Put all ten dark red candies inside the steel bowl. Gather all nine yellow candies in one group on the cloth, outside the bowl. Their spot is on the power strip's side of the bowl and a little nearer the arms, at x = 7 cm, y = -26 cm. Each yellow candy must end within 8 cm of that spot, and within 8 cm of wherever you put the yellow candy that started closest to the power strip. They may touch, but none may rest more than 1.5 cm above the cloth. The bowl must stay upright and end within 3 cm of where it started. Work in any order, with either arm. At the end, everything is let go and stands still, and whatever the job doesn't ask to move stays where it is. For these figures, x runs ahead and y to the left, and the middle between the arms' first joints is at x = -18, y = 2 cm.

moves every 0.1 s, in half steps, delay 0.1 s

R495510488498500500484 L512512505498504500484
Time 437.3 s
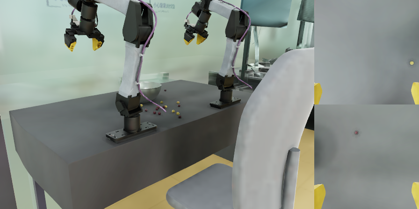C516 R553520644466587536572500569093 L424519526468587536576501565093

R490520473498500500484 L525522510498508500484
R484536455496500502475 L543538515496514500474
R477536440496500504482 L555538520498518504482
R477532436497502508475 L556536523502520506475
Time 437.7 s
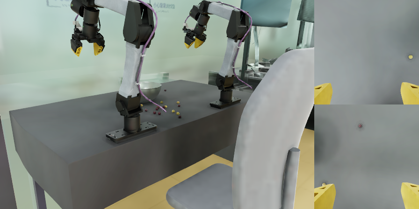C516 R551526639467589530571502571065 L429526527473590534580500561066

R475532438497504508483 L554536524502520506483
R475536440495506508475 L550538524502518504475
R473538442495506508483 L550538526502518504483
R474538444493508509491 L550540526502518504491
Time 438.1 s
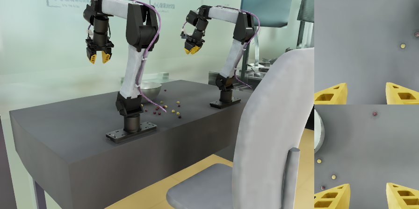C516 R547534627465591525568506573032 L440534531480591535587501548033

R474538444493508509500 L552538528504518504500
R474538444493508509500 L552540528506518504500
R473538442493508509500 L550540528506518504500
R473538442493508509500 L550540528506516504500
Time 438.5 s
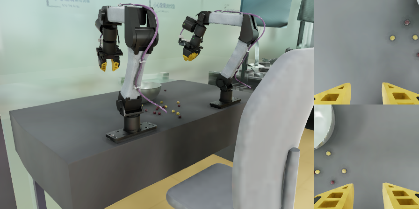C516 R543542616465592518567511573028 L450543534485592535593501536029

R470538443491508511500 L550538530506516504500
R470538445491510511500 L550538530506516504500
R470540445491510511500 L550540530508516503500
R468538443491508511500 L550540532508516503500
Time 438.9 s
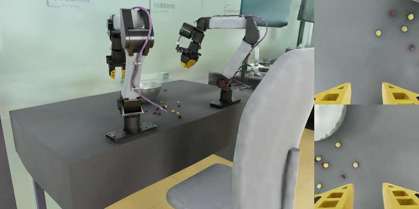C516 R539551605464593511566517573028 L460552538490593535597501523029

R468538443489508511500 L552540532510516503500
R470532449491510511500 L551538534510516503500
R471528456493510511500 L551540536510516501500
R474518468495510510500 L551542536510518501500
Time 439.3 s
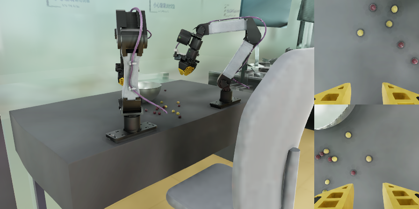C516 R536559594463593505565522573028 L469561541495593536599501510029

R480512478497510510500 L553546538508518501500
R485504493499510508500 L551546536506518500500
R492502499502508506500 L543538536508514501500
R494500504502506504500 L535530533508510499500
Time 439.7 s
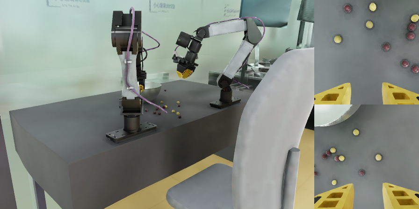C516 R533561590460592504566526571028 L479569544500593537600501497029

R498500502 L520514526508504501500
L518512522508504501500
L519512518506504500500
L519518514504504500500
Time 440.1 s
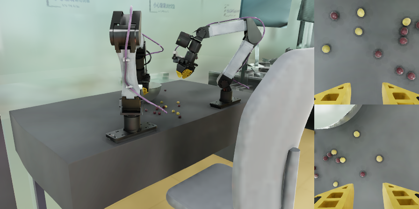C516 R533561591460591504567526570028 L483572547502592539600501492029

L515518513504504500500
L513514511
L509508511
L511508511502500500500
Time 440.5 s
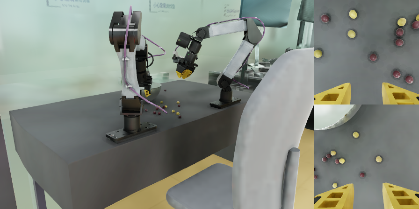C516 R533561591460591505567526569028 L485575548504592539599501489029

L511510509502502500500
L513512509
L509510507
L506506506
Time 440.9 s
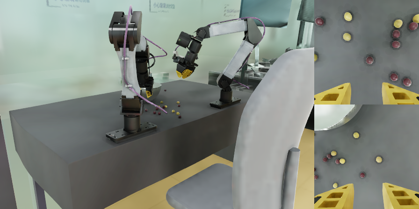C516 R533561591459591505567526569028 L487576549505592540599501487029

L500504504
hold
hold
hold
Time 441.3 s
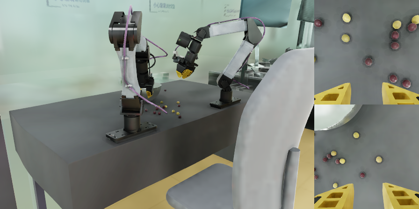C516 R533561591459591505567526569028 L487576550505592540599501487029

hold
hold
hold
hold
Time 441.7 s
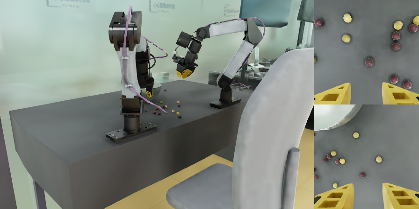C516 R533561591459591505567526569028 L487577550504591540599501488029

hold
R498518500498506494500 L504512500
R498534500497514490500 L506524502500496500500
R496556502495524482500 L508534505500492500500
R494568504496532478500 L507534511502488498500
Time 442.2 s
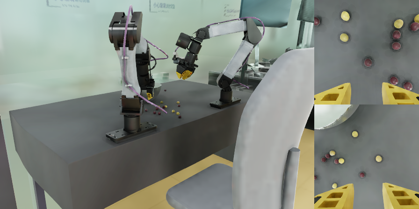C516 R533563590462592506570525567028 L488580550504592539599501488029

R492574505496538478500 L505530516504486498500
R491572507498540480500 L501528518506484498500
R491572509498542480500 L500528520506484498500
R491572507500542480500 L498528520506484500500
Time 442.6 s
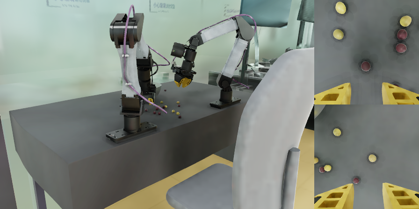C516 R533575590475596508582517555028 L489586550502592539600501494029

R491572507502542478500 L498528520504484500500
R493570507502540478500 L496526520506484500500
R497550508503532484500 L497516516506488498500
R497542508503528488500 L497506512504492498500
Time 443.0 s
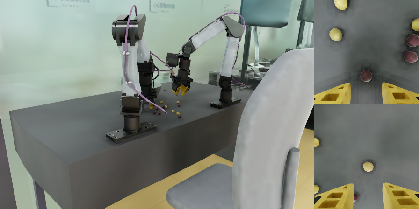C516 R531586590488599511592507539028 L489592552499592539600501501029

R496536506505526488500 L499496510504496498500
R500542506503524486500 L497496508
R502530506503518488500 L498496506
R500512506503512492500 L498498506
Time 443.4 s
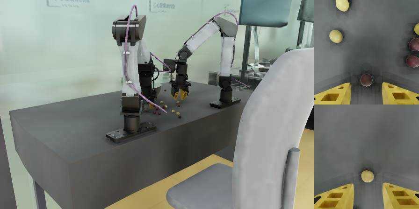C516 R531592590493599513596503529028 L489592553498592540600500503029

R502504506504506494500 L498498504
R504504506502504494500 L498498504
R504504506503504492500 L498498504
R504504504503502492500 L500502504
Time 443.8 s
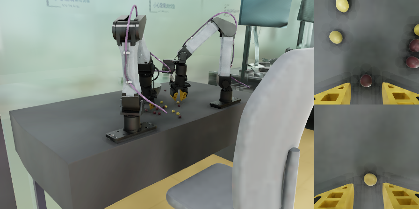C516 R530592591493599513596504526028 L489592553498592540600500503029

R504502504502502494500 L500508506
R504504504 L500512506
R506508502 L500514506
R506514502 L500514504
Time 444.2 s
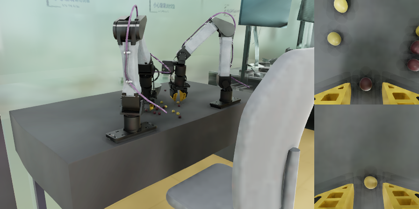C516 R530593591494599514597502526028 L489593553498592540600500503029

R504518502 L500514502
R504518502 L498512498
R504518502 L498508496
R506514502 L498506494
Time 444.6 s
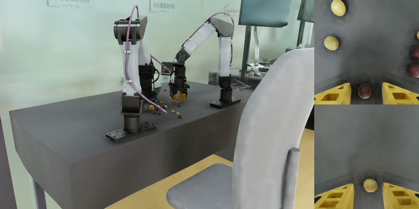C516 R529594591495599514597501526028 L489594555499591541600500503029

R508514503 L496506494
R510514503 L497506492
R512514501 L498506494
R512512501 L498502496
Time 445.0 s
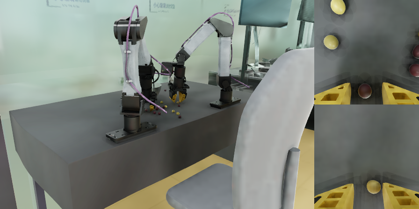C516 R529595591494599514597502526028 L489595554499591541600500503029

R512512501
R512510503
R508506503
R504504502
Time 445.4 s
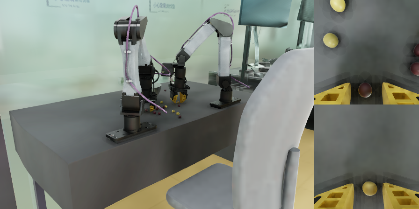C516 R530596591495599514597501526028 L489595554498591540600500503029

R500500500
hold
R500500500500500500478 L498500500500500502478
R500502500500500500478 L500500500500500502478
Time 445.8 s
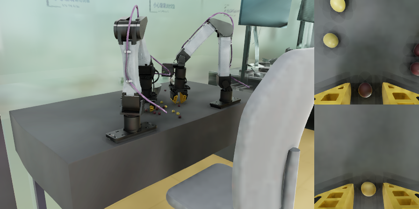C516 R530596591496599515597501526021 L489595554498591540600500503023

R498502500500500500491 L500500500500500500490
L500502500
R502478502 L500478500
R504454506498496498500 L500454500
R508438521498490498500 L497428512496502500506
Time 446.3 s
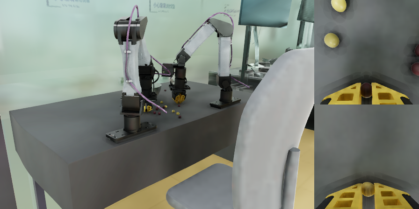C516 R530596591496599515597500526009 L489595554498592540600501503007

R515422535496484498500 L496406528
R524426550494472496500 L493402544494502502500
R532440555493464491500 L491412535490504501500
R538458555489454489500 L490422529484506501500
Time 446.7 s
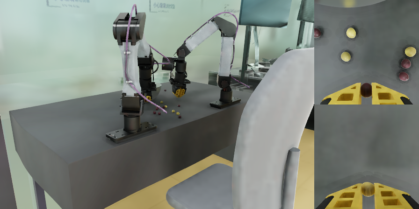C516 R531589599495599515596500529009 L488582560497591542600501504007

R538468553487448491500 L490434525478506500500
R532470553485444493500 L492440525474506500500
R526472552484440497500 L496438528474508500500
R522476552484440499500 L495444534474508498500
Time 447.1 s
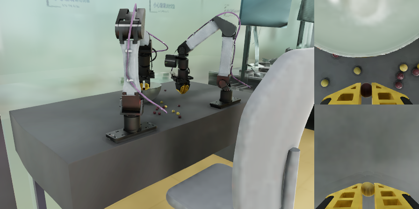C516 R538587611500599512589495545009 L485570569495592539600504504007

R522486550484438499500 L495452538474508498500
R520502546482442499500 L495476542472508498500
R519516544482444499500 L496496546472508500500
R507526533484456501500 L498524544474508498500
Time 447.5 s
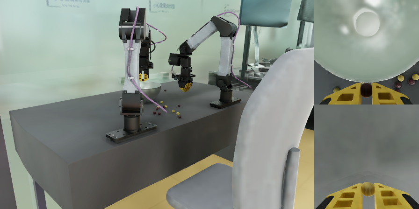C516 R544588622501600507577495564009 L483562581495594533600505502007

R496530528489466507500 L499542542476508498500
R481516517493476511500 L499556536480506498500
R477504508497484514500 L499560538484504497500
R480498498495488512500 L501562536490504497500
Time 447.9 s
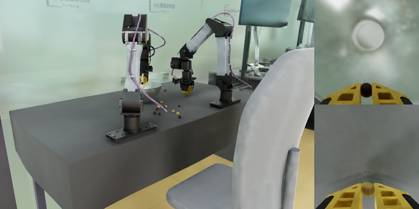C516 R546593627503600503568495574009 L482570590494597524600507499007

R484496495495492510500 L499562540494504498500
R487496493493494507500 L501538532
R489496491493496507500 L501534540
R491496493495496508500 L501528542504502496500
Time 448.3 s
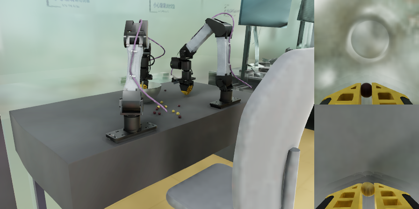C516 R545593627501600503565497576009 L482581592493598517600507497007

R492496495496498506500 L501532542506502496500
R494496500 L501526534
R498500500 L502522528
R498502502 L502520526
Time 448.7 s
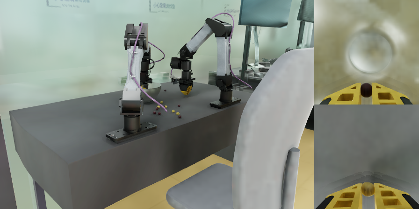C516 R544593626499600500564500577009 L482586596493598518600507497007

R498504502 L502522524
R500506502 L502520522
R502508502 L502514520
R502512500 L503508518
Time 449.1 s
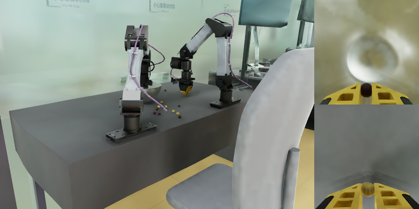C516 R544593626498600501564501577009 L481589598493598519600507497007

R504516500 L503502516
R506520498 L501500514
R506522496 L501502514
R506518496 L501502512
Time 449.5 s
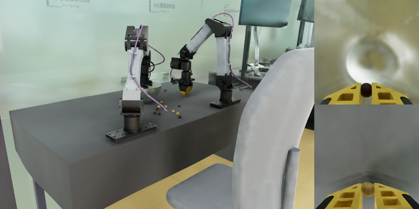C516 R543594627498600501564501577009 L481590598493598519600507497007

R506512498 L503502512
R504510498 L503500510
R506508498 L506498506
R506508496 L504498502
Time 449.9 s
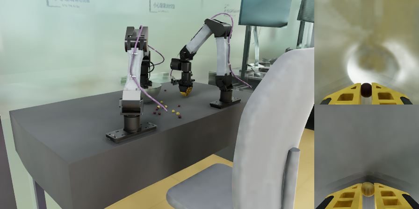C516 R543595627498600501564501577009 L481590600494598520600507497006

R504504498
R504502498
hold
hold
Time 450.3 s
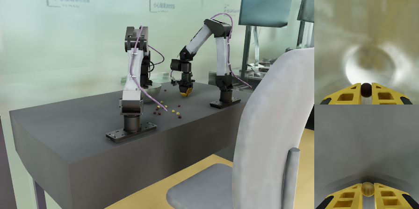C516 R544596626498600501564501577009 L482590600495598520600506497006

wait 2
R500500502502500498508 L498500498498500500522
R500500502502500498508 L500500498498500500522
R500498502502500498506 L499476490502500498513
L499454482506502496500
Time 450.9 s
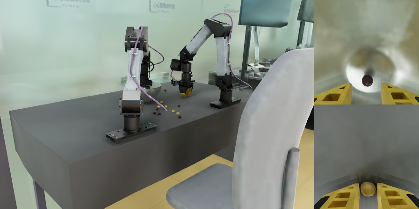C516 R544596626498600500564501577016 L482590601495598521600506497027

R496476504 L500430470510504495500
R493454507502502500500 L499406460516506495500
R482440521502506500500 L502388456523508494500
R473428532504508500500 L502388456525508494500
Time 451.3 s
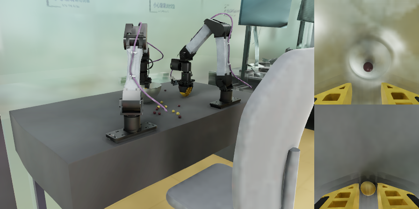C516 R543594627498600500564501577016 L481584597497597523600504495027

R467438541504510500512 L502402450527508494500
R469454542502512498512 L502414448527508494500
R474474544498514496506 L501426440531508494500
R476482548498516496500 L498426444537508495500
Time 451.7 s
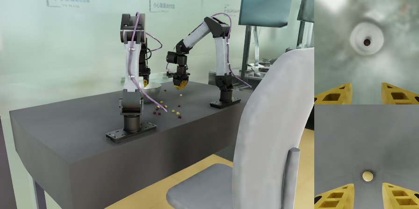C516 R535586634494600504566501575027 L481571588501595532600502492027

R474484554502518498500 L497442438541508495500
R471484558504518500500 L497456440543510495500
R469486560504518500500 L498488446543510495500
R469488562504520500500 L500510456544510496500
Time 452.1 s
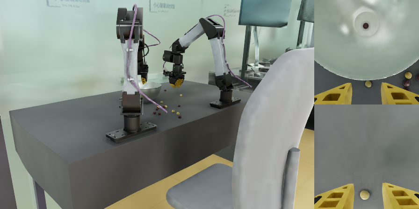C516 R529585643493600506571501570027 L480566575504590544599500490027

R469492562504520500500 L504532472543510495500
R469494560504520500500 L505538486544510496500
R469498560504518500500 L506538502546510496500
R469502562504518500500 L505536508546508498500
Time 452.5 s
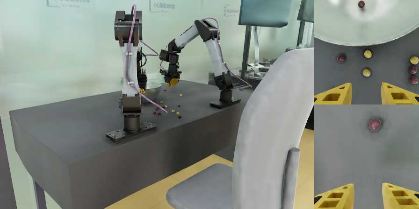C516 R523586653491599508576502565027 L479577564508585552599499486027

R471510558504516498500 L505532516546508498500
R478516550504514498500 L504522524544508498500
R485514539504512498500 L502510528540506499500
R489516533504510498500 L502508528534506499500
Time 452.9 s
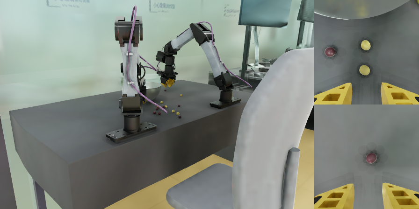C516 R517589660490599510580502560027 L479588562511579560599499484027

R485514533504508500500 L502506524528504498500
R485514533506508500500 L502506520524504500500
R488512529506508500500 L503502516522502500500
R490502525506506502500 L503494512518502499500
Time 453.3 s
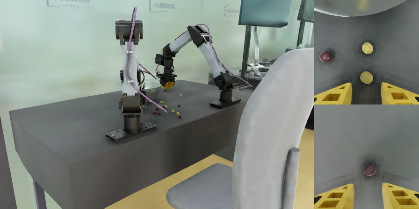C516 R517593662493599508581501559027 L479592564512575565598500483027

R490494527508506503500 L503488508516502499500
R490488527508504503500 L504486506514502499500
R490490525508504503500 L504488504512502499500
R492492521508504503500 L504490500510502499500
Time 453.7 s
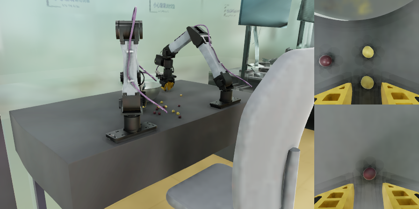C516 R516594662493599509581501558027 L479592565512573567598500482027

R494494520506504502500 L502492500510502501500
R494500520506504502500 L502496502510502501500
R495506516504504502500 L501500508508502501500
R497508508 L501498510506500500500
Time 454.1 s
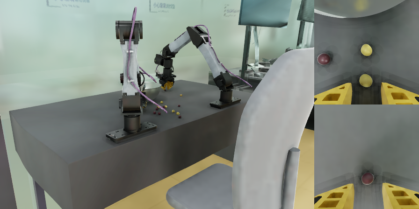C516 R516594664492599511582501557027 L479593564513571569598500482027

R498510504 L501504510
R498512502 L501508510
R498514502 L501510508
R498516500 L503510508
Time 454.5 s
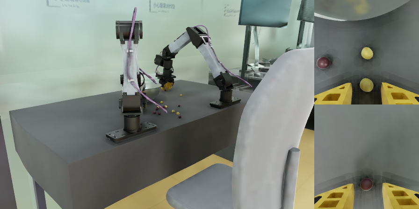C516 R515595665491599511582501557027 L479594565513571570598501481027

R500514498 L501504508
R502510496 L502502506
R504508496 L502500504
R504508494 L504500502
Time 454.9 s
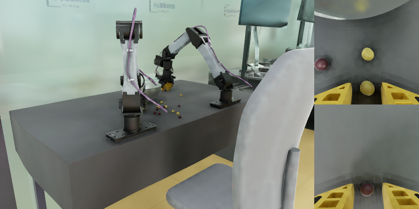C516 R515596666491599512582501557027 L479595566513570570598501481027

R504508494
R504508494
R504506494
R504506494
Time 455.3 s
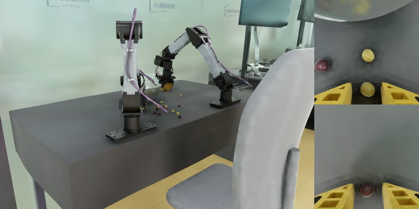C516 R515596666491599512583501556027 L479595566513570570598501481027

R504506494
R504506494498500498479 L500502500500498500479
R504506494500500498479 L500502500500500500479
R502506494498498498490 L500502500500500500491
R503506492
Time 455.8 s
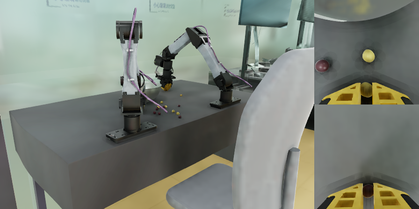C516 R515596666491599513583500556007 L479595567512570571598501482007

R503484486 L503478492
R502460480 L505456484
R497444466498494500500 L524436482
R490426455498492500500 L540428481496502502500
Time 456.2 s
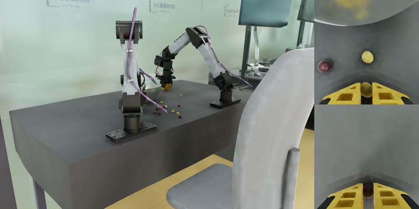C516 R515596666491599513583500556007 L480591566512568572598502482008

R481412440500488502500 L557444489490502501500
R471402433502486504500 L562454499488500501500
R467400433502484504500 L563460513490498501500
R469404433500486504500 L563464521492496503500
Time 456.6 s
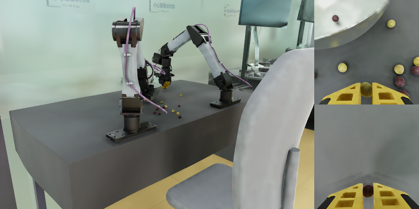C516 R512590659491599512580500560007 L491583565516569571597502476008

R473406438500486504500 L560468533494494504500
R471402439502488506500 L559476541494494504500
R471394439502488506500 L557486545492494503500
R471392437501486508500 L556486549494494504500
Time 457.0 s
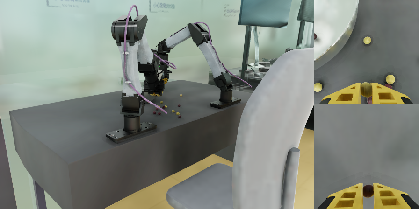C516 R507584651491599510575500566007 L504579570517570569597502474008

R473392436502486506500 L556486555494496504500
R479396434502486506500 L556486557494496504500
R479398432502486506500 L553490560494496504500
R479400430502486506500 L551492560494498504500
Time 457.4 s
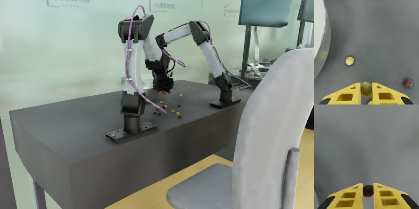C516 R502575643489599510570500571007 L515578579517572568596502473008

R479404430502484506500 L549496562494498504500
R478408428502484506500 L547498564494500504500
R480418424502484506500 L545500566494500504500
R478426422502482506500 L545502568494500504500
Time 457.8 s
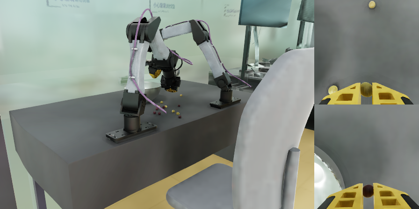C516 R496569634488599509564501577007 L524578590518572567596502472008

R478444420502482506500 L541506567492502503500
R478454424502484506500 L541508567492502503500
R478472430501486508500 L539512567490504503500
R477488436501486508500 L539516565490504503500
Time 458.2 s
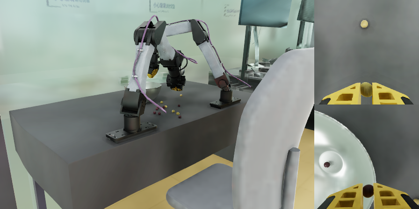C516 R491567623487599508557501582007 L532580603518573566596502471008

R478506444503488508500 L539524563490506503500
R476518448503490510500 L539530561488506503500
R469522455503490512500 L538538557488508505500
R465524461505492514500 L538544553488510505500
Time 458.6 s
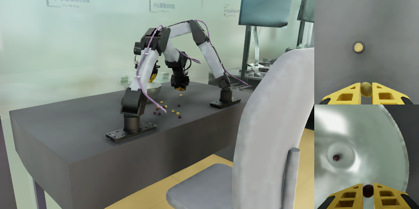C516 R490573614489599506551501586007 L539583616518573566596502471008

R463528465505492514500 L529548540488510505500
R467538467503492514500 L522550530488510503500
R468544469503492512500 L511536511488508503500
R470546472503492510500 L504520502490508503500
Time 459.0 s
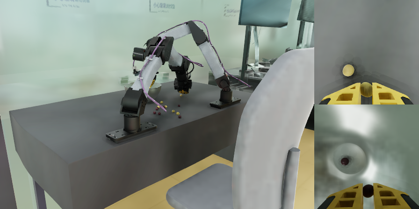C516 R488581609486599506548501588007 L543590624519575564595501470008

R472536478503494510500 L500504498494506504500
R476530480503494508500 L500498500496506502500
R481524484501494508500 L500498500496506502500
R483520487501494508500 L500498500496506502500
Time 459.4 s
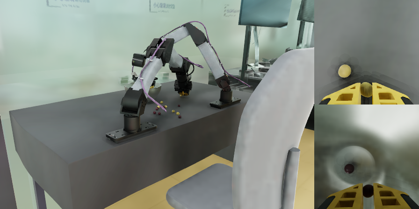C516 R486588606484598506546502589007 L544592624519576562595501469008

R487516487502496506500 L498500500496504502500
R487506489502496504500 L498506498
R487500489502496504500 L496510496
R489496489 L498514498
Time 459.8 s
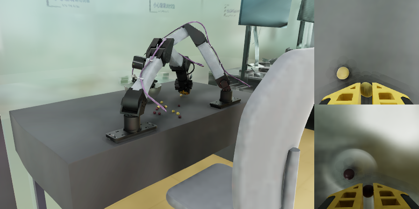C516 R485591605482598507545502589007 L544591624521577561594501467008

R489496489 L500514502
R491496489 L500508504
R493496489 L501506508
R493496491 L501504510
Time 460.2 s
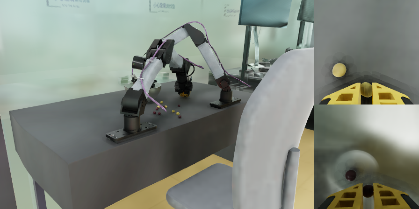C516 R485591605482598507545502589007 L544594624520578559594501466008

R494496496 L501504510
R496496500 L501506508
R496496502 L501504508
R496496502 L501502508
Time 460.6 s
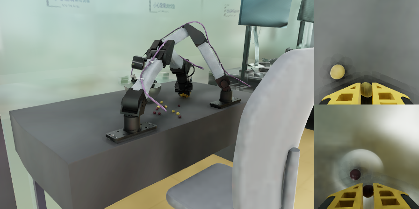C516 R484591604481598507544502590007 L545595624520578559594501466007

R496496502 L499502508
R496496502 L500504506
R496496502 L500504506
R496496502 L500504506
R496496502 L500504506
R498496502 L500504506
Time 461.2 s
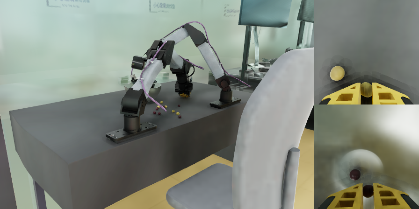C516 R484591604481598507544502590007 L545595624520578559594501466007

L500502504
L498502502
L498504502
L498504500
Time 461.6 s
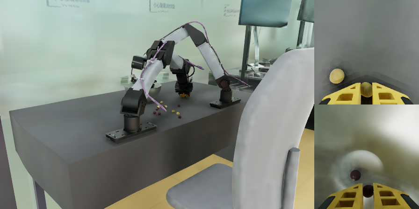C516 R484591604481598507544502590007 L545595625521577560594501466007

L496502500
L496504498
L496502498
L496504498
L496504498
L496504498
L496502498
L496502498
L496504498
L498502500
L498504498
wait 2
R500498500500500500521 L498502498500500502510
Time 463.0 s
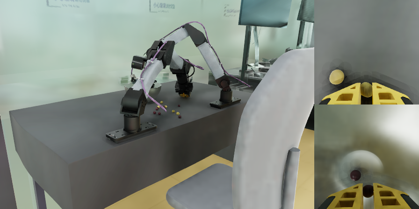C516 R484591604481598507544502590007 L545595625521577560594501466007

R500498500500500500521 L498502498500500502510
R498478500494498502513 L498502498498500500507
R496458502488496501500
R500440494482494503500 L495482486
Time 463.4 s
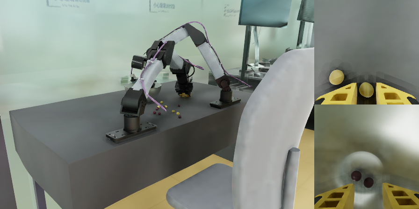C516 R483589604479598507544503590027 L545595625521577560594501466016

R513434487476492500500 L492462475498502502500
R530438470474490496500 L488446455494502504500
R534430457474488498500 L485432437492504505500
R530422446476488502500 L486420425490506505512
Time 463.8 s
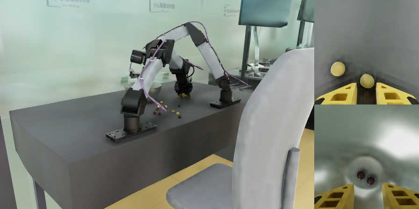C516 R481583605478597501543509590027 L544595622520578559594501466016

R525418440478490504500 L490410421492506505512
R519424433483490507500 L496404421496508504506
R516432427486490505500 L498402422498508502500
R511438419490492505500 L505410416498510502500
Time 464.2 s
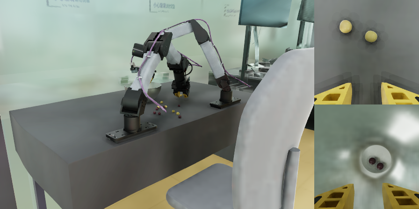C516 R482574600475597495540516590027 L538591610517584551594502466027

R507440418492494505500 L509418414498512504500
R504444422493498507500 L509428412496512504500
R502444426495500508500 L507434412494512506500
R500448430499502508500 L503440412494512506500
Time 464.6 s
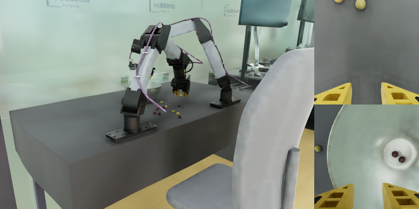C516 R481569589472596492536518592027 L537587597516588545593503462027

R495450433503502508500 L501442410494514506500
R495456435506504506500 L499446408494514506500
R493462439507504507500 L499448408494514506500
R493476441508506505500 L499450408494514506500
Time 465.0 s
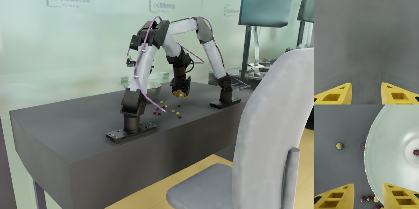C516 R478563578468594493533518593027 L535586583513592538591504458027

R490492445508506503500 L497454407492514505500
R488516449506506498500 L497456407492514503500
R484534455504506498500 L495458407490512503500
R481556462504504496500 L496460405490512503500
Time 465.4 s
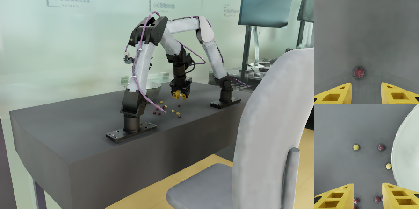C516 R476560568464593496533517593027 L533585570511594531588505454027

R475564466504504498500 L496462405490512503500
R468566471506504500500 L496468403490512503500
R468568473508502503500 L494472401488512503500
R468570479512502503500 L494476403488510501500
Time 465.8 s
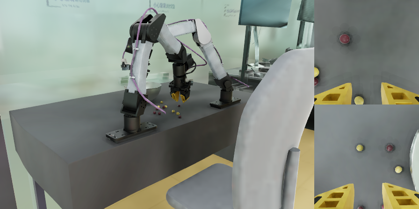C516 R473568564466594498534514593027 L531585557509597524585505448027

R465570481514500505500 L494480403488508499500
R467572485516500505500 L494484403490506499500
R467574487518500505500 L496488405490506499500
R467572491518500505500 L497494411490506499500
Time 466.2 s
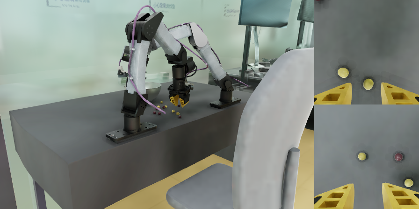C516 R468577561464593504533509594027 L529587544507598518583504444027

R468568493518500505500 L496498421492504497500
R474554494514500505500 L499496438494502496500
R474544494512500505500 L504496456496502494500
R475536492509498507500 L510494473501502492500
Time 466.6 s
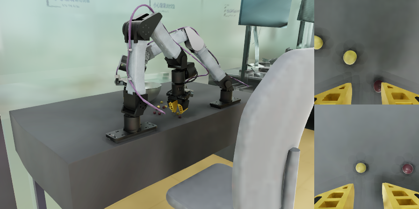C516 R465587561464593510533502594027 L526591532503599511581504442027

R475536492507498507500 L512496479503502492500
R481534490506498504500 L515494485503502490500
R485526491506498502500 L517486491505502488500
R489516491 L516480495505500490500
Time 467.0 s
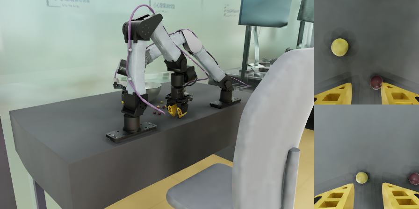C516 R463591561463592513533500594027 L525595529503600509581503442027

R491510491 L516476497505500490500
R495510492 L518474499505502490500
R497512492 L520474500505502490500
R497512492 L518474499505502490500
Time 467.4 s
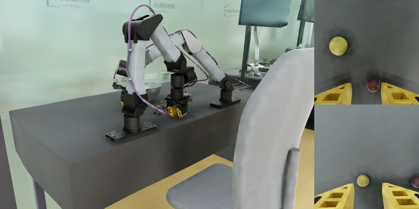C516 R462591561462591513533500594027 L525595528503600509581503442027

R496518494 L518482499505502490500
R496520498 L512492501502500494500
R496520502 L508506501
R496518504 L504514500
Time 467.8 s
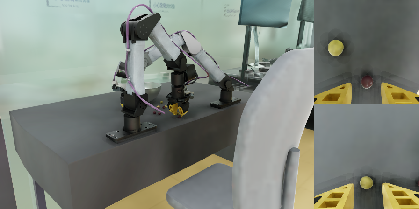C516 R461593559462591514533499595027 L527593528506599511581501442027

R498518504 L504516500
R500518504 L500520498
R502516504 L498520496
R502512504 L498518496
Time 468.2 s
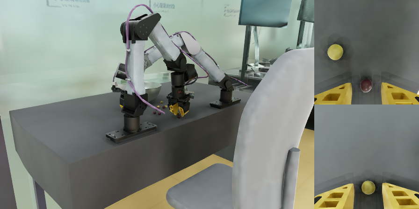C516 R460594559461591514533500595027 L527593529508599513581501442027

R504510504 L498516496
R504510504 L498516496
R504508504 L498516496
R504508504 L496516496
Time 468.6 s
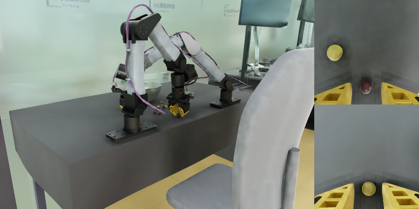C516 R460595559461591514533500595027 L528594529508599513581501442027

R504508504 L498512496
R504508504 L498506496
R504506504
R504506504
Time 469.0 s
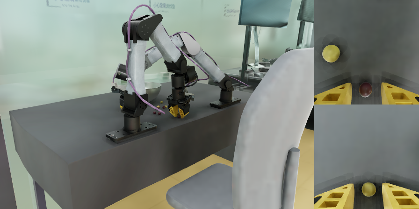C516 R460595559461591514532499595027 L527595529507599511581501442027

R506506504
R506506504
R504506504
R504504504
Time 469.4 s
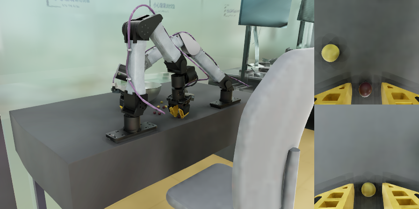C516 R460596559461591514532499595027 L527595529507599511581501442027

hold
hold
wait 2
R502500500500500500479 L500500500500500500479
R500500500500500500479 L500500500500500500479
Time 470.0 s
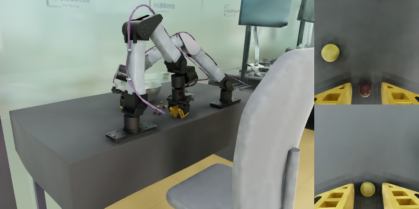C516 R460596559461591514532499595021 L527595529507599511581501442022

R502500500500500500491 L500502500500500500491
hold
R512478503 L500500500
R520456504
R538438507500504496500 L500498502500500500507
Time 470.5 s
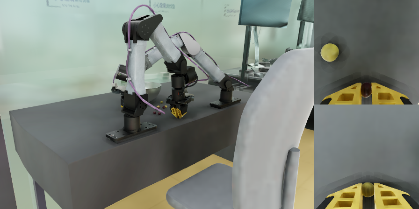C516 R460596559461591514532499595008 L527595528507599511581501442006

R554420508502504496500
R565406511502508498500
R571398510502510500500
R574402508500512502500
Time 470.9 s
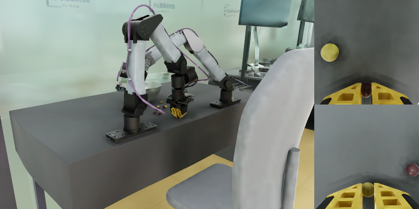C516 R468592562465592516533496594008 L527595528507599511581501442006

R578414504500512500500
R582426509500512498500
R585434513500514498500
R587438517498516498500
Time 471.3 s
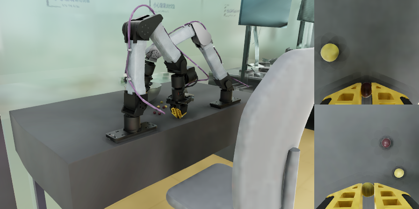C516 R478583563466592519536494593008 L527595528507599511581501442006

R587438521496516498500
R582440527494518498500
R582446533494518498500
R579456542490520495500
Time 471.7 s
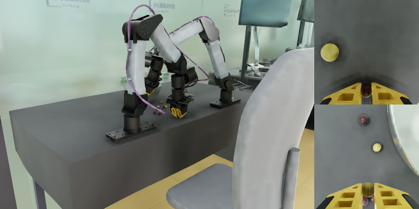C516 R490579567469593520540494591008 L527595528507599511581501442006

R578462550488520495500
R574468558485522493500 L502476504
R572474556483522493500 L499454508502502498500
R570478550479520492500 L488434523504502498500
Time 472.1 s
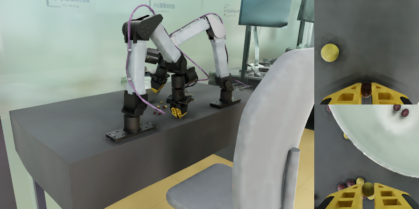C516 R500576576474594521548493588008 L527595529507599511581501442006

R570484548479518492500 L473424536506502498500
R569486546477518492500 L458426549506500500500
R567486545479514490500 L450436552506502502500
R567488541479512490500 L448442552504504502500
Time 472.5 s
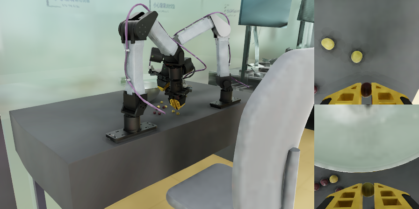C516 R509577587480596518558497581008 L525586536509599515582501443006

R569490542479510490500 L448444550504506502500
R571490538479508490500 L452440552504506502500
R569490538481508492500 L456440553504508500500
R569492536481508492500 L456442553504508502500
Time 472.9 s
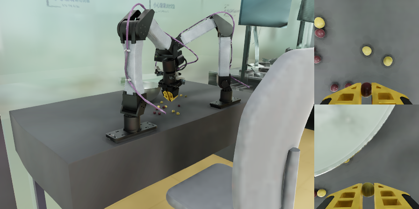C516 R518579598486598515565498576008 L518578546508598518583503444006

R570494534483506493500 L454450550502508502500
R570496534483506493500 L454458550500506504500
R568498531483506493500 L454464550498506504500
R566498531483506493500 L456466551498506504500
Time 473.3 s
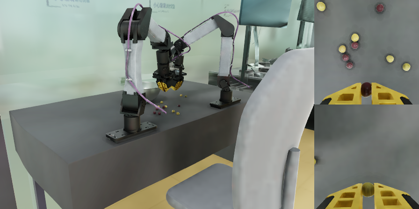C516 R528581608491599511571498571008 L511570557509597522583505444006

R566500531484504495500 L456464553498506502500
R564502529484504497500 L456468555498506502500
R562504527486504497500 L455470557498506502500
R556510527486502499500 L453478556498506502500
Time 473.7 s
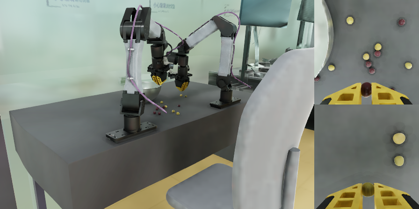C516 R538585617498600508575497566008 L505564568508597524583507444006

R550514528488502501500 L455482557498506500500
R536522521490500503500 L453492556498506500500
R521530516492498505500 L453498558
R502520504493496507500 L455512559498506500500
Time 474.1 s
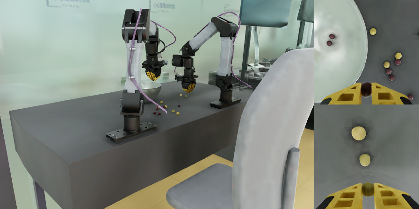C516 R548589622503600504578495562008 L497561580508596526582508444006

R492510499493496507500 L455520559500504500500
R486496495495498510500 L458532555502504500500
R489492493493500507500 L459540557506504500500
R491494491493500507500 L463546559510504499500
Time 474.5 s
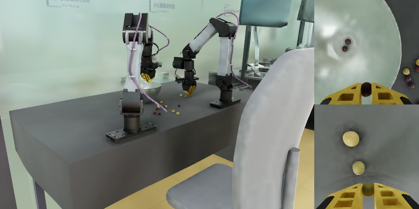C516 R549592624502600505577495564008 L490566588508597524582508444006

R491492489491500507500 L467550566514504499500
R493498491494500506500 L469556566518504499500
R494504494496500504500 L473560560518504499500
R496504496 L480550545514502499500
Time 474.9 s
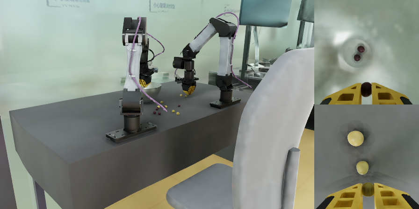C516 R548592623500600503577498564008 L485574596507596527582510443006

R498508498 L483550535510502499500
R500510498 L486548529510502499500
R500510496 L486548525510502499500
R500510496 L484548521508502501500
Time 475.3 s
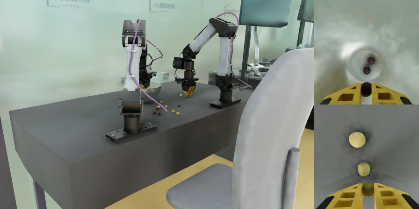C516 R548593623499600503577499564008 L483580600508595532581513443006

R500508498 L486538519506500500500
R500508498 L489532517
R500506498 L489530513
R500506498 L489532511504500500500
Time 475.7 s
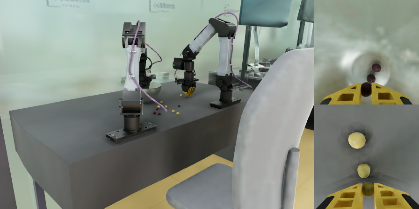C516 R548594623499600503577499564008 L483584602507594534581514443006

R500506496 L487534509
R500508496 L489534507
R500506498 L489532507504500500500
R500504498 L490528505
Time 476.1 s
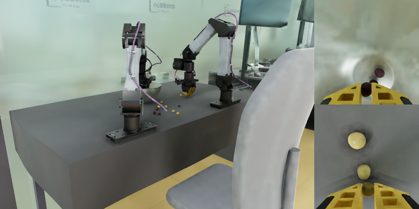C516 R548594623499600502577499564008 L482587603507593535581515443006

L490524503
L490518503
L490516503
L490518501
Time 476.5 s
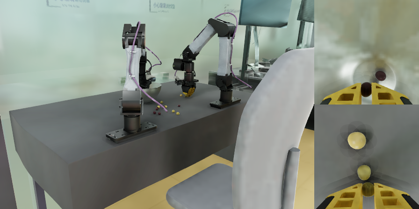C516 R548595623499600502577499564008 L482588604507593536581516443006

L492516499
L496512500
hold
hold
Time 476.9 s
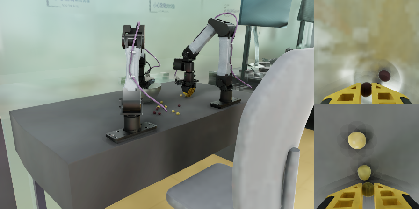C516 R548595623499600502577499564008 L481590604507593536581516444006

hold
hold
hold
R500500500500502500509 L500498498498500500522
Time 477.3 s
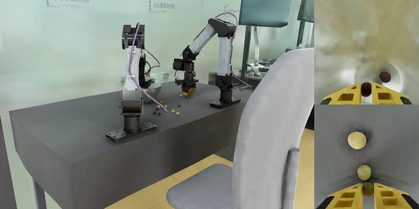C516 R548595623499600502577499564008 L481590604507593537581516444006

R500500500500502500509 L500498498498500500522
R500498500500502500506 L497476492498498496513
L493452485498496494500
R502478496 L488426477499494490500
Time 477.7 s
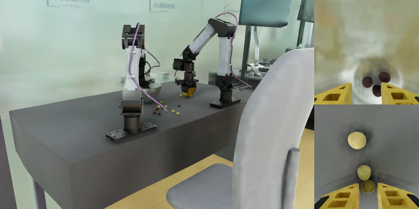C516 R548595623499600502577499564016 L481590604508593536581515444027

R505456492 L482400469501492486500
R502436478502508500500 L483376465507490483500
R495422465504514502500 L485364459512488479500
R482426446506518502512 L488372447516488477500
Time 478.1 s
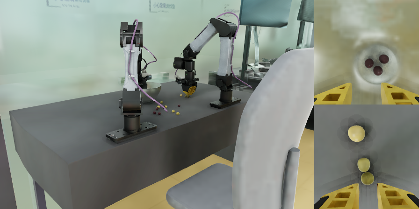C516 R548591622499600502578500563016 L477582600512592536584510446027

R479442434504524500512 L491394431514490475500
R482458426504528498506 L490416421514490475500
R483466430504534496500 L490424421520490474500
R481472432506536498500 L488434423526492476500
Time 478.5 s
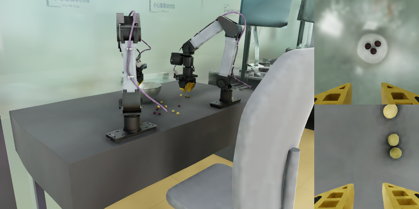C516 R543585610497600503581501559027 L474570590520588543587504451027

R481476436510538501500 L486438429532492476500
R479480438512540501500 L483460442538494479500
R479482442514540503500 L482482452540494481500
R478486444514540503500 L486512471539496485500
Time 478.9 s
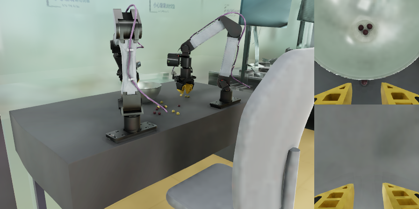C516 R539585597497600503587501549027 L470568576526581552590498457027

R476490448514540503500 L491524489541498489500
R470496447516540503500 L493530509541500491500
R466502449516540505500 L492528521543500495500
R462508453515538507500 L491526533540500497500
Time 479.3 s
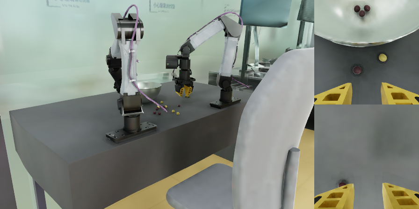C516 R537586585499600506593498537027 L469579568531574560591494460027

R461508461515538509500 L493530536534500499500
R460504473515532511500 L495520536528500498500
R463508485515526511500 L495508536526500500500
R466512493513520511500 L495500534524498500500
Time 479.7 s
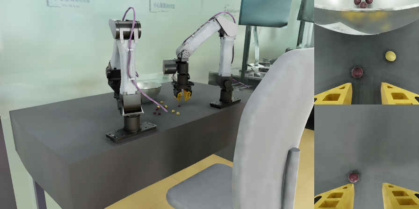C516 R534589576501600509597497524027 L469589569532568566591497459027

R470514498511516511500 L496502528518498499500
R472510500511510509500 L498498522514498499500
R478502502511506509500 L499490518512498499500
R485498507511504507500 L499484514510498499500
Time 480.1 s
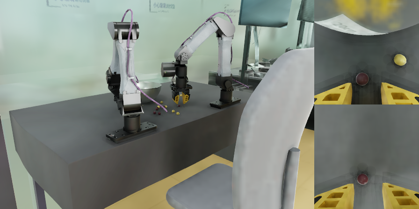C516 R532593574500599510598499517027 L468592572532565569591499459027

R487494509512504505500 L501484510508500499500
R491494509510502505500 L501486508506500498500
R491494509510502503500 L504488506506500498500
R491494509510500503500 L504488506506500498500
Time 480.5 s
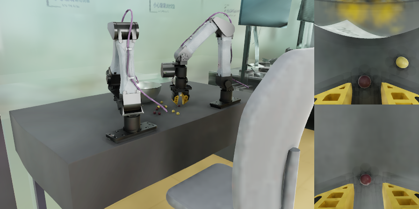C516 R531593574499599511599500516027 L468592573531564571591500459027

R491500507510500503500 L503494508
R494504506506500502500 L505502510
R494504504 L503504508
R494508504 L506510506
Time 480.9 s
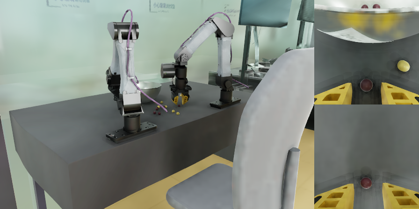C516 R531593575498599514599500516027 L468592574531562572592501460027

R496512504 L505510508
R498514504 L505510508
R502516504 L505510508
R506512504 L506506506
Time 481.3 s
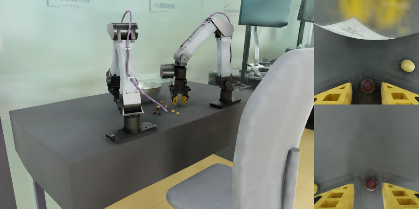C516 R529594575497599514599501516027 L467594574531562572592500460027

R507510507 L506502506
R509510507 L508500505
R509510507 L508500505
R509510507 L508500503
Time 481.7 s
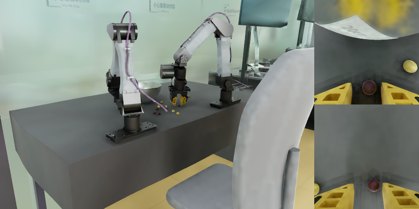C516 R529594575496599514599502516027 L467594575531561573592501460027

R511508507 L508502503
R509506507 L506502502
R506504504
hold
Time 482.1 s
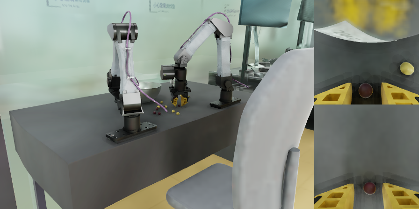C516 R530595575497599514599501516027 L469594575532561572591500459027

hold
hold
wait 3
L498500500500498500480
L498500500500500500480
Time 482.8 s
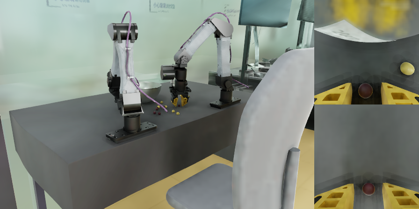C516 R530596575497599514599500516027 L468594575531562572592501460022

L498500500500500500490
hold
L499478492496498500500
L497454486494496500500
L498428480484492501500
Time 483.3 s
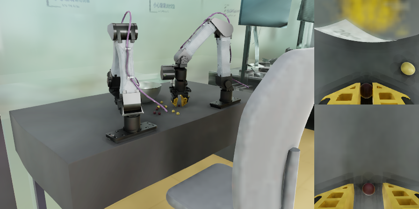C516 R530596575497599514599500516027 L468594575531562572592500460008

L500406478478488502500
L503402482468484503500
L508412475458480503500
L512426471448474502500
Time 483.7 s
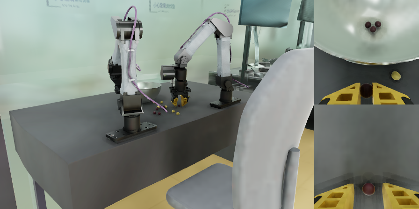C516 R530596575497599514599500516027 L468579575526566570593501464008

L515432467442470503500
L520436480441466505500
L521438490443464509500
L522468506443462509500
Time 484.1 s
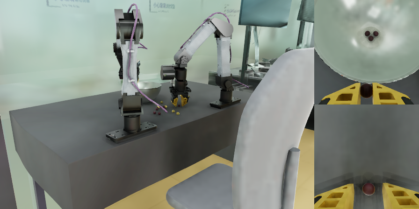C516 R530596575497599514599500516027 L473564579517579559597498474008

L519498516443462509500
L513532517445462512500
L508546521451462514500
L501560516455462514500
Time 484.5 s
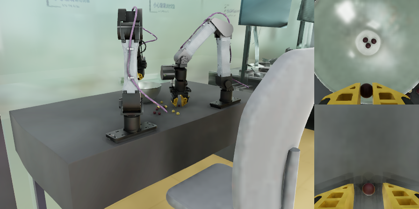C516 R530596575497599514599500516027 L479562588507590542599498488008

L497566514459462515500
L489570507463460515500
L488566503467462515500
L489542493475470514500
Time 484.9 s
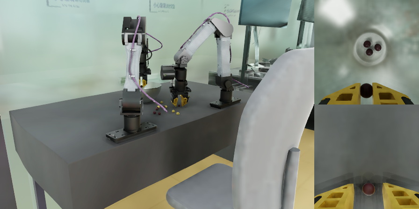C516 R530596575497599514599500516027 L481575595496596527600502505008

L487534489479474514500
L487528487481476513500
L489528491481478513500
L489530487481482513500
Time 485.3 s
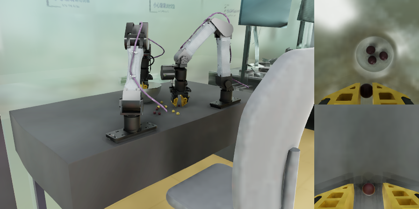C516 R530596575497599514599500516027 L481582598490598519598507516008

L489520483483486511500
L490512479485488509500
L489508483485490509500
L489510483485490509500
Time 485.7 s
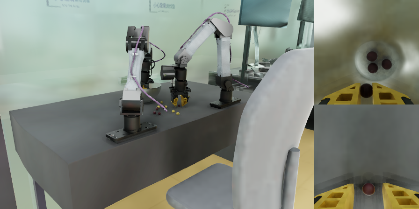C516 R530596575497599514599500516027 L481587598487598514597510523008

L491514483485492509500
L492516479485492509500
L492512479485492509500
L489504481487494509500
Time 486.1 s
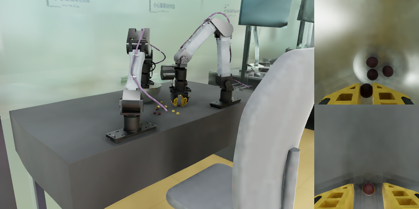C516 R530596575497599514599500516027 L481590599485598512596511526008

L489498481487496509500
L490494479487498507500
L490494479487498507500
L492496477487500507500
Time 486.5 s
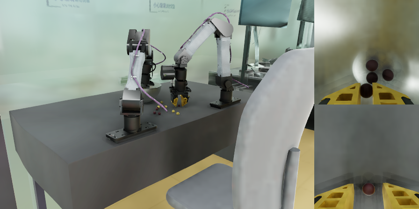C516 R530596575497599514599500516027 L481590600484598512595512527008

L490496475487500507500
L492498477490500505500
L493498481492500503500
L497500488494500502500
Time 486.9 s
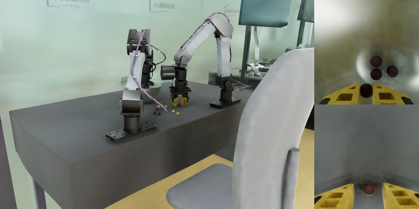C516 R530596575497599514599500516027 L480590598482598508595515527008

L498498494
hold
hold
hold
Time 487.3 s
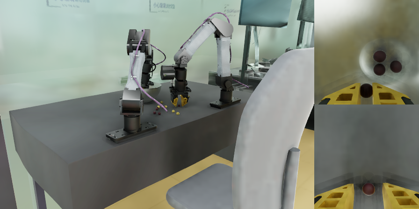C516 R530596575497599514599500516027 L480590597481598506595516527008

hold
R500500500500500500479 L500502500500500500521
R500500500500500500479 L500502500500500500521
R500500500500500500490 L494478498500492502513
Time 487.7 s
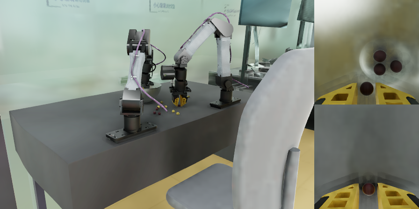C516 R530596575497599514599500516011 L480590597481598506595516527021

L488454495498482502500
R496478502 L483430493498474504500
R492454501 L477418486498470504500
R477430506502500504506 L470422472494468504500
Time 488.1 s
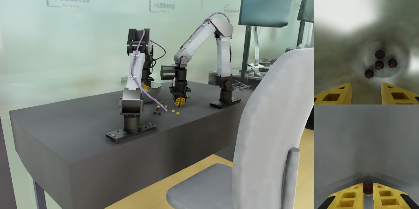C516 R530595575497599515599500516006 L479582598480598507593516533028

R465410511502498506500 L467426461490466503500
R458404521503498508500 L456432452492464501500
R460404527503496508500 L446434448494462500500
R464408529504494506500 L437444437498462498500
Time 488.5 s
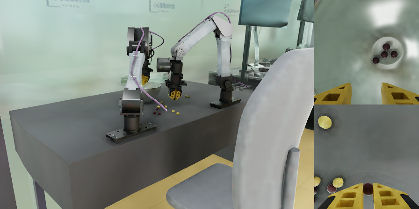C516 R522586577493599515599505516006 L477571596479598504587517546028

R464410529504494504500 L435430439506462496500
R462412529504494504500 L433426434515464493500
R460416529504494504500 L435428435521466492500
R460430529504494500500 L437448437523466490500
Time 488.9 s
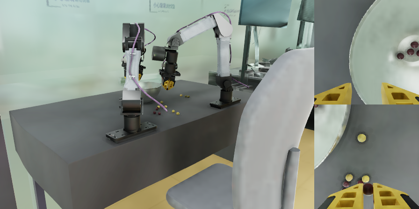C516 R513573581486598515598511517006 L467565587479598498578518560028

R457440531504494498500 L440462449527468488500
R449454534504494498500 L441474459529468486500
R443462536504492500500 L441480463531468486500
R439482537504492502500 L441482465531466486500
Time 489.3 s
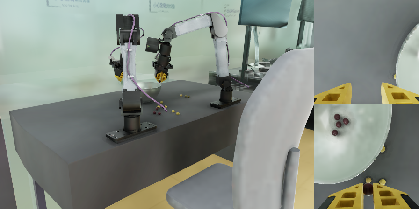C516 R503565587483597516597514518006 L456562576483599499567512573028

R437498537504492504500 L441484463531466486500
R435516533504492506500 L443484465531468486500
R427526530503494510500 L441486463531468486500
R422534526503494514500 L446484468529472488500
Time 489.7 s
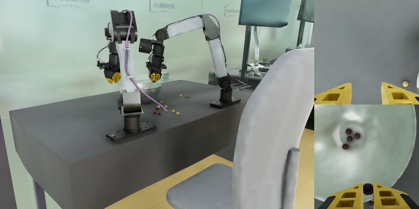C516 R496568593485597517597512520006 L446563566488599503553504585028

R416538523502494520500 L452482472527476492500
R416542521502496524500 L467480483525482494500
R420542518502496524500 L479480490522488496500
R437532511502496520500 L488482499520492498500
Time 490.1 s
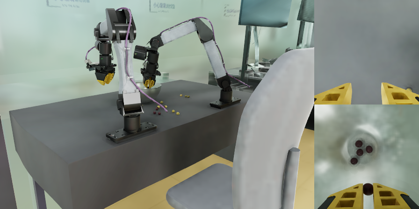C516 R487577597481597518596515522006 L438563560491599506541498591028

R449534508503496516500 L494482504518496497500
R457532507503498516500 L498482506516496499500
R459532507503498514500 L498482504516498499500
R463530507503500512500 L498482504516498499500
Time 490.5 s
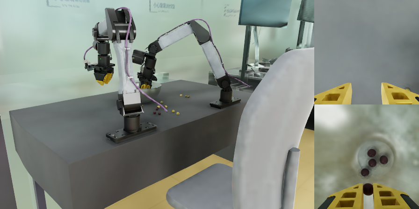C516 R482583598476595518595520523006 L437563560492599508540496592028

R467520507503500512500 L498482504516498499500
R471516506503500512500 L498482504514498501500
R475512506501500510500 L498488506510500501500
R475514506501500510500 L500498504
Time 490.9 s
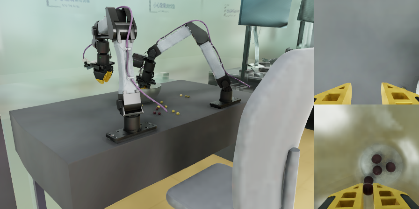C516 R480587599473594519595522523006 L437560560492599513539491592028

R477516506501500510500 L500504502
R480518504501500508500 L500504500
R478516504501498508500
R480510502501498508500
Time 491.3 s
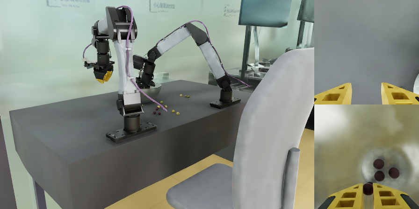C516 R479590600472594519594524523006 L437560561492599515539489592028

R482504503501500508500
R484500501502500506500
R484500501502500506500
R486500501502500506500
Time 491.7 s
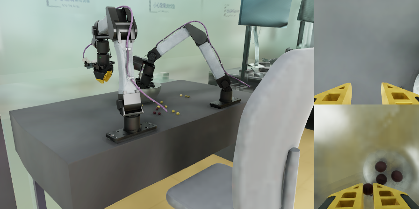C516 R478591600471594519594524524006 L437560561492599515539489592028

R486500501502500506500
R488500501
R492500501
R496500500
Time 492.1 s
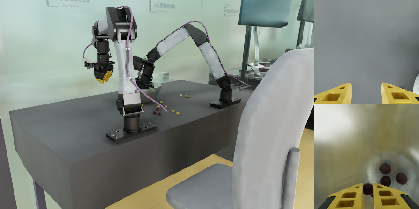C516 R477591600469593520594526524006 L437560561492599515539489592028

hold
hold
hold
hold
R500498498500500500522
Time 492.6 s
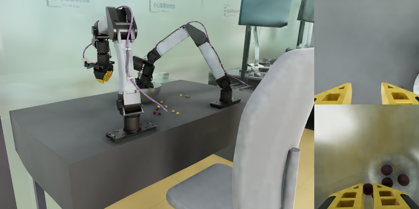C516 R476591600468593520593527524006 L437560561492599515539489592028

R500498498500500500522
R506474498502500498513
R510452497506500494500
R521426492511502491500
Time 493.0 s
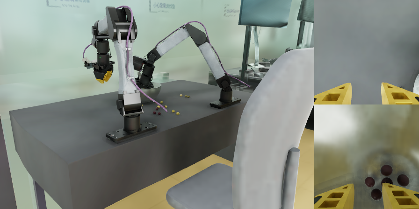C516 R476591601469593521594526524027 L437560561492599515539489592028

R527402486513502491500
R538390475515502489500
R549382470517504489500
R555380468521506490500
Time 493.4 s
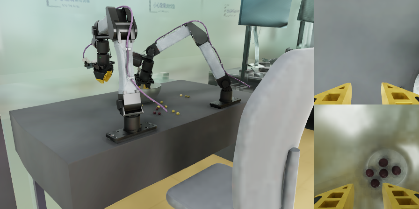C516 R478583599473593526594520526027 L437560561492599515539489592028

R561384467523510490500
R567396461527512490500
R572402458531514490500
R570418447537514493500
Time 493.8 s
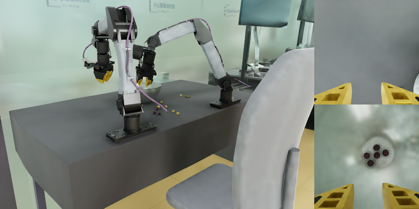C516 R483571592478590537595512528027 L437560561492599515539489592028

R565428443541516495500
R555450440543518495500
R545474443545520494500
R532514456545522490500
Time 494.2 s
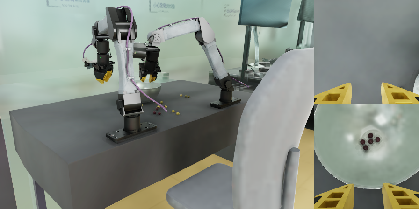C516 R488563579478583552596507528027 L437560561492599515539489592028

R527542468545520488500
R517550483543518489500
R506546494539516493500
R496542506534512497500
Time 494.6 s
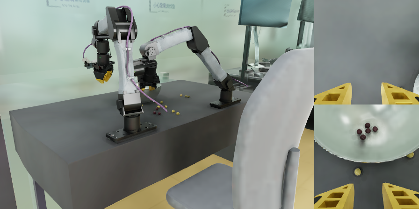C516 R487574570486573567597498522027 L437560561492599515539489592028

R491542515530508496500
R490540525525506494500
R488534527520504496500
R490522527514504497500
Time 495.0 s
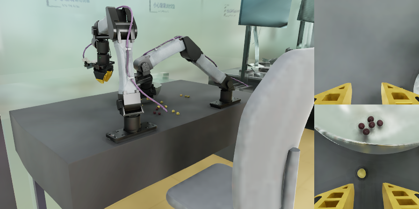C516 R484585570489565575598495519027 L437560561492599515539489592028

R488516527512504499500
R486512527508504501500
R484512525508502501500
R490508521508502501500
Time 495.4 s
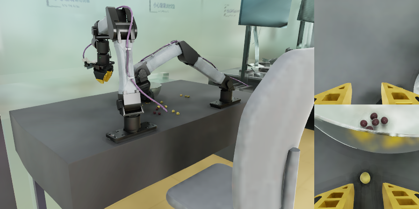C516 R482590573490563577598494518027 L437560561492599515539489592028

R495502516506500498500
R497494512506500496500
R501492510506500496500
R503490510506500494500
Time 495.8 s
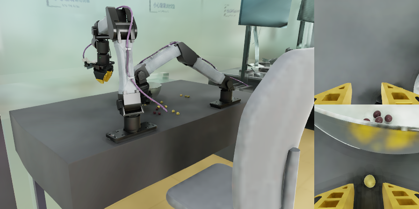C516 R480592574489562577598496517027 L437560561492599515539489592028

R505490512506500494500
R505490512506500494500
R505498514506500494500
R507504515504500494500
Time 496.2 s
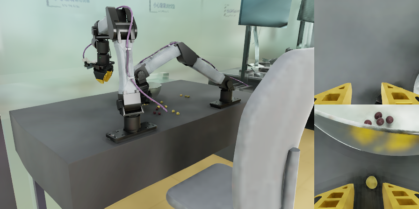C516 R480592574489562578598497517027 L437560561492599515539489592028

R509506513505500492500
R509510511504500494500
R509514509502498494500
R509518509502498494500
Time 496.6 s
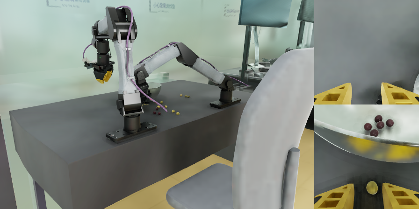C516 R480592575489561579598496517027 L437560561492599515539489592028

R507520511
R505514508
R506510506
R508510503
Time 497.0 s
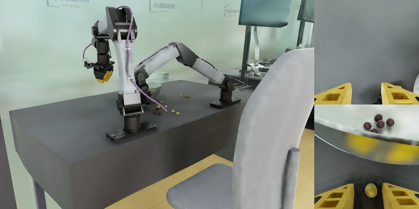C516 R480593576489561579598495517027 L437560561492599515539489592028

R506508502
R508508503
R506506502
R504504500
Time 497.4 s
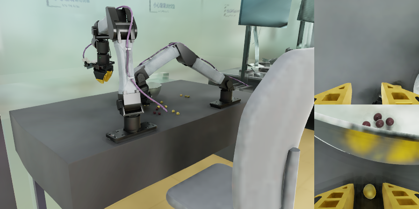C516 R480594577490560579598493517027 L437560561492599515539489592028

hold
hold
hold
R500500500500500500479
R500500500500500500479
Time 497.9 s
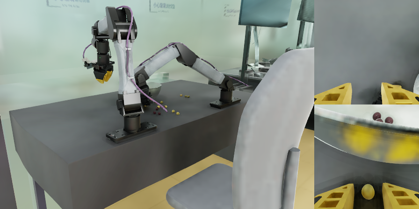C516 R481595577490560579598493518022 L437560561492599515539489592028

R500500500500500500490
hold
R505480488498500498500
R510458479496498496500
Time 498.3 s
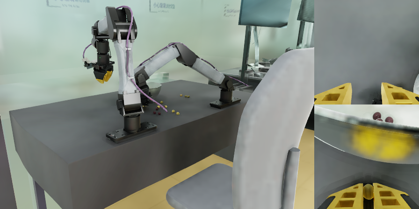C516 R481595577490560579598493518007 L437560561492599515539489592028

R528442472493490487500
R545426467488484479500
R565424471480476472500
R572424476472472468500
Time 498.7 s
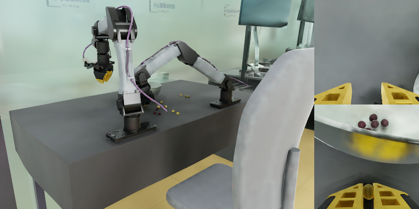C516 R484592576491561579597487522007 L437560561492599515539489592028

R575438486468470469500 L514506495
R567458489466468471500 L531512490
R567472495466466473500 L556522482498500500500
R564476501464464475500 L576526476
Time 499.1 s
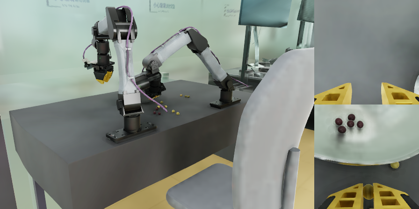C516 R498584577493569572588471537007 L438562560493599514539490592028

R562476507464462479500 L586520475502498504500
R557474513463464481500 L582514476504496506500
R553476516463462483500 L576516476503494508500
R551478518463460483500 L572520476501494508500
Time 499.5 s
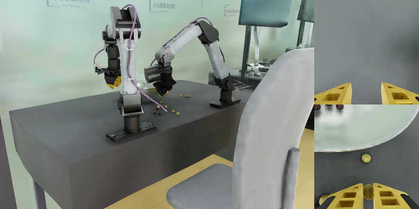C516 R511581582493578562575463555007 L452566556495599511541492591028

R550482522463458483500 L572524474501494508500
R546482524465456485500 L570524474501492508500
R542486527465454487500 L570524474501492508500
R538488529465452487500 L570524474501492508500
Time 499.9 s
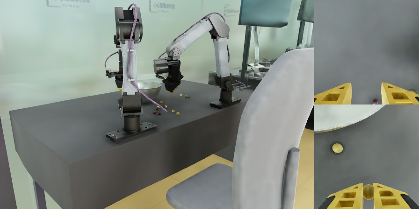C516 R522580590494586551560462571007 L465571553494599509543494590028

R532490533463450489500 L568524471499492508500
R525492534463448489500 L569524469499490508500
R519498536463446491500 L567526469499490508500
R515500535464442493500 L567528467499490508500
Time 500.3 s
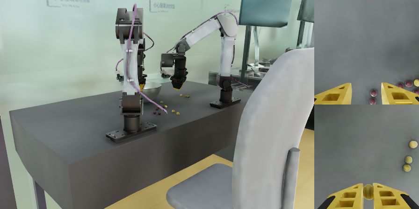C516 R531579600497592538542466584007 L478575550492599507544497590028

R509504537462442495500 L565530467499490508500
R503506536462440499500 L565532467499490508500
R497510538464440501500 L563538467499490508500
R493516538464438503500 L561544467499490508500
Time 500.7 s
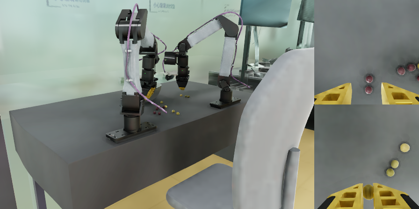C516 R538582611502597524520476595007 L490578547491599506545498590028

R487526533464440503500 L555552466497490508500
R480532528467446505500 L545554469497490508500
R470522522473454510500 L532546476500490506500
R459514517481464517500 L520544480502490506500
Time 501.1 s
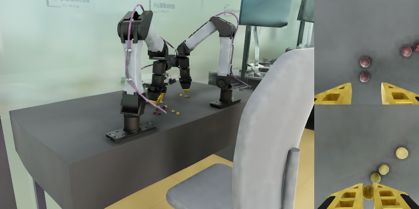C516 R543588619507599509498491600007 L501584544491599505544500590028

R455510514484474521500 L509542483502492506500
R455510512488482521500 L505542482499494508500
R455506510488488521500 L501538482499494508500
R456498504490492521500 L497526484499496508500
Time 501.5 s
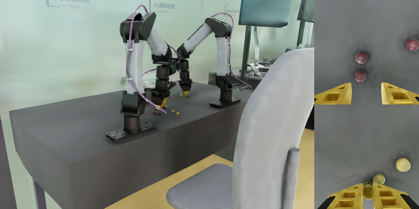C516 R543592622508600504486497599007 L505589543491599505542499591028

R458492501492494521500 L491518483499496508500
R458488501494496522500 L489514483499498508500
R460486499494498520500 L487514481497498508500
R460486499494500520500 L488514479497500508500
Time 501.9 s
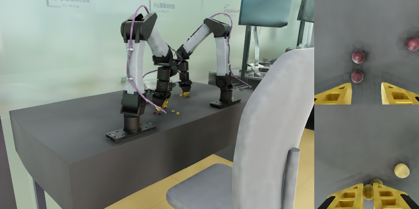C516 R543593623507600503483498599007 L506590544491599506541498591028

R462486497492500519500 L488514479497500508500
R464492499495500518500 L489516483498500506500
R472500498495500514500 L493516491
R484508497497500508500 L496516500
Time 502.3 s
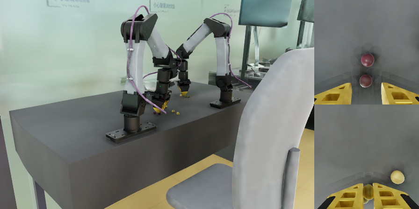C516 R540593623501600502483498599007 L504592541488599505541501591028

R490514497 L498518500
R494516496 L498516500
R498520494 L498514500
R503516492 L498510500
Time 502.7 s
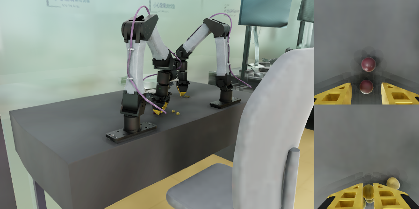C516 R538593624498600503483497599007 L504594541488599505541500591028

R505514490 L498508500
R507512489 L496506498
R507512487 L496504498
R509512487494500498500 L496504496
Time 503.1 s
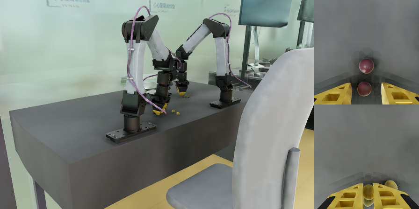C516 R537594624498600503483497598007 L504595542488599506541500591028

R507512489 L496504496
R505508492 L496502496
R502504496 L496502498
hold
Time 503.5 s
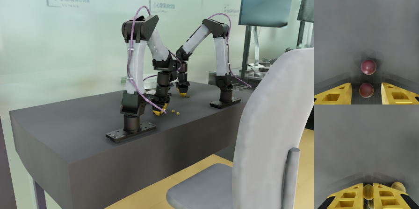C516 R538595623499600501483499599007 L504595541488599505541500591028

hold
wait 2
R500498500500500500510 L500500500500500502479
R500498500500500500510 L500500500500500502479
R500498500500500500507 L500500500500500500490
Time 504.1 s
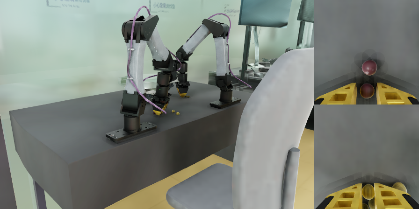C516 R538595622499600501483499599012 L504595541488599505541501591012

hold
R504476500 L502476504
R506454502500500502500 L503452508
R511432485499496508500 L502434522502500498506
R513412469501492514500 L501418536
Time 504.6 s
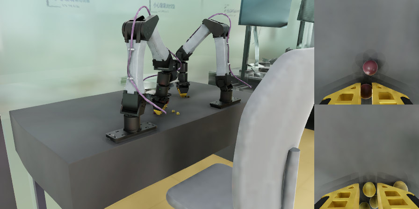C516 R539594622499600500483500599016 L504594542487599504541501591007

R514418445501490518512 L492416546
R524442424497488516512 L482422547502500498500
R534474400491488511506 L476428544
R537492395489490507500 L477434542498504500500
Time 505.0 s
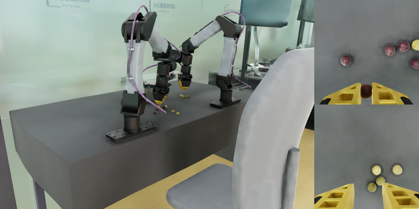C516 R539583616487599503478494597027 L504584550489599509539496592007

R530496400491494509500 L477438542496506500500
R524498406491496509500 L475444542494506500500
R519502407491500509500 L475446542494506500500
R513504409493502509500 L477446542494506498500
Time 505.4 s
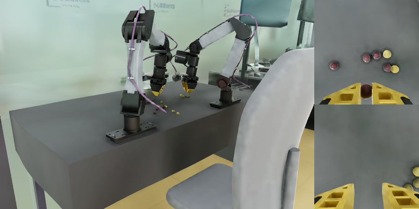C516 R544584600482598498469496595027 L501575559490599511538494592007

R505504410493504507500 L479448542494506498500
R493502413496506506500 L478448544494506498500
R480500420498510504500 L478452544492506495500
R470498425500510504500 L478454544492506495500
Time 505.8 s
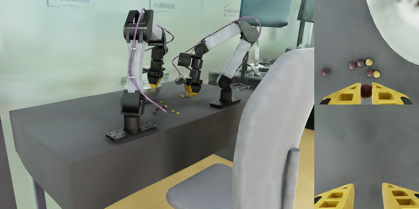C516 R546585584482598493462500593027 L497568569489599512538493592007

R457498432504514502500 L478462546492506495500
R445492435506514502500 L478468548494508494500
R429482434505514508500 L480480551494508494500
R423476432505512512500 L480490553495506492500
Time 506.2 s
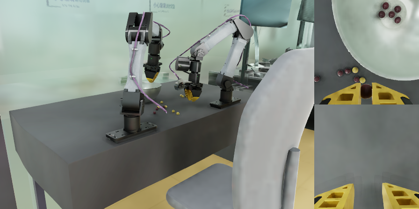C516 R544588570489599491460504592027 L494563580490599513539492592007

R427478430505512510500 L484506553497506492500
R434480426505510510500 L486518551497506492500
R436484425505510510500 L490530547499506492500
R440486425505510510500 L492536550503506492500
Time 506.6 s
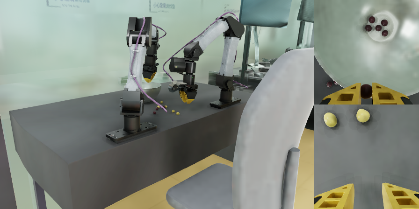C516 R537587558491599492459503591027 L490566589491599511539493592007

R440498425503510510500 L494540552505506490500
R442508427503508510500 L497542562511504491500
R448520442503508512500 L499544566515504491500
R452526454503508512500 L501546566517504491500
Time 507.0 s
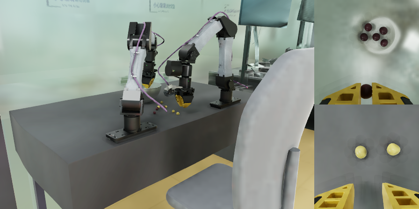C516 R531590546492599493459503591027 L488575593491599509539496592007

R458514473503508514500 L501548562517504491500
R461500483503508514500 L502550554515504491500
R465486489501506516500 L501544542513502491500
R469484489501506514500 L501542532511502491500
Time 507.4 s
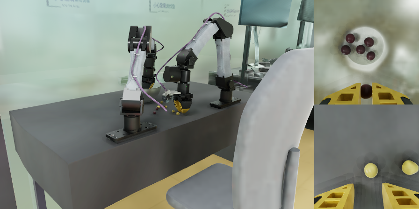C516 R530594543493600494460503592027 L488583599492599513539491591007

R471484492503506514500 L502534528509502493500
R473486492503504514500 L502532526509502493500
R476488494503504512500 L502528524507504493500
R484492497501502508500 L501520518505504492500
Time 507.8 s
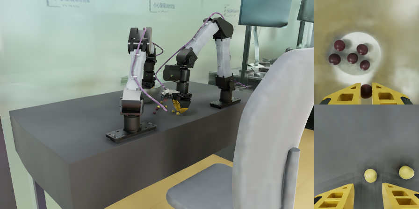C516 R527593542489599494461501592027 L488588602493598516539488591007

R492496499 L501512516505504492500
R496504500 L501508512504502494500
R498510500 L501506510502502494500
R500514500 L501506508502502494500
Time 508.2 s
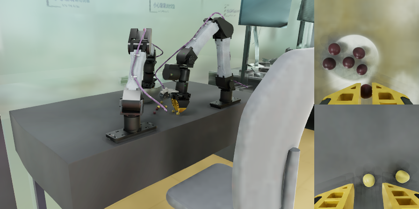C516 R526593542486599495462499593027 L488589603493598517539487591007

R502520500 L501504508502502494500
R506524502 L501504508502502494500
R508524505 L500506504
R512520505 L500506502
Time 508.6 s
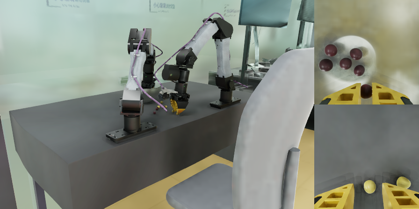C516 R524593541484599494462500593027 L488589604495598519539485591007

R513518507502500494500 L502504500
R515518509502500494500
R515518509502500494500
R515518509502498494500
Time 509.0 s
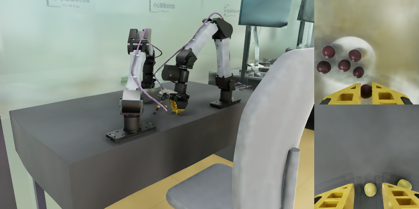C516 R524594540484598494462500593027 L488590604496598518540485591007

R515516507502498494500
R513512507502500494500
R508506503
R504502500
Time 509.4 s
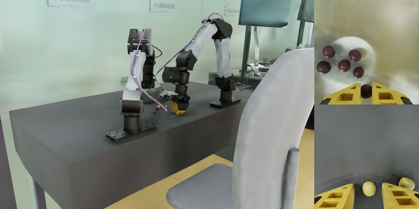C516 R525596541485599495462499593027 L488590604496598518540485591007

hold
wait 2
R502500500500500498479 L500498500500500502522
R502502500500500498479 L500498500500500502522
R502502500500500498491 L500488496500506502513
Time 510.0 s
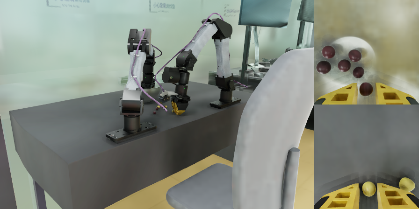C516 R525596541486599495462499593012 L488590604496598518540485591021

L502478494500512502500
R506476504 L503468492500516502500
R507454511 L503458490502518500500
R510438529498498502500 L505448486502518500500
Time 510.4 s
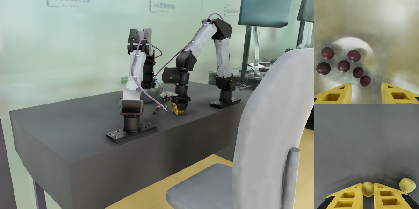C516 R526596542486599496462499593008 L488590604496598518544485589028

R512422547 L505440484502520500500
R511426565498496506500 L506430480504520500500
R518446582500494502500 L506420480506520498500
R531470589502490496500 L506418480506520498500
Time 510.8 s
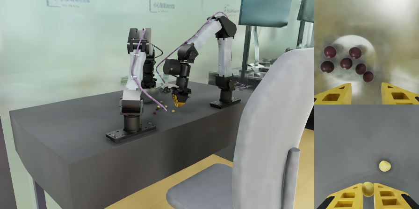C516 R526587548483598495464499593008 L488588603497598518551486585028

R535480589502488494500 L506424474506520498500
R535480585500486496500 L506432470504520500500
R532478581498484500500 L507436468504520500500
R532480579496484500500 L507436468506518500500
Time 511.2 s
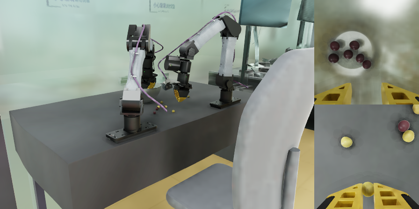C516 R529585563485599497464497593008 L489581601498598521559485580028

R532482577496484500500 L507436466506518498500
R532486575496484500500 L509436467508518499500
R534488573496482500500 L509438467510520499500
R534488573496482502500 L511440467512520501500
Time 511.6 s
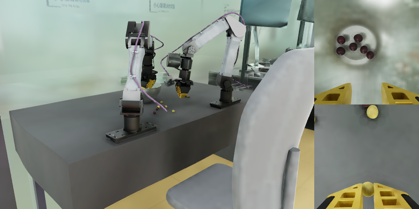C516 R533584577485599497464497593008 L489577598499598522565484575028

R532488571496480502500 L508440471514518499500
R533488569496480502500 L510440475516518499500
R531490567496480502500 L510440479518518499500
R531490567496480502500 L512442481520516500500
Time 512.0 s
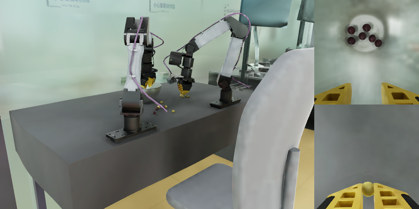C516 R536584591485599497462497593008 L488573591499597522570484570028

R531492567496480502500 L513444483522516500500
R529492565494478504500 L513444483522518500500
R527494564494478504500 L515444483522518500500
R523496566494478504500 L517444483524518500500
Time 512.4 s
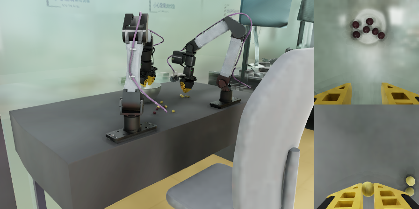C516 R541584605485599497461497592008 L488570587500597526574483564028

R517494566494478504500 L518446481524518498500
R511490569496480506500 L518446481522520500500
R506490573497480508500 L515446483524520500500
R507498569497480508500 L515448487522518500500
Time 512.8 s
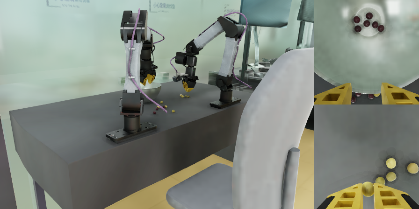C516 R546586617487599495458499591008 L488567582501595531579481558028

R503504560497482508500 L515454489520516498500
R496504548497484510500 L516456495518512497500
R487506539499486512500 L516462499516510497500
R481508535501488514500 L516466501514508497500
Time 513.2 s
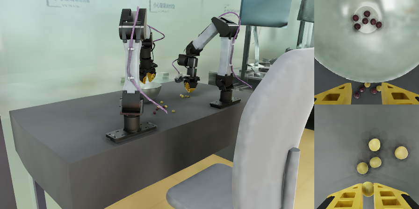C516 R549589626489599492455503589008 L489564580502594534582479553028

R480508530503490514500 L514468503514506497500
R480504528503492514500 L514468505514506497500
R480498522503494512500 L514466505514504497500
R481492517503494512500 L512468505512504497500
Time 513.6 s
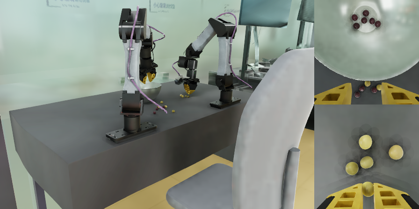C516 R549592628489599491452502588008 L489563579502593535583478551028

R483490513503496512500 L508480505508502497500
R483488511501496512500 L504494502
R485488509501496510500
R485488509501496510500 L500506500
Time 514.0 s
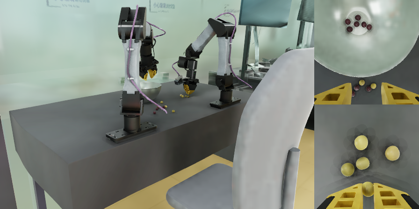C516 R548593629488599492452501588008 L491560580504591540583475549028

R487494509501498508500 L500504500
R487500509501498508500 L500504500
R492506505
R494512504
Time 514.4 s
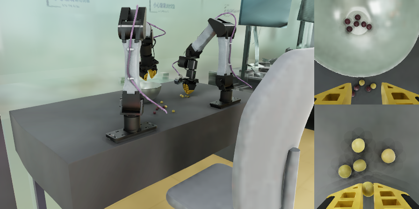C516 R547592630485598492451499587008 L491560580504591540583474549028

R498516500
R500518496
R502516494
R505514492
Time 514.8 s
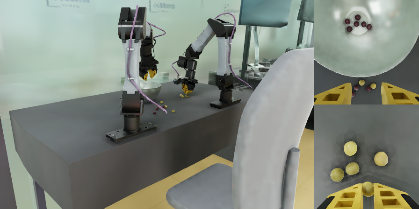C516 R546593631483598493450497587008 L491560580504591540583474549028

R507512491
R509512489
R509512489
R509512489
R509510489
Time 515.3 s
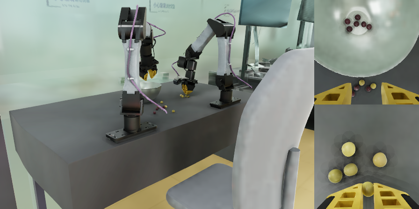C516 R546594631482598493450497587008 L491560580504591540583474549028

R505506492
R502502496
hold
hold
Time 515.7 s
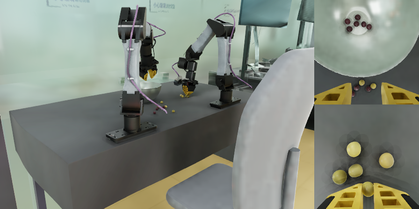C516 R546595630483598492450499587007 L491560580504591540583474549028

R500500500500500498509 L503512488500502504500
R500500500500500500509 L506522474500506506500
R500500500500500500507 L507528462501508508500
L505516462505510510500
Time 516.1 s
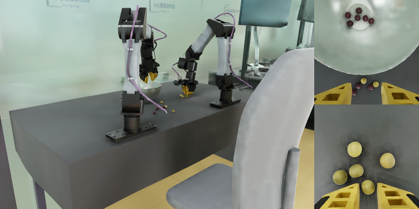C516 R546595630483598492450499587016 L492565577505593536584477548028

R498476500500502500500 L503498468511510511500
R498454498502504502500 L502494474515510513500
R487432487501510510500 L500500472513510515500
R474412478505518518500 L498506472511510515500
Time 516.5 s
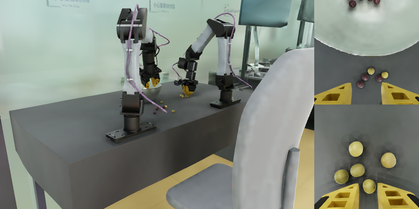C516 R547594630483598491450499587016 L494570570504593535588480544028

R457414460504528526511 L498506472511510515500
R446428446501532532511 L496504472511510515500
R441452431497536534506 L498504472513510515500
R441472429495540536500 L498504472513510515500
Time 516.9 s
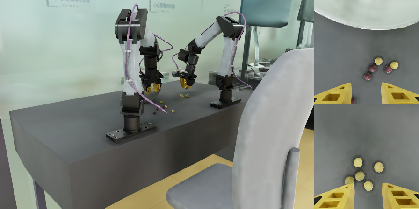C516 R541583624471596498459490591027 L496574563501594535591485538028

R433478436497540538500 L498506472511510517500
R424476446499540542500 L498506474511510517500
R417476453500540544500 L496508474511510515500
R415478455500540544500 L494510471509510515500
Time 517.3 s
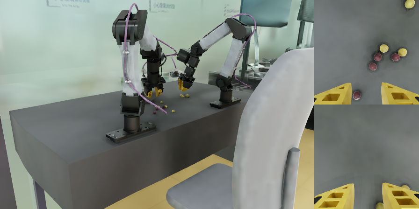C516 R534583610459591498472489595027 L498579556498593536594490531028

R417482461500542546500 L494510473509508515500
R414482467502544548500 L498510476511508515500
R412482473502548552500 L498512476511508513500
R406478474501548558500 L496514476511506513500
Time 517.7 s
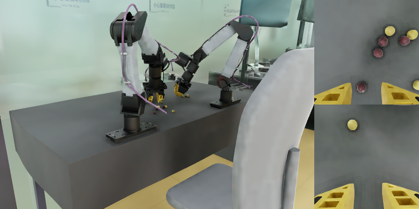C516 R527587598448585500484490598027 L499583550496593536597495525028

R405480482499548560500 L493514481511504511500
R409482489497546560500 L495514486509502509500
R418472499498542556500 L494508494509500507500
R421466508498536552500 L494508500512498505500
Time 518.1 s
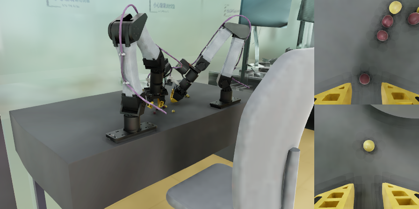C516 R519593590437577506499490600027 L499589544494593536598499520028

R425460514500530546500 L494510504512498505500
R433466513501524540500 L492512501510496505500
R445466510501518536500 L492506505510496505500
R459466511502516528500 L491500507508496503500
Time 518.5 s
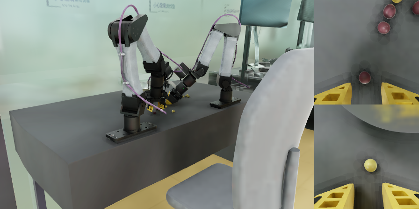C516 R513595590429569511509492599027 L500592543494593537598499518028

R471466512502514524500 L491498507508496505500
R477468510502512520500 L491496507506496504500
R479468510505510518500 L490496505504496504500
R479470510505510516500 L490498503504496504500
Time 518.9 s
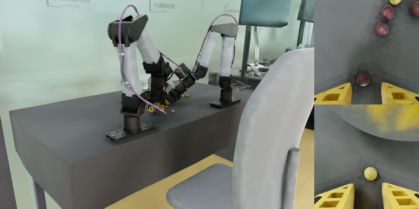C516 R511594590426566512511493599027 L500592543494592539598499518028

R479470508505510516500 L490498503504494504500
R479478508503508514500 L490502505504496504500
R479490508501506512500 L492508505
R485498507502504506500 L494508504
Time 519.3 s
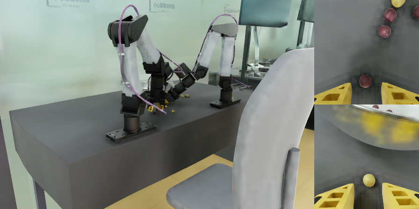C516 R509592591424563515514492599027 L499592544492591540598500519028

R488502505 L496512504
R488500505500502506500 L496514504
R486502505 L496516504
R486502505 L496514504
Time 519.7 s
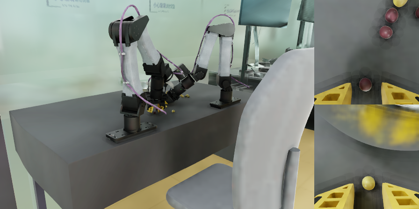C516 R508594591423562516514492599027 L499593544492591540598500519028

R488498505 L498510504
R492496505 L498506504
R494496504 L496504502
R496496504 L496502500
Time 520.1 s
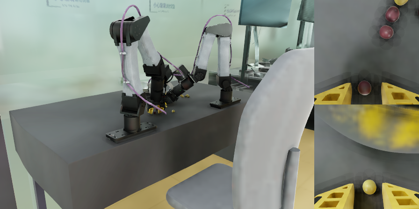C516 R507595591422561516515493599027 L499595544492591540598500520028

R496496504 L496504500
R496498502 L496504500
R496496502 L496502500
R496496502 L496500500
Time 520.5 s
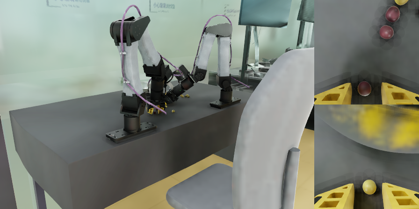C516 R507595591422561516515493599027 L499595544492591540598500520028

R496498502
R496498502
R496496502
R496498500
R496498498
R496498498
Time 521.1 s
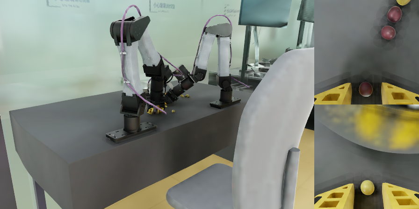C516 R507595592422561517515493599027 L499595544492591540598500520028

R496498498
R496498498
hold
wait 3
R500500500500500500479 L500500500500500500479
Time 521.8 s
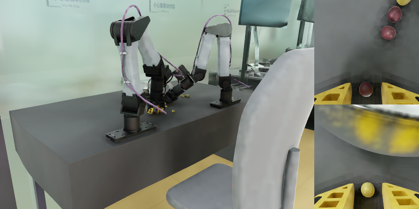C516 R507594592422561517515493599027 L499595544492591540598500520028

R500500500500500500479 L500500500500500500479
R500500500500500500491 L500502500500500500490
hold
R512480501502500498500 L502478500
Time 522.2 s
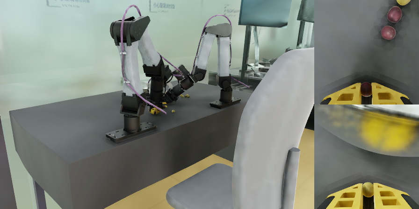C516 R507594592422561517515493599008 L499595544492591540598500520007

R522460504502498496500 L504454498
R539444513503494490500 L501432516496498498506
R554444522503488482500 L499414538496498494500
R571474536507480466500 L495418558495500492500
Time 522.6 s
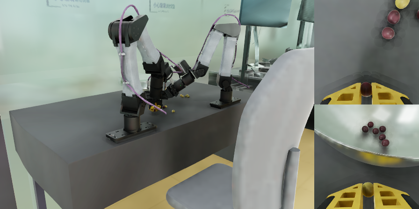C516 R508585593420557517516493598008 L498590546491591540598501521007

R583504537508472454500 L492434556489504491500
R594526534506464446500 L496444550483506491500
R596530526504458446500 L498450546479508490500
R597528520502454450500 L502446546479508488500
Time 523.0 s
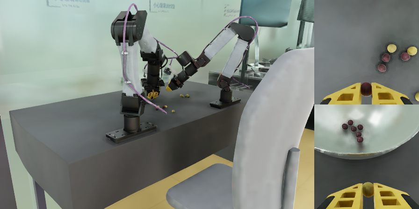C516 R516580604427566517511487599008 L495578557492592539597498524007

R595524514500450454500 L502442544481508486500
R594520507497448458500 L504442544481508484500
R594516505495446461500 L505444543479508484500
R592518503491446463500 L504452546477508484500
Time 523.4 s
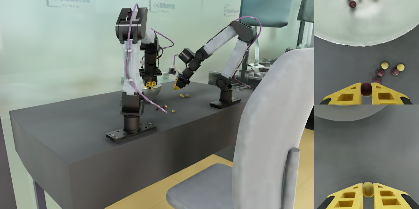C516 R527580614439578510495484599008 L492568568496593535597495524007

R592524499487446463500 L504458548477508482500
R593526495485444465500 L502480550475506482500
R591524493483444467500 L502496554476506480500
R587528491482446470500 L504524550475506482500
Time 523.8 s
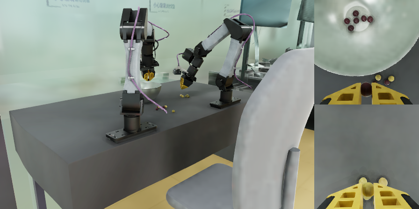C516 R539582623451587501477486596008 L490561581501595530597491525007

R583532489480448474500 L506542549477506482500
R568542475480456480500 L509558541479506482500
R553548468479464486500 L511562541485506483500
R535532459483474491500 L511566539489504485500
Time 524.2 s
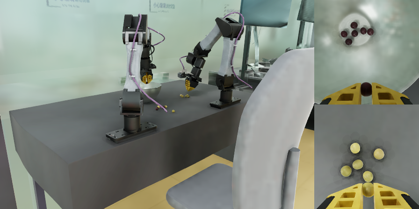C516 R548588630462592492459491591008 L488569590505598521596489525007

R525518458484482495500 L511566543493504485500
R519506459484488495500 L512564545495504486500
R519506459484492495500 L512556549501504486500
R519506459482494495500 L512546545503502486500
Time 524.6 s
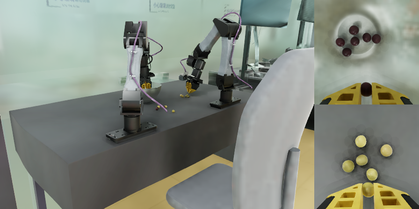C516 R549590630464593490453491588008 L487581593508599513596489526007

R519506459482494495500 L515536539505502488500
R519506459482496495500 L517528537505502488500
R517506461482498495500 L517524533505502488500
R513506467484498497500 L518520531503502488500
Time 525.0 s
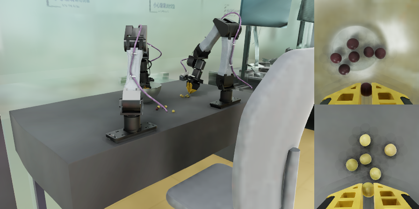C516 R550590628465593488451493587008 L486588596509599512596488526007

R508510473488500497500 L516512525503502488500
R503514482492500499500 L514504523505502490500
R501516490 L515500519505502490500
R496516496 L517500517503502490500
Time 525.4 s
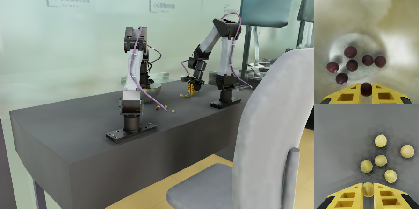C516 R552592625467593482450499587008 L486590597510599512596487526007

R494514502 L517500515503502490500
R489512507 L517500515503502490500
R487506513508500505500 L513502511501502492500
R487504515508500505500 L509504507
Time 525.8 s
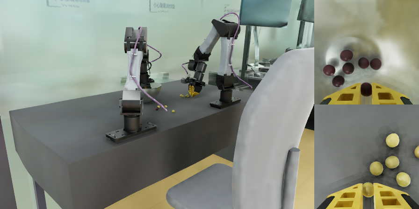C516 R553594622468592479450503587008 L487589599512598513595485526007

R487502517508502505500 L506504502
R487502515508502505500
R487500515508502505500
R489500513506502504500
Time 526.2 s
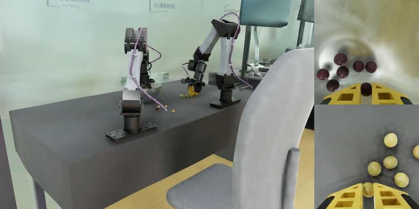C516 R553594623468592480450502587008 L488590599514598513595483525007

R491500509
R494500504
hold
hold
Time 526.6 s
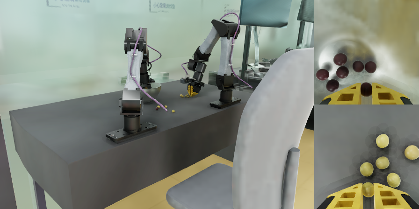C516 R552594625466592482450498587008 L488590599514598513595483525007

hold
hold
hold
hold
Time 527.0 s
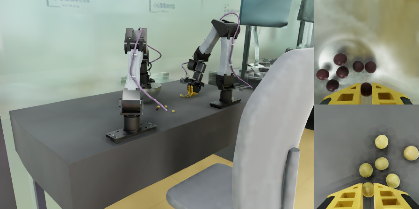C516 R551594625466592482451498587008 L488590600514598513595483525007

hold
R502500500500500498509 L500500500500500500522
R502500500500500498509 L500500500500500500522
R502498500500500498506 L492486499504494502513
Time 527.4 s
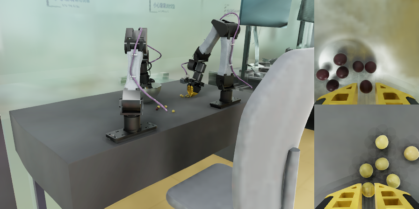C516 R551594625466592482451499587013 L488590600514598513595483525021

L486474499506488504500
R502476500 L478464498507482507500
R502454500502498496500 L472452500511476507500
R489436485506494494500 L466440499513474507500
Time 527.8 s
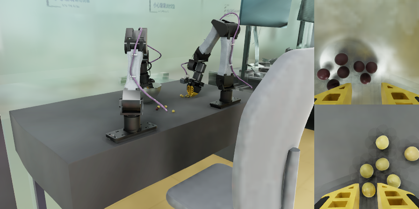C516 R551594624466592481451499587015 L488589600513598514595483528027

R476424476513492491500 L464430499515472507500
R467436459515490487512 L462428501515472507500
R468454451516494481512 L462432499515472507500
R472470448516498479506 L460438495514472505500
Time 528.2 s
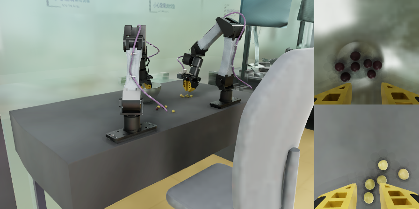C516 R545586618468593483443496582024 L484583600510598519592484536027

R472476452518500479500 L460438493514472505500
R469476457520502481500 L458438493514472505500
R465478461523504484500 L460438495514472503500
R463480463523504486500 L460440493516472503500
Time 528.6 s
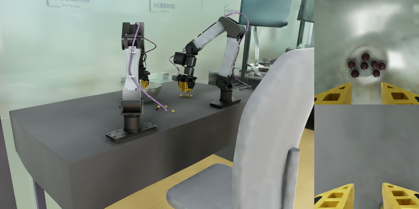C516 R539584605479596484436499577027 L479578601506597524588483545027

R461484463523504486500 L458440493516472503500
R459488463523504484500 L459438491516472503500
R459492463523502484500 L458436495518472503500
R457494462523502484500 L460438495518472503500
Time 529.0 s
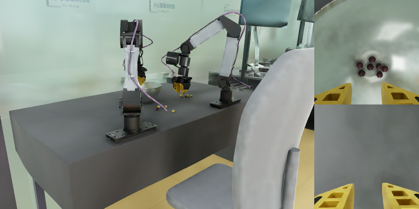C516 R532584594486599490431498573027 L474573601503596528582481554027

R457494464523500484500 L460438495520472504500
R455494464523500484500 L460440495520472504500
R455494462523498484500 L458440495520472502500
R455496462523498486500 L460442497518476501500
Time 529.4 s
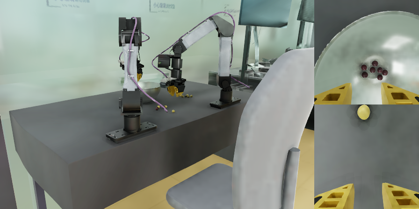C516 R524585583495600495427500569027 L470567601500594533576479561027

R457500462523496486500 L464446495518478501500
R461508467523498486500 L474456496514484503500
R466512475521498488500 L484460497514488503500
R475510488519500491500 L490466497512490505500
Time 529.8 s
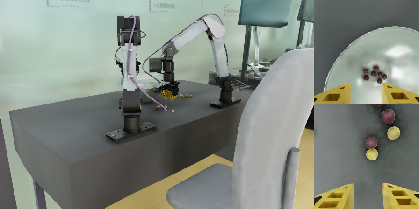C516 R516588572503600500424502565027 L466564601498593536572476566027

R482512499517500493500 L490466497512492505500
R485512507514500497500 L490466497512492505500
R485514509514500497500 L492466497512494505500
R485512509514500499500 L492470497510494503500
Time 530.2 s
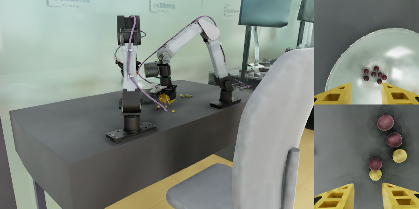C516 R514592569507600503423504564027 L465563600497593537571476567027

R483504511512500503500 L494480500508496503500
R483496513512500505500 L496496500
R481492515509500507500 L498506500
R481492515509500507500 L500508500
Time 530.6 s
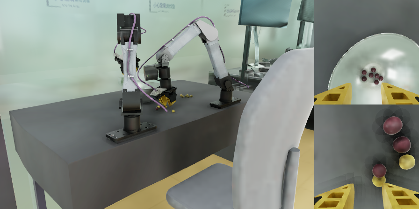C516 R515594568509599504424505564027 L465559600495591541570474567027

R481492515509500507500 L500504500
R481492515509500507500 L500504500
R483498513510498505500 L500504500
R487506511508500503500 L500504500
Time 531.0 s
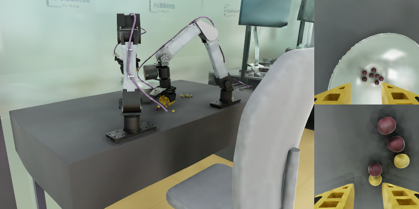C516 R514593569508600506424502564027 L465559600495591541569474567027

R495514508 L500504500
R498518506 L500504500
R496518504 L500504500
R498518504
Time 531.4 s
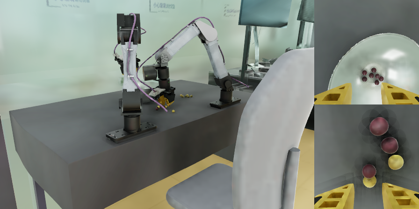C516 R513594570508599508424500564027 L465559600495591541569474567027

R500516504
R504514504
R506512504
R506512504
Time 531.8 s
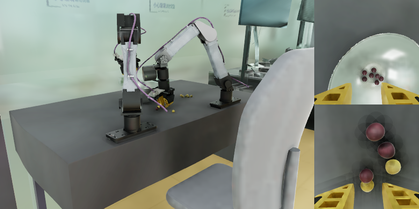C516 R512595570506599508424500564027 L465559600495591541569474567027

R508512505
R508512505
R508510505
R506508502
R502504502
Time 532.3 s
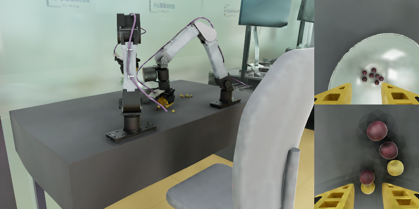C516 R512596570507599509424500564027 L464559600495591541569474567027

hold
hold
hold
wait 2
R502500500500500500479
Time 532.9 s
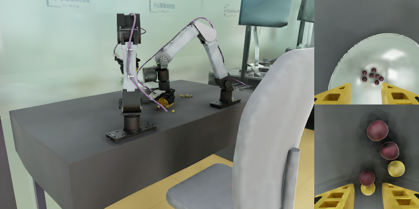C516 R512596570507599509423500564027 L464559600495591541569474567027

R502500500500500500479
R500500500500500500491
hold
R506476500500500502500
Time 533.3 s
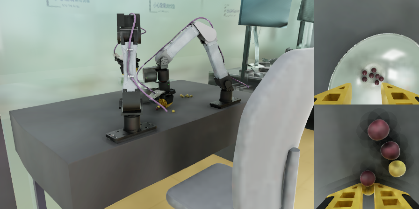C516 R512596570507599509423500564008 L464560600495591541569474567027

R510454501500500504500
R527436508501498514500 L515504489
R545420516502498522500 L528506480498498504500
R560426525501498532500 L549510466497498508500
R558444529503498540500 L564498457503496512500
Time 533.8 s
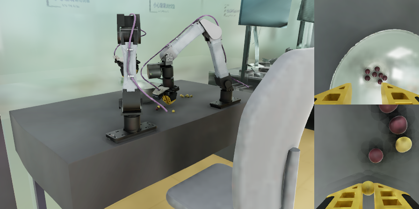C516 R518591572503599510424496564008 L465564598495593537569477568027

R556470533500496544500 L576482454509494517500
R545482536498496548500 L572466458515492519500
R533482537490494545500 L563462461516488521500
R523480542486492545500 L557472458514486521500
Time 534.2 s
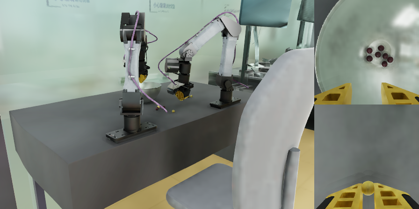C516 R534588578489599510425485564008 L478568590489594534571484568027

R521480542479490534500 L554478454512486521500
R525484538472486526500 L554480450512486521500
R530488532467482517500 L552480450512486521500
R536492527465478511500 L552482450513484519500
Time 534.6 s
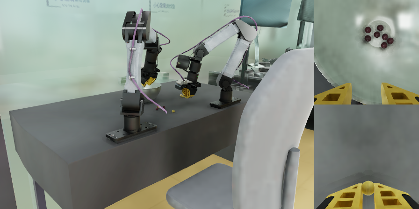C516 R542588589477597505431480570008 L489569582480592534571490569027

R540492525467476507500 L548492452513484519500
R544492524468474503500 L544504447509484519500
R540490527472472500500 L538516449507486517500
R533486533474472496500 L536526455507486517500
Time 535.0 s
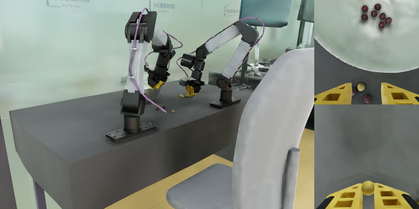C516 R549589600476597493433488573008 L499572576472589535570494571027

R505474543482472495500 L531540458505486516500
R482462555492474497500 L531554462503488516500
R464472551498478498500 L528562470503490516500
R464484543502482496500 L522558476503490514500
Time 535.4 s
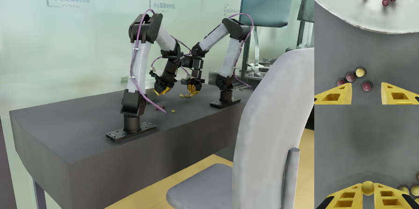C516 R551589609484598485428499570008 L507580570466588533568498573027

R475492532502488496500 L515542483507492511500
R478502524504490498500 L507534489507492509500
R478506520506492502500 L503528492507494509500
R474508520506492504500 L500526494505496508500
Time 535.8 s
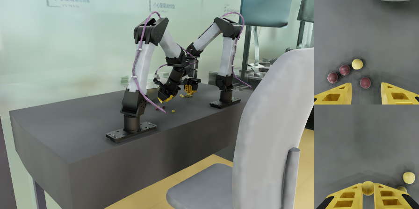C516 R549590613490598484426503567008 L510588568463587533566499575027

R472506520507492507500 L501522492503498508500
R473498516507494509500 L499512490503500508500
R475490512507494509500 L499504492503500508500
R479486508505494508500 L497500490503500508500
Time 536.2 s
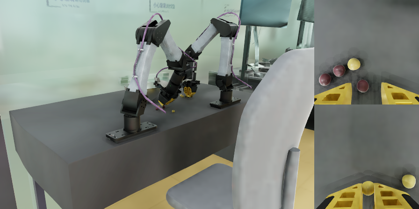C516 R548593615491598485426503567008 L511591568463587533565499576027

R481486507503494508500 L497498490503500510500
R481486507503494508500 L495498490501500510500
R481486507503494508500 L495500490501500510500
R482492505501494508500 L491506489501500508500
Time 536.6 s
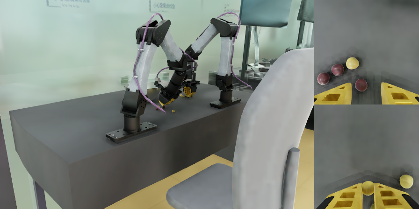C516 R547593616490599486426502567008 L511591568462586534565498576027

R484500503502494506500 L489512491500500506500
R488506501502496506500 L490514497
R492512497 L496512506
R494514496 L497512508
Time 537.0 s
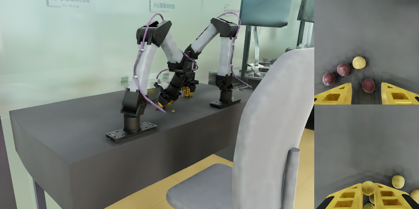C516 R545593617488599488425499566008 L510593567460585533565501576027

R499518492 L496512506
R503518488 L496508506
R507516489494498498500 L496504506
R509512487494498498500 L498500504
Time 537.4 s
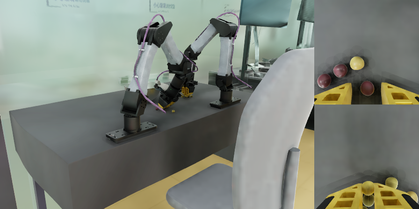C516 R544594618487599489425497566008 L510595567460585534565500576027

R507510487494498498500 L498500504
R507510487 L496500504
R507510487 L496500502
R507508489
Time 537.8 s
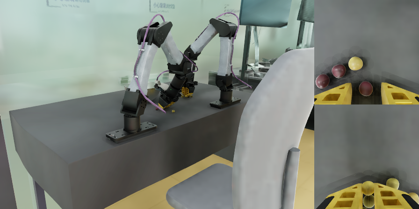C516 R544594617487599489425498566008 L510595567460585534565500576027

R505506490
R500502494
R500500494
R498500496
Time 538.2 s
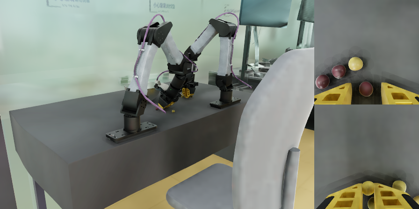C516 R545595617488599488424499565008 L510595567460585534565500576027

hold
hold
hold
hold
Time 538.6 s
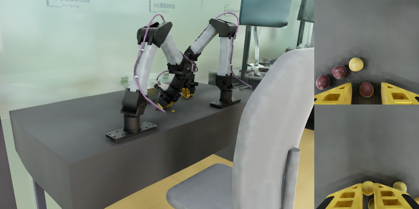C516 R545595616488598487424499565008 L510595567460585534565500576027

hold
hold
R500500500500500500509 L500500500500500500479
R502500500500500500509 L500500500500500500479
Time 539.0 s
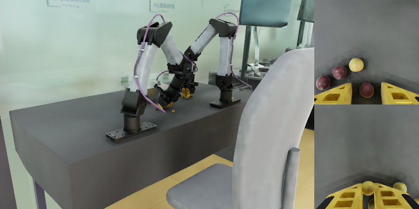C516 R545595616488598487424499565009 L510595567460585534565500576022

R500498500500500500506 L500500500500500500491
hold
R498476498 L500476498
R496454496 L498454494498504498500
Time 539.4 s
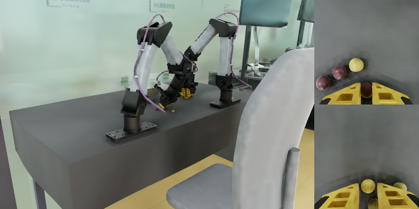C516 R545595616488598487424499565016 L510595567460585534565500576007

R488438479 L487430493494510494500
R477424464500500502500 L473406490493516489500
R472434444500502504511 L458398493491524483500
R473448432496506502511 L451410486486532479500
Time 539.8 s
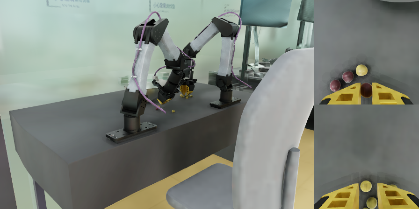C516 R542589612487598487421498561019 L507587568463586536568499574007

R478462424494508500506 L445432482480540480500
R478468424494510500500 L447446482478544478500
R478472426496512502500 L453446486480548478500
R478474426496514504500 L461442491482552476500
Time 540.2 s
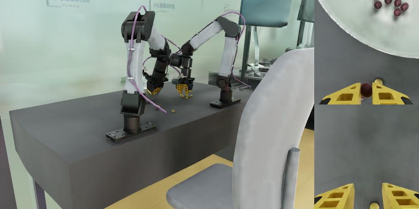C516 R537586599488598484418499557027 L494576569474590535576496565007

R478478426496514504500 L470436504482552476500
R478482426496516504500 L478424520484552477500
R474486428496516504500 L487420543486550479500
R470488427498516506500 L488434551481548480500
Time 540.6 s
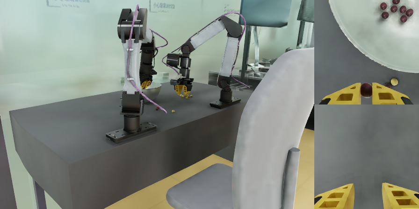C516 R535585586490598482417501555027 L483568571487594530586496551007

R462490429497516510500 L494470552475548484500
R457492430497514510500 L496492550473548484500
R451494432497516510500 L512512549477546484500
R447496432497514510500 L522524550481546482500
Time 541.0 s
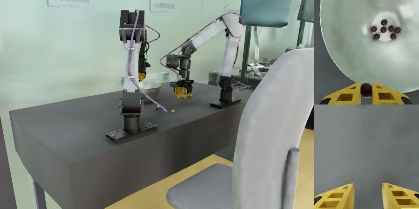C516 R533585572491598480416503554027 L477564583494597523594497535007

R439492429499514514500 L537538545487542483500
R433490428499514516500 L541544545491540481500
R433498430497514518500 L543548540495536482500
R433506434497514518500 L545550544501534482500
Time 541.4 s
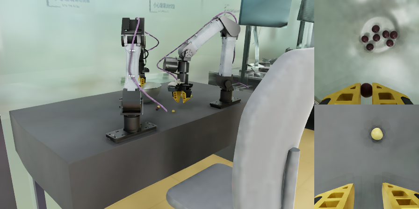C516 R530588559492597478415505553027 L479574590501599514598497518007

R436512451499514518500 L543550540505530482500
R437512465499514518500 L541544541509526483500
R440508477499514518500 L539536539511524483500
R445498488501512518500 L536532529509520483500
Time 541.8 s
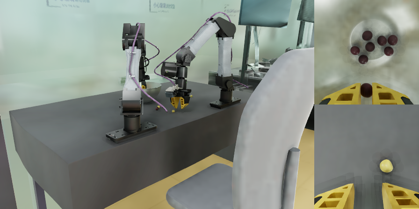C516 R528593551492597477416506554027 L480584593505599510600494506007

R452490494501510516500 L534532521507518485500
R456484498501510516500 L531530515505514484500
R460484501503508514500 L529524512505512484500
R462484501503508514500 L527514510505508486500
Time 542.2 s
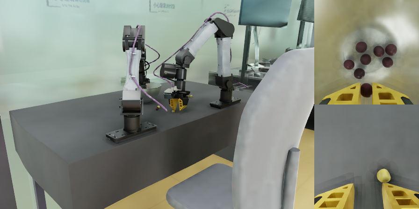C516 R526594550490597476416505555027 L482588595508599512600492499007

R462484501503508514500 L527506510505506486500
R466486501501508512500 L525500510505504486500
R478490502501506508500 L525500510503504486500
R488502501 L525500508503504486500
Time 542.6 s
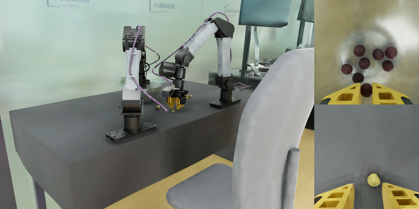C516 R522592550485596477418501557027 L482590595508599512600492498007

R494510502 L525500508503504488500
R498516500 L522500506503504490500
R500518500 L516500505501502492500
R502518500 L512500503
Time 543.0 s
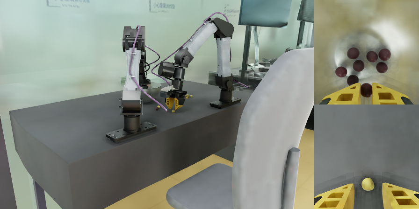C516 R520593550483596477419499558027 L484590596512598513599488497007

R506518500 L508500501
R508516501 L504496502
R512514503 L500494504
R514512503 L498494504
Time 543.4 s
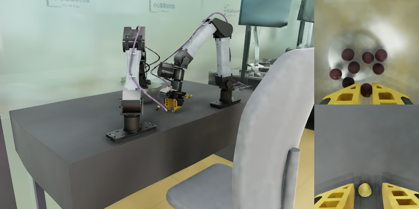C516 R519594550482596477419498558027 L484591596514598513599486496007

R516512503 L498494504
R516512503 L500494504
R516512503 L500494504
R516512503 L498494504
R514510503 L498494502
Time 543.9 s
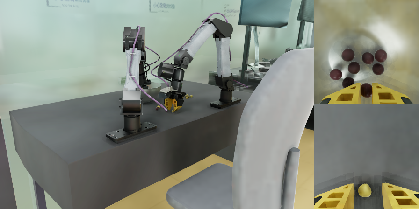C516 R519594550482596477419499558027 L484590596514598513599486496007

R508506501
R504504500
R504502500
hold
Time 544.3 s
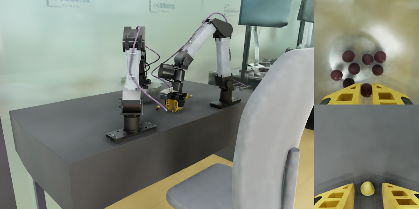C516 R520595550483596478419499558027 L484590597514598514599486496007

hold
hold
hold
R500500498500498500479 L498498500500500502521
R500500498500500500479 L498498500500500502521
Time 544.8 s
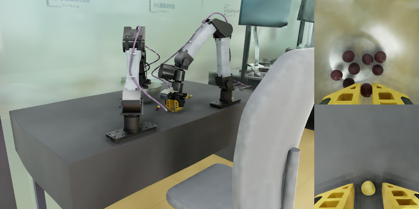C516 R521596550483596478419500558021 L484590597514598514599486496011

R500500498500500500491 L498474498500504500513
L496450496500506498500
R504478506 L493430487500508496500
R505456514 L492420475498510494500
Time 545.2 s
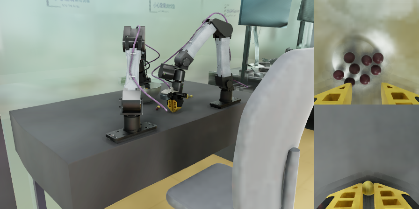C516 R521596550484596478419500558008 L484587598514598515599486495027

R511440533500498500500 L485412461497510492500
R512426551502494500500 L480400454501510492500
R513428569502492502500 L480396448503510492500
R516442576502490500500 L485398443505512492500
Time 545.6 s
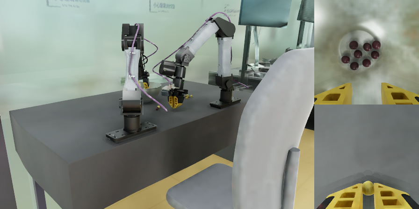C516 R522591555483596479418499558008 L482578595516598514598485491027

R526458578502486496500 L493410435505512492500
R530466577500482496500 L498422426504512494500
R534472577500480496500 L509446412506510496500
R536474575500480496500 L520464403506510500500
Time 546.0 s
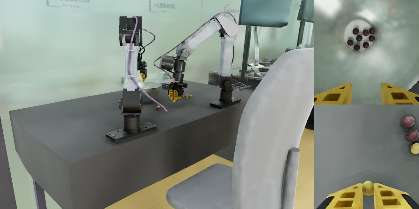C516 R523586568483597481417497556008 L480565589517597518598485486027

R540480573500480494500 L529486410510508503500
R542484572498478494500 L538496429518506505500
R544486572498478494500 L544514445521506508500
R543484570498478494500 L544526457523504510500
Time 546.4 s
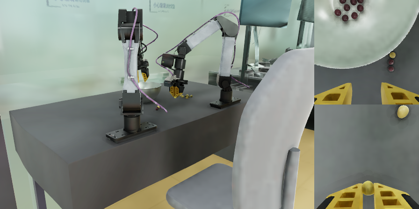C516 R525585582485597483415496552008 L484563572517597518597486482027

R543484568498476494500 L538536473525502510500
R541484567498476496500 L534544481527502508500
R537486567498478496500 L533548491527502508500
R533486569496478496500 L533550495528500506500
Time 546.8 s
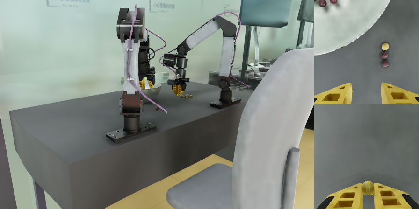C516 R530586595488598485412497547008 L491571564514596523597492476027

R531490569496478496500 L532550501528500504500
R530494571496480494500 L532550501528500504500
R531502565496480494500 L530548500526500502500
R528506556496482494500 L530540502526500502500
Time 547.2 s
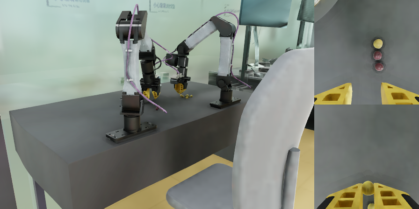C516 R534586608489598485409497542008 L497582559512595528596496472027

R525506540496484496500 L521526508524498500500
R520510530498486496500 L517520511522496500500
R512512523500490498500 L513518513520496498500
R508514521500492498500 L511520507516496497500
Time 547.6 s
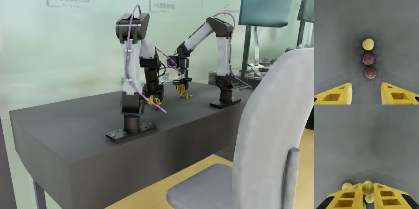C516 R537589614492598483407499537008 L500588558511594533596499470027

R506514521 L508520503512498499500
R509508515 L506514502510498499500
R509502511 L502510502508498501500
R509500507 L500508500506496500500
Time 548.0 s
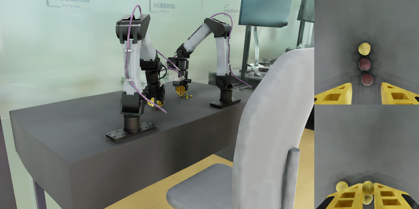C516 R536592616492598483406498535008 L501590559512592537595500470027

R512500505 L500510498
R514500505 L500510496
R514500505 L498510494
R512506503 L498514496
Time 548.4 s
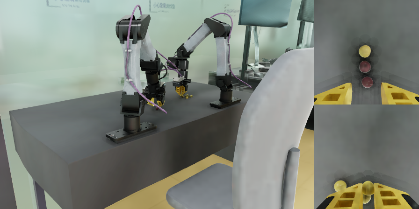C516 R536592617491598484406497535008 L501591559511592539596500471027

R510510499 L500514502
R508514495 L502514506
R506516494 L504516506
R504516496 L502518502
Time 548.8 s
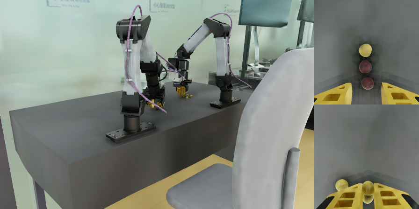C516 R537593617493598483406499535008 L501592559511591540596501472027

R500516498 L502516502
R500510500 L500512502
R500506500 L500508502
L500506500
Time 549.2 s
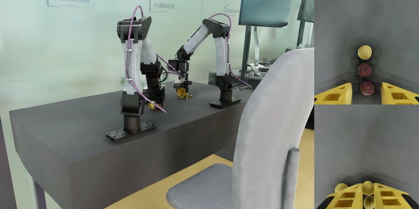C516 R537595617493598483406499535008 L502594560511591540596501472027

L500506498
L500506498
R502502498 L498506496
L498504496
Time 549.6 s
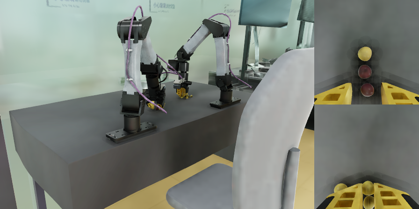C516 R537595617493598483406499535008 L502594560511591540596501472027

L500502498
hold
hold
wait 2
R500500500500500500509 L500500500500500500479
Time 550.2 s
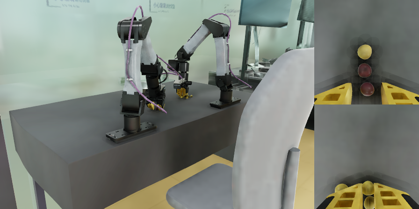C516 R537595617493598483406499535008 L502595559511591540596501472027

R500500500500500500509 L500500500500500500479
R500500500500500500506 L500500500500500500491
hold
R498478496 L500476502500502500500
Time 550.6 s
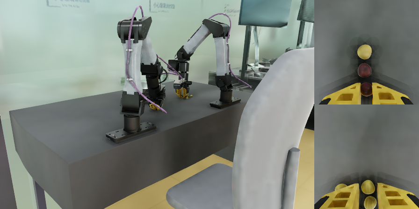C516 R537595617493598483406499535016 L502595559511591540596501472007

R499454492500500502500 L500454502500504500500
R496436476503500508500 L499428508500508498500
R491418461505500514500 L499402518504512498500
R483424440508500521512 L496390528506518496500
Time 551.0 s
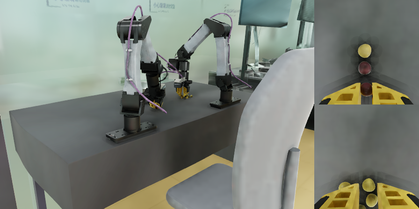C516 R537592616491598485406497534016 L502591560511591539596501471007

R486446423506502523512 L490396525502522496500
R491474411504504522506 L484406523500526496500
R483484414506508529500 L484410521498528496500
R464482425509510537500 L486414525498532494500
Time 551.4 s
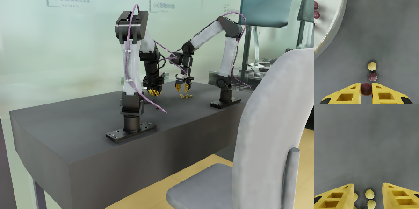C516 R537585603483598489405487529027 L500577567514589542593502464007

R451478432513512541500 L484416529500532494500
R441476439515514541500 L481432535496534494500
R437474441515518537500 L477448536493534493500
R430474446514518531500 L476470544491532491500
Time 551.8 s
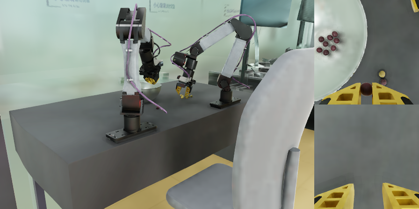C516 R534585589471596494407474524027 L497564576520588544589502454007

R426472448512520523500 L476484548491530489500
R422476452509520515500 L482502551493530487500
R414474451507520509500 L486514553495530486500
R404470450505518508500 L490524551499530486500
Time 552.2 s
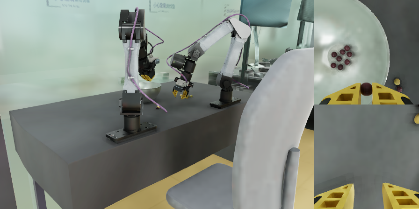C516 R528587579470595500407471523027 L492564587527588539583499445007

R406472448504516506500 L492530552503528486500
R412482451502514500500 L494534550509528487500
R419488453502512494500 L496536556515526485500
R425500458503510492500 L495538562523526486500
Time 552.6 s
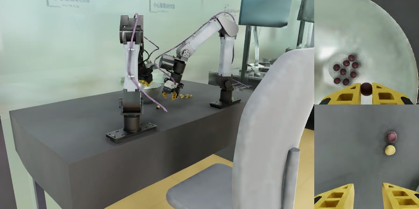C516 R514586571471596504408471525027 L490573594534588533577495436007

R435510461501508490500 L493538568529526486500
R452520470501508492500 L491534563533526489500
R466520479500506494500 L492530556533524489500
R475514484500506498500 L493526544529522490500
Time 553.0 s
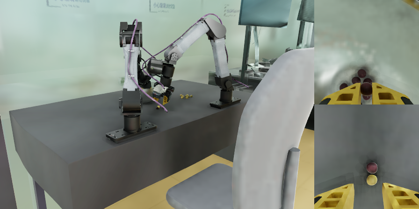C516 R505591565478597505406477526027 L489583602540584537570498429007

R479500486 L494526530525520490500
R481490488498504504500 L494528520521518490500
R481484488498504506500 L493526511517516491500
R481482488498504506500 L493518509515514491500
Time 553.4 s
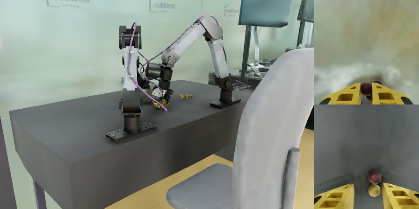C516 R504594565481598506406480527027 L488588606544579542565505424007

R481484488498504506500 L496508506511510491500
R483484489498504506500 L498502504509508493500
R489488491 L498500500505506492500
R496494496 L498502498503506492500
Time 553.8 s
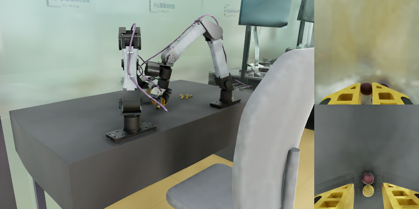C516 R502592564478597505407478528027 L487589608545577545563508423007

R498504500 L498502496501506492500
R498510500 L498502494501506492500
R498514500 L498504496501504492500
R496516500 L498502496
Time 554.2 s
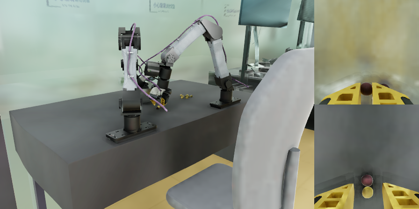C516 R502593564479598505407478529027 L487589608547576545562508422007

R496514502 L502502496
R496514502 L502502498
R496512502
R496510502
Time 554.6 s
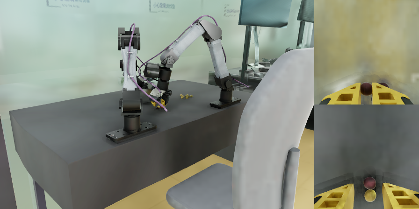C516 R502594564480598506407479529027 L487589607549575544561506421007

R496508502
R494508500
R494508500
R494508502
R498506502
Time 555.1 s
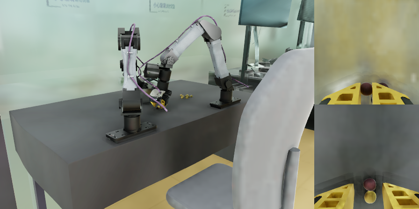C516 R502595564480598506407479529027 L487589607549575544561506421007

R502506502
R504506502
hold
hold
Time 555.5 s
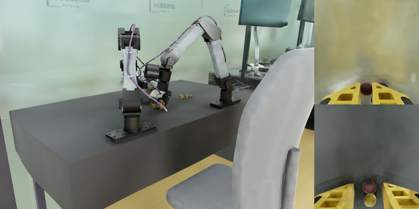C516 R502595564479598506407478529027 L487589607549575544561506421007

hold
hold
hold
R502500502502500500479 L500500500500500502521
R502500502502500500479 L500500500500500502521
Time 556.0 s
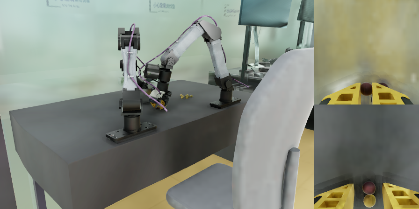C516 R502596564479598505407478529022 L487589607549575544561506421011

R500500502500500500491 L495478492491494507513
L489456483483488513500
L480434472477484516500
L474406468476480518500
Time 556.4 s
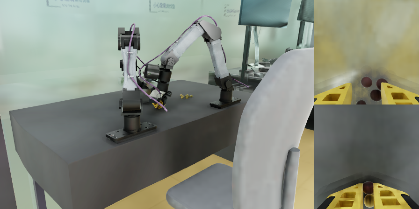C516 R502596564479598506407478529007 L486590606546578542563504422027

L469390459480478519500
L466384451480478519500
R500476500 L462390445480476519500
R500452498 L461400439481476517500
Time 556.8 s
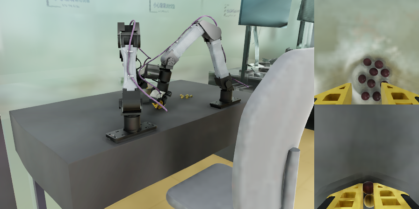C516 R502596564479598506407478529007 L482580602536585537569502428027

R498426502498504502500 L453410430481474517500
R492402505498506506500 L448412428483472515500
R489384513495508510500 L444414427485470513500
R488382519493510509500 L444416425487470513500
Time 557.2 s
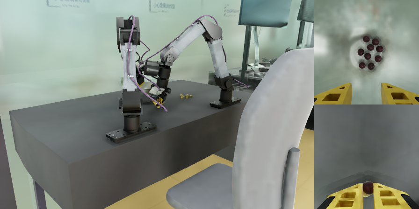C516 R501590564478597506407477529007 L476572594527591533576501435027

R490388529491514507500 L444426423487468513500
R491394533492514505500 L444434417487468513500
R491400535490514505500 L445448411485468511500
R491402535487514507500 L443462405483468511500
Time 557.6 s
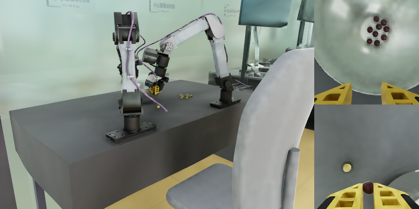C516 R497576569473596506410473535007 L467564587518593532584503446027

R485410541483516509500 L443472405483468511500
R480416545479516510500 L443476407483468511500
R474436550477516512500 L443476409483468511500
R468452552475516514500 L443476409485468511500
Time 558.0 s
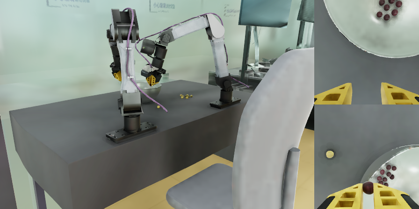C516 R492567578470595505415471545007 L458562576510595528591503459027

R464478545475514514500 L443480409485470513500
R457496541475512516500 L445482407485470513500
R447514534476510518500 L445484409485472513500
R441532531478510518500 L445484409485474513500
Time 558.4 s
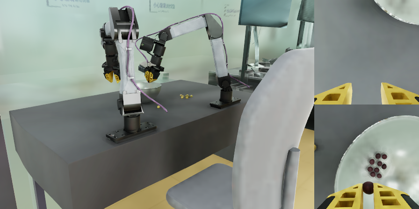C516 R490566589467594500422473557007 L448562567502597524596505472027

R444548528478510518500 L447484409487476511500
R446556526478510518500 L447482409487476511500
R446556526478510520500 L455482416489480511500
R444550524478512522500 L462480423491486511500
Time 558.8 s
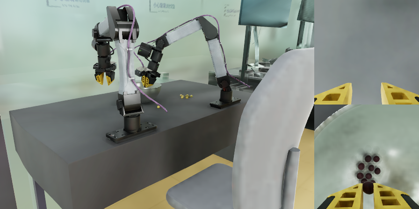C516 R485576595463593497427474564007 L438563557495598520599508485027

R451530514482510523500 L479480440491492509500
R455522508482510523500 L488480453493496507500
R457518507482508521500 L495480461494498506500
R459520507482508519500 L497480462494498506500
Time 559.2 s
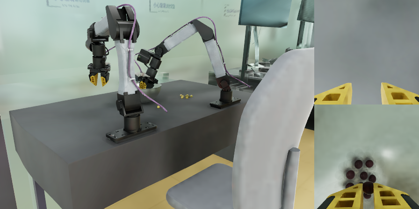C516 R481583599458591494433473569007 L433563551492598518599510491027

R465522509483508517500 L499480462494498506500
R472512502485506513500 L503480464494500506500
R474506500487504513500 L505480466494500504500
R474504500489502513500 L507480468496500504500
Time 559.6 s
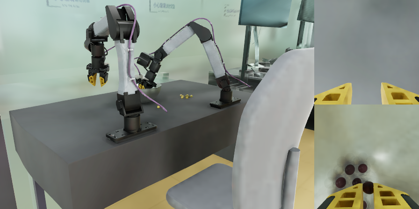C516 R478587602454589493436473572007 L432563550491598517599510491027

R478508500489502511500 L506480470496500504500
R480512502487504509500 L508480471496500504500
R482512503487504509500 L508480473496500504500
R482510501487502509500 L506482474
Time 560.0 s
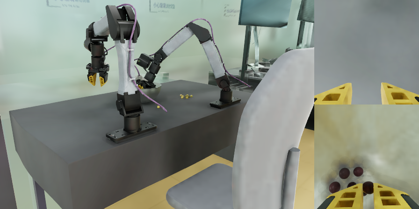C516 R477589603452588493437472573007 L432562549491598517599511491027

R484504499489502509500 L503492482
R484500495489500507500 L503500488
R484498495491500507500 L500504496
R485496493491500507500
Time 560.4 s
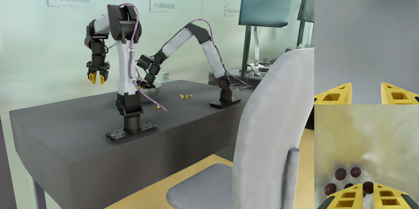C516 R477591604452587492438472574007 L433560546490598516599512491027

R485496493491500507500
R486496495491500507500
R488498495492500505500
R492498497494502504500
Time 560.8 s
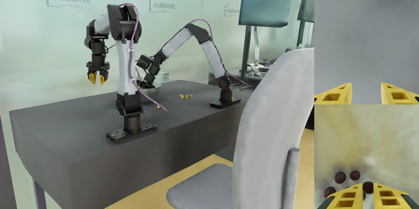C516 R476590603450586491439472574007 L433560546490598515599512491027

R494498498
R496496500
R498496500
hold
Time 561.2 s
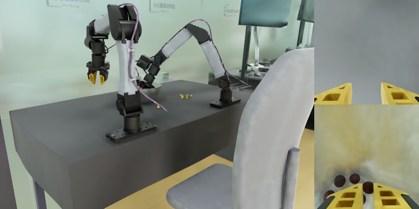C516 R475591603449585489440474575007 L433560546490598515599512491027

hold
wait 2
R498498502502500500521
R498496502502500500521
R507476493496506498512
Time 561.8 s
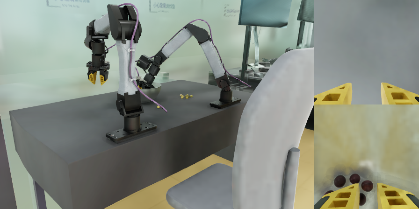C516 R475591603449585489440474575021 L433560546490598515599512491027

R513454483493512493500
R524430476489518491500
R530404470487522489500
R535384463487524491500
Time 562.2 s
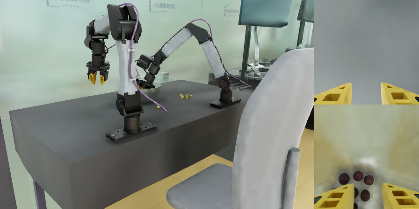C516 R477589602452587488444480580027 L433560546490598515599512491027

R539380459487526491500
R550394458489528489500
R559406459491530489500
R568420455495530492500
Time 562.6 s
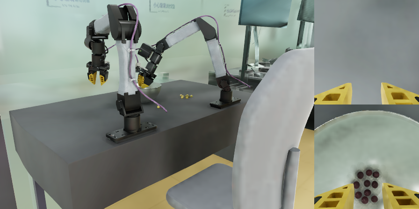C516 R479573596451586487453487587027 L433560546490598515599512491027

R570424451498528496500
R577444446502528500500
R585468443506528500500
R585494445508528503500
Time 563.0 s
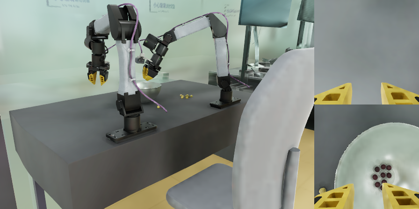C516 R487562587448585489463489592027 L433560546490598515599511491027

R574500448509530509500
R558512456507532515500
R541516463504534522500
R526528472498536526500
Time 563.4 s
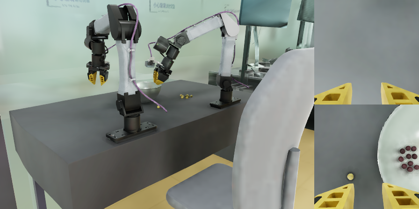C516 R500567575449586494471489595027 L433560546490598515599511491027

R516538479494538528500
R501542486490536527500
R491544491488534529500
R478542496488530529500
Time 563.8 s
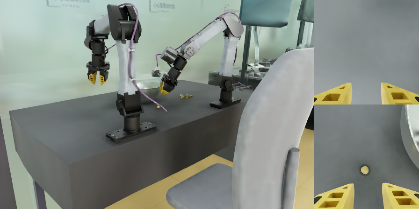C516 R507578570446584498485492599027 L433560546490598515599511491027

R474542498490526525500
R474534500492520521500
R476526502496514520500
R478516504499512518500
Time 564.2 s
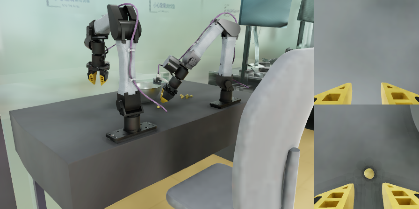C516 R506588569441581498496499600027 L433560546490598515599511491027

R479514506501508514500
R483512507503508512500
R489506509503506510500
R493500509505506508500
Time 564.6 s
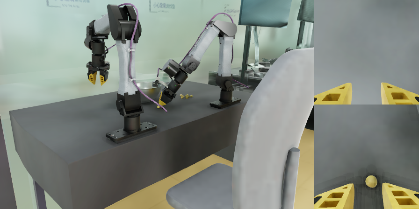C516 R504591568438578498498501600027 L433560546490598515599511491027

R495496510506506506500
R497496510506506506500
R499498510506504504500
R499498510508504505500
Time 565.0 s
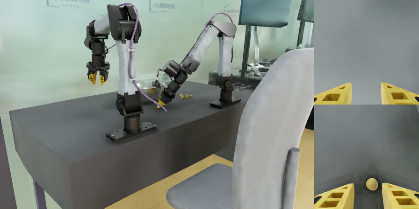C516 R503591568437577498499502600027 L433560546490598515599511491027

R499504510508504503500
R495510508506502502500
R496514504
R496516500
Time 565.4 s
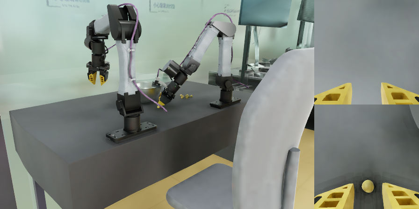C516 R503592569436576500500500600027 L433560546490598515599511491027

R496514500
R494510502
R496506502
hold
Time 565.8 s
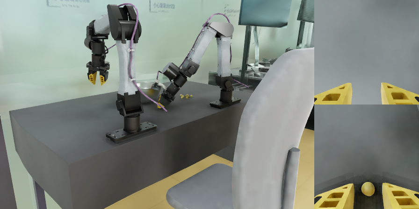C516 R502594569436577500500500600027 L433560546490598515599511491027

hold
hold
hold
hold
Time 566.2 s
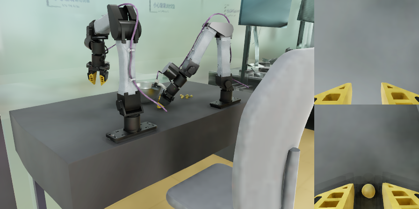C516 R502594569435576500501500600027 L433560546490598515599511491027

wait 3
R500502500502500500479
R500502500500500500479
R500502500500500500491
hold
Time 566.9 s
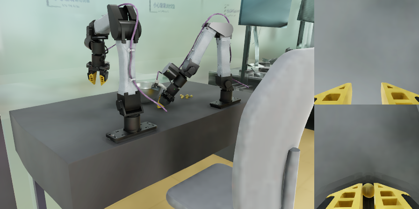C516 R502595569435576501501499600008 L433560546490598515599511491027

R508478503
R517456507500500496500
R532442525501498488500
R543430538501496482500
R552444554502496474500
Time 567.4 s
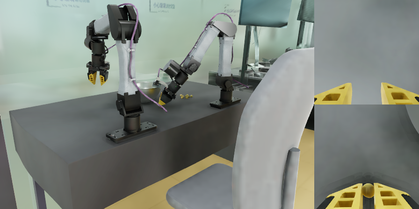C516 R504590572436577502501498600008 L433560546490598515599511491027

R560458557501492466500
R568476556499488460500
R574482552497486460500
R574484550497484460500
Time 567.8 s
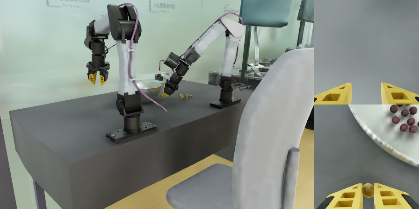C516 R510584584446584507503494600008 L433560546490598515599511491027

R574482548495484461500
R570480548495482463500
R570480548493482463500
R570480548493482463500
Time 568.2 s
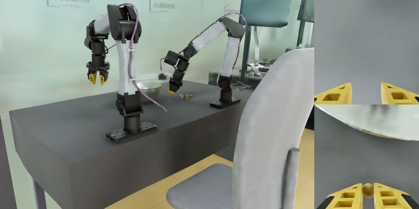C516 R519584596462592508499491600008 L433560546490598515599511491027

R568482548491482463500
R566490549489482461500
R566498547489484457500
R564502547487484457500
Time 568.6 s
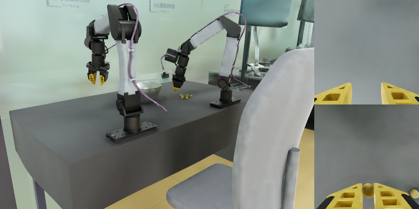C516 R527583609476597509495490599008 L433560546490598515599511491027

R562500549487484459500
R562502553489486459500
R562504557491486461500
R558510551491488463500
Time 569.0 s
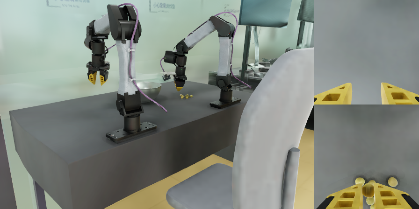C516 R532585621491599506490493599008 L433560546490598515599511491027

R555512544493490465500
R546510532492490469500
R539510519492492475500
R531510511491494481500
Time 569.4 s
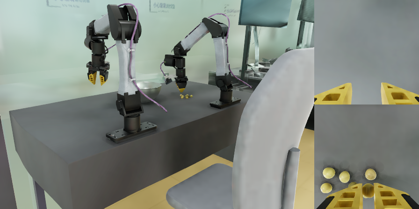C516 R537590630504600506486494599008 L433560546490598515599512491027

R528510504491496483500
R522508502491498487500
R516500499493500491500
R512492497494500494500
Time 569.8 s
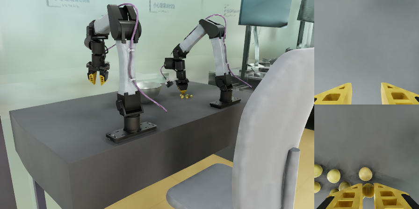C516 R540593632510599505483497598008 L433560546490598515599512491027

R508488497494500496500
R508490497494502496500
R506490494494502496500
R506490494494502496500
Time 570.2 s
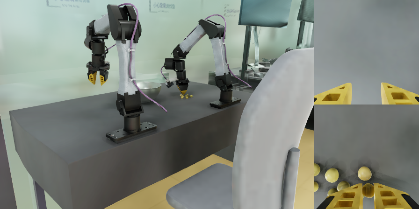C516 R540593633510599505482497598008 L433560546490598515599512491027

R508496495494502496500
R513504491493502493500
R515512487493502493500
R515516487493500493500
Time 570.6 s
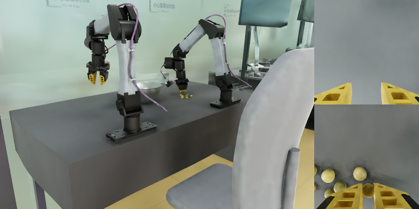C516 R540593634510599505483496598008 L433560546490598515599512491027

R513514487494500496500
R513516487494500496500
R511514489
R511514489
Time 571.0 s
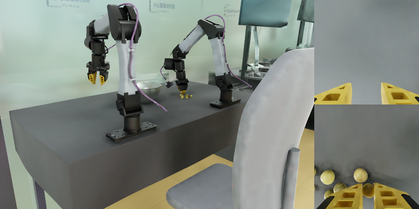C516 R540594633511599504483497599008 L433560546490598515599512491027

R511512489
R511510489
R511510489
R509508491
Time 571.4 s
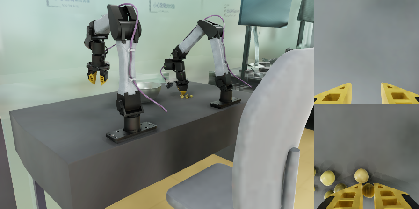C516 R541594633511599504483498599008 L433560546490598515599512491027

R505506492
R502502496
R500502498
hold
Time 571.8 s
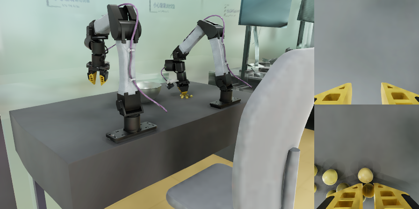C516 R542595632513599503483499599008 L433560546490598515599512491027

hold
hold
R498500500500500502509
R498500500500500502509
R498500500500500502506
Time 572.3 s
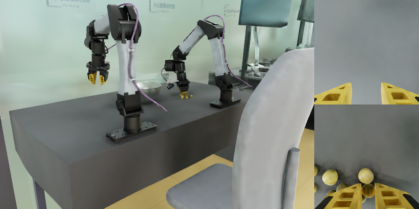C516 R542595632513599503483499599013 L433560546490598515599512491027

hold
R502476498500504502500
R504454498502506502500
R516430505504516504500
R525406514507526509500
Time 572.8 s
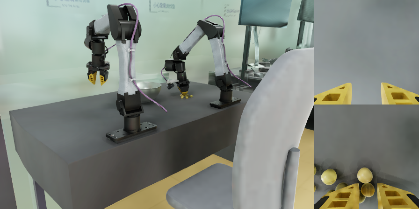C516 R542595632513599503484499599016 L433560546490598515599512491027

R536396525511538511512
R548402528513544513512
R558416525511546511506
R564424523509546511500
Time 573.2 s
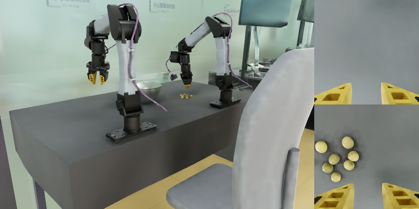C516 R548583638507599507500493600027 L433560546490598515599512491027

R568430524509546513500
R568434524509544513500
R566434523509544515500
R563436521507542517500
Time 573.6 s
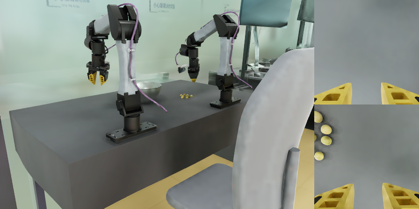C516 R560575644504599511523488597027 L433560546490598515599512491027

R537448511505530514500
R529446512507526515500
R525446512507526515500
R527444514507526517500
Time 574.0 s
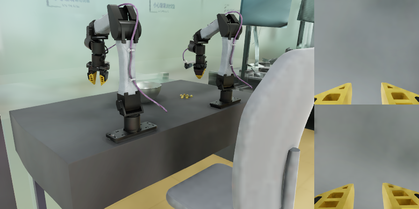C516 R568571647502599512539488591027 L433560546490598515599512491027

R519450512507522513500
R511454507507518513500
R510456505507516513500
R512456505507516513500
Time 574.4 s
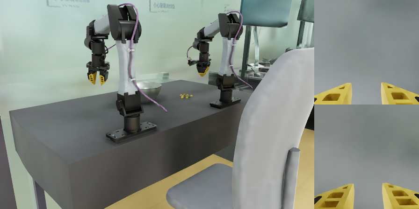C516 R573568650500599513548488587027 L433560546490598515599512491027

R511454507507516511500
R506456506507514511500
R500460502507510511500
R500462502507510509500
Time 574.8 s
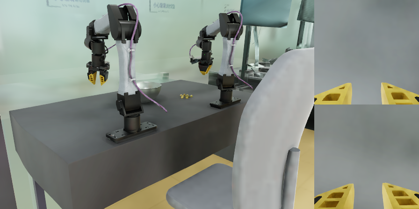C516 R576566652499599514553489584027 L433560546490598515599512491027

R502462502507510509500
R506458504507512511500
R502460504507512509500
R498462502507508509500
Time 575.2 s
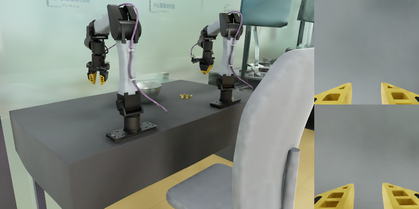C516 R578565652498599515556489582027 L433560546490598515599512491027

R492466497507506507500
R492468497506504506500
R492468497506506506500
R492468497506506506500
R494472500507504507500
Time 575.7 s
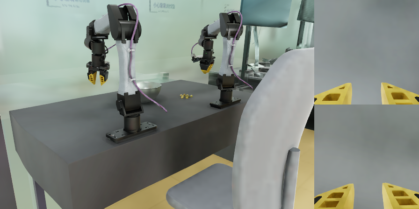C516 R578564653497599515557489581027 L433560546490598515599512491027

R496482498504502504500
R496494498
hold
hold
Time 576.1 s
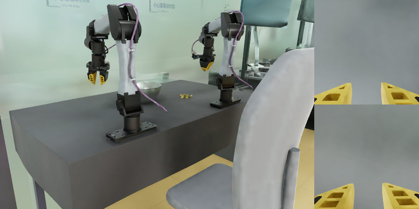C516 R577560652495598518559488580027 L433560546490598515599512491027

hold
hold
hold
hold
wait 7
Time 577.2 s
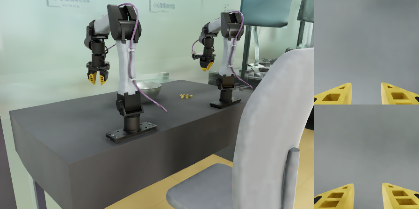C516 R577561652495598517559489580027 L433560546490598515599512491027

hold
hold
hold
hold
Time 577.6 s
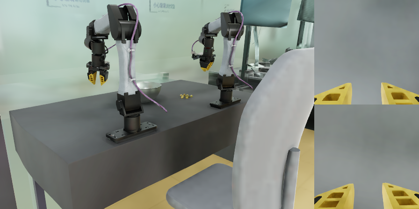C516 R577561652495598517559489580027 L433560546490598515599512491027

hold
hold
hold
hold
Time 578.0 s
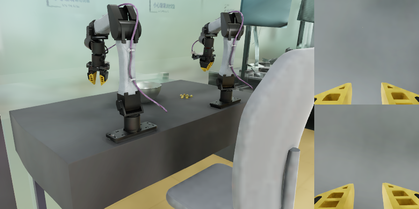C516 R577561652495598517559489580027 L433560546490598515599512491027

done
